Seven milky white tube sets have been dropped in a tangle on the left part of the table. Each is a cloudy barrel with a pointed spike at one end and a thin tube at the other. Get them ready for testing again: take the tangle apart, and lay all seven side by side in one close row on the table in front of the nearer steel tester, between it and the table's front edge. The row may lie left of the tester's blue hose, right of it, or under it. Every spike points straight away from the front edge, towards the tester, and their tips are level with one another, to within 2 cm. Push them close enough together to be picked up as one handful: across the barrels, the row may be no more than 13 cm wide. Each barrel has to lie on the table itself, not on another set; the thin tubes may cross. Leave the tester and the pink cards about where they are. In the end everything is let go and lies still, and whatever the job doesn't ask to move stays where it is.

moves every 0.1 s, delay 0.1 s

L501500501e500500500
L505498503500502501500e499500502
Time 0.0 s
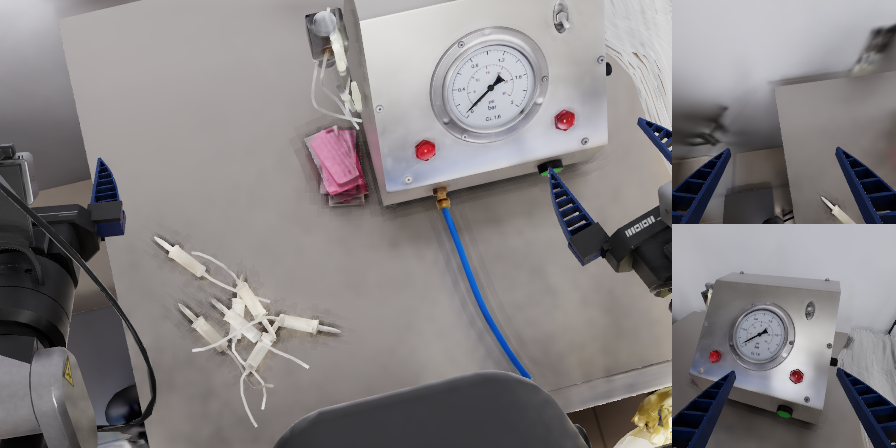C577 R570732321454529584587497549102e587716197 L431733315491556582599500511102e449731206

L511496506501506503500e499500504
L517495508501509504500e498500505
L522494510501510504500e497499507
L528491513502513506500e497499510
L533489514503516508500e497499511
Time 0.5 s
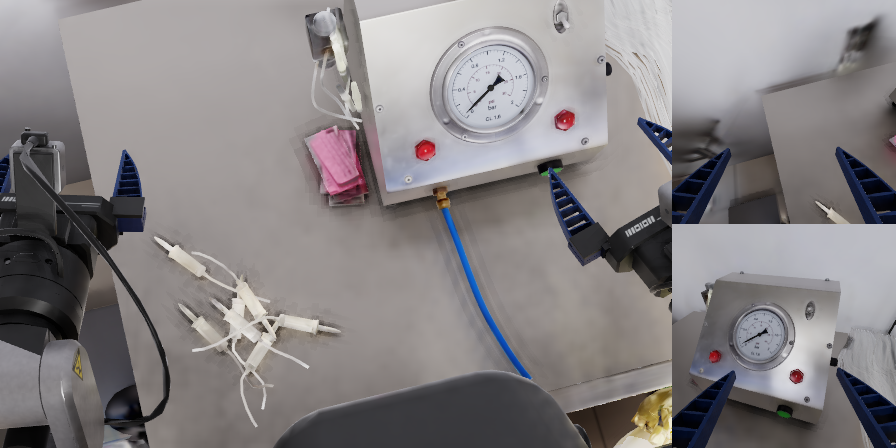C577 R570732321454529584587497549102e587716197 L441730319500555584600508495102e448730209

L538488514504518509500e496498513
L542487514504519510500e495498514
L547486512505521511500e495497517
L551485510506523513500e495496518
L553485508506524514500e495495519
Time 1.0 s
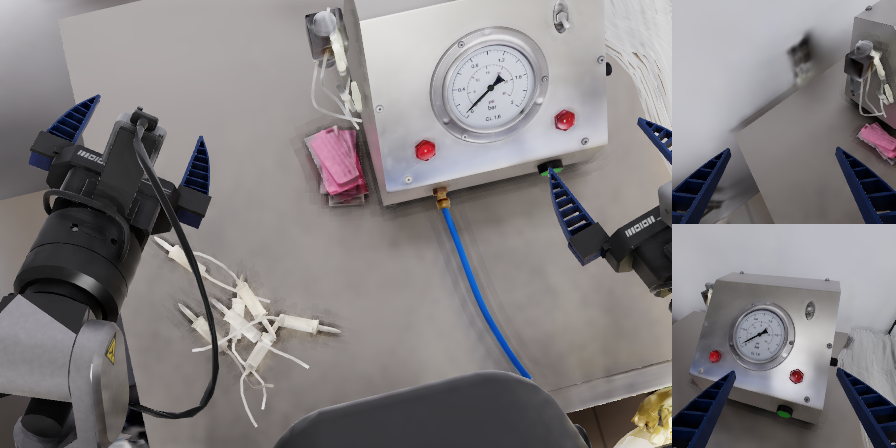C577 R570732321454529584587497549102e587716197 L463724326520550584588529462102e446729216

L556485506507525515500e495494521
L558486502509527516500e494493521
L559488497510528517500e494493521
L558490493510528518500e495491523
L559491490511529519500e495490524
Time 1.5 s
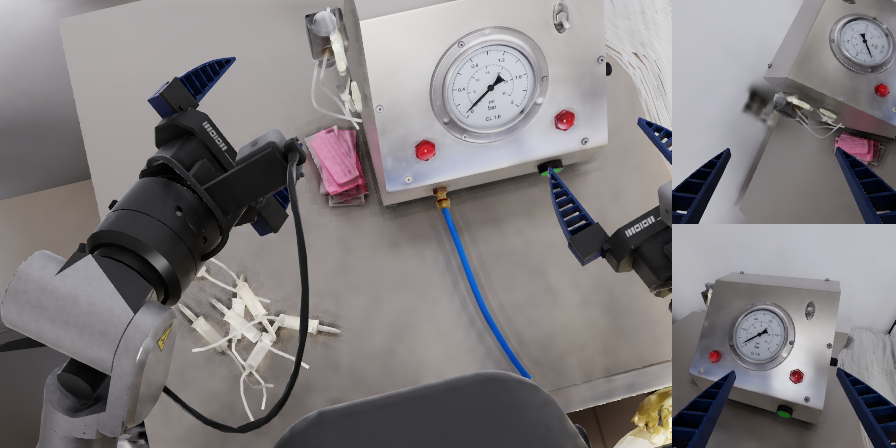C577 R570732321454529584587497549102e587716197 L493717326545547576547559435102e443725227

L557494486512530520500e495489524
L556497481513531520500e495488524
L552500478514531520500e495487523
L548504475515531521500e496486523
L544508472515531521500e496485523
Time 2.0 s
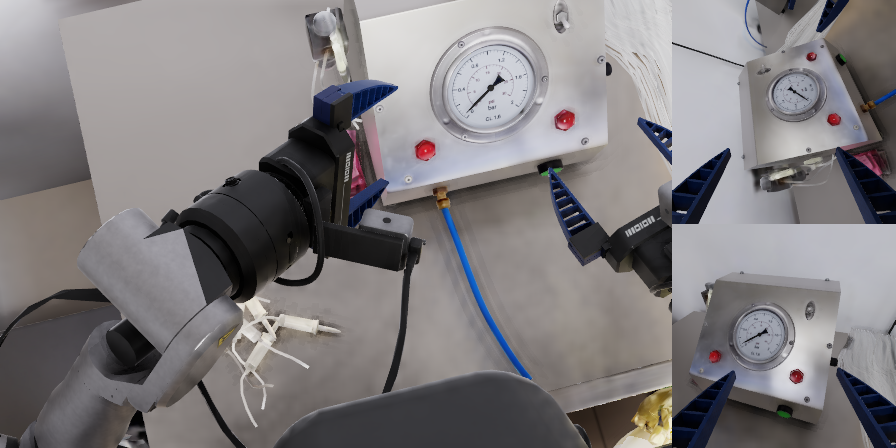C577 R570732321454529584587497549102e587716197 L520716316564552556483581444102e441719238

L539511470515531520500e496483523
L533515470515531520500e496483522
L527519469515531520500e497482521
L522521469515531520500e497481521
L515524471515531520500e497479520
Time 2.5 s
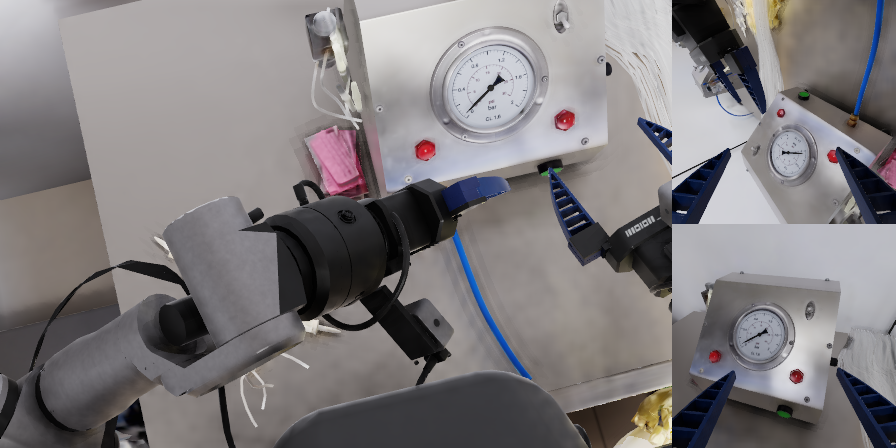C577 R570732321454529584587497549102e587716197 L537724300568565533433574492102e439710249

L509525473514531519500e497479519
L503527474513530518500e497478518
L498528477513529518500e497478517
L492529479512528518500e498478516
L488528482511528517500e498478514
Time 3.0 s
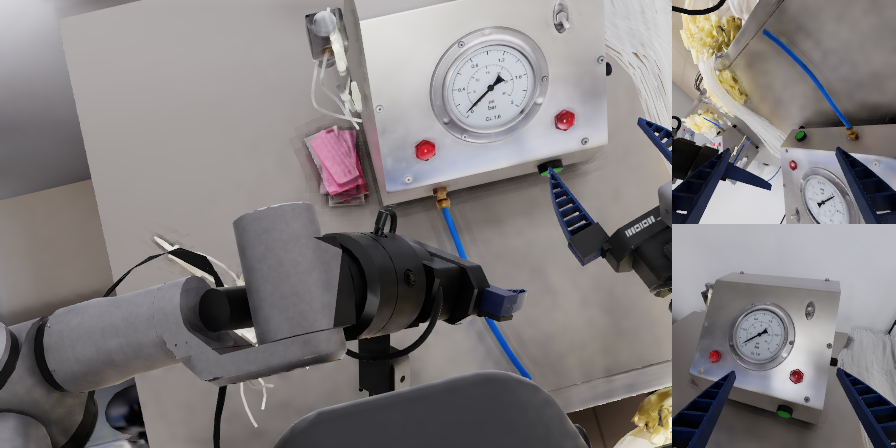C577 R570732321454529584587497549102e587716197 L538738286557581516425544549102e438700258

L483527485509527516500e498477513
L480526489508525515500e498477512
L477525492508524515500e499477511
L474523494507524515500e499478510
L472520496506522514500e499478509
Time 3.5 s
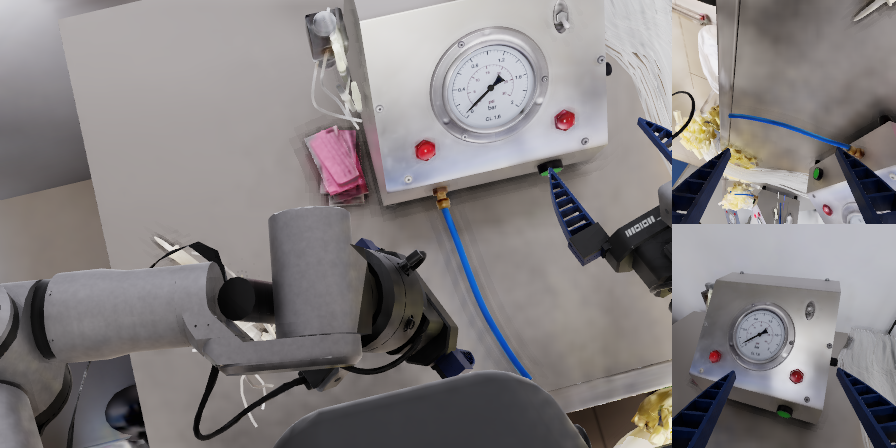C577 R570732321454529584587497549102e587716197 L528751280538592506450515585102e437689264

L471518499505520513500e499479508
L470516501504519512500e499480507
L470513503503518511500e499480506
L471511504502516511500e500481505
L472509504502514510500e500483504
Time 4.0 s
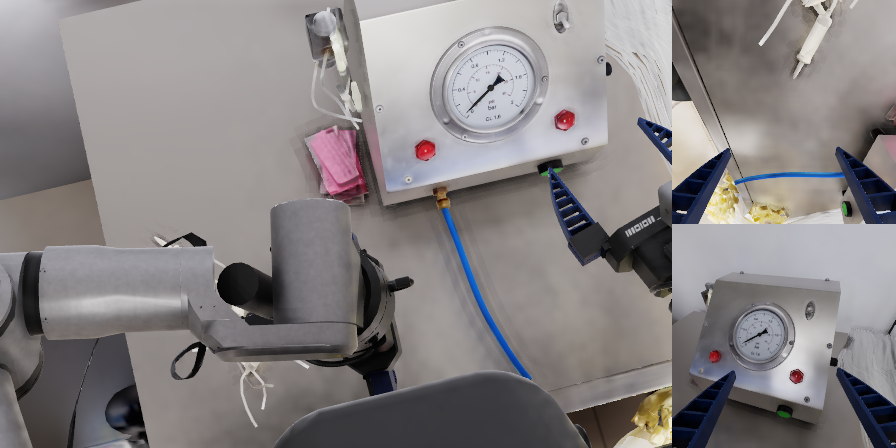C577 R570732321454529584587497549102e587716197 L514759280519598502481502598102e437679268

L473507505501514509500e499484503
L474506505501512508500e499484503
L477504506501510507500e500486502
L479503505500509506500e500488502
L482502505500507505500e500489501
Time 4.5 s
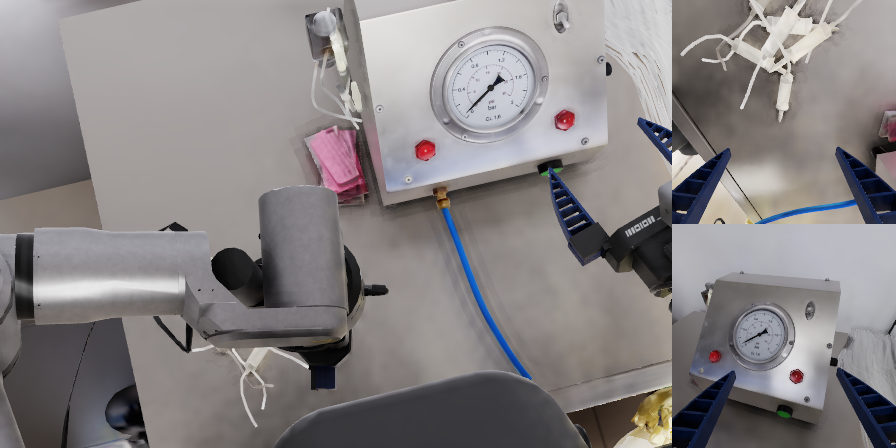C577 R570732321454529584587497549102e587716197 L501762281506600500503500600102e437672269

L485502504500506504500e500491501
L488501503500505504500e500493501
L491500503500503503500e500495501
L495500502e500497500
L498500501e499499500
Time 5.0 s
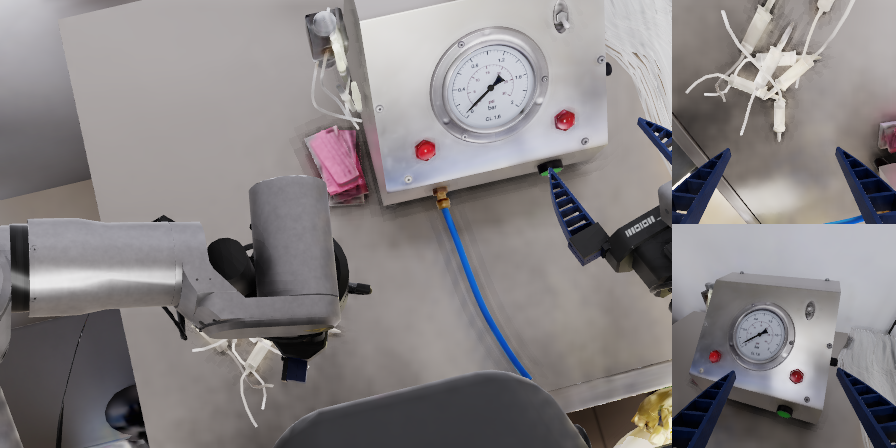C577 R570732321454529584587497549102e587716197 L496762283500600500510500599102e437668270

hold
hold
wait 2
L499505499501501502460
L499510498501502504460
L499515497501502505460
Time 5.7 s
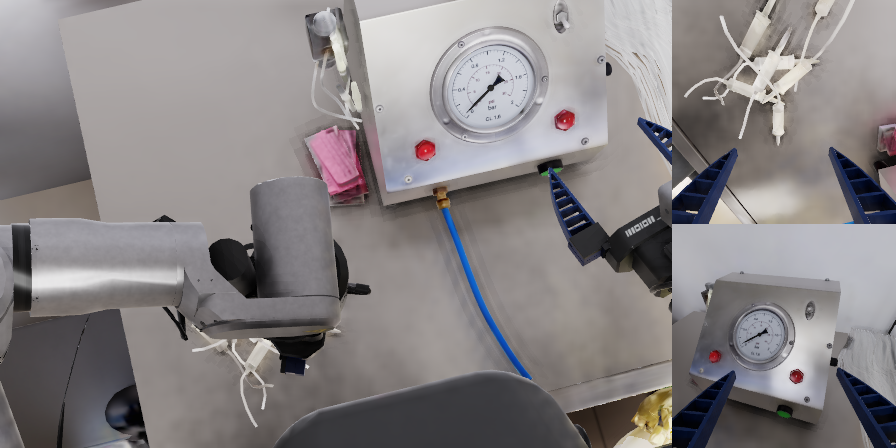C577 R570732321454529584587497549102e587716197 L496764283497600501512500599071e438669270

L498517497501502505460
L498518497500502505470e517502504
L498517497500502505485e518501504
L498514499501502506500
L498513499501502506500
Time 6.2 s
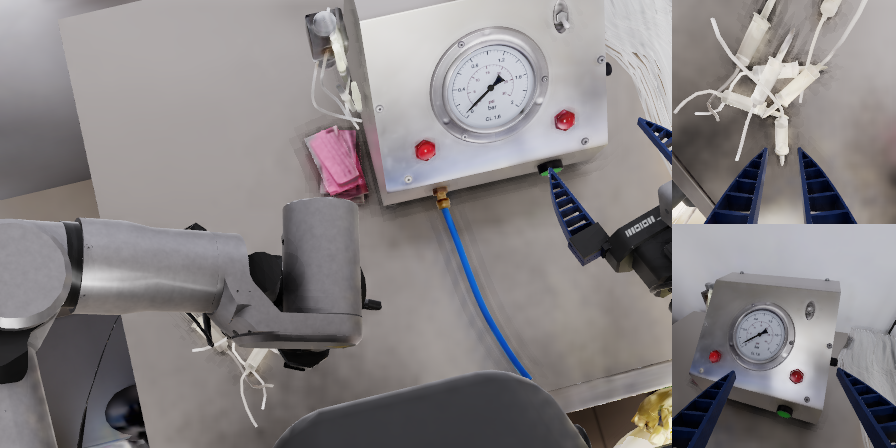C577 R570732321454529584587497549102e587716197 L494772282488599502515500599028e445671272

L498514500501502503500
L498516500
L498514499
L499510499
L500505499500500500473
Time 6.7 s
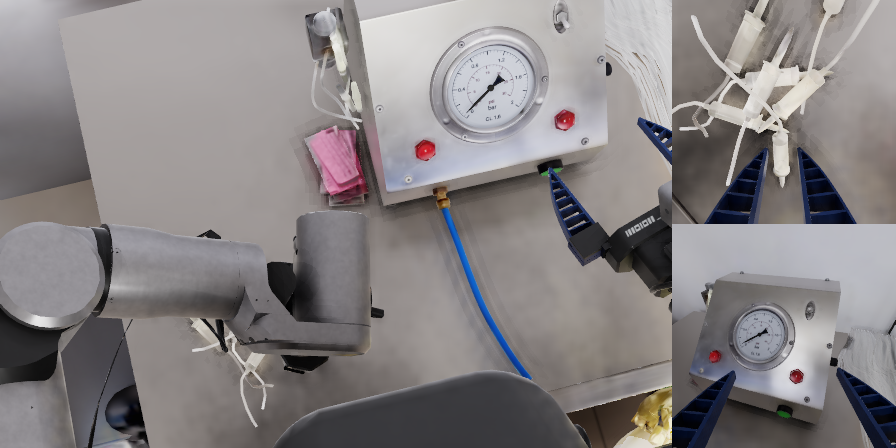C577 R570732321454529584587497549102e587716197 L493778282486599503516499599028e448674272

L500502499500500500473
L501501499500500500486
L501501499500500500494
L501501500500500500494
L500501500500500500494
L501497499
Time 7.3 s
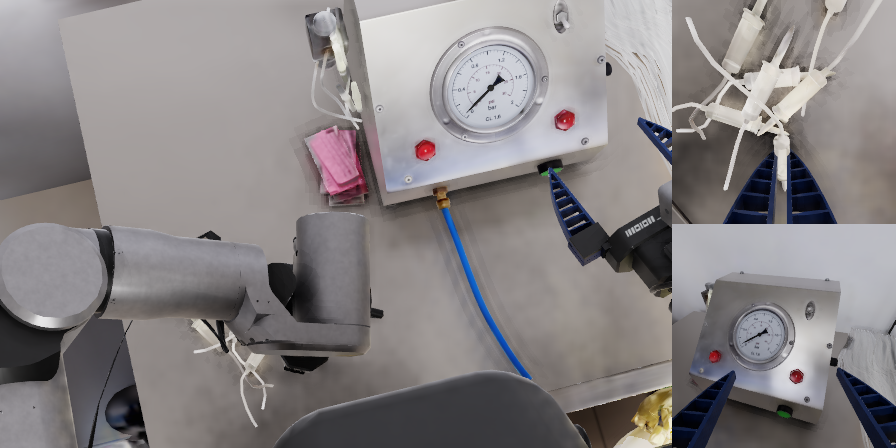C577 R570732321454529584587497549102e587716197 L493779282485599503516499599008e448674272

L501492499
L502483500
L503477501
L506464501
L507454500
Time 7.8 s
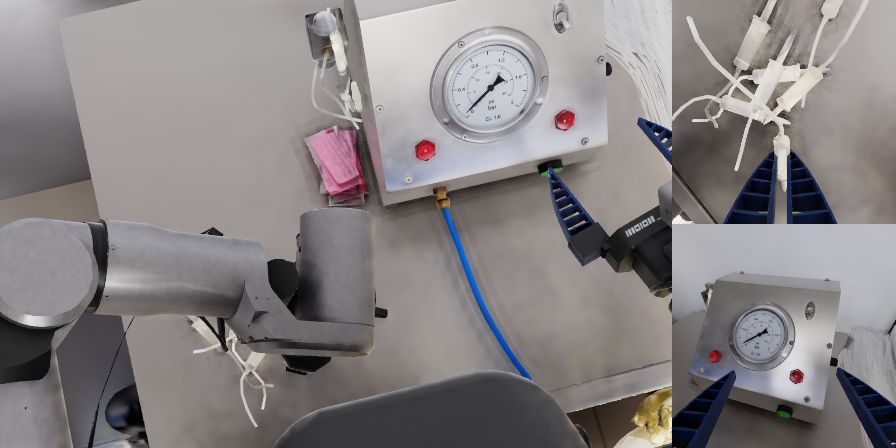C577 R570732321454529584587497549102e587716197 L495770281485599502516500599008e448670272

L506470502
L503490502e502488501
Le502494501
hold
hold
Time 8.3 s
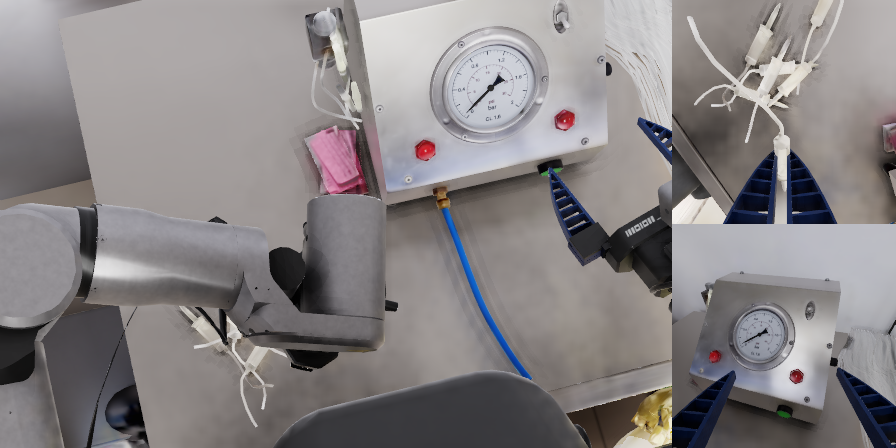C577 R570732321454529584587497549102e587716197 L496762281486599503516499599008e448664273

hold
L500499500503477499494
L500499500506454499494
L500500500508447499494
L500500501508447498494e502493500
L500500500508448498494e503490501
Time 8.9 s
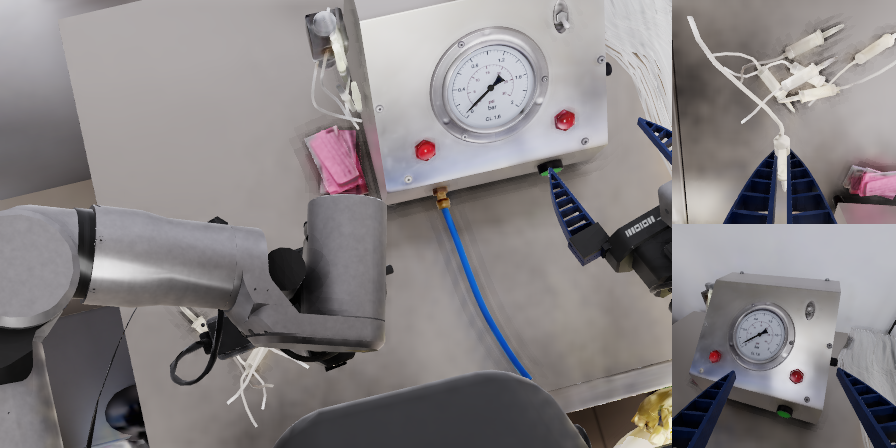C577 R570732321454529584587497549102e587716197 L496762281486599502443490582008e448664273

L498499501508448499494
L509501503505465495494
L520502505503482492494
L527503507502486491494
L531504508501486491494
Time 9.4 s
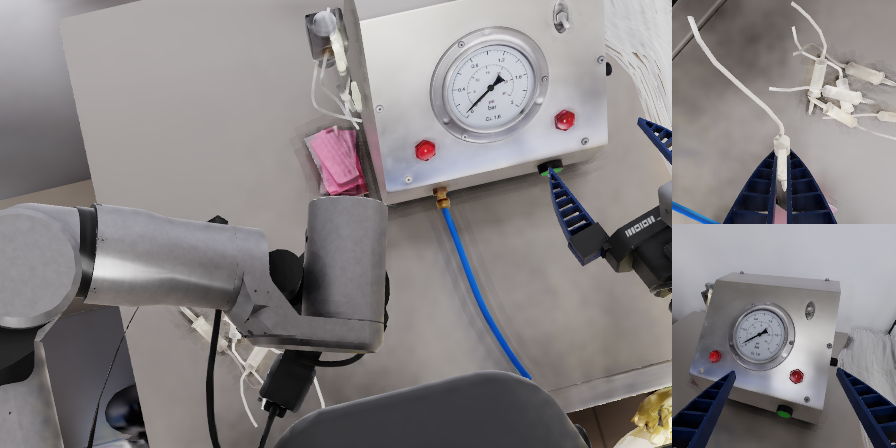C577 R570732321454529584587497549102e587716197 L503763283493600504407493535008e449665273

L533505508501486490494
L533506508501486490494
L533507508500486490494
L533508508500486490494
L531510508499486490494
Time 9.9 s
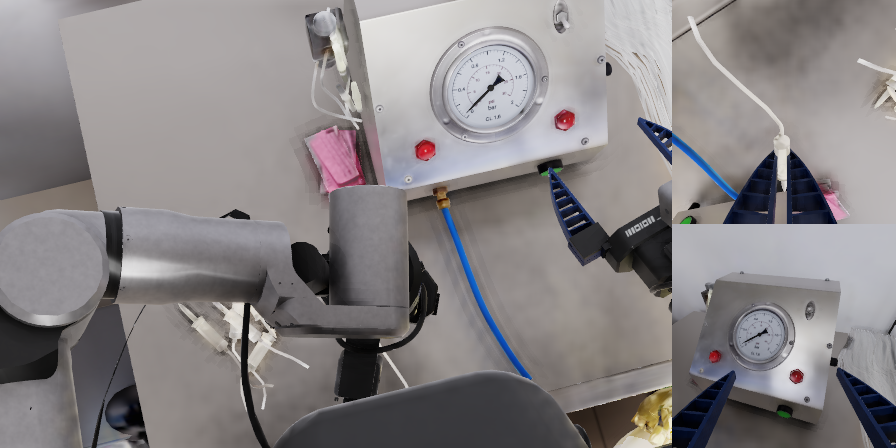C577 R570732321454529584587497549102e587716197 L519766288510599506401510509008e453671273

L531512507498486490494
L528514507498486491494
L523514504498488492494
L515510503499491494494
L510510502499491494494
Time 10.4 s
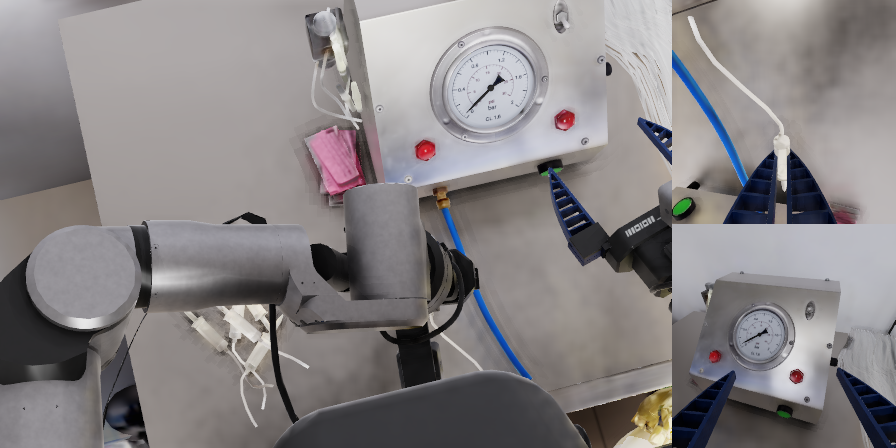C577 R570732321454529584587497549102e587716197 L532772291523597507404524486008e456679272

L508511502498491493494
L506511501497492494494
L503510502499495497494
L502508502
L502507500
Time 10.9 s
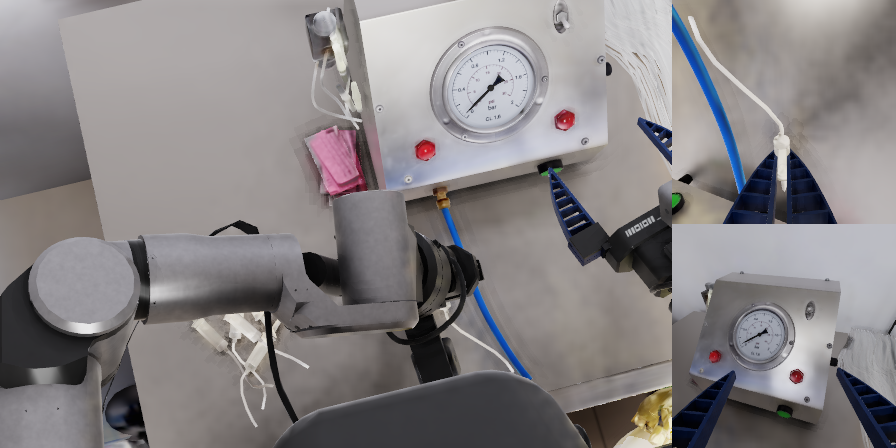C577 R570732321454529584587497549102e587716197 L535777291530595508408531475008e455684270

L501505500
L501505500
L502507501
L502505501
L501503500500500500514
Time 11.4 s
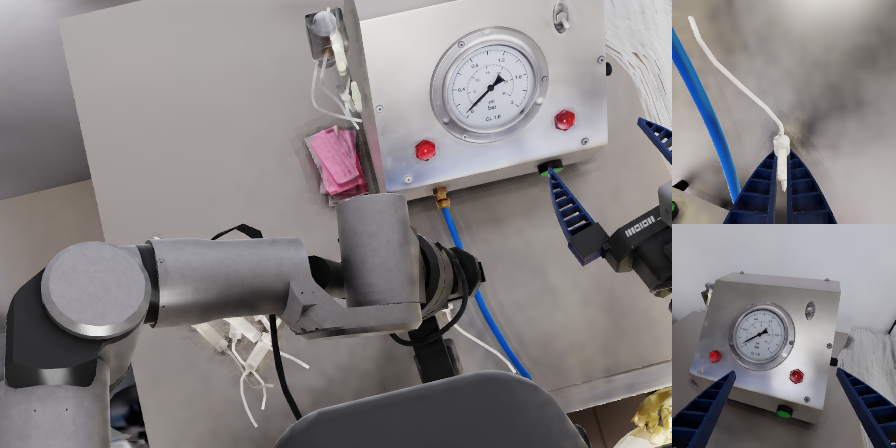C577 R570732321454529584587497549102e587716197 L536779292530595508408531475008e457686270

L500501500500500500511
L500501500500500500507
hold
hold
hold
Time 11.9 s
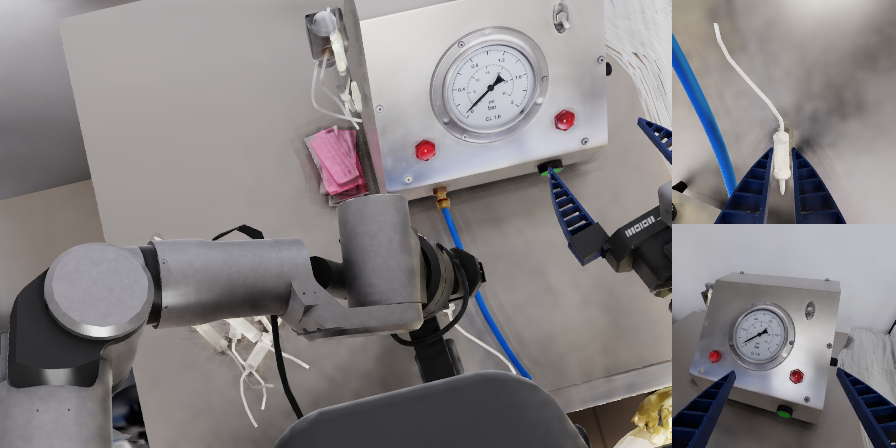C577 R570732321454529584587497549102e587716197 L536780291530595508408531475017e456685270

L498494500
L496488500
L490481500499497501500
L486479499497494502500
L479479498497493503500
L473480498498493503500
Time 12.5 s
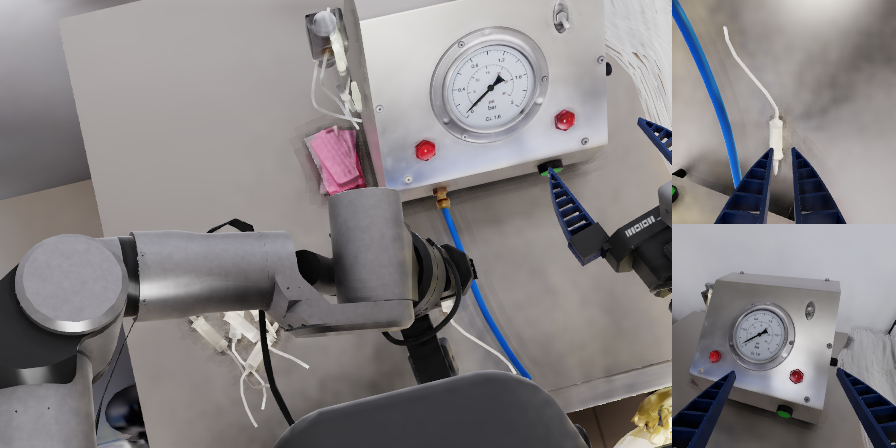C577 R570732321454529584587497549102e587716197 L530772290527596506409528468017e451681271

L468483497498493503500
L467485497497492504500
L466488497497492504500
L466489497498493503500
L465492496498493503500
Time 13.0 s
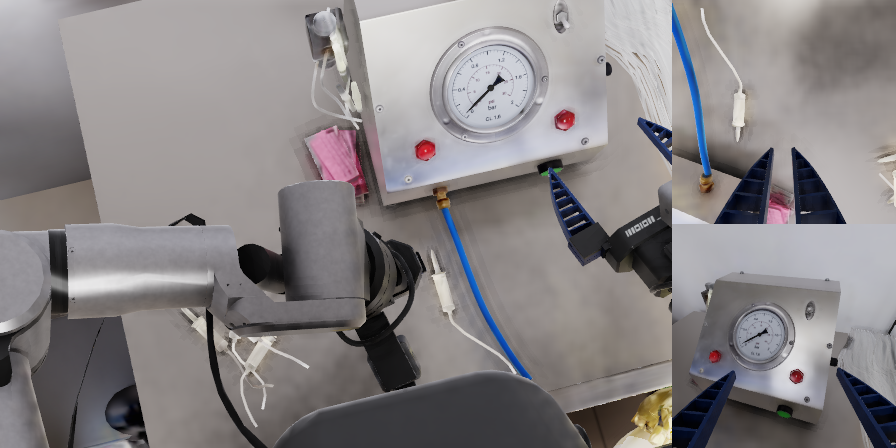C577 R570732321454529584587497549102e587716197 L513765288520598505413520455017e439674269

L465492496498492504500
L465494496498492504500
L464495496498492503500
L463496496498492504500
L463497495498492504500
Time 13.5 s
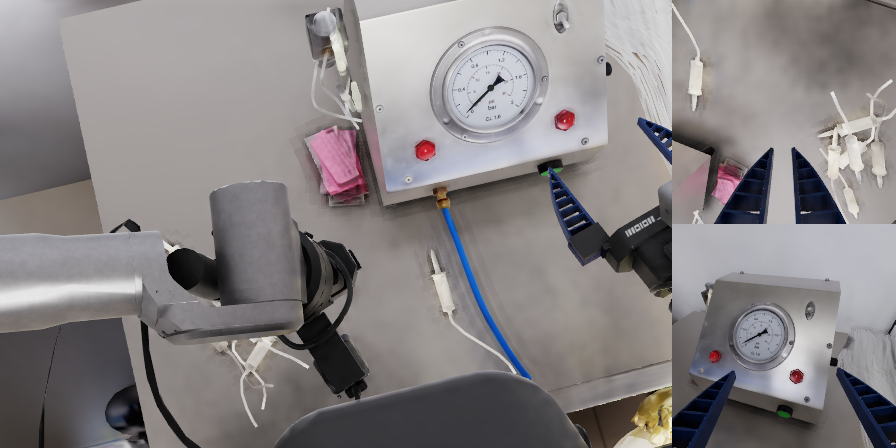C577 R570732321454529584587497549102e587716197 L495762286513599504419513442017e428669265

L467498495498493503505
L471499496498493503505
L479499497498495503500
L483500497499495503500
L485500498499495503500
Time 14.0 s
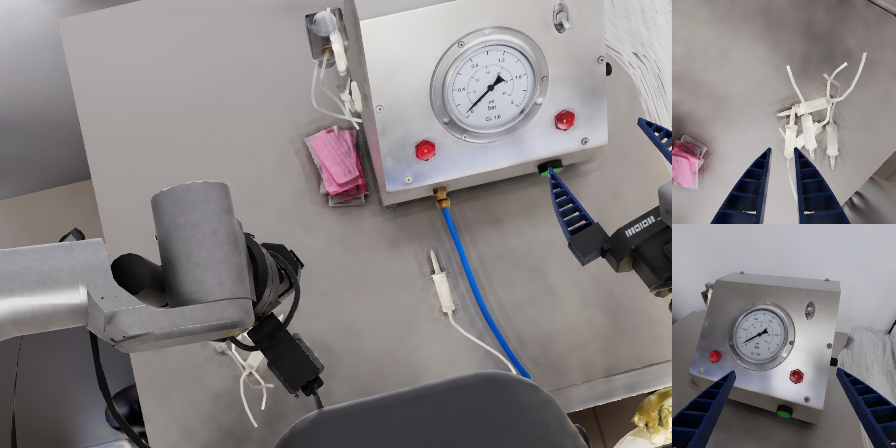C577 R570732321454529584587497549102e587716197 L482762284508600502426507434022e420667261

L487500498499495502500
L492500499499497501500
L493500499499497502500
L492500499499496502500
L492500499500496502500
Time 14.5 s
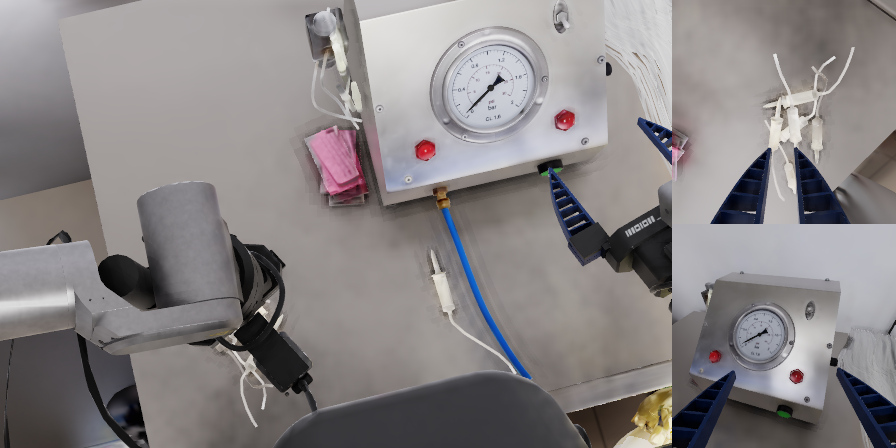C577 R570732321454529584587497549102e587716197 L478762283505600501430504429022e419666260

L493500499500496502500
L494501499499495503500
L493501500499494503500
L496501500500496502500
L498500500
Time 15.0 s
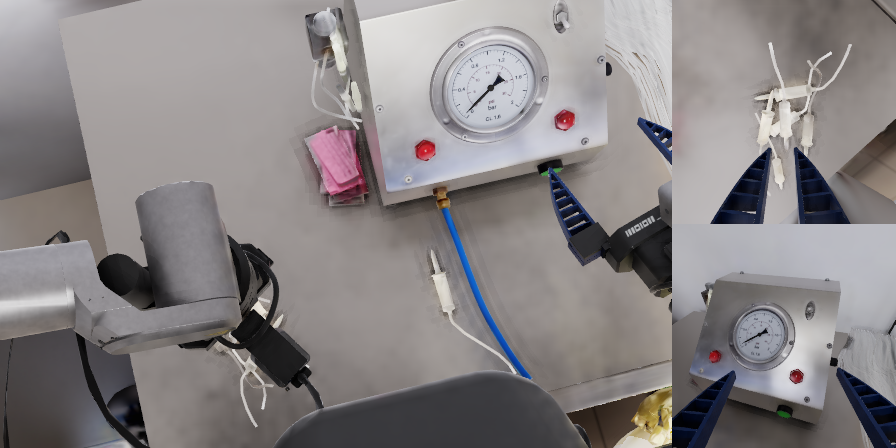C577 R570732321454529584587497549102e587716197 L475763283501600500436501423022e419666260

hold
hold
hold
L505508494
L510517489
L509524488498500500500
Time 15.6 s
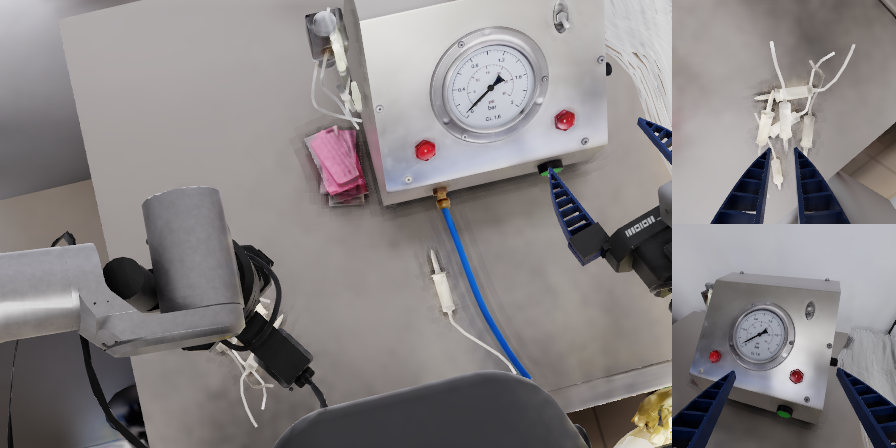C577 R570732321454529584587497549102e587716197 L477766281500600501437501423022e420668261

L505526492
L501523497
L500520498
L500514500
L500510499
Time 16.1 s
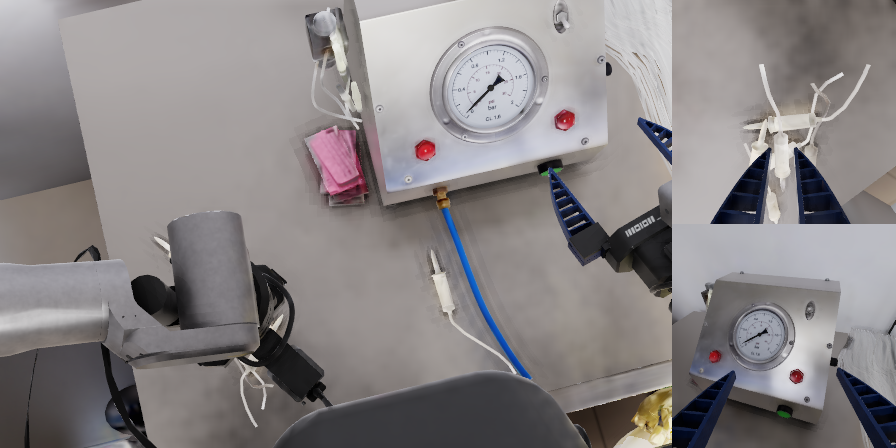C577 R570732321454529584587497549102e587716197 L478776279500600499437500423022e423674262

L500504500500500500479
L500502499500500501479
L500500500500500500491
L500500500500500500494
L499500501500500500494
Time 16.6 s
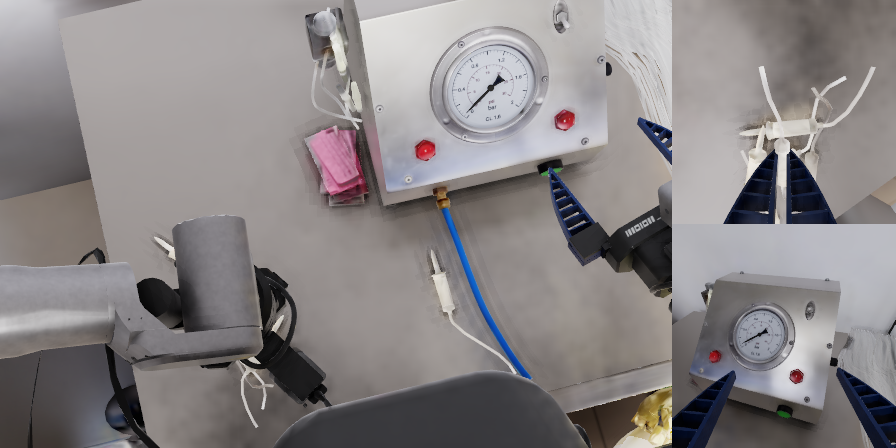C577 R570732321454529584587497549102e587716197 L478777279500600499436499423007e424676262

L499500500500500500494
L500496500
L500492500
L500484501
L500477501
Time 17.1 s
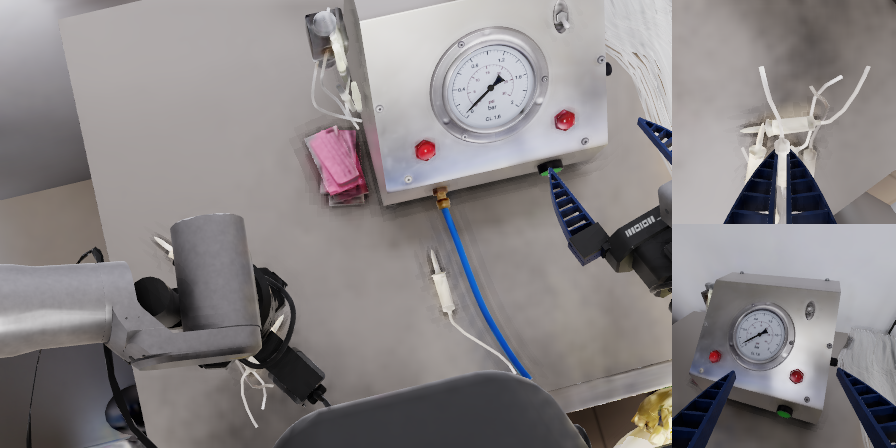C577 R570732321454529584587497549102e587716197 L478774279500600499436499423007e423673262

L500469502
L501464502
L501477503
L501492502
hold
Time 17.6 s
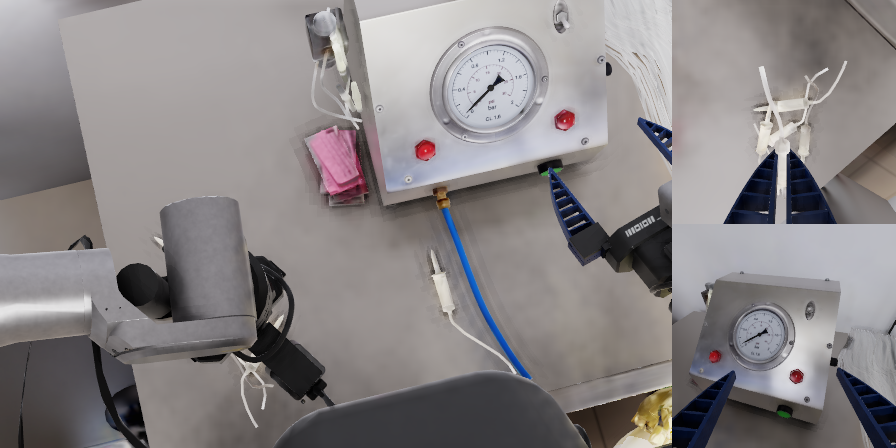C577 R570732321454529584587497549102e587716197 L478763279500600500436500423007e422667262

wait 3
L511500502501504498494
L522501504501509497494
L532502506502511496494
L536502507502511496494
L523501504501507497494
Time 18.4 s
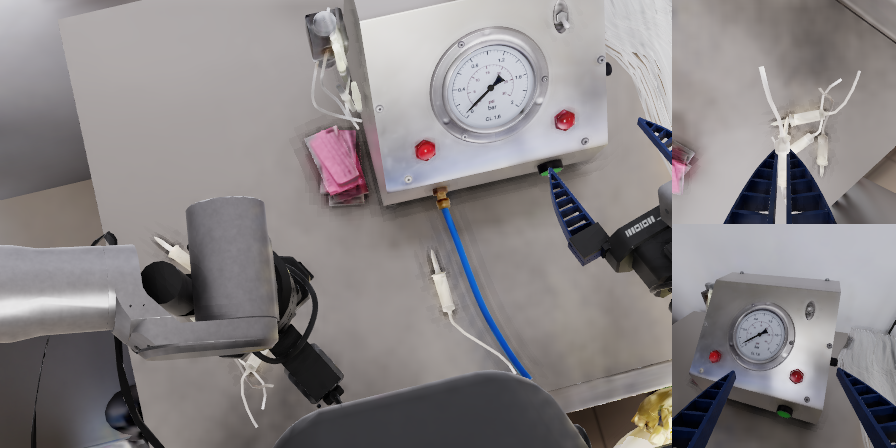C577 R570732321454529584587497549102e587716197 L489763281504600501426504433007e427669265

L523501505501506497494
L531503506502509497494
L525501504501507497494
L523502504501507497494
L530504506502509497494
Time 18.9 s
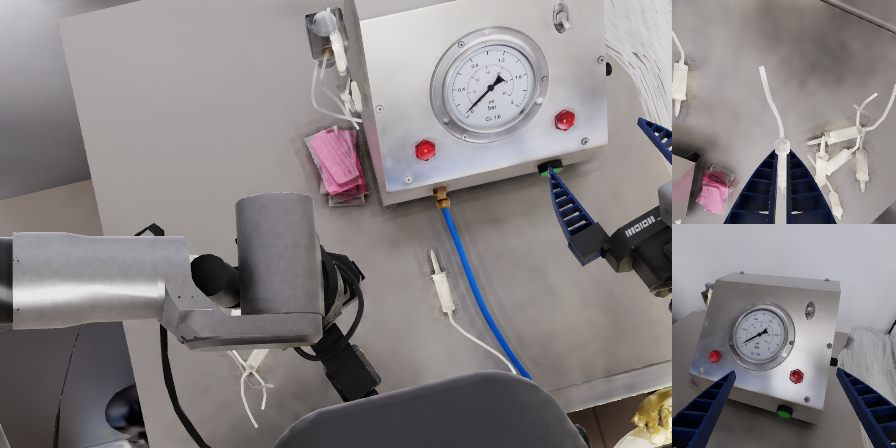C577 R570732321454529584587497549102e587716197 L500765283509600502419508442007e435671268

L524502503502506497494
L523503505502506497494
L530506506502509497494
L523504503501507498494
L522505504502506498494
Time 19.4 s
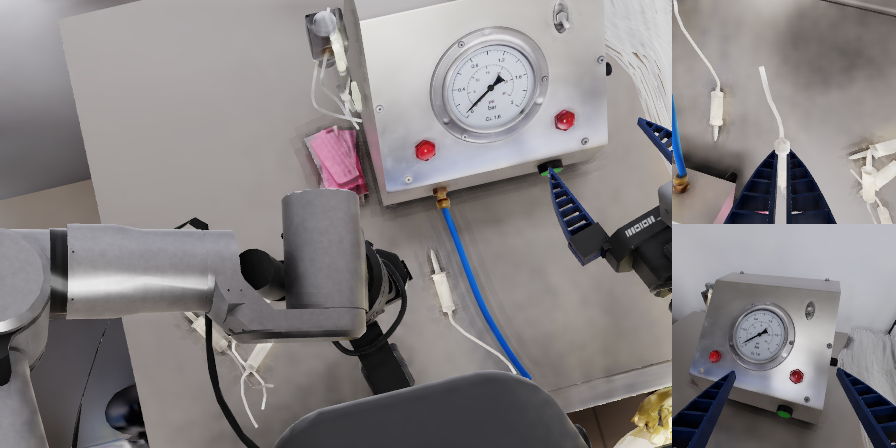C577 R570732321454529584587497549102e587716197 L513767285514599503412514454007e443674271

L530508506503509497494
L523506503502507497494
L518509503501506498494
L520512504502507498494
L520510501502506498494
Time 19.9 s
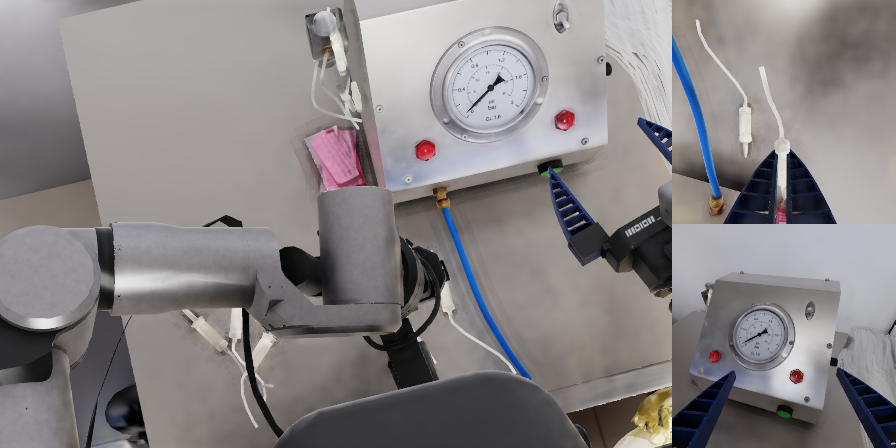C577 R570732321454529584587497549102e587716197 L525771288519598505408520466007e450678271

L513511501502506498494
L510512502502507497494
L507512501502506498494
L504507501501504499494
L503506500
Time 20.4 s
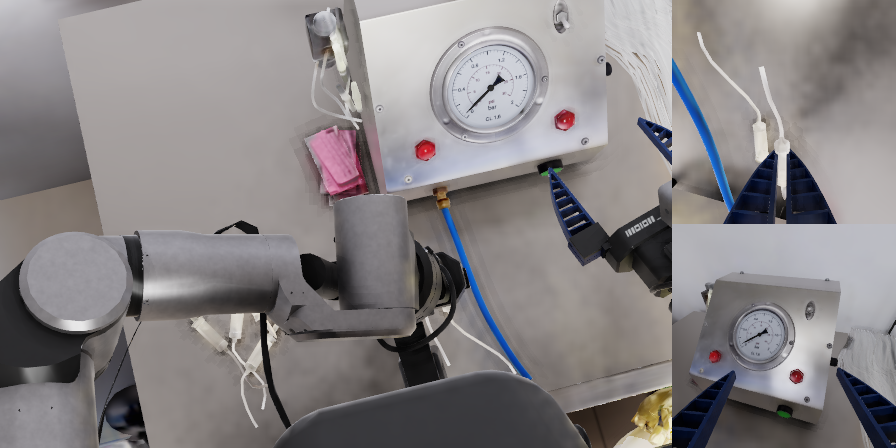C577 R570732321454529584587497549102e587716197 L529775289523597506406523476007e454682271

L503507500
L503508499
L502506500
L502505500
L503506500
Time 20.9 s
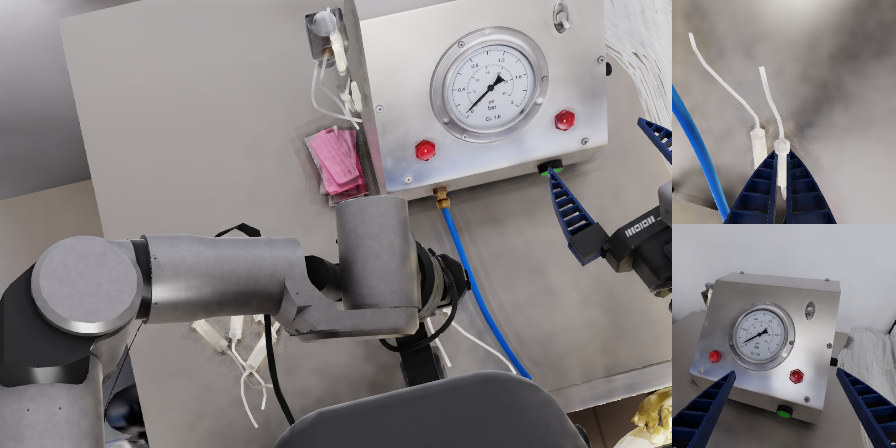C577 R570732321454529584587497549102e587716197 L530778289523597506406524476007e455683270

L502505500
L501503500500500500514
L501502500501500500511
L501501499501500500508
L501501498
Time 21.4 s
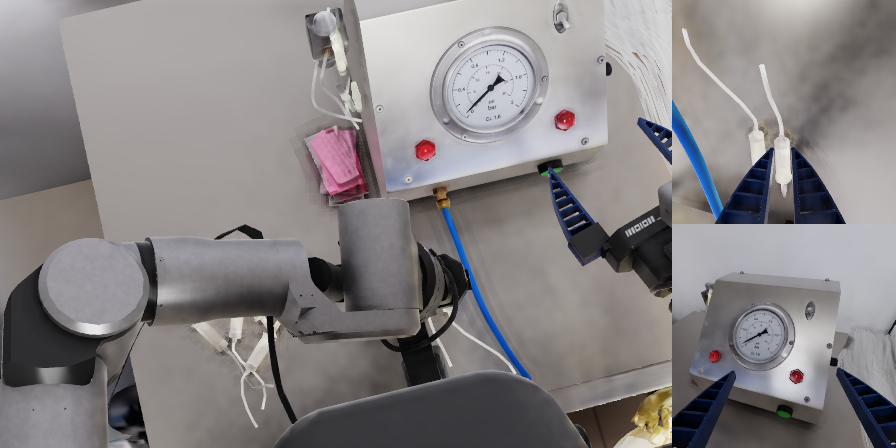C577 R570732321454529584587497549102e587716197 L530780289523597507406524476017e456684270

hold
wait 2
L500494499499501499500
L500487498
L494480500501507501500
L488476500503514504500
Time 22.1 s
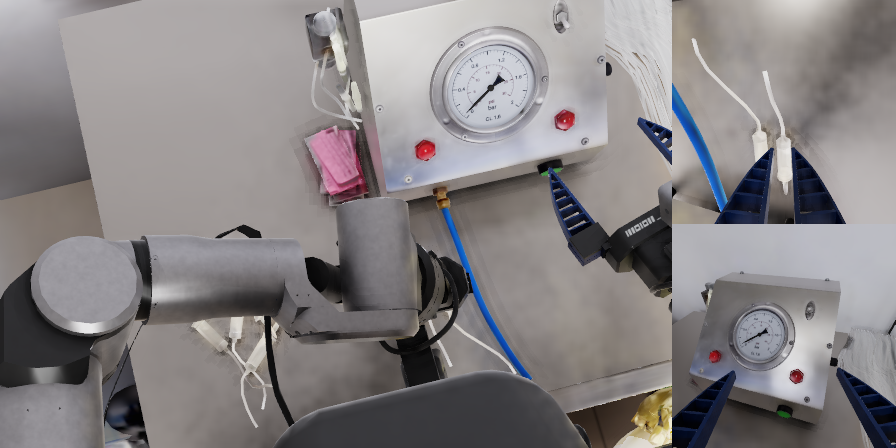C577 R570732321454529584587497549102e587716197 L530776288523597505405523481017e454681271

L478476500503516505500
L472477499503516504500
L467482500503515504500
L466485500502516504500
L478492500501509503500
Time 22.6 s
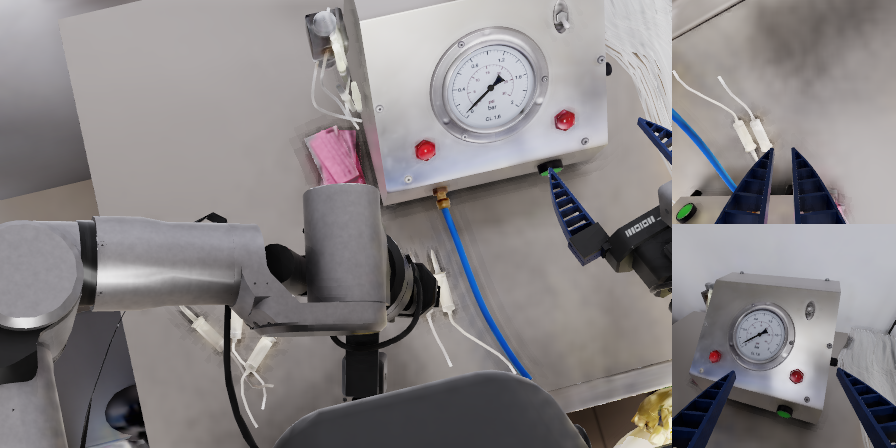C577 R570732321454529584587497549102e587716197 L516766287517599503402516512017e445672271

L477494500501508503500
L470493498501514503500
L476495501501508502500
L476496499501508503500
L469495498501514504500
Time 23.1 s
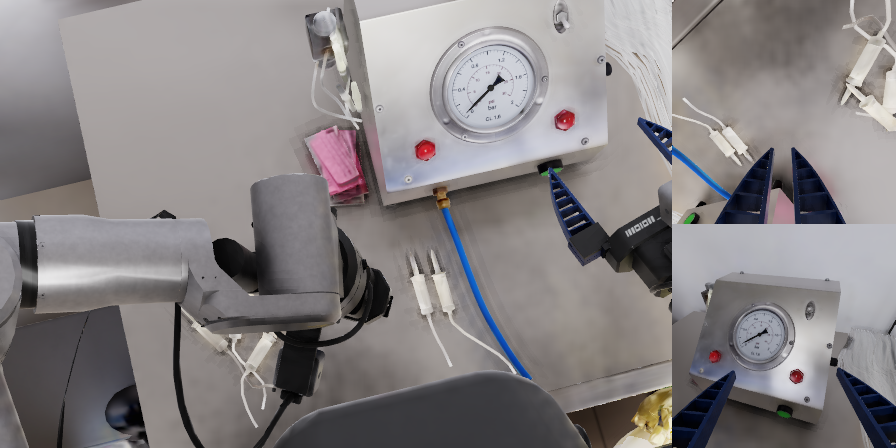C577 R570732321454529584587497549102e587716197 L504763286513599502405512530017e437667270

L476497500501509503500
L479498500501508502505
L476498498500512502505
L476498500500509502500
L482499500501509502500
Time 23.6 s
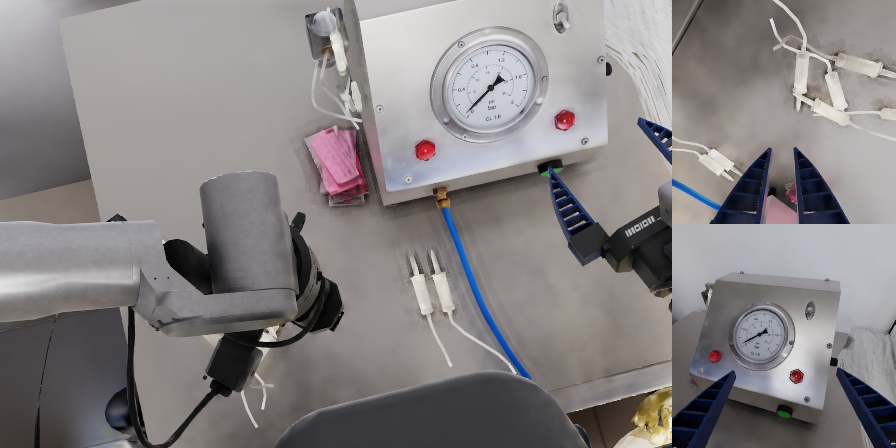C577 R570732321454529584587497549102e587716197 L492762286509600501413507548021e430664267

L484500499500510503500
L486500499500509503500
L491499500500505502500
L492499500500506501500
L492500500500508502500
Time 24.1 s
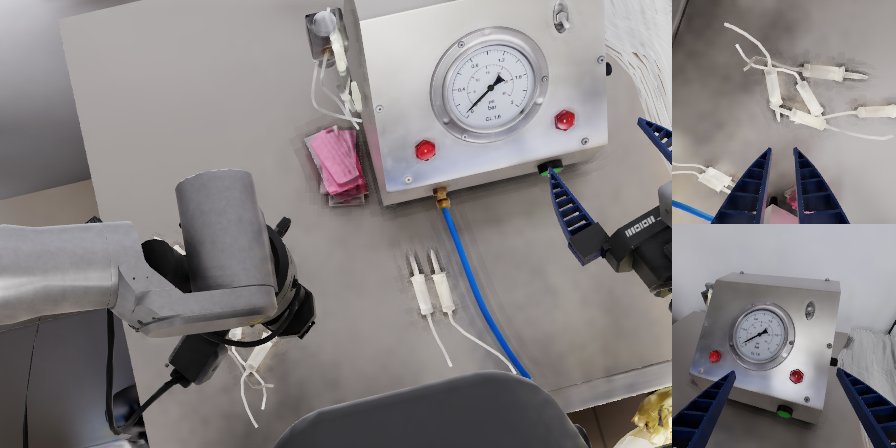C577 R570732321454529584587497549102e587716197 L486762285505600500421504561021e427662266

L491500500500508502500
L493500500500507502500
L493501500500509502500
L493502500500513503500
L494501500500509503500
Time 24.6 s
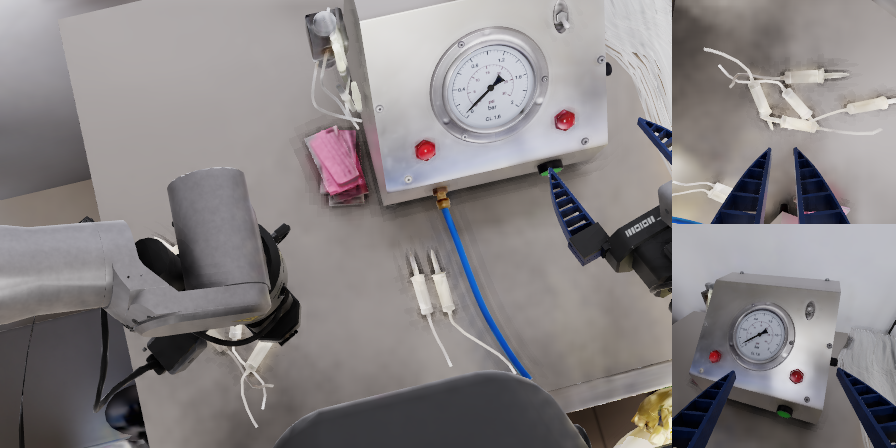C577 R570732321454529584587497549102e587716197 L482763285501600500434501575021e427661265

L498500500500527501500
L500500500500548500500
L500500501500553500500
L500499500500553500500e499503500
L500499500500553500500e499504499
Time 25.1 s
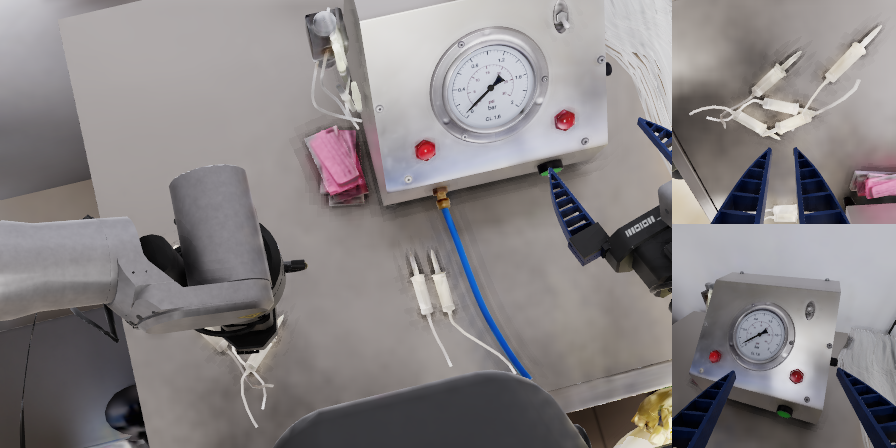C577 R570732321454529584587497549102e587716197 L482763285500600499507501600021e428660266

L501500500500553499500
L500500501500552499500
L500500499503551501500
L500499499504528502500
L499499499501508502500e521469506
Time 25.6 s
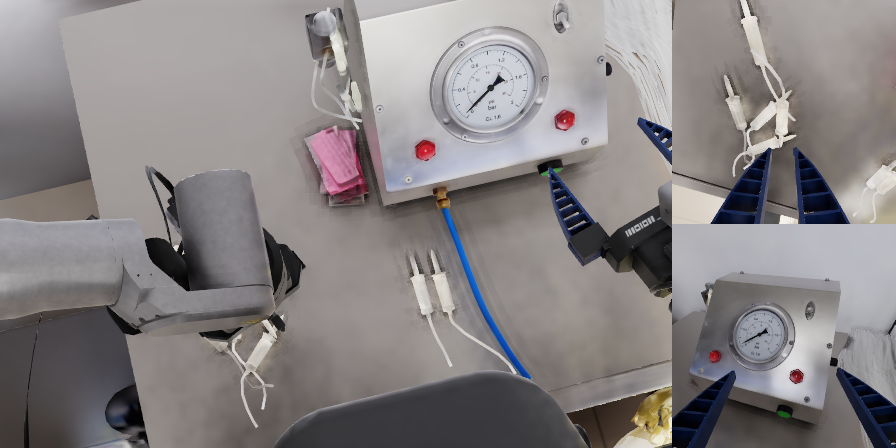C577 R570732321454529584587497549102e587716197 L482763284500600502580499560021e430657267

Le516477504
L496498504
L498499501
hold
hold
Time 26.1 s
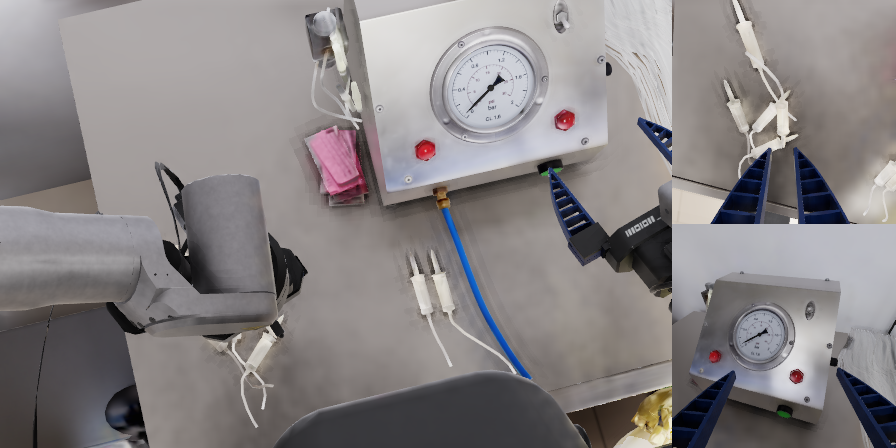C577 R570732321454529584587497549102e587716197 L482763285499600502580499559021e434651268

hold
hold
hold
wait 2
L500515500502500501506
L500530500504500503506
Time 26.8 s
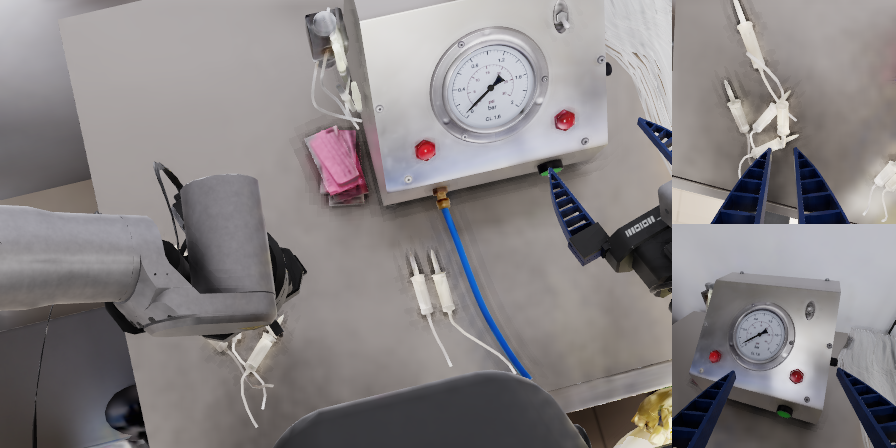C577 R570732321454529584587497549102e587716197 L482765285499600504580499560024e435653268

L499530498502500503500e502532504
L499522499e494532500
L501518500
L500514500
L500510500e495517497
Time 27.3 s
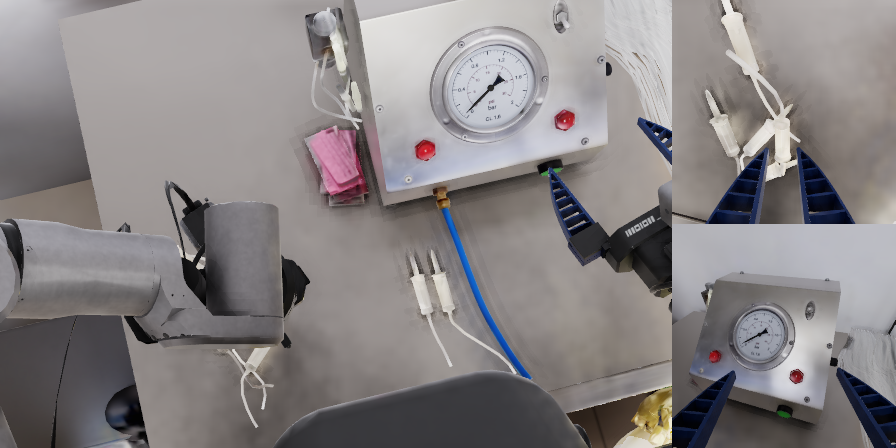C577 R570732321454529584587497549102e587716197 L482776285496600506580500560027e436663269

L499505501500500500474e494513497
L501502500500500500474
L500500501501500500486
L500500501501500500489
L500500501500500500489
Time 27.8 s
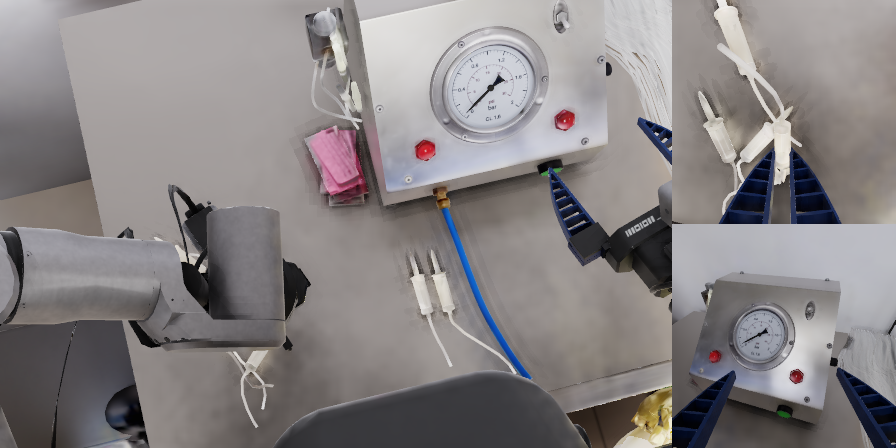C577 R570732321454529584587497549102e587716197 L482777285496600506580499560012e435667269

L499500501500500500489
L500496500
L500492500
L501483500
L501477500e491492497
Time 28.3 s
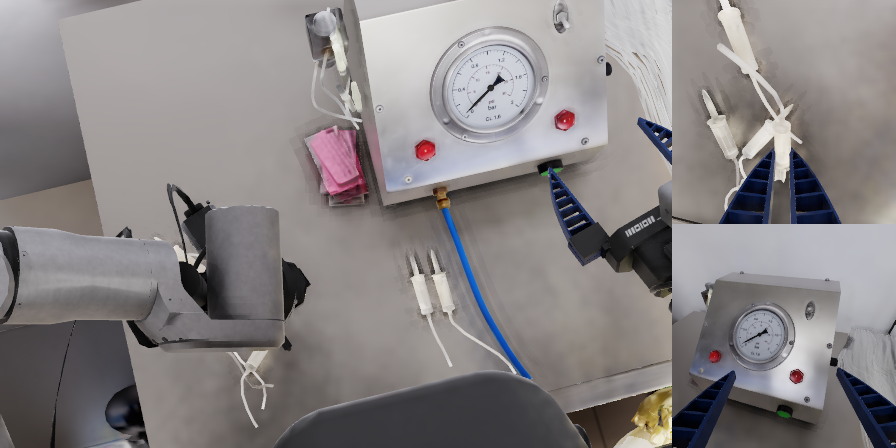C577 R570732321454529584587497549102e587716197 L481774284496600506580500560012e434665269

L502476500e491493496
L502479499
L501488499
L500495501
hold
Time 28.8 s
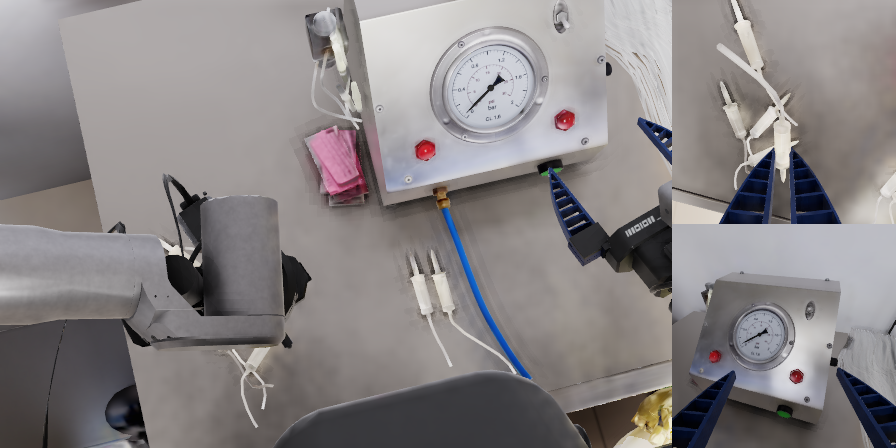C577 R570732321454529584587497549102e587716197 L482766284496600506580499560012e431662268

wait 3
L500500500501477499490
L500500500502453497490
L500501500502447496490
L500501500502447496490
L501500500502447496490
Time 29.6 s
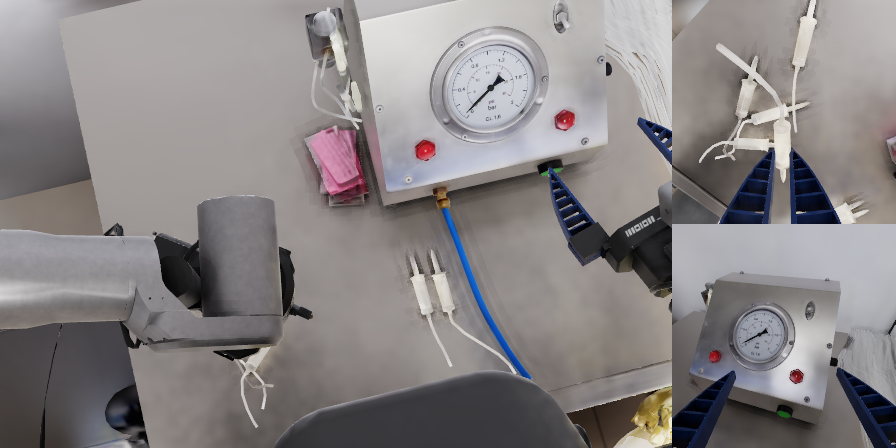C577 R570732321454529584587497549102e587716197 L482766285496600507517494598012e429664267

L501500499502447496490
L501501499502447497490e494514496
L500501499502447497490
L510500500501462496490
L519499501501477495490
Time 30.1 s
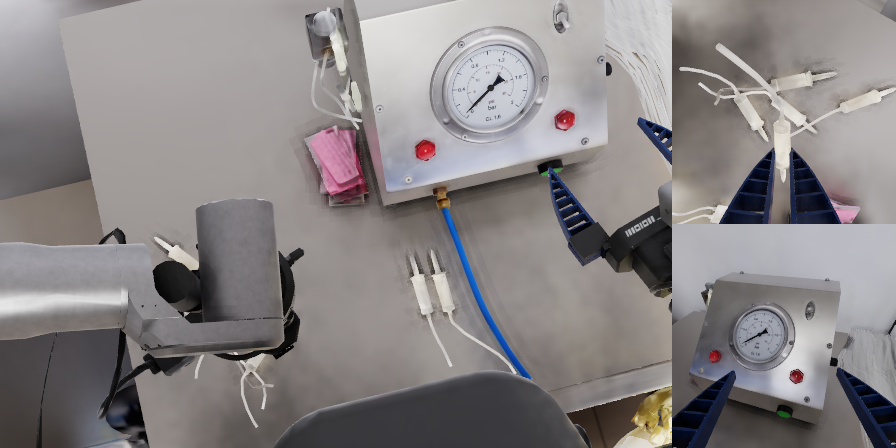C577 R570732321454529584587497549102e587716197 L483766284496600506431493572012e428670266

L527500503502482495490
L529500504502482496490
L531500503501483496490e522502509
L531501504501483496490e522501509
L530502504501482496490
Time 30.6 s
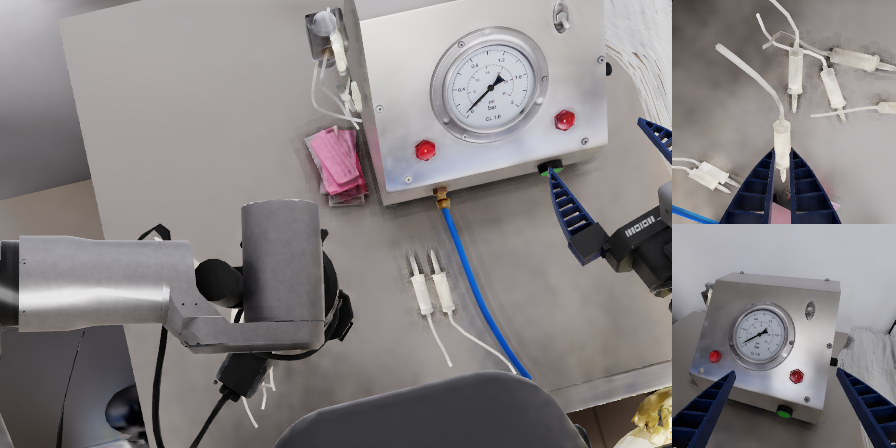C577 R570732321454529584587497549102e587716197 L497766286501600509410497544012e436673268

L531502504501482495490
L531503504500482495490
L531505504500482495490
L530507504500482495490e524506504
L530508503500482495490e524506503
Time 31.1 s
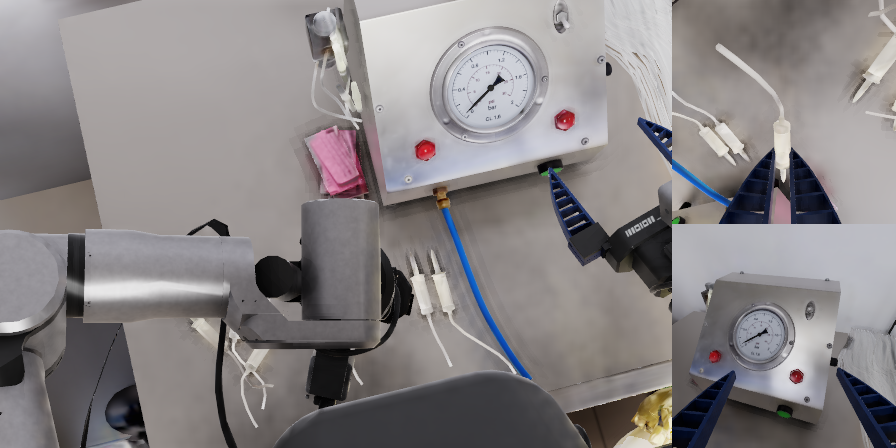C577 R570732321454529584587497549102e587716197 L513768289507599511401506511012e446678270

L525511504500483496490
L521513503500485496490
L514510502499490497490
L509510501499489497490
L507511502499486496490
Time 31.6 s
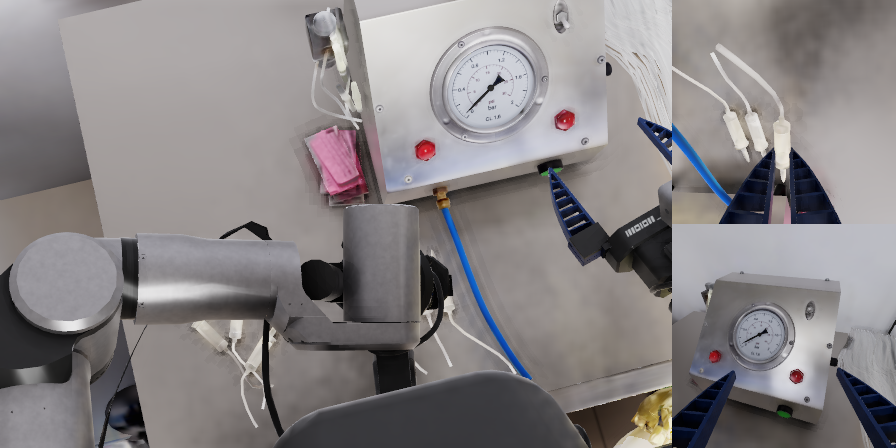C577 R570732321454529584587497549102e587716197 L522773291510599513402512484012e453682271

L506510500499489497490
L503509500500495498490
L503508500
L501508500
L501506500
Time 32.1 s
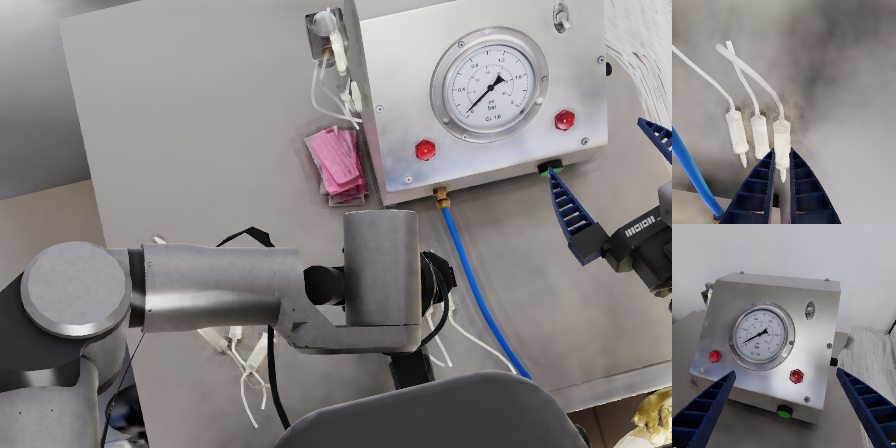C577 R570732321454529584587497549102e587716197 L523777291512598514404515475012e454686269

L501506500
L501507500
L501506500
L501504500500500500514
L501502500500500500506
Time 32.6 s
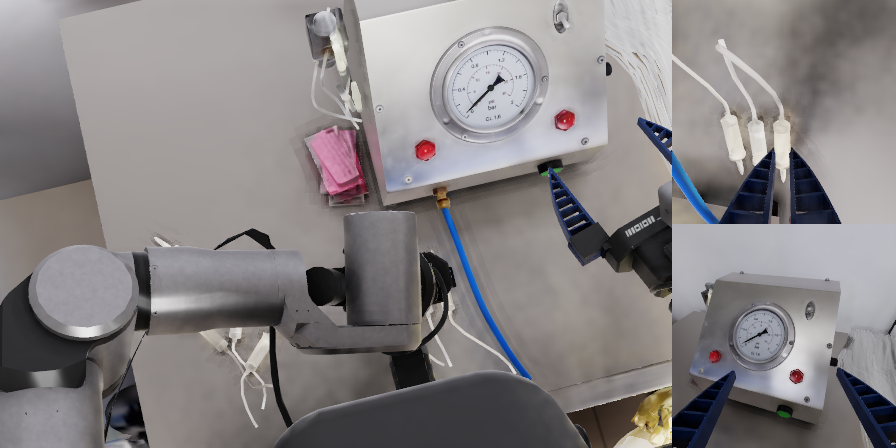C577 R570732321454529584587497549102e587716197 L523779292512598514404515475014e455687269

hold
hold
hold
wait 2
L500494499
L500488498500501500500
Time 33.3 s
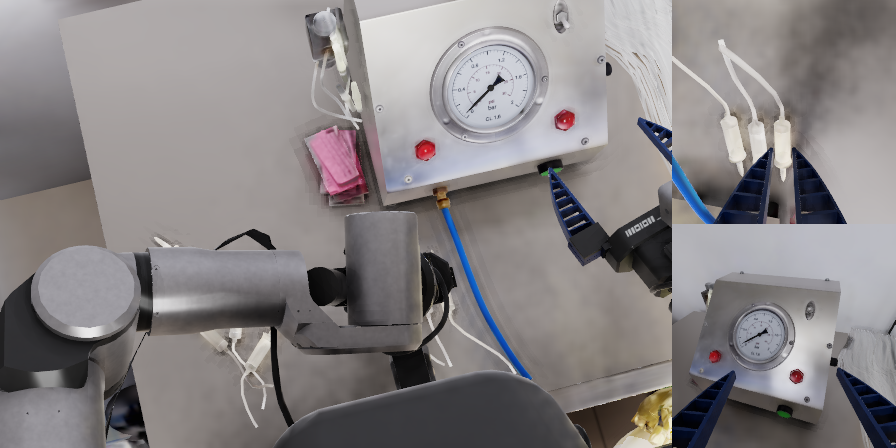C577 R570732321454529584587497549102e587716197 L523779291512598513404515475018e454686269

L496480497499506502500
L491477496499510503500
L483477494500511503500
L475480491500511503500
L470485489499512503500
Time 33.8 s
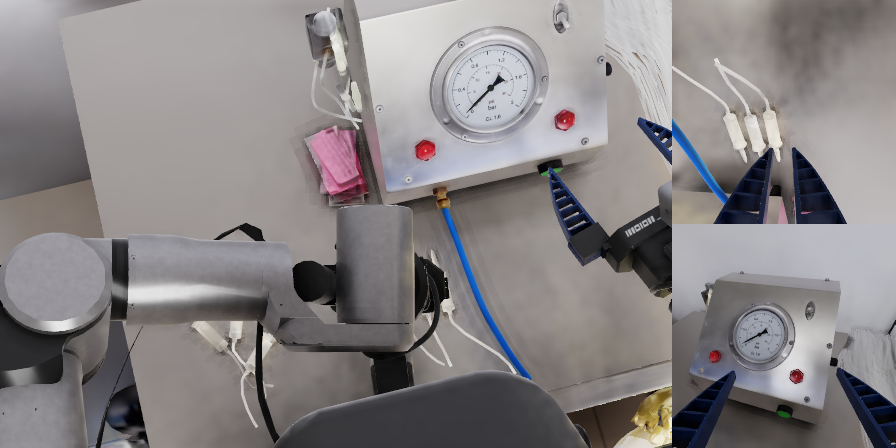C577 R570732321454529584587497549102e587716197 L517769287509599510401510491018e449680270

L469489489499512503500
L467493488499511503504
L466496487499511503500e475483496
L466498488499511503500e476484495
L466499488499512503500
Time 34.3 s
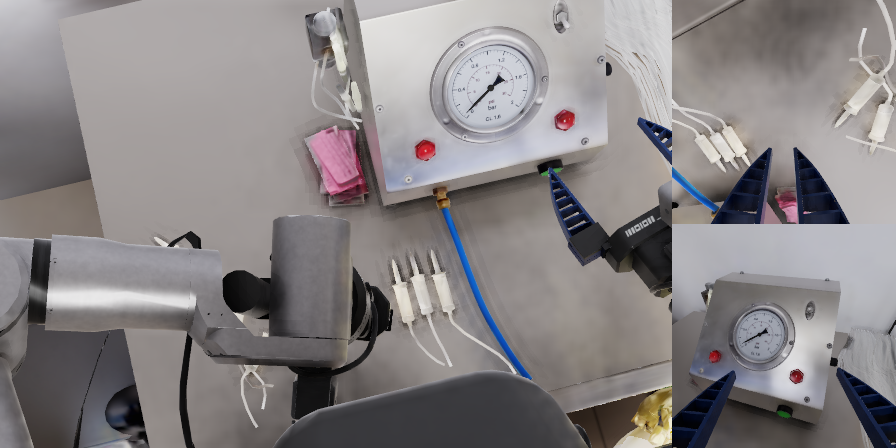C577 R570732321454529584587497549102e587716197 L501766281506600506401505513021e436673269

L469501488499511503500
L474502490499509502500
L481502493499507501500
L484502495499507502500
L486502495499508502500
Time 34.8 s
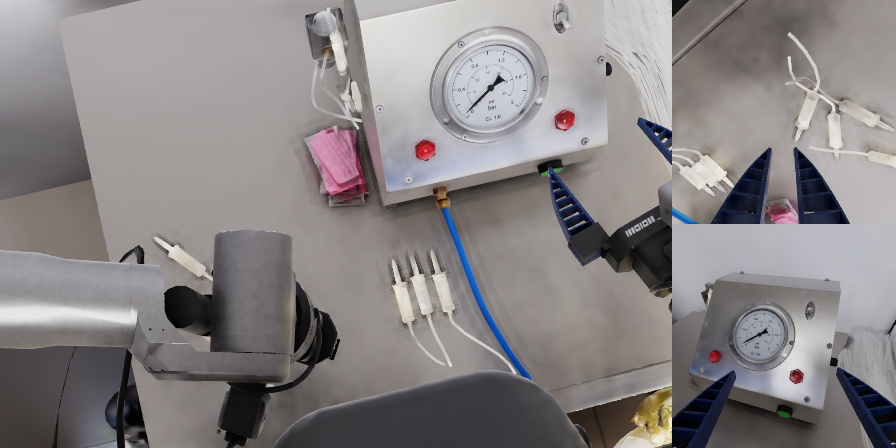C577 R570732321454529584587497549102e587716197 L489767277504600504405502530021e428669265

L488502495499507501500
L493501497499503501500
L494501498499504501505
L494501498499506501505
L493501498499506501500
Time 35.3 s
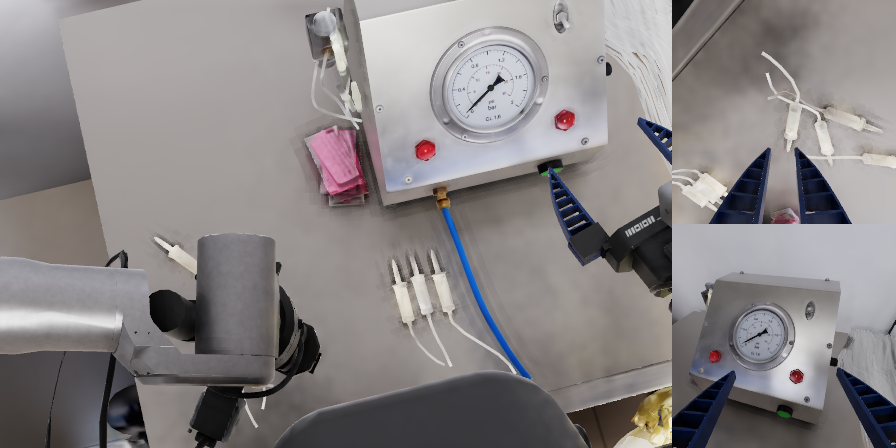C577 R570732321454529584587497549102e587716197 L485768275502600502409501541025e426669264

L494501499500504501500
L494501499499506502500
L494502498498510502500
L496502499499507501500
hold
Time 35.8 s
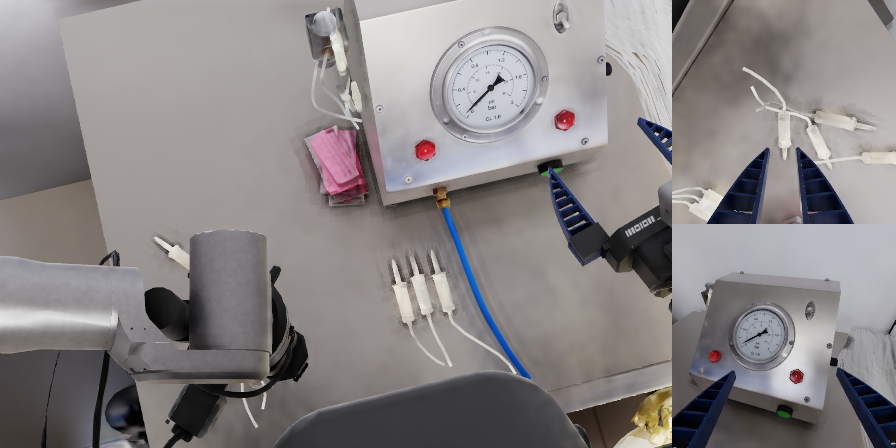C577 R570732321454529584587497549102e587716197 L483769274500600500414500552026e425668264

hold
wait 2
L500512501
L499525501501499500500
L499526498
L499521497
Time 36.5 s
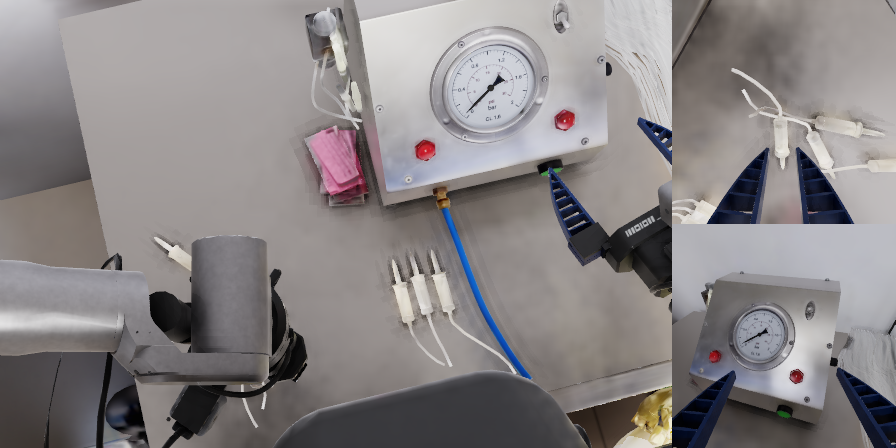C577 R570732321454529584587497549102e587716197 L482776274500600501414500552026e426672264

L500514499e500517496
L500510499e498515496
L501504499499499500475
L501501500500500500475
L501500500500500500488
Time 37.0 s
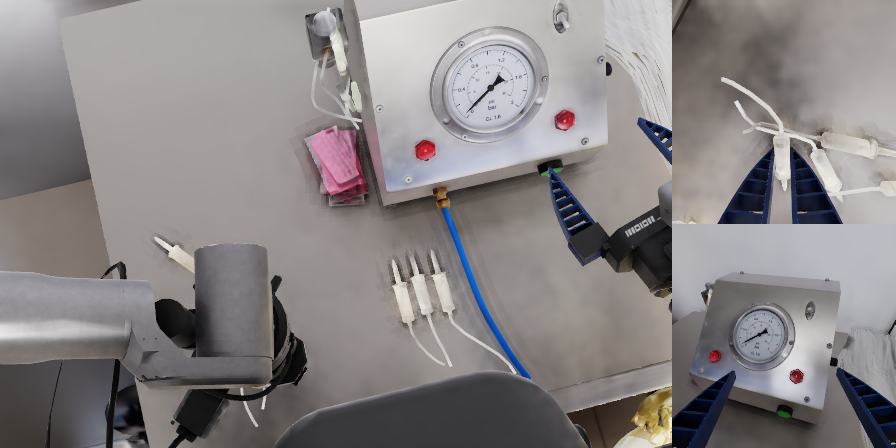C577 R570732321454529584587497549102e587716197 L482780274500600500414500551010e426677263

L501500500500500500491
L500500499500500500492
L500500499500500500492
L500496499
L500492500
L500484501
L500477502
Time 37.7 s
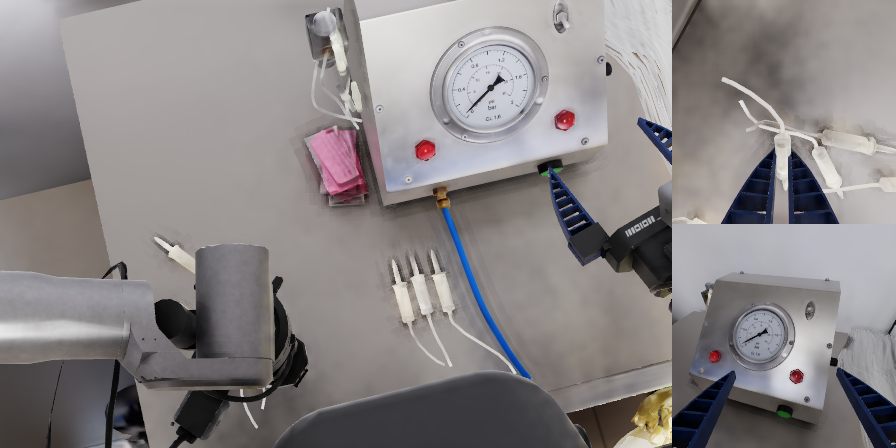C577 R570732321454529584587497549102e587716197 L482777273500600500414500551010e426675263

L500476502
L500478502
L500487501
L500495502
hold
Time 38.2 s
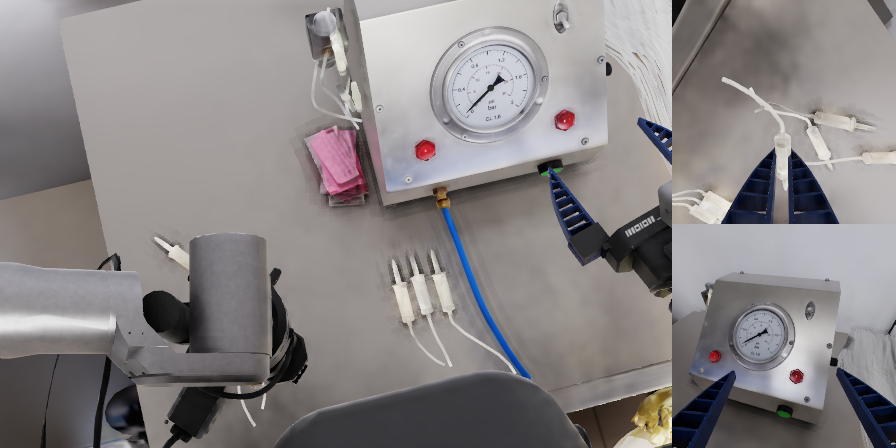C577 R570732321454529584587497549102e587716197 L483769274500600500414500552010e425671264

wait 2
L510498504501492499492
L522497507502485498492
L532497510503484497492
L534498511503484496492
L522499507501491497492
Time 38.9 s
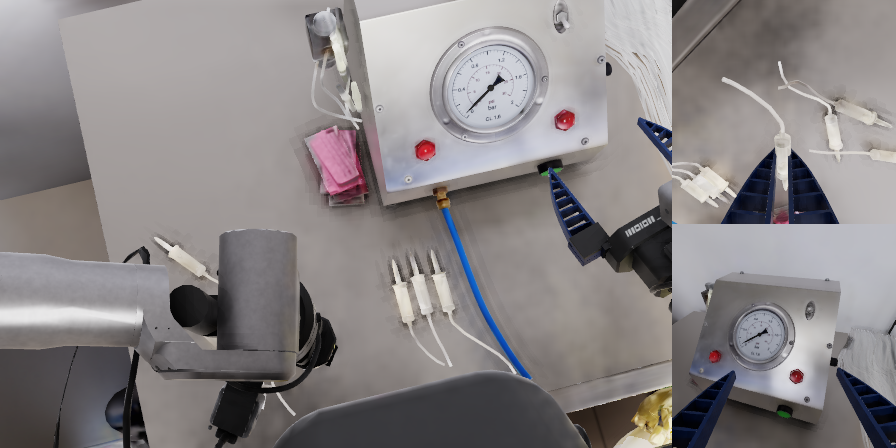C577 R570732321454529584587497549102e587716197 L493768278503600504404502529010e430673266

L522501507501491498492
L529501510502485498492
L524500506501491497492
L522502507501491497492
L528505510501485497492e524505506
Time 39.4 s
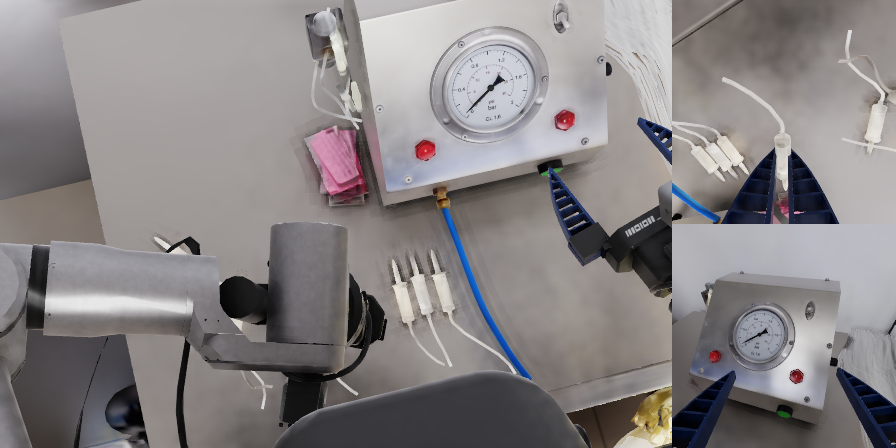C577 R570732321454529584587497549102e587716197 L504768282506600507401505510010e439676269

L523503506501490498492e520501505
L519507507501491498492
L520511508501488497492
L520510505501490497492
L513510504501490497492
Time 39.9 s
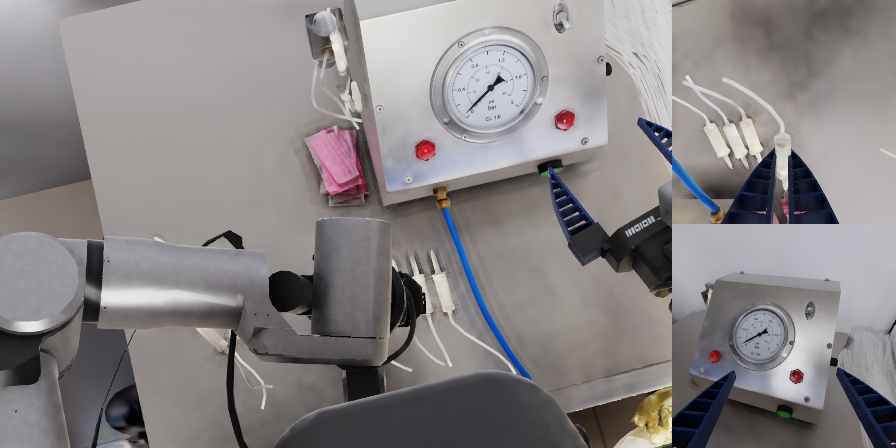C577 R570732321454529584587497549102e587716197 L515772286509599511401510490010e447680270

L509512503501489497492
L507512502500490497492
L505509500500495498492
L502507501
L501507500
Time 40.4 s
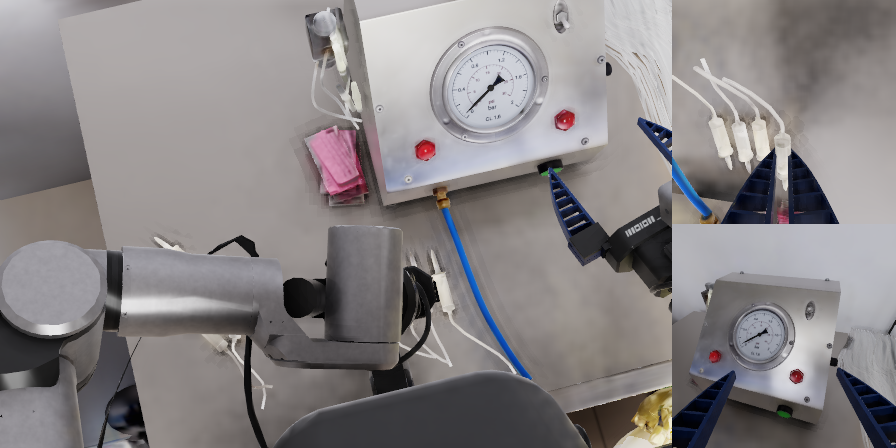C577 R570732321454529584587497549102e587716197 L518776287511599513404514477010e449684269

L501508500
L501506500
L501506500
L501507500
L501506499
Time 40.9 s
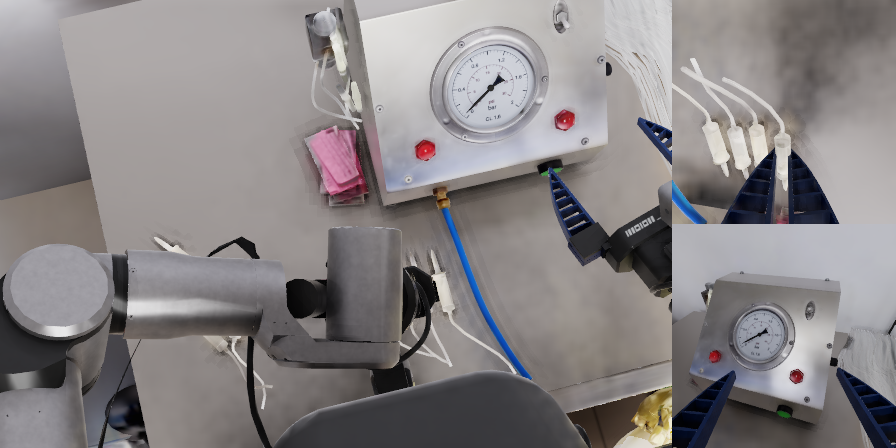C577 R570732321454529584587497549102e587716197 L518779288511599513404514477010e450686269

L501503499500500500514
L501502500500500500509
L501501500500500500506
hold
hold
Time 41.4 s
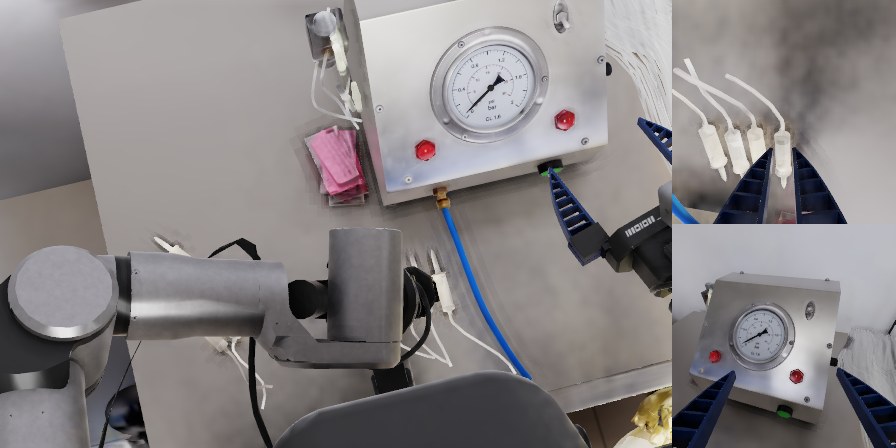C577 R570732321454529584587497549102e587716197 L518780288511599513404514476019e450686269

hold
L500494497
L500488496
L495481497499498500500
L491478498498494500500
L481478498498492501500
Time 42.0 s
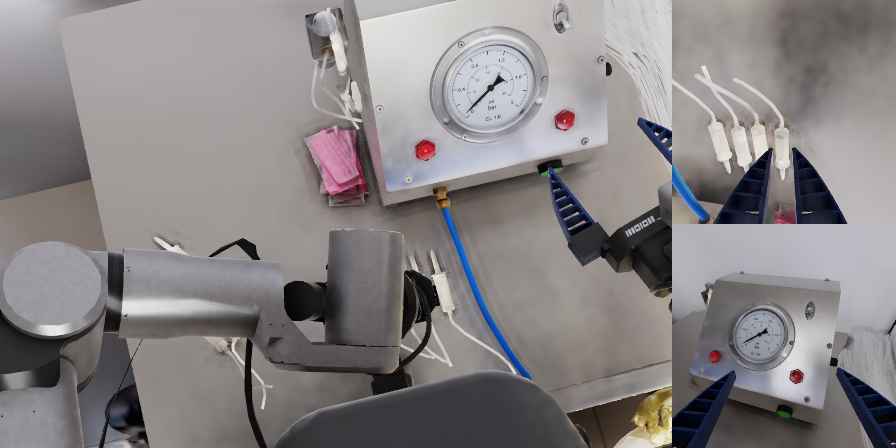C577 R570732321454529584587497549102e587716197 L517774286510599512405513473019e447683269

L473480496498492501500
L468486496498493501500
L467490496497493500500
L465493496497492501500e472483494
L464495496498492501500e473483493
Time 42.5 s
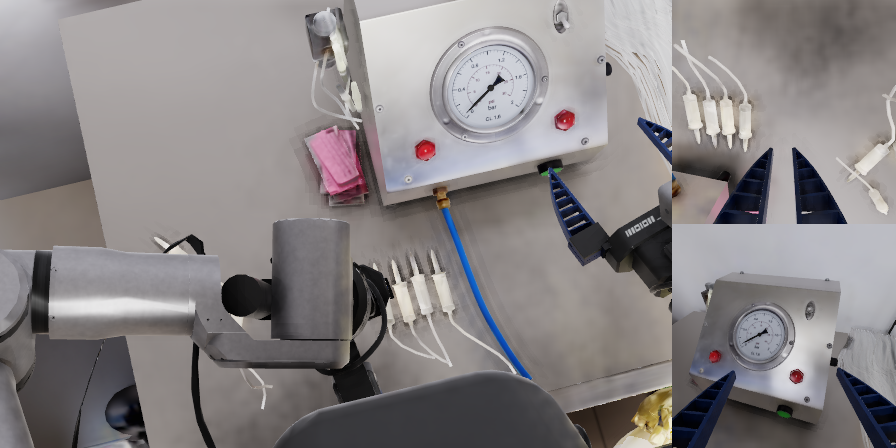C577 R570732321454529584587497549102e587716197 L501767283508599508409510459019e435678267

L464497497498493501504
L464499496498492501500
L464501495498492501500
L465502495498492501500
L467502496498492501500
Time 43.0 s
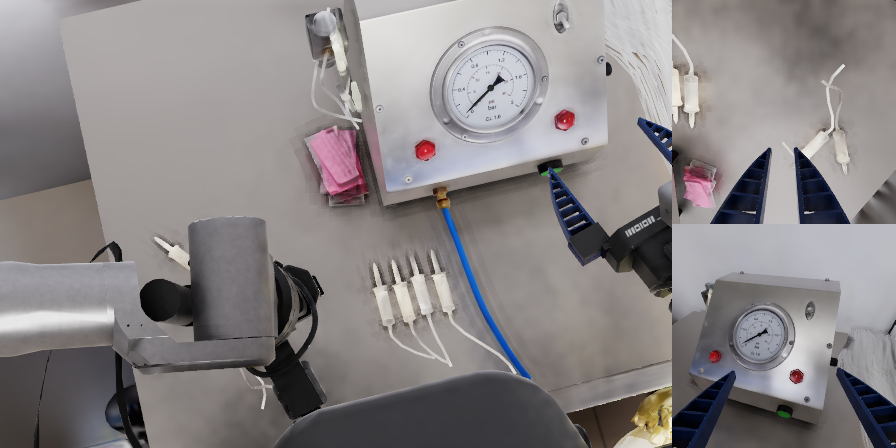C577 R570732321454529584587497549102e587716197 L483766281505600506415507447022e422673261

L472502496498493501500
L480502497498495501500
L484503497498495501500
L486503498498495501500
L486502499499495501500
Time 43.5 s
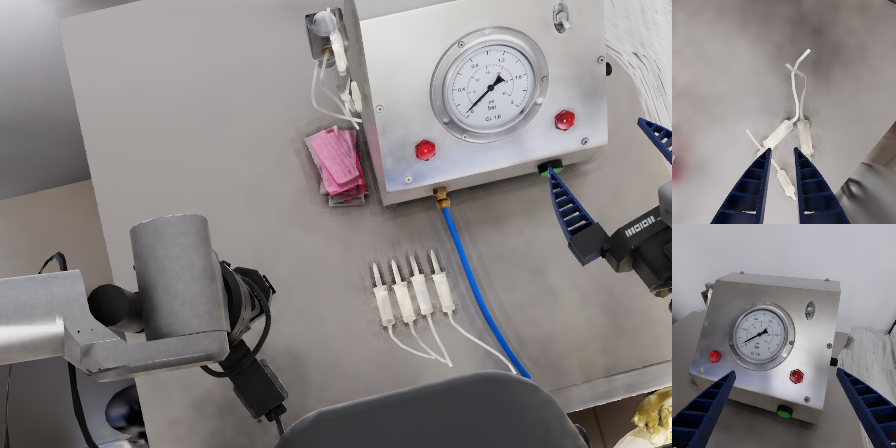C577 R570732321454529584587497549102e587716197 L473768280503600503421504439022e415671257

L492501500499497501500
L494501499499497501505
L493501499499496501505
L492502499499495501500
L493502499499496501500
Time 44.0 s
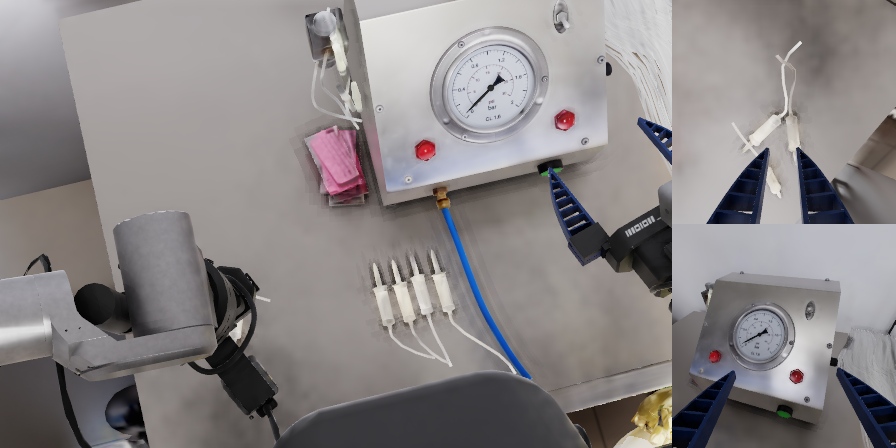C577 R570732321454529584587497549102e587716197 L470768279501600502425502434026e414671255

L494502499499495501500
L493503499498493501500
L494502499499495501500
L497501500
hold
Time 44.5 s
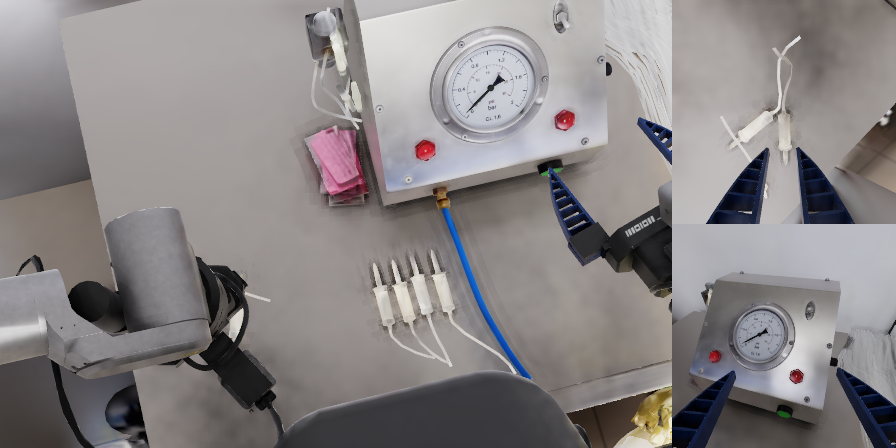C577 R570732321454529584587497549102e587716197 L467769279500600500430500428026e413671255

Le501496502
Le501496502
hold
hold
hold
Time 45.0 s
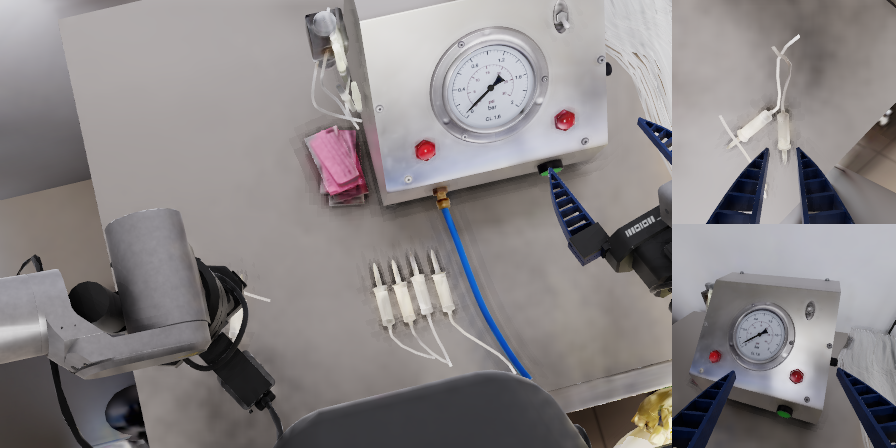C577 R570732321454529584587497549102e587716197 L467769279500600500430500428026e414672255

L500512500
L500525500499499500500
L499526498
L499520499
L500514499
L500510499
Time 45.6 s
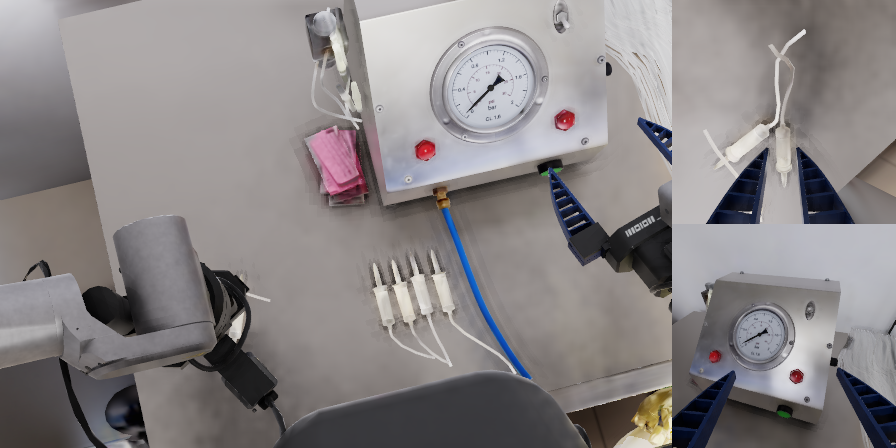C577 R570732321454529584587497549102e587716197 L467779279500600499431500428026e415676256

L500505500500500500474
L500502501500500500474
L500501500500500500487
L500500500500500500492
L500500500500500500492
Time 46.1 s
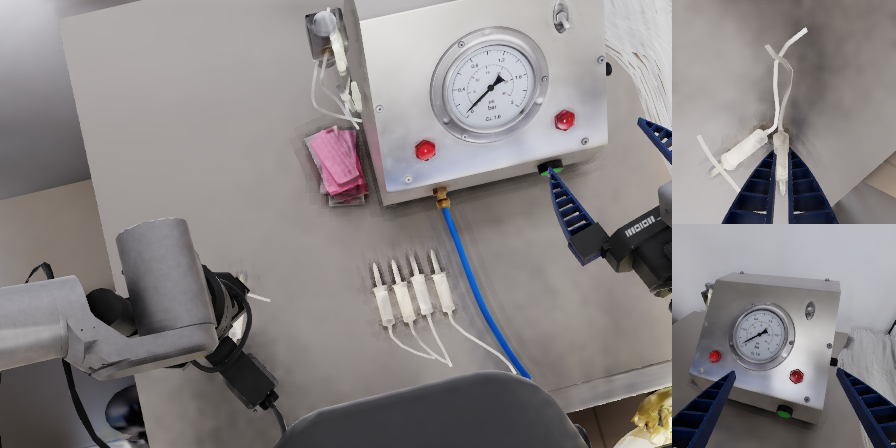C577 R570732321454529584587497549102e587716197 L467780279500600499431499427010e415677256

L500500500500500500492
L500496500
L500492500
L499484501
L499477502
L500476502
L500477502
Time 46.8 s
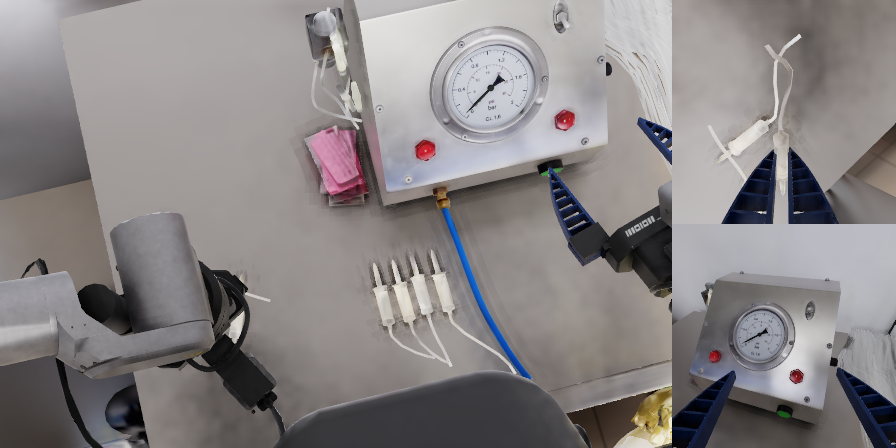C577 R570732321454529584587497549102e587716197 L467773278500600499431499427010e414673255

L500487502
L500495502
hold
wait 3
L511498502501505499492
L522497503501510497492
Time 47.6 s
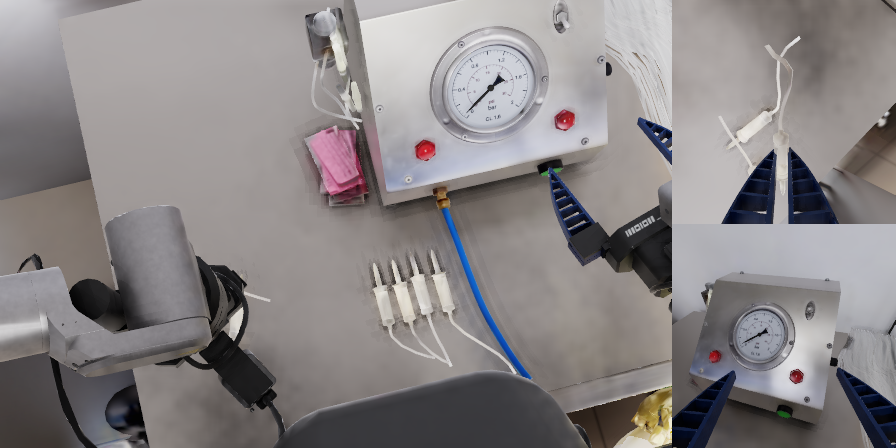C577 R570732321454529584587497549102e587716197 L468769279500600499430500429010e415671256

L533497505501512497492
L536497506501511497492
L523498503501507498492
L522499503501506498492
L531499504502509498492
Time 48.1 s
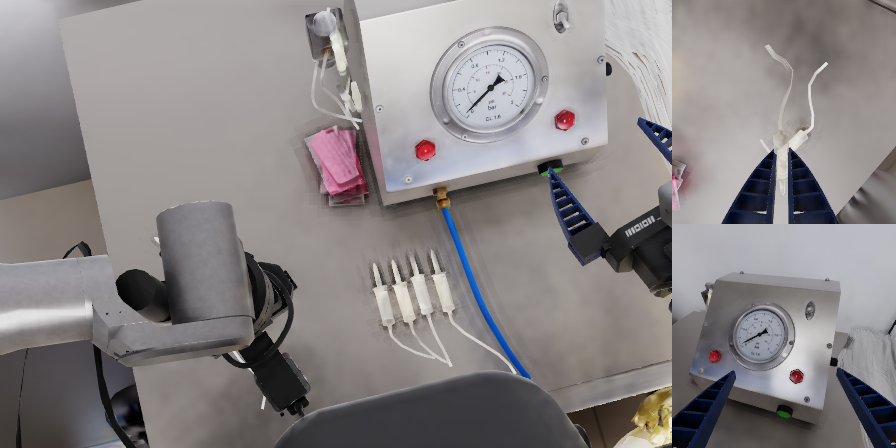C577 R570732321454529584587497549102e587716197 L482768281504600501419504442010e422673262

L524499504501507498492
L523500504501507498492
L530501505502509498492
L525500503501507498492
L523502504501506499492
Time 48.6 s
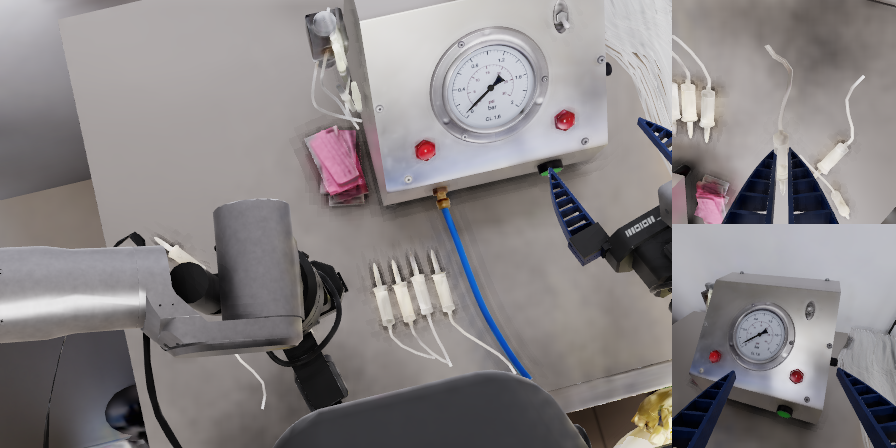C577 R570732321454529584587497549102e587716197 L495768282508600502412508454010e431675266

L530504505502509498492
L524503502501507498492
L519506503501506499492
L522509504502508499492
L521508502501507498492
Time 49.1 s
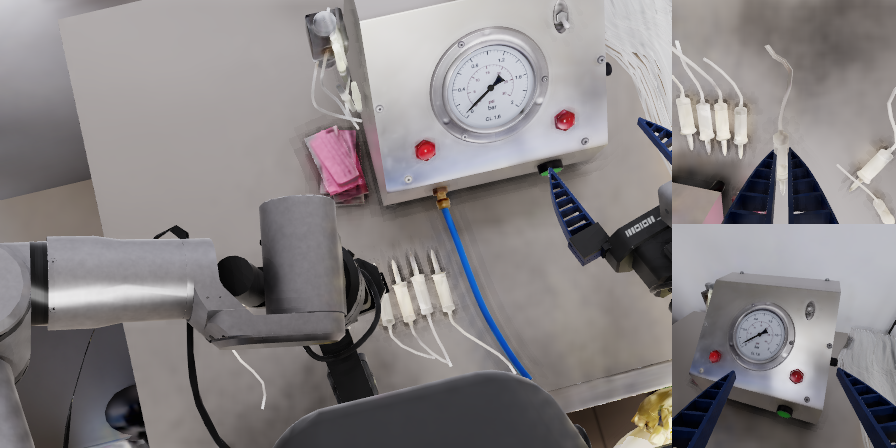C577 R570732321454529584587497549102e587716197 L507771284511599503407511466010e439678269

L513510502501507498492
L509512501501507499492
L507512500501506499492
L505508500501504499492
L502507500
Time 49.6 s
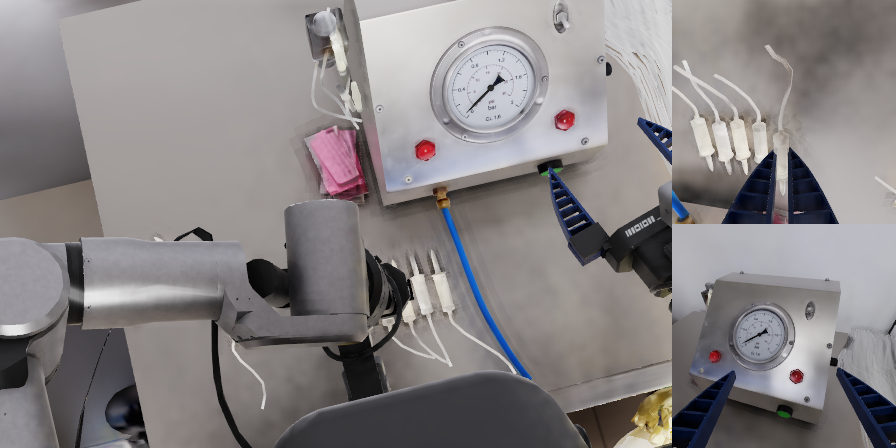C577 R570732321454529584587497549102e587716197 L512775285513599504404514476010e443681269

L502507499
L501508500
L501506500
L501506500
L502507500
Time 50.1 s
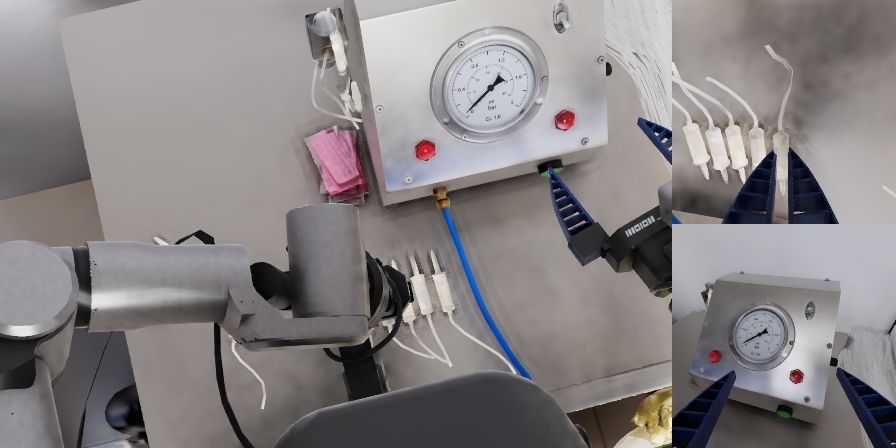C577 R570732321454529584587497549102e587716197 L512778286514599504404514477010e444682269

L502505499
L501503499500500500514
L501502500500500500509
L501501500500500500506
hold
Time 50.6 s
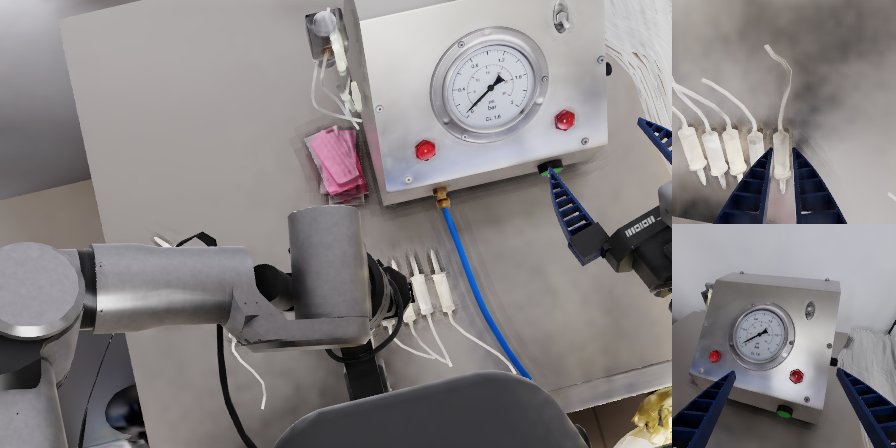C577 R570732321454529584587497549102e587716197 L512780286513599504404514476018e445683269

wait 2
L500494499
L499488498
L494480501499496500500
L489477503498491501500
L479478508499490502500
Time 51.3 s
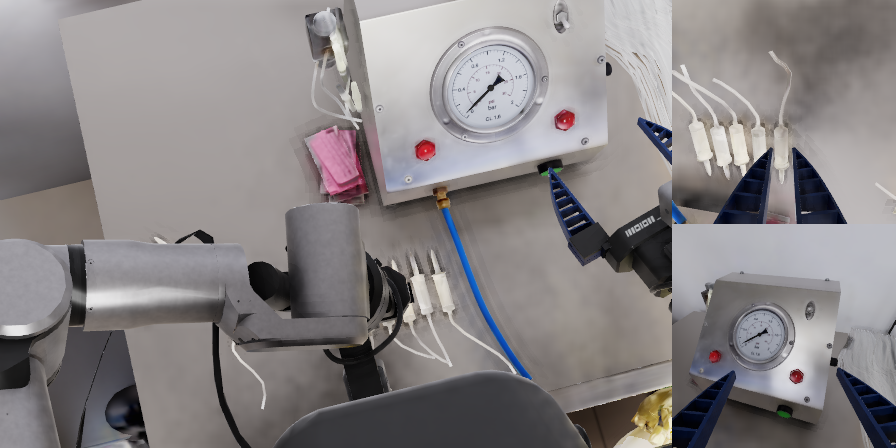C577 R570732321454529584587497549102e587716197 L510773285513599503405513470018e441680269

L472481510499491502500
L466486511499490502500
L466489511499490501500
L479494507499494501500
L479497507499494501500
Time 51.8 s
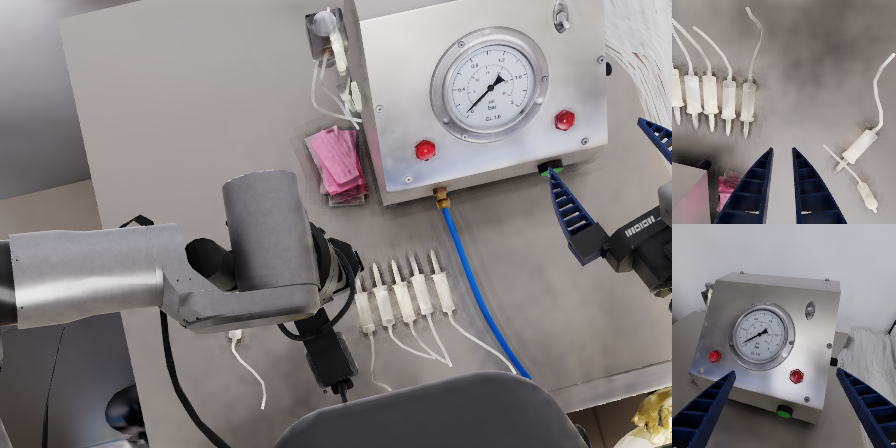C577 R570732321454529584587497549102e587716197 L496767289509600503411510456018e432674267

L472497509499492501500
L478498508500494501500
L479498507499494501504
L471499509499492501500
L477499508500494501500
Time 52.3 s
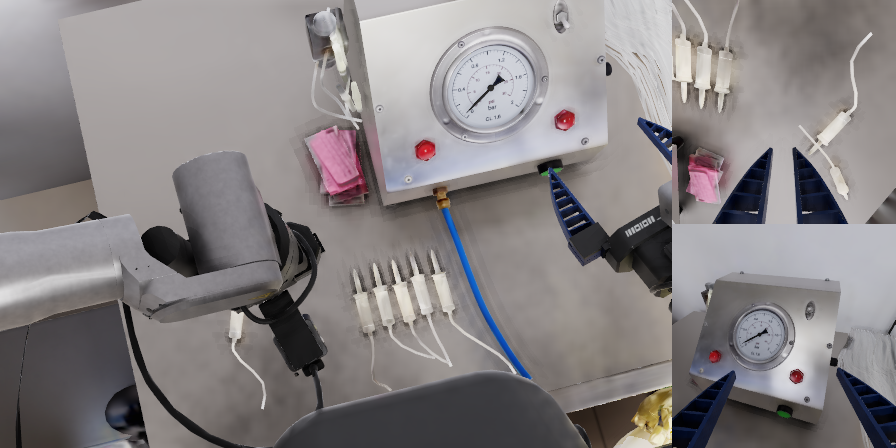C577 R570732321454529584587497549102e587716197 L484766293507600502416507446021e425672264

L479500507499494501500
L472501509499492501500
L477501508500494501500
L481501506499494501500
L479502507499493501500
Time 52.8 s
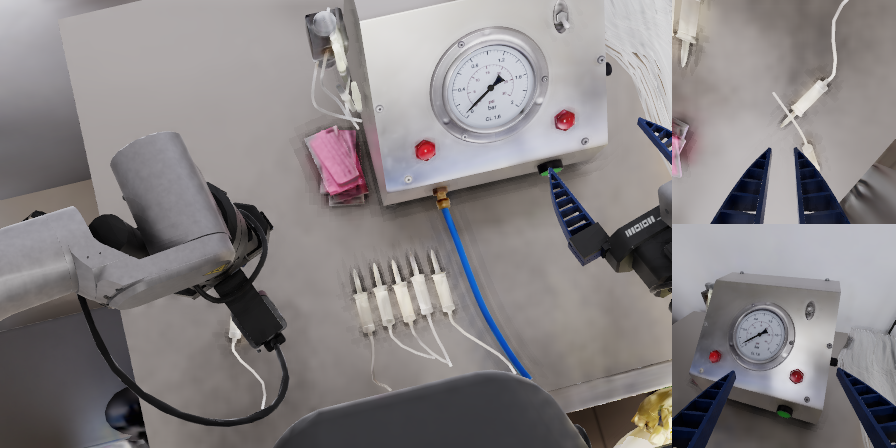C577 R570732321454529584587497549102e587716197 L473767296506600501422505437021e420671260

L478502508500494502500
L483502505499494501500
L485502504499493501500
L486502504500494501500
L492501502500497501500
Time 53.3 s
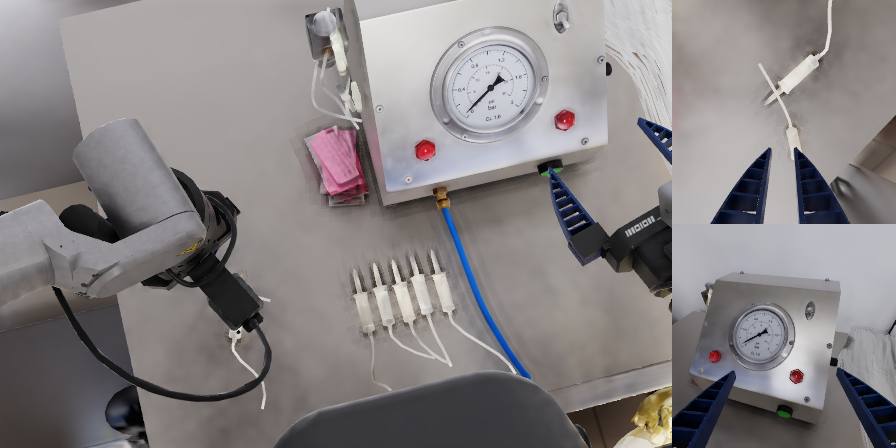C577 R570732321454529584587497549102e587716197 L465768299503600501429503429021e418671259

L492501502500496501505
L492501503499494501505
L491501503499494501500
L493501502500495501500
L495502501500494501500
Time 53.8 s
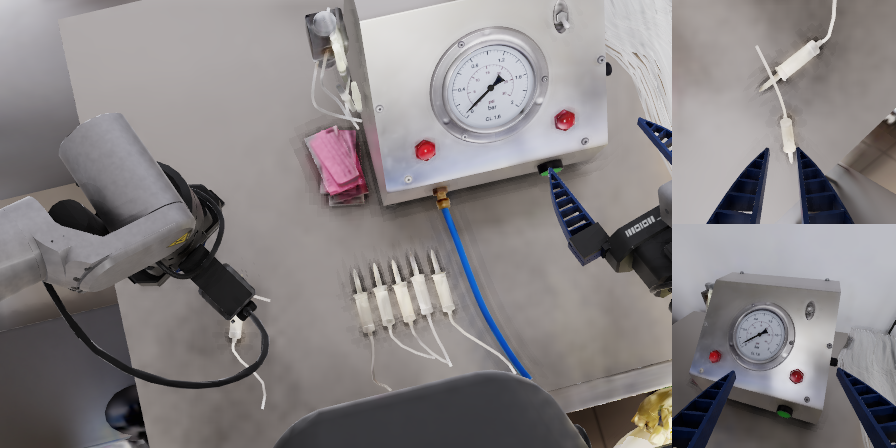C577 R570732321454529584587497549102e587716197 L462768300502600501435502424026e417671258

L493503502499493502500
L494502501499494502500
L498501500
hold
hold
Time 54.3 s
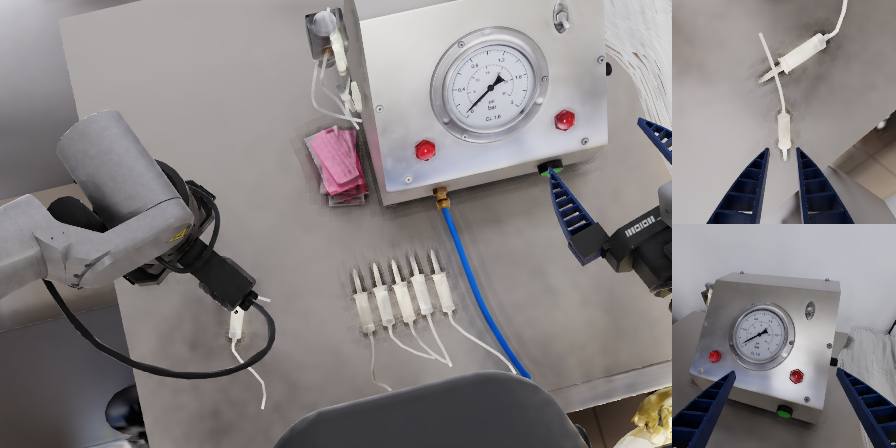C577 R570732321454529584587497549102e587716197 L460769300500600500441500419026e418672259

hold
L499512500
L498525499
L499526497
L499520498
L500513500
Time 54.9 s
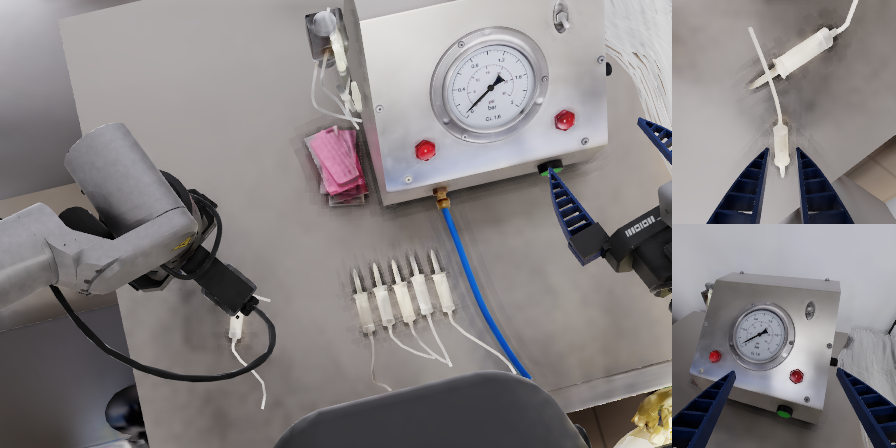C577 R570732321454529584587497549102e587716197 L459778300500600500442500419026e419676259

L500510500
L500505500500500500475
L500502500500500500475
L500500500500500500487
L500500500500500500494
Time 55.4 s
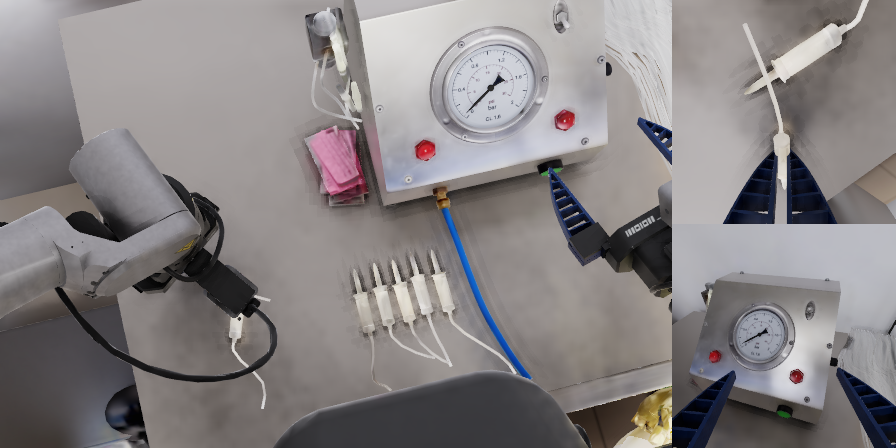C577 R570732321454529584587497549102e587716197 L459780300500600500442500419008e420677259

L500500500500500500494
L500500500500500500494
L500496500
L500492500
L500483501
L500477502
L500475502
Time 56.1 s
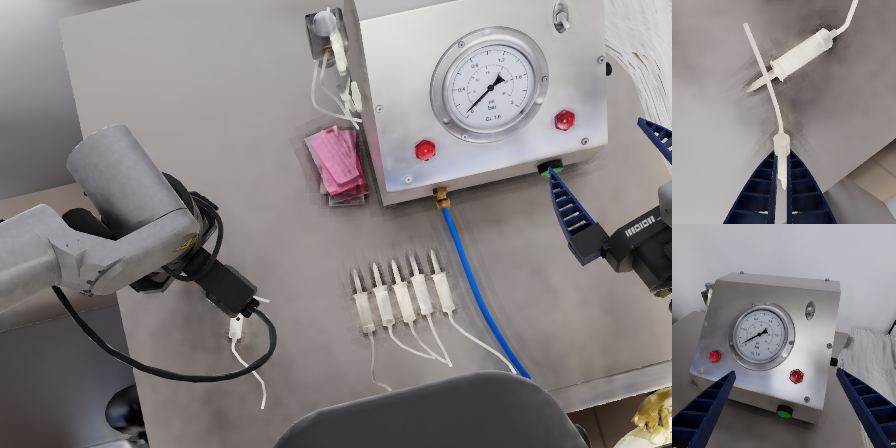C577 R570732321454529584587497549102e587716197 L459775300500600499441499419008e419675259

L500477501
L500486501
L500495502
hold
hold
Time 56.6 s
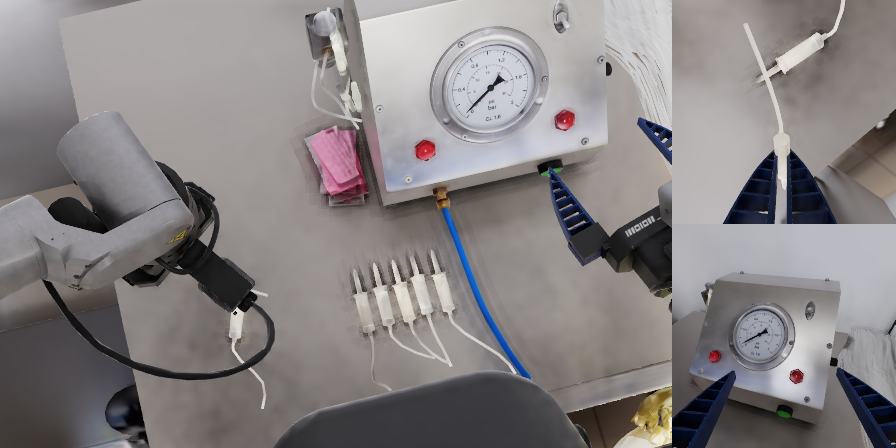C577 R570732321454529584587497549102e587716197 L459769300500600500442500419008e418671259

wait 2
L510498496501505499494
L520497492501510498494
L529497489501512497494
L533497489501512497494
L534498488501513498494
L534498488501512498494
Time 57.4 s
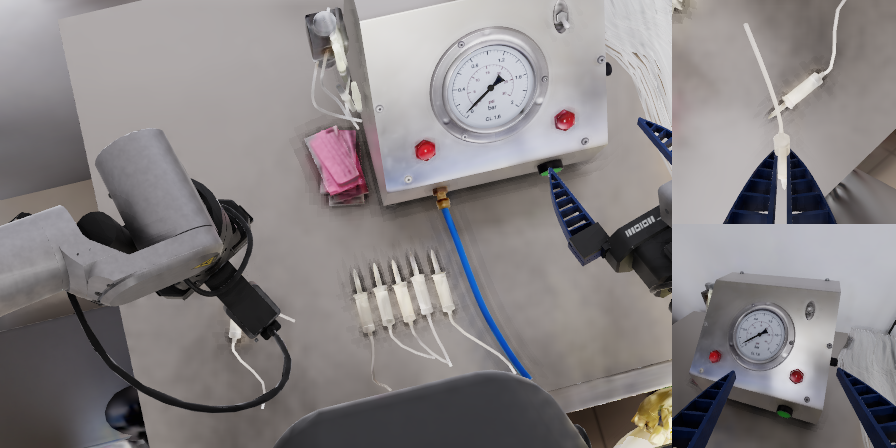C577 R570732321454529584587497549102e587716197 L473768295504600501427503432008e421672261

L534499486501512498494
L533500487501512498494
L533502487501512498494
L534502487502512498494
L534504487502512497494
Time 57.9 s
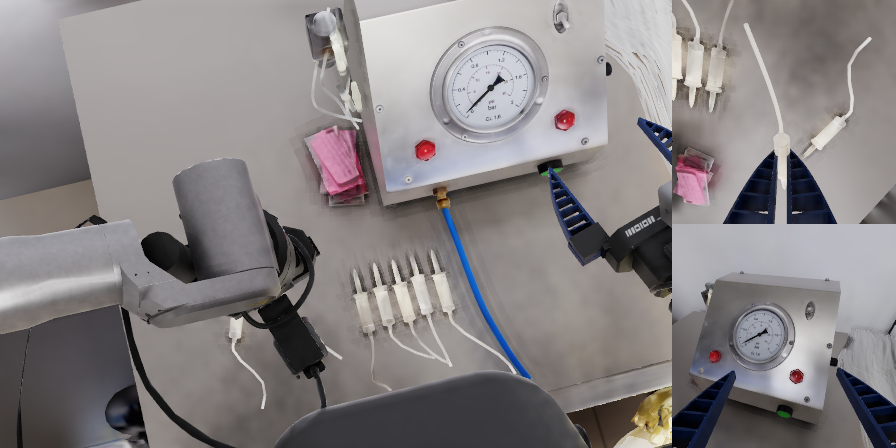C577 R570732321454529584587497549102e587716197 L490768289508600502415508449008e428674265

L534505487502512497494
L530509488502512498494
L526510489501511498494
L517508493501507499494
L511510496501507499494
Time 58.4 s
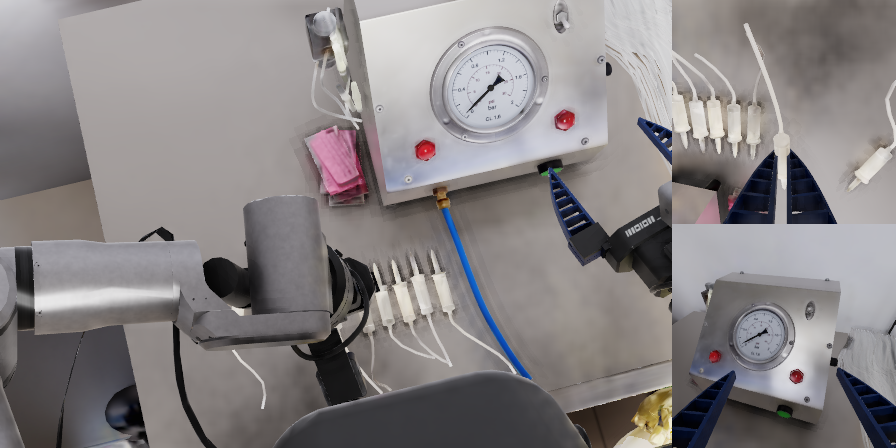C577 R570732321454529584587497549102e587716197 L504772284512599504407512466008e436678268

L509512497501508499494
L506512498501507499494
L504507498500504499494
L502507499
L502507499
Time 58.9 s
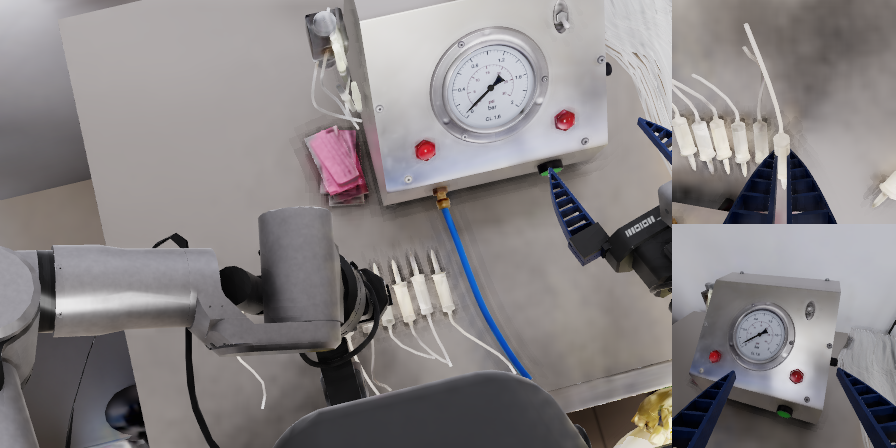C577 R570732321454529584587497549102e587716197 L506776284514599503404514474008e438680268

L501508499
L501506500
L501506500
L502506499
L501505499
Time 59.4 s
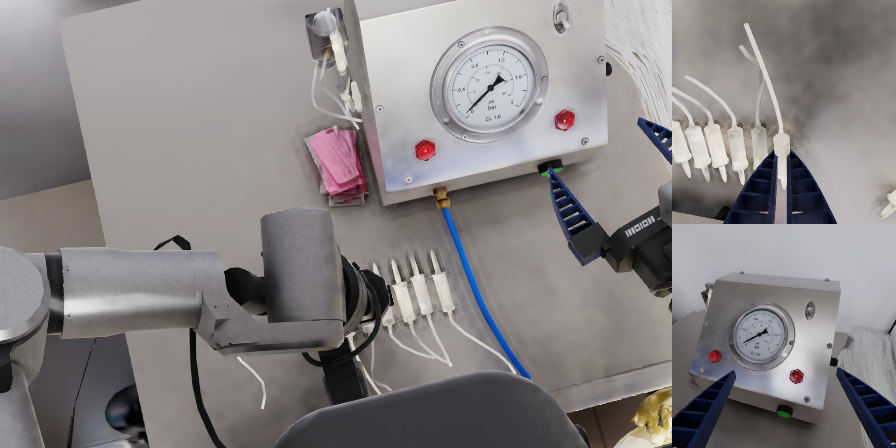C577 R570732321454529584587497549102e587716197 L507779284514599503404514474008e439682268

L501503499500500500514
L500502500501500500511
L501501499500500500507
L501501498
hold
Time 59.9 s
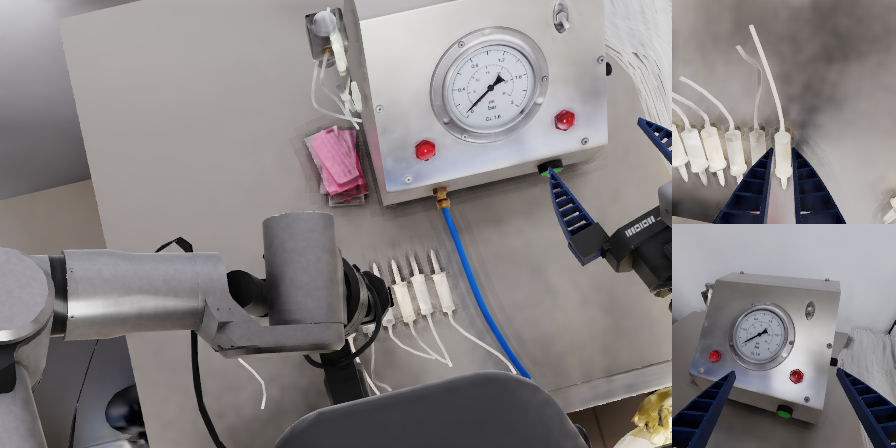C577 R570732321454529584587497549102e587716197 L507780284513599503404514474017e439683268

hold
hold
L500494499
L499487499
L494479501501502501500
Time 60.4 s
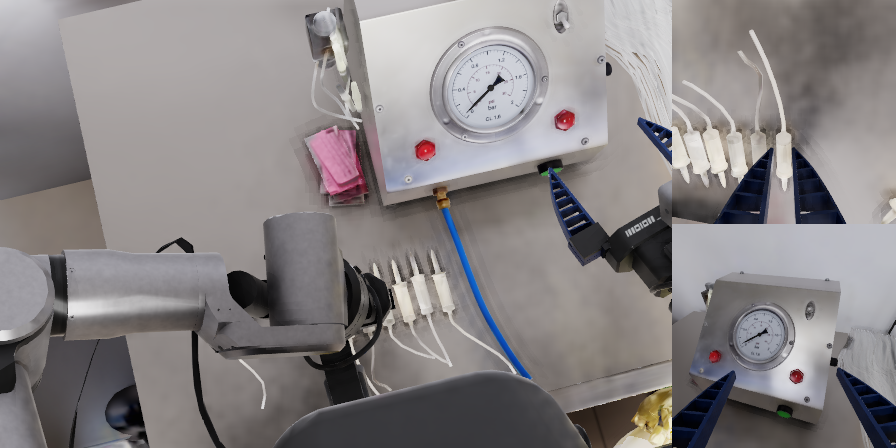C577 R570732321454529584587497549102e587716197 L507778283514599503404514475017e438681268

L491475501501505502500
L482476502501507503500
L473478502501507503500
L466485502500506503505
L465490502500506503505
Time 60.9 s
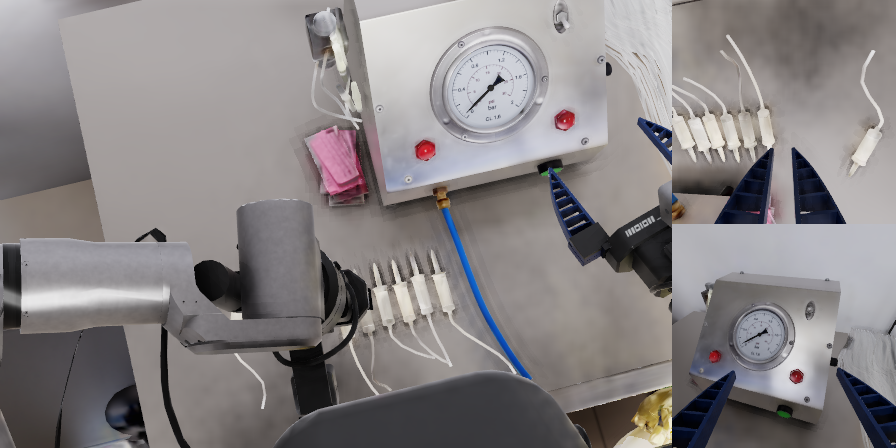C577 R570732321454529584587497549102e587716197 L497767283509600502401510486019e432673267

L478495502500503502500
L479499501500503502500
L476501500500505502500
L477501501500503502500
L483502500499504502500
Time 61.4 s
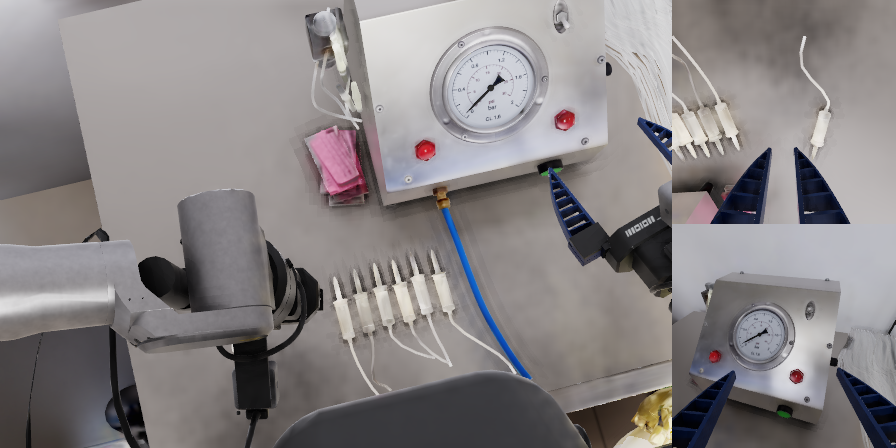C577 R570732321454529584587497549102e587716197 L485766284506600502400506494022e424669264

L484503500499504502500
L485503501500503502500
L491501500
L493501500500503501505
L493502500500504501505
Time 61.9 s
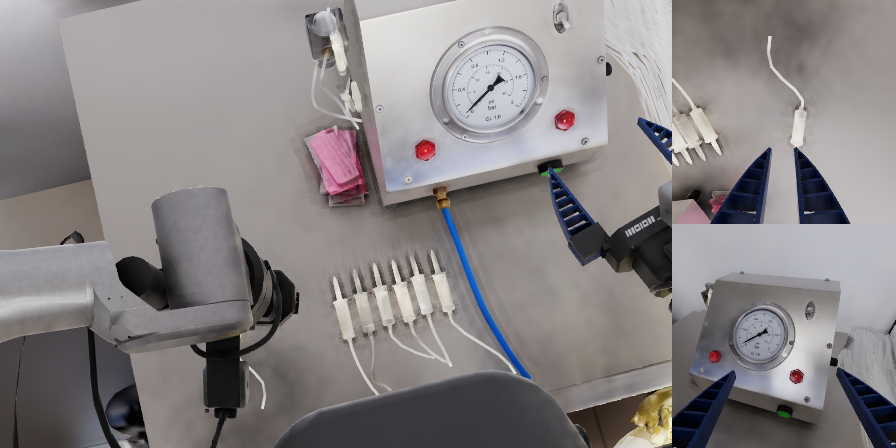C577 R570732321454529584587497549102e587716197 L479767284503600501400503501023e422668262

L492502500500503501500
L493502501500502501500
L493503501499504502500
L493504501499505503500
L495503500500504502500
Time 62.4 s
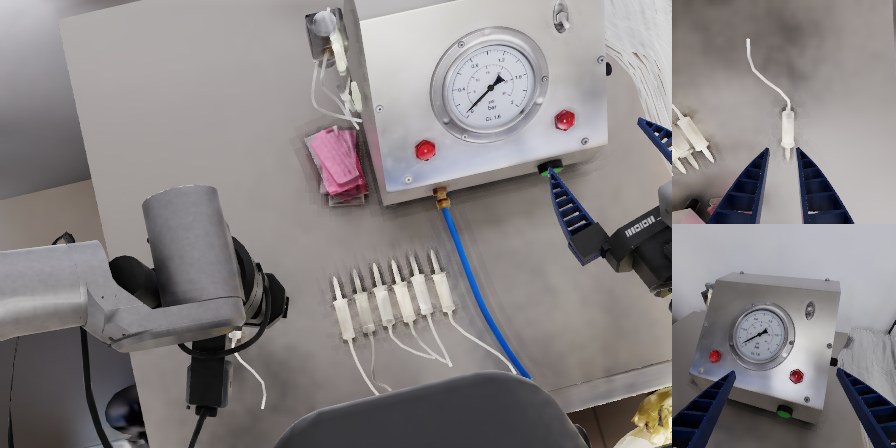C577 R570732321454529584587497549102e587716197 L476769284501600500400501508026e421668262

hold
hold
hold
hold
L499512500
L499525500499499500500
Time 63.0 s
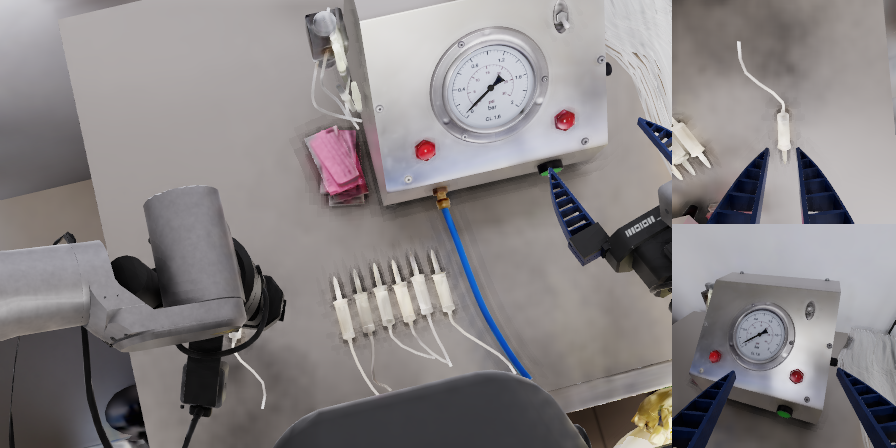C577 R570732321454529584587497549102e587716197 L475770284500600501400500510026e422669262

L499526498
L500520499
L501514499
L501510499
L500505499500500500475
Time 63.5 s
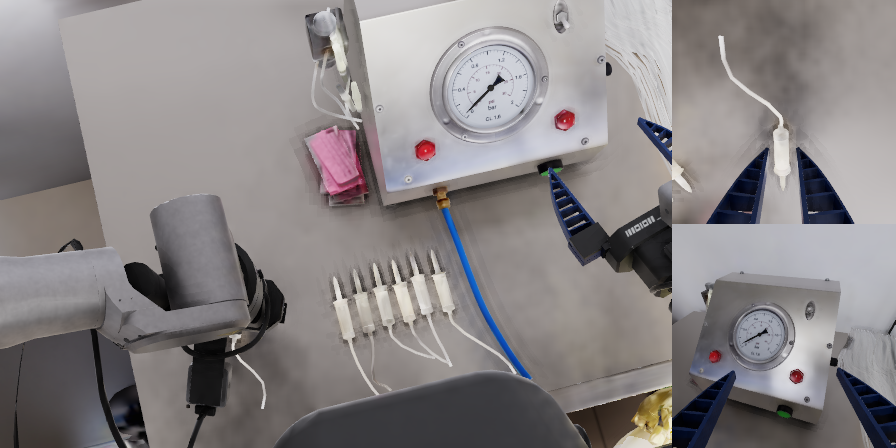C577 R570732321454529584587497549102e587716197 L475780284500600500400500509026e423674262

L500502499500500500475
L500501499500500500487
L500501499500500500493
L501501499500500500493
L500500499500500500493
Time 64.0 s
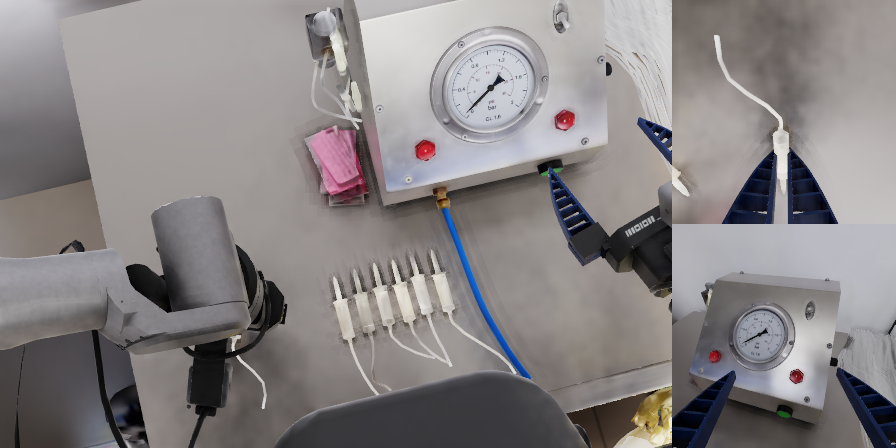C577 R570732321454529584587497549102e587716197 L475780284500600500400500509009e423675262

L500496499
L500492500
L500484502
L500477502
L500475502
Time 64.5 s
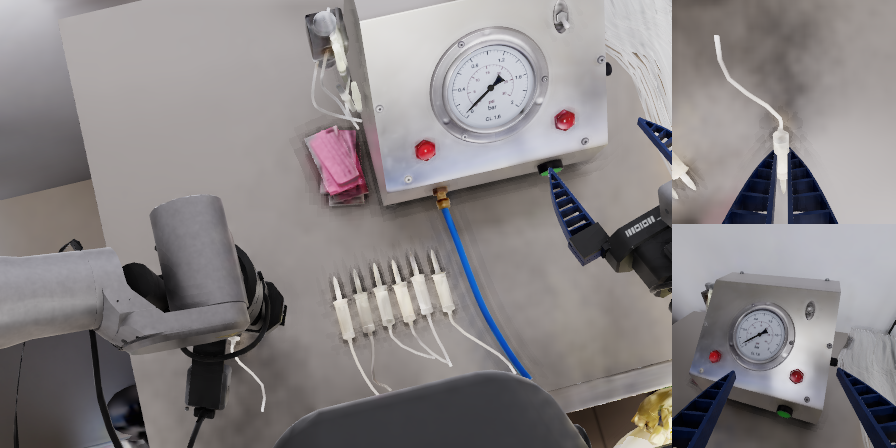C577 R570732321454529584587497549102e587716197 L475775283500600499400500509009e423672262

L500477502
L501486503
L500495502
Le498504498
hold
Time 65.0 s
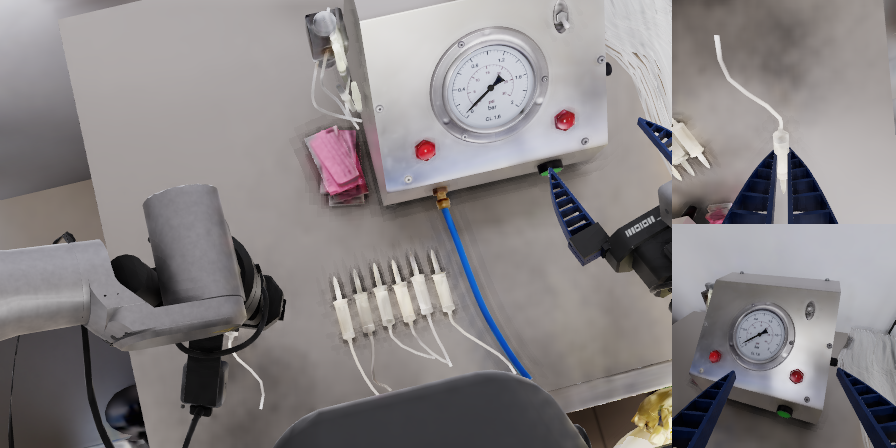C577 R570732321454529584587497549102e587716197 L475769284500600500400500509009e421668262

hold
hold
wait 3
L510498500500496499493
L520496499500492497493
L530496498501492496493
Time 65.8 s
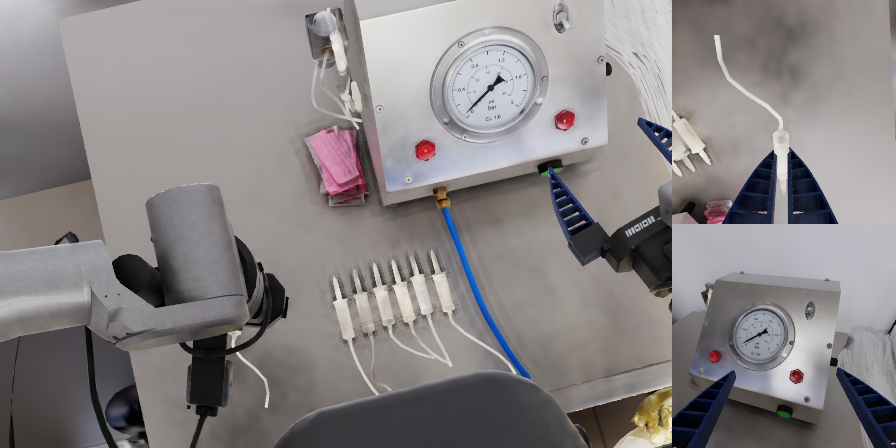C577 R570732321454529584587497549102e587716197 L479768284502600500400502503009e423670262

L533497497501492496493
L535500496500492496493
L534503497500492496493
L529509498500492496493
L524513499500492496493
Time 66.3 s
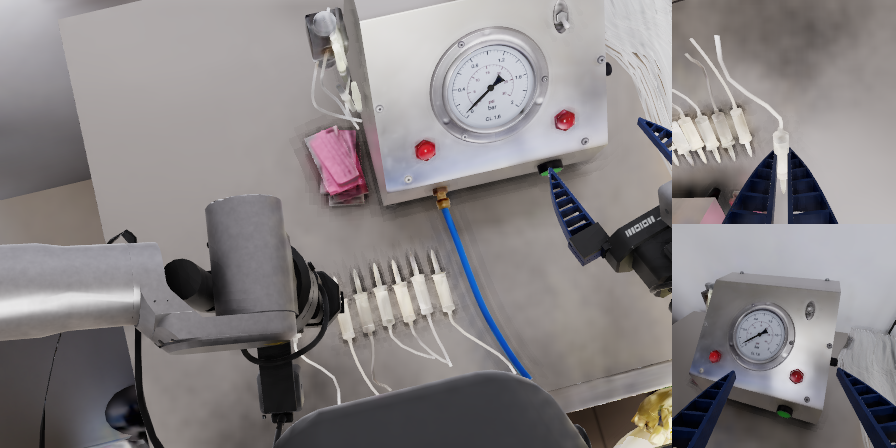C577 R570732321454529584587497549102e587716197 L495769283509600502401509487009e429674266

L516511499500494498493
L510511499500495498493
L506512499500494497493
L504513498500494497493
L503511499500497499493
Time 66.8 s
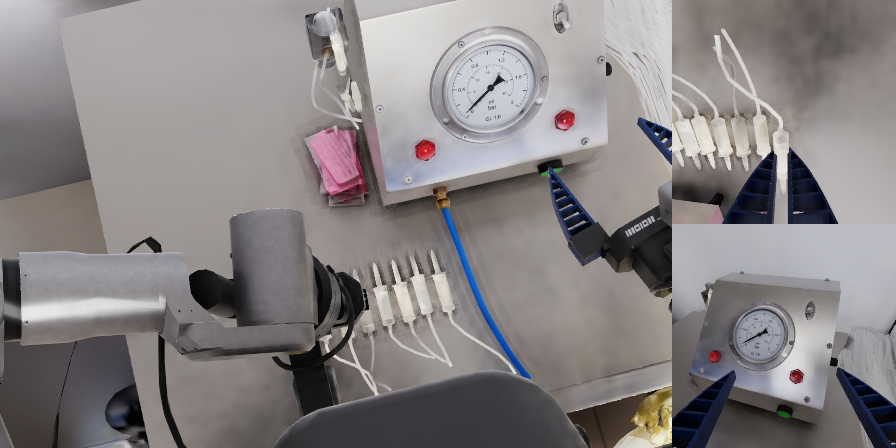C577 R570732321454529584587497549102e587716197 L500775283513599504404514476009e432679266

L502509499
L502507500
L501506500
L501506500
L502507499
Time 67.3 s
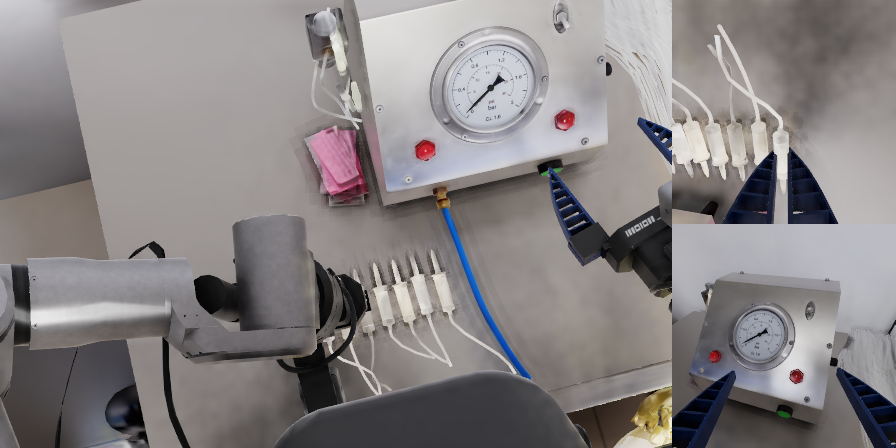C577 R570732321454529584587497549102e587716197 L500778283513599504404514476009e433682265

L501505499
L501503499499500500514
L501502500499500500510
L501501500500500500506
hold
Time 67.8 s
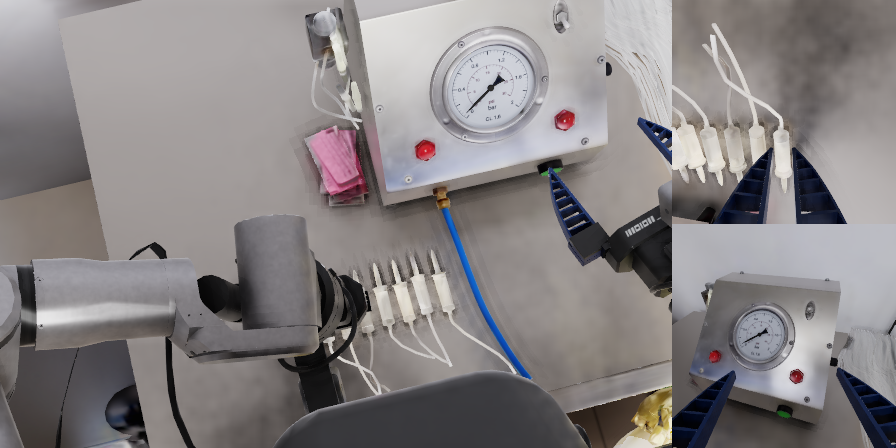C577 R570732321454529584587497549102e587716197 L501780283513599504404513476018e434683265

hold
hold
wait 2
L500494499
L499487498499500499500
L496478499499494499500
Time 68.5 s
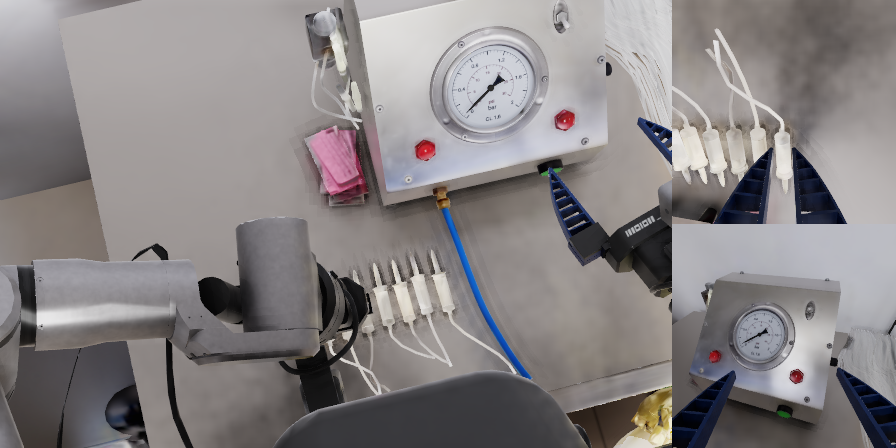C577 R570732321454529584587497549102e587716197 L501778282514599502404514476018e433681265

L494472500499487500500
L491473498498484499500
L488477497498484499500
L488490497499487500500
L493500498500491500500
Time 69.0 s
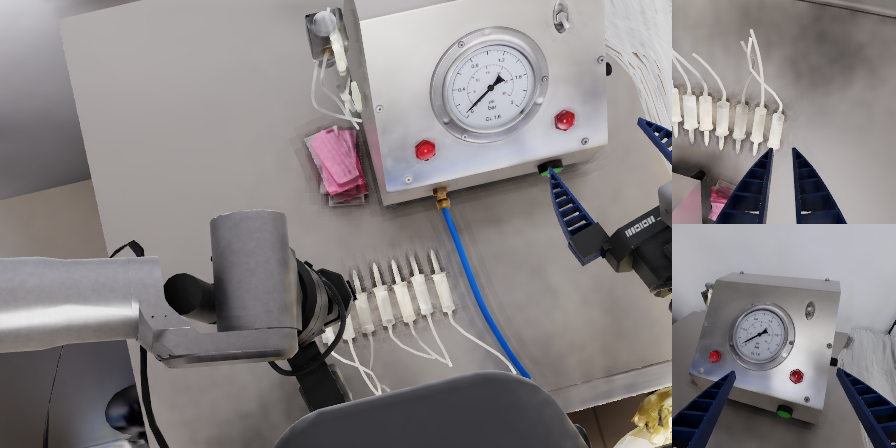C577 R570732321454529584587497549102e587716197 L497767280514599503414514451018e427677264

L494504498499492500500
L494504498499493500500
L495505499499491500505
L497506499498488500505
L498505499498490500500
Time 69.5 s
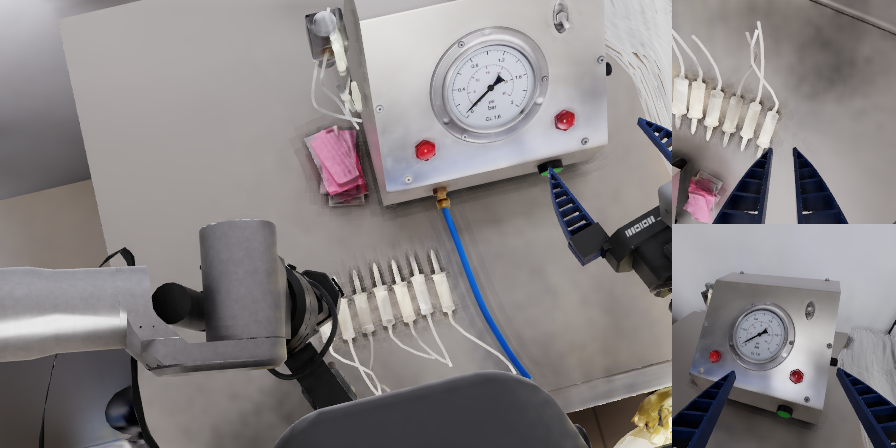C577 R570732321454529584587497549102e587716197 L494770279514599503423512437022e425679262

L499502500496472499500
L500500501494453499500
L501500501493447498500
L501500501493447498500
L500500500493447499500
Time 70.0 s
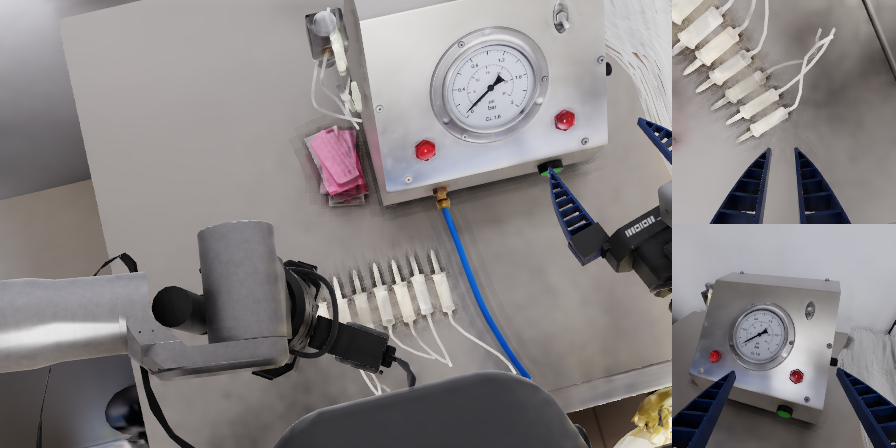C577 R570732321454529584587497549102e587716197 L494770279514599503492504400022e424684260

L501499500493447498500
L501500500496471498500e500499500
L500500501499494499500e500493503
L497499502
L498499501
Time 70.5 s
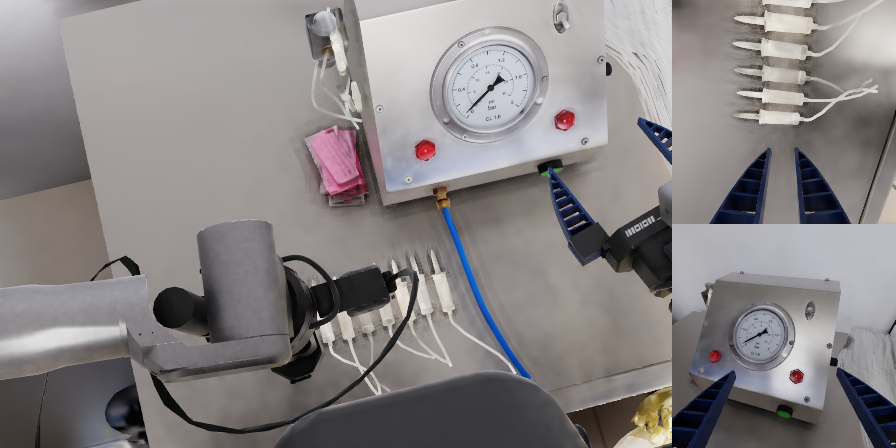C577 R570732321454529584587497549102e587716197 L495770279514599503537498407022e425687259

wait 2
L499510502500500501500
L500520502
L502523500
L502520499e508504503
L502513500e506500504
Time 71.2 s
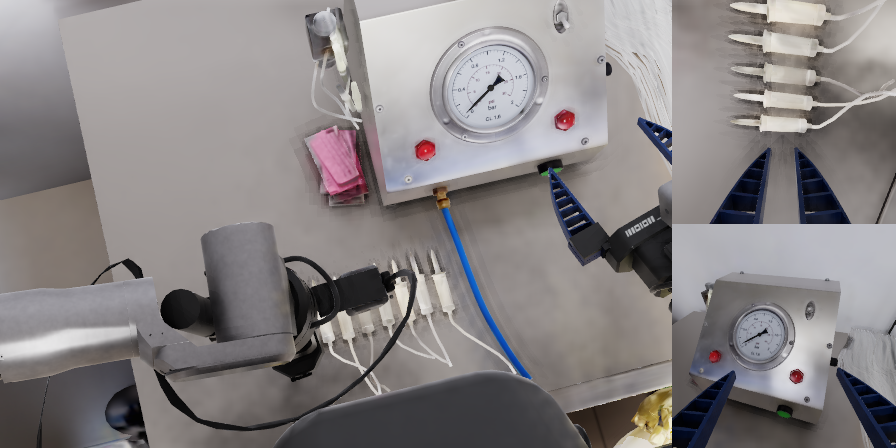C577 R570732321454529584587497549102e587716197 L495778279514599503537498407022e426689259

L501508501
L508504502
L514502503
L517500504
L517499505
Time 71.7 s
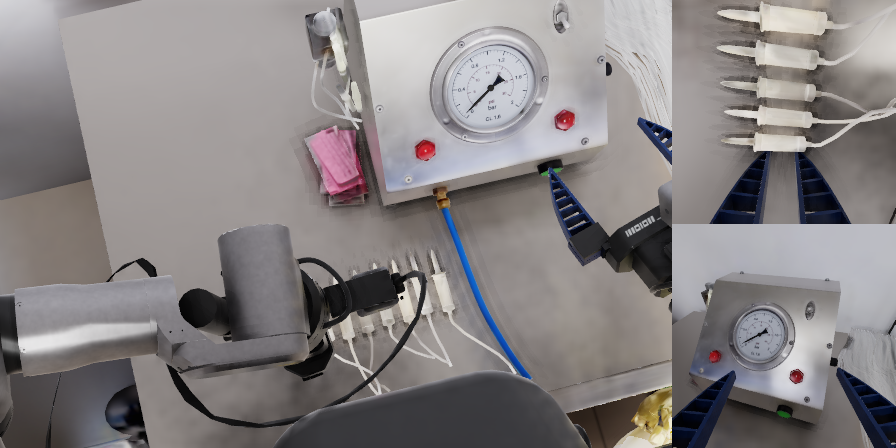C577 R570732321454529584587497549102e587716197 L499780280513599503537498407022e431690261

L518499505
L518500504
L518500504e518496509
L517499504e518495509
L516499505
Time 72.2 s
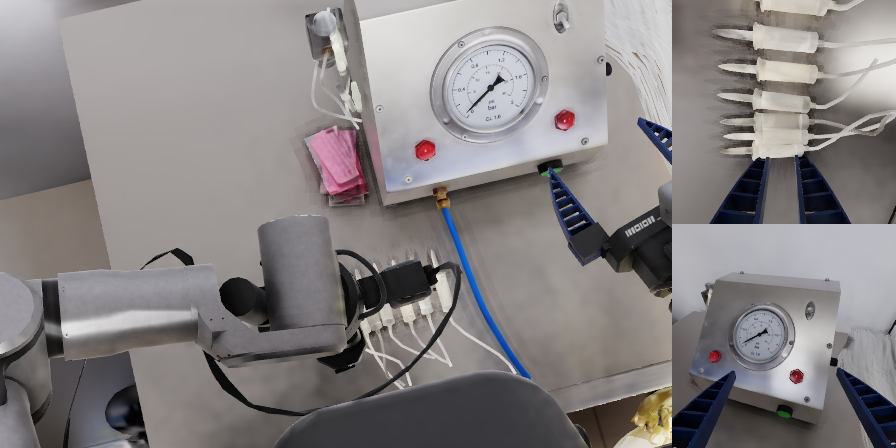C577 R570732321454529584587497549102e587716197 L507780283514599503537498407022e439690264

L517500504
L517500504
L518499505
L518499505
L518500504
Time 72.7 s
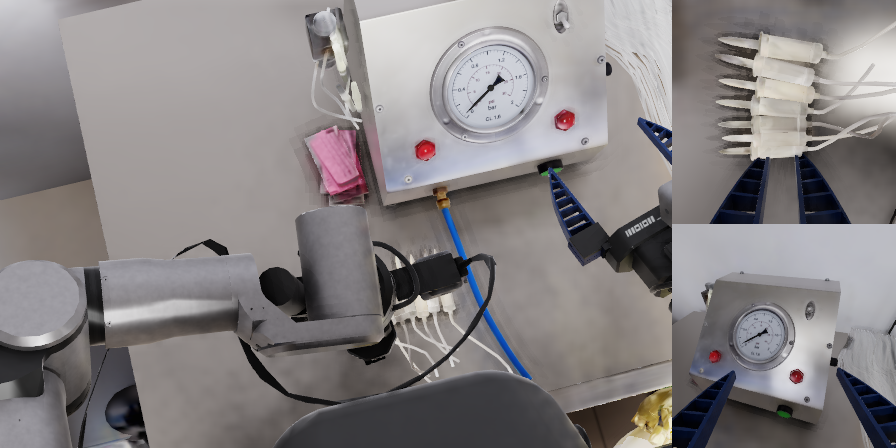C577 R570732321454529584587497549102e587716197 L516780285513599503537498407022e446690267

L508498501
L498495499e498492503
L491483499500499500515e490484505
L489473499501500501515
L492461500501500500534
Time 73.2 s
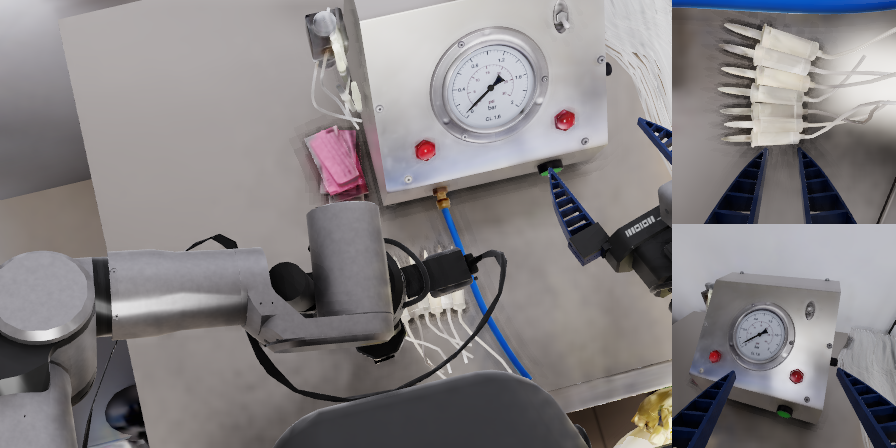C577 R570732321454529584587497549102e587716197 L515775284513599503538498407036e446686268

L495453500500500499527
L498470502501500499515
L500490502e500488503
Le502493502
hold
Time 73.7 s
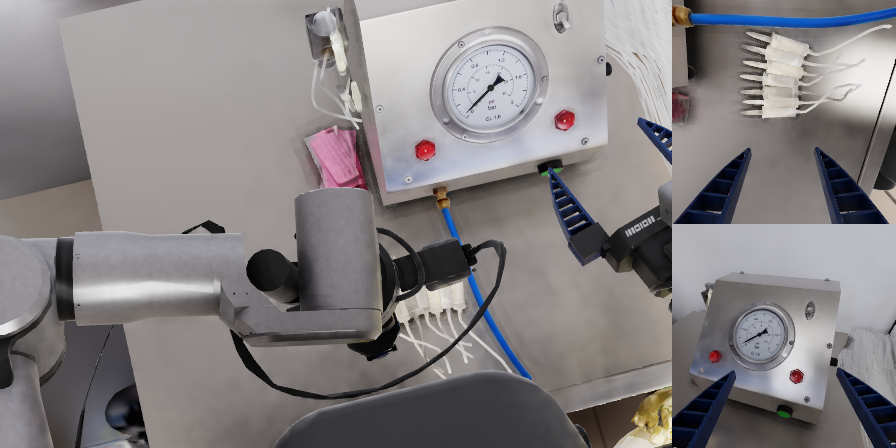C577 R570732321454529584587497549102e587716197 L514763284514599504538498407062e442678270

hold
hold
hold
hold
hold
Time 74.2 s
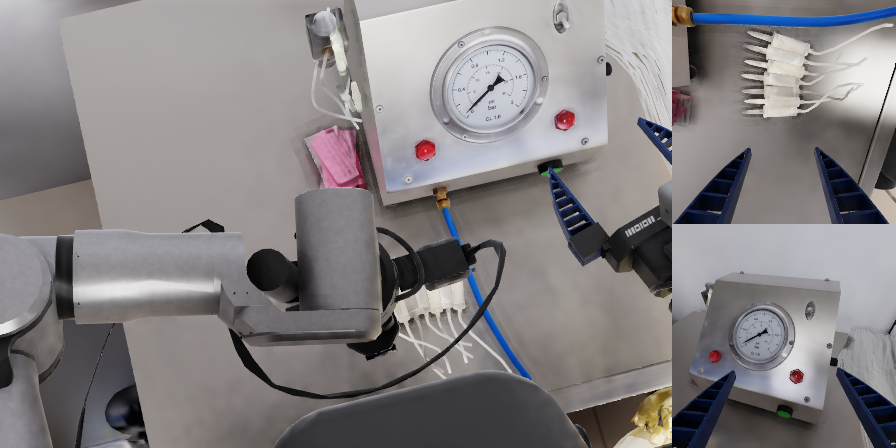C577 R570732321454529584587497549102e587716197 L513763284513599504538498407062e443677270

hold
hold
hold
hold
hold
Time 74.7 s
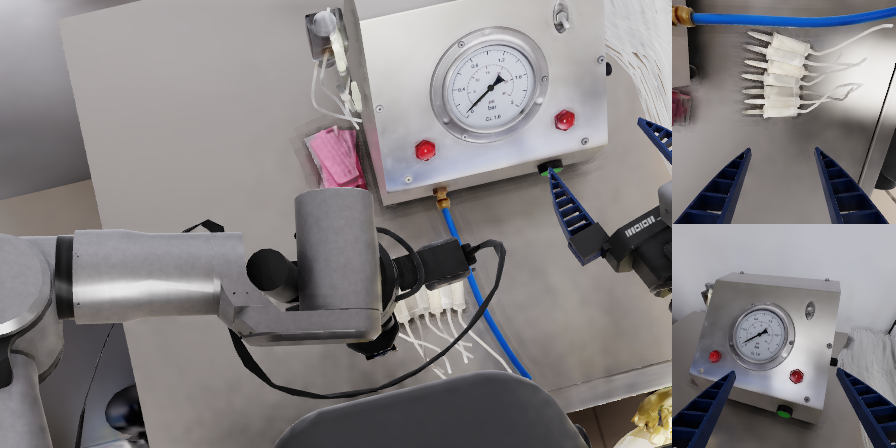C577 R570732321454529584587497549102e587716197 L514763284514599504538498407062e443677270

hold
hold
hold
hold
hold
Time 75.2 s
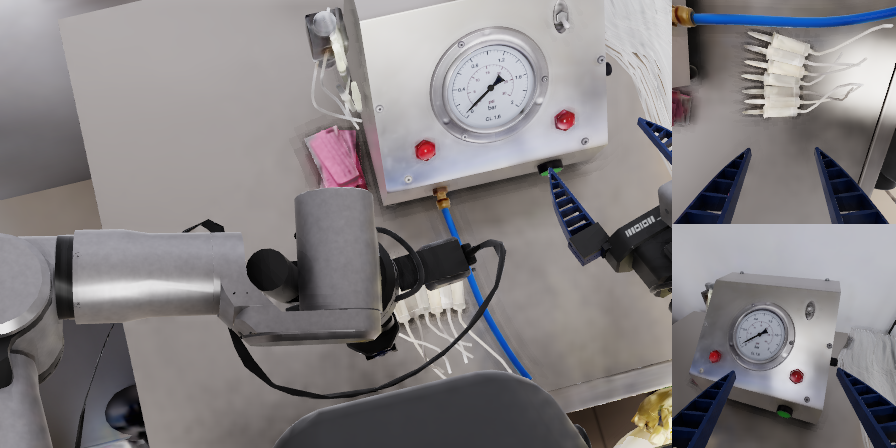C577 R570732321454529584587497549102e587716197 L514763284514599504538498407062e443677270

done
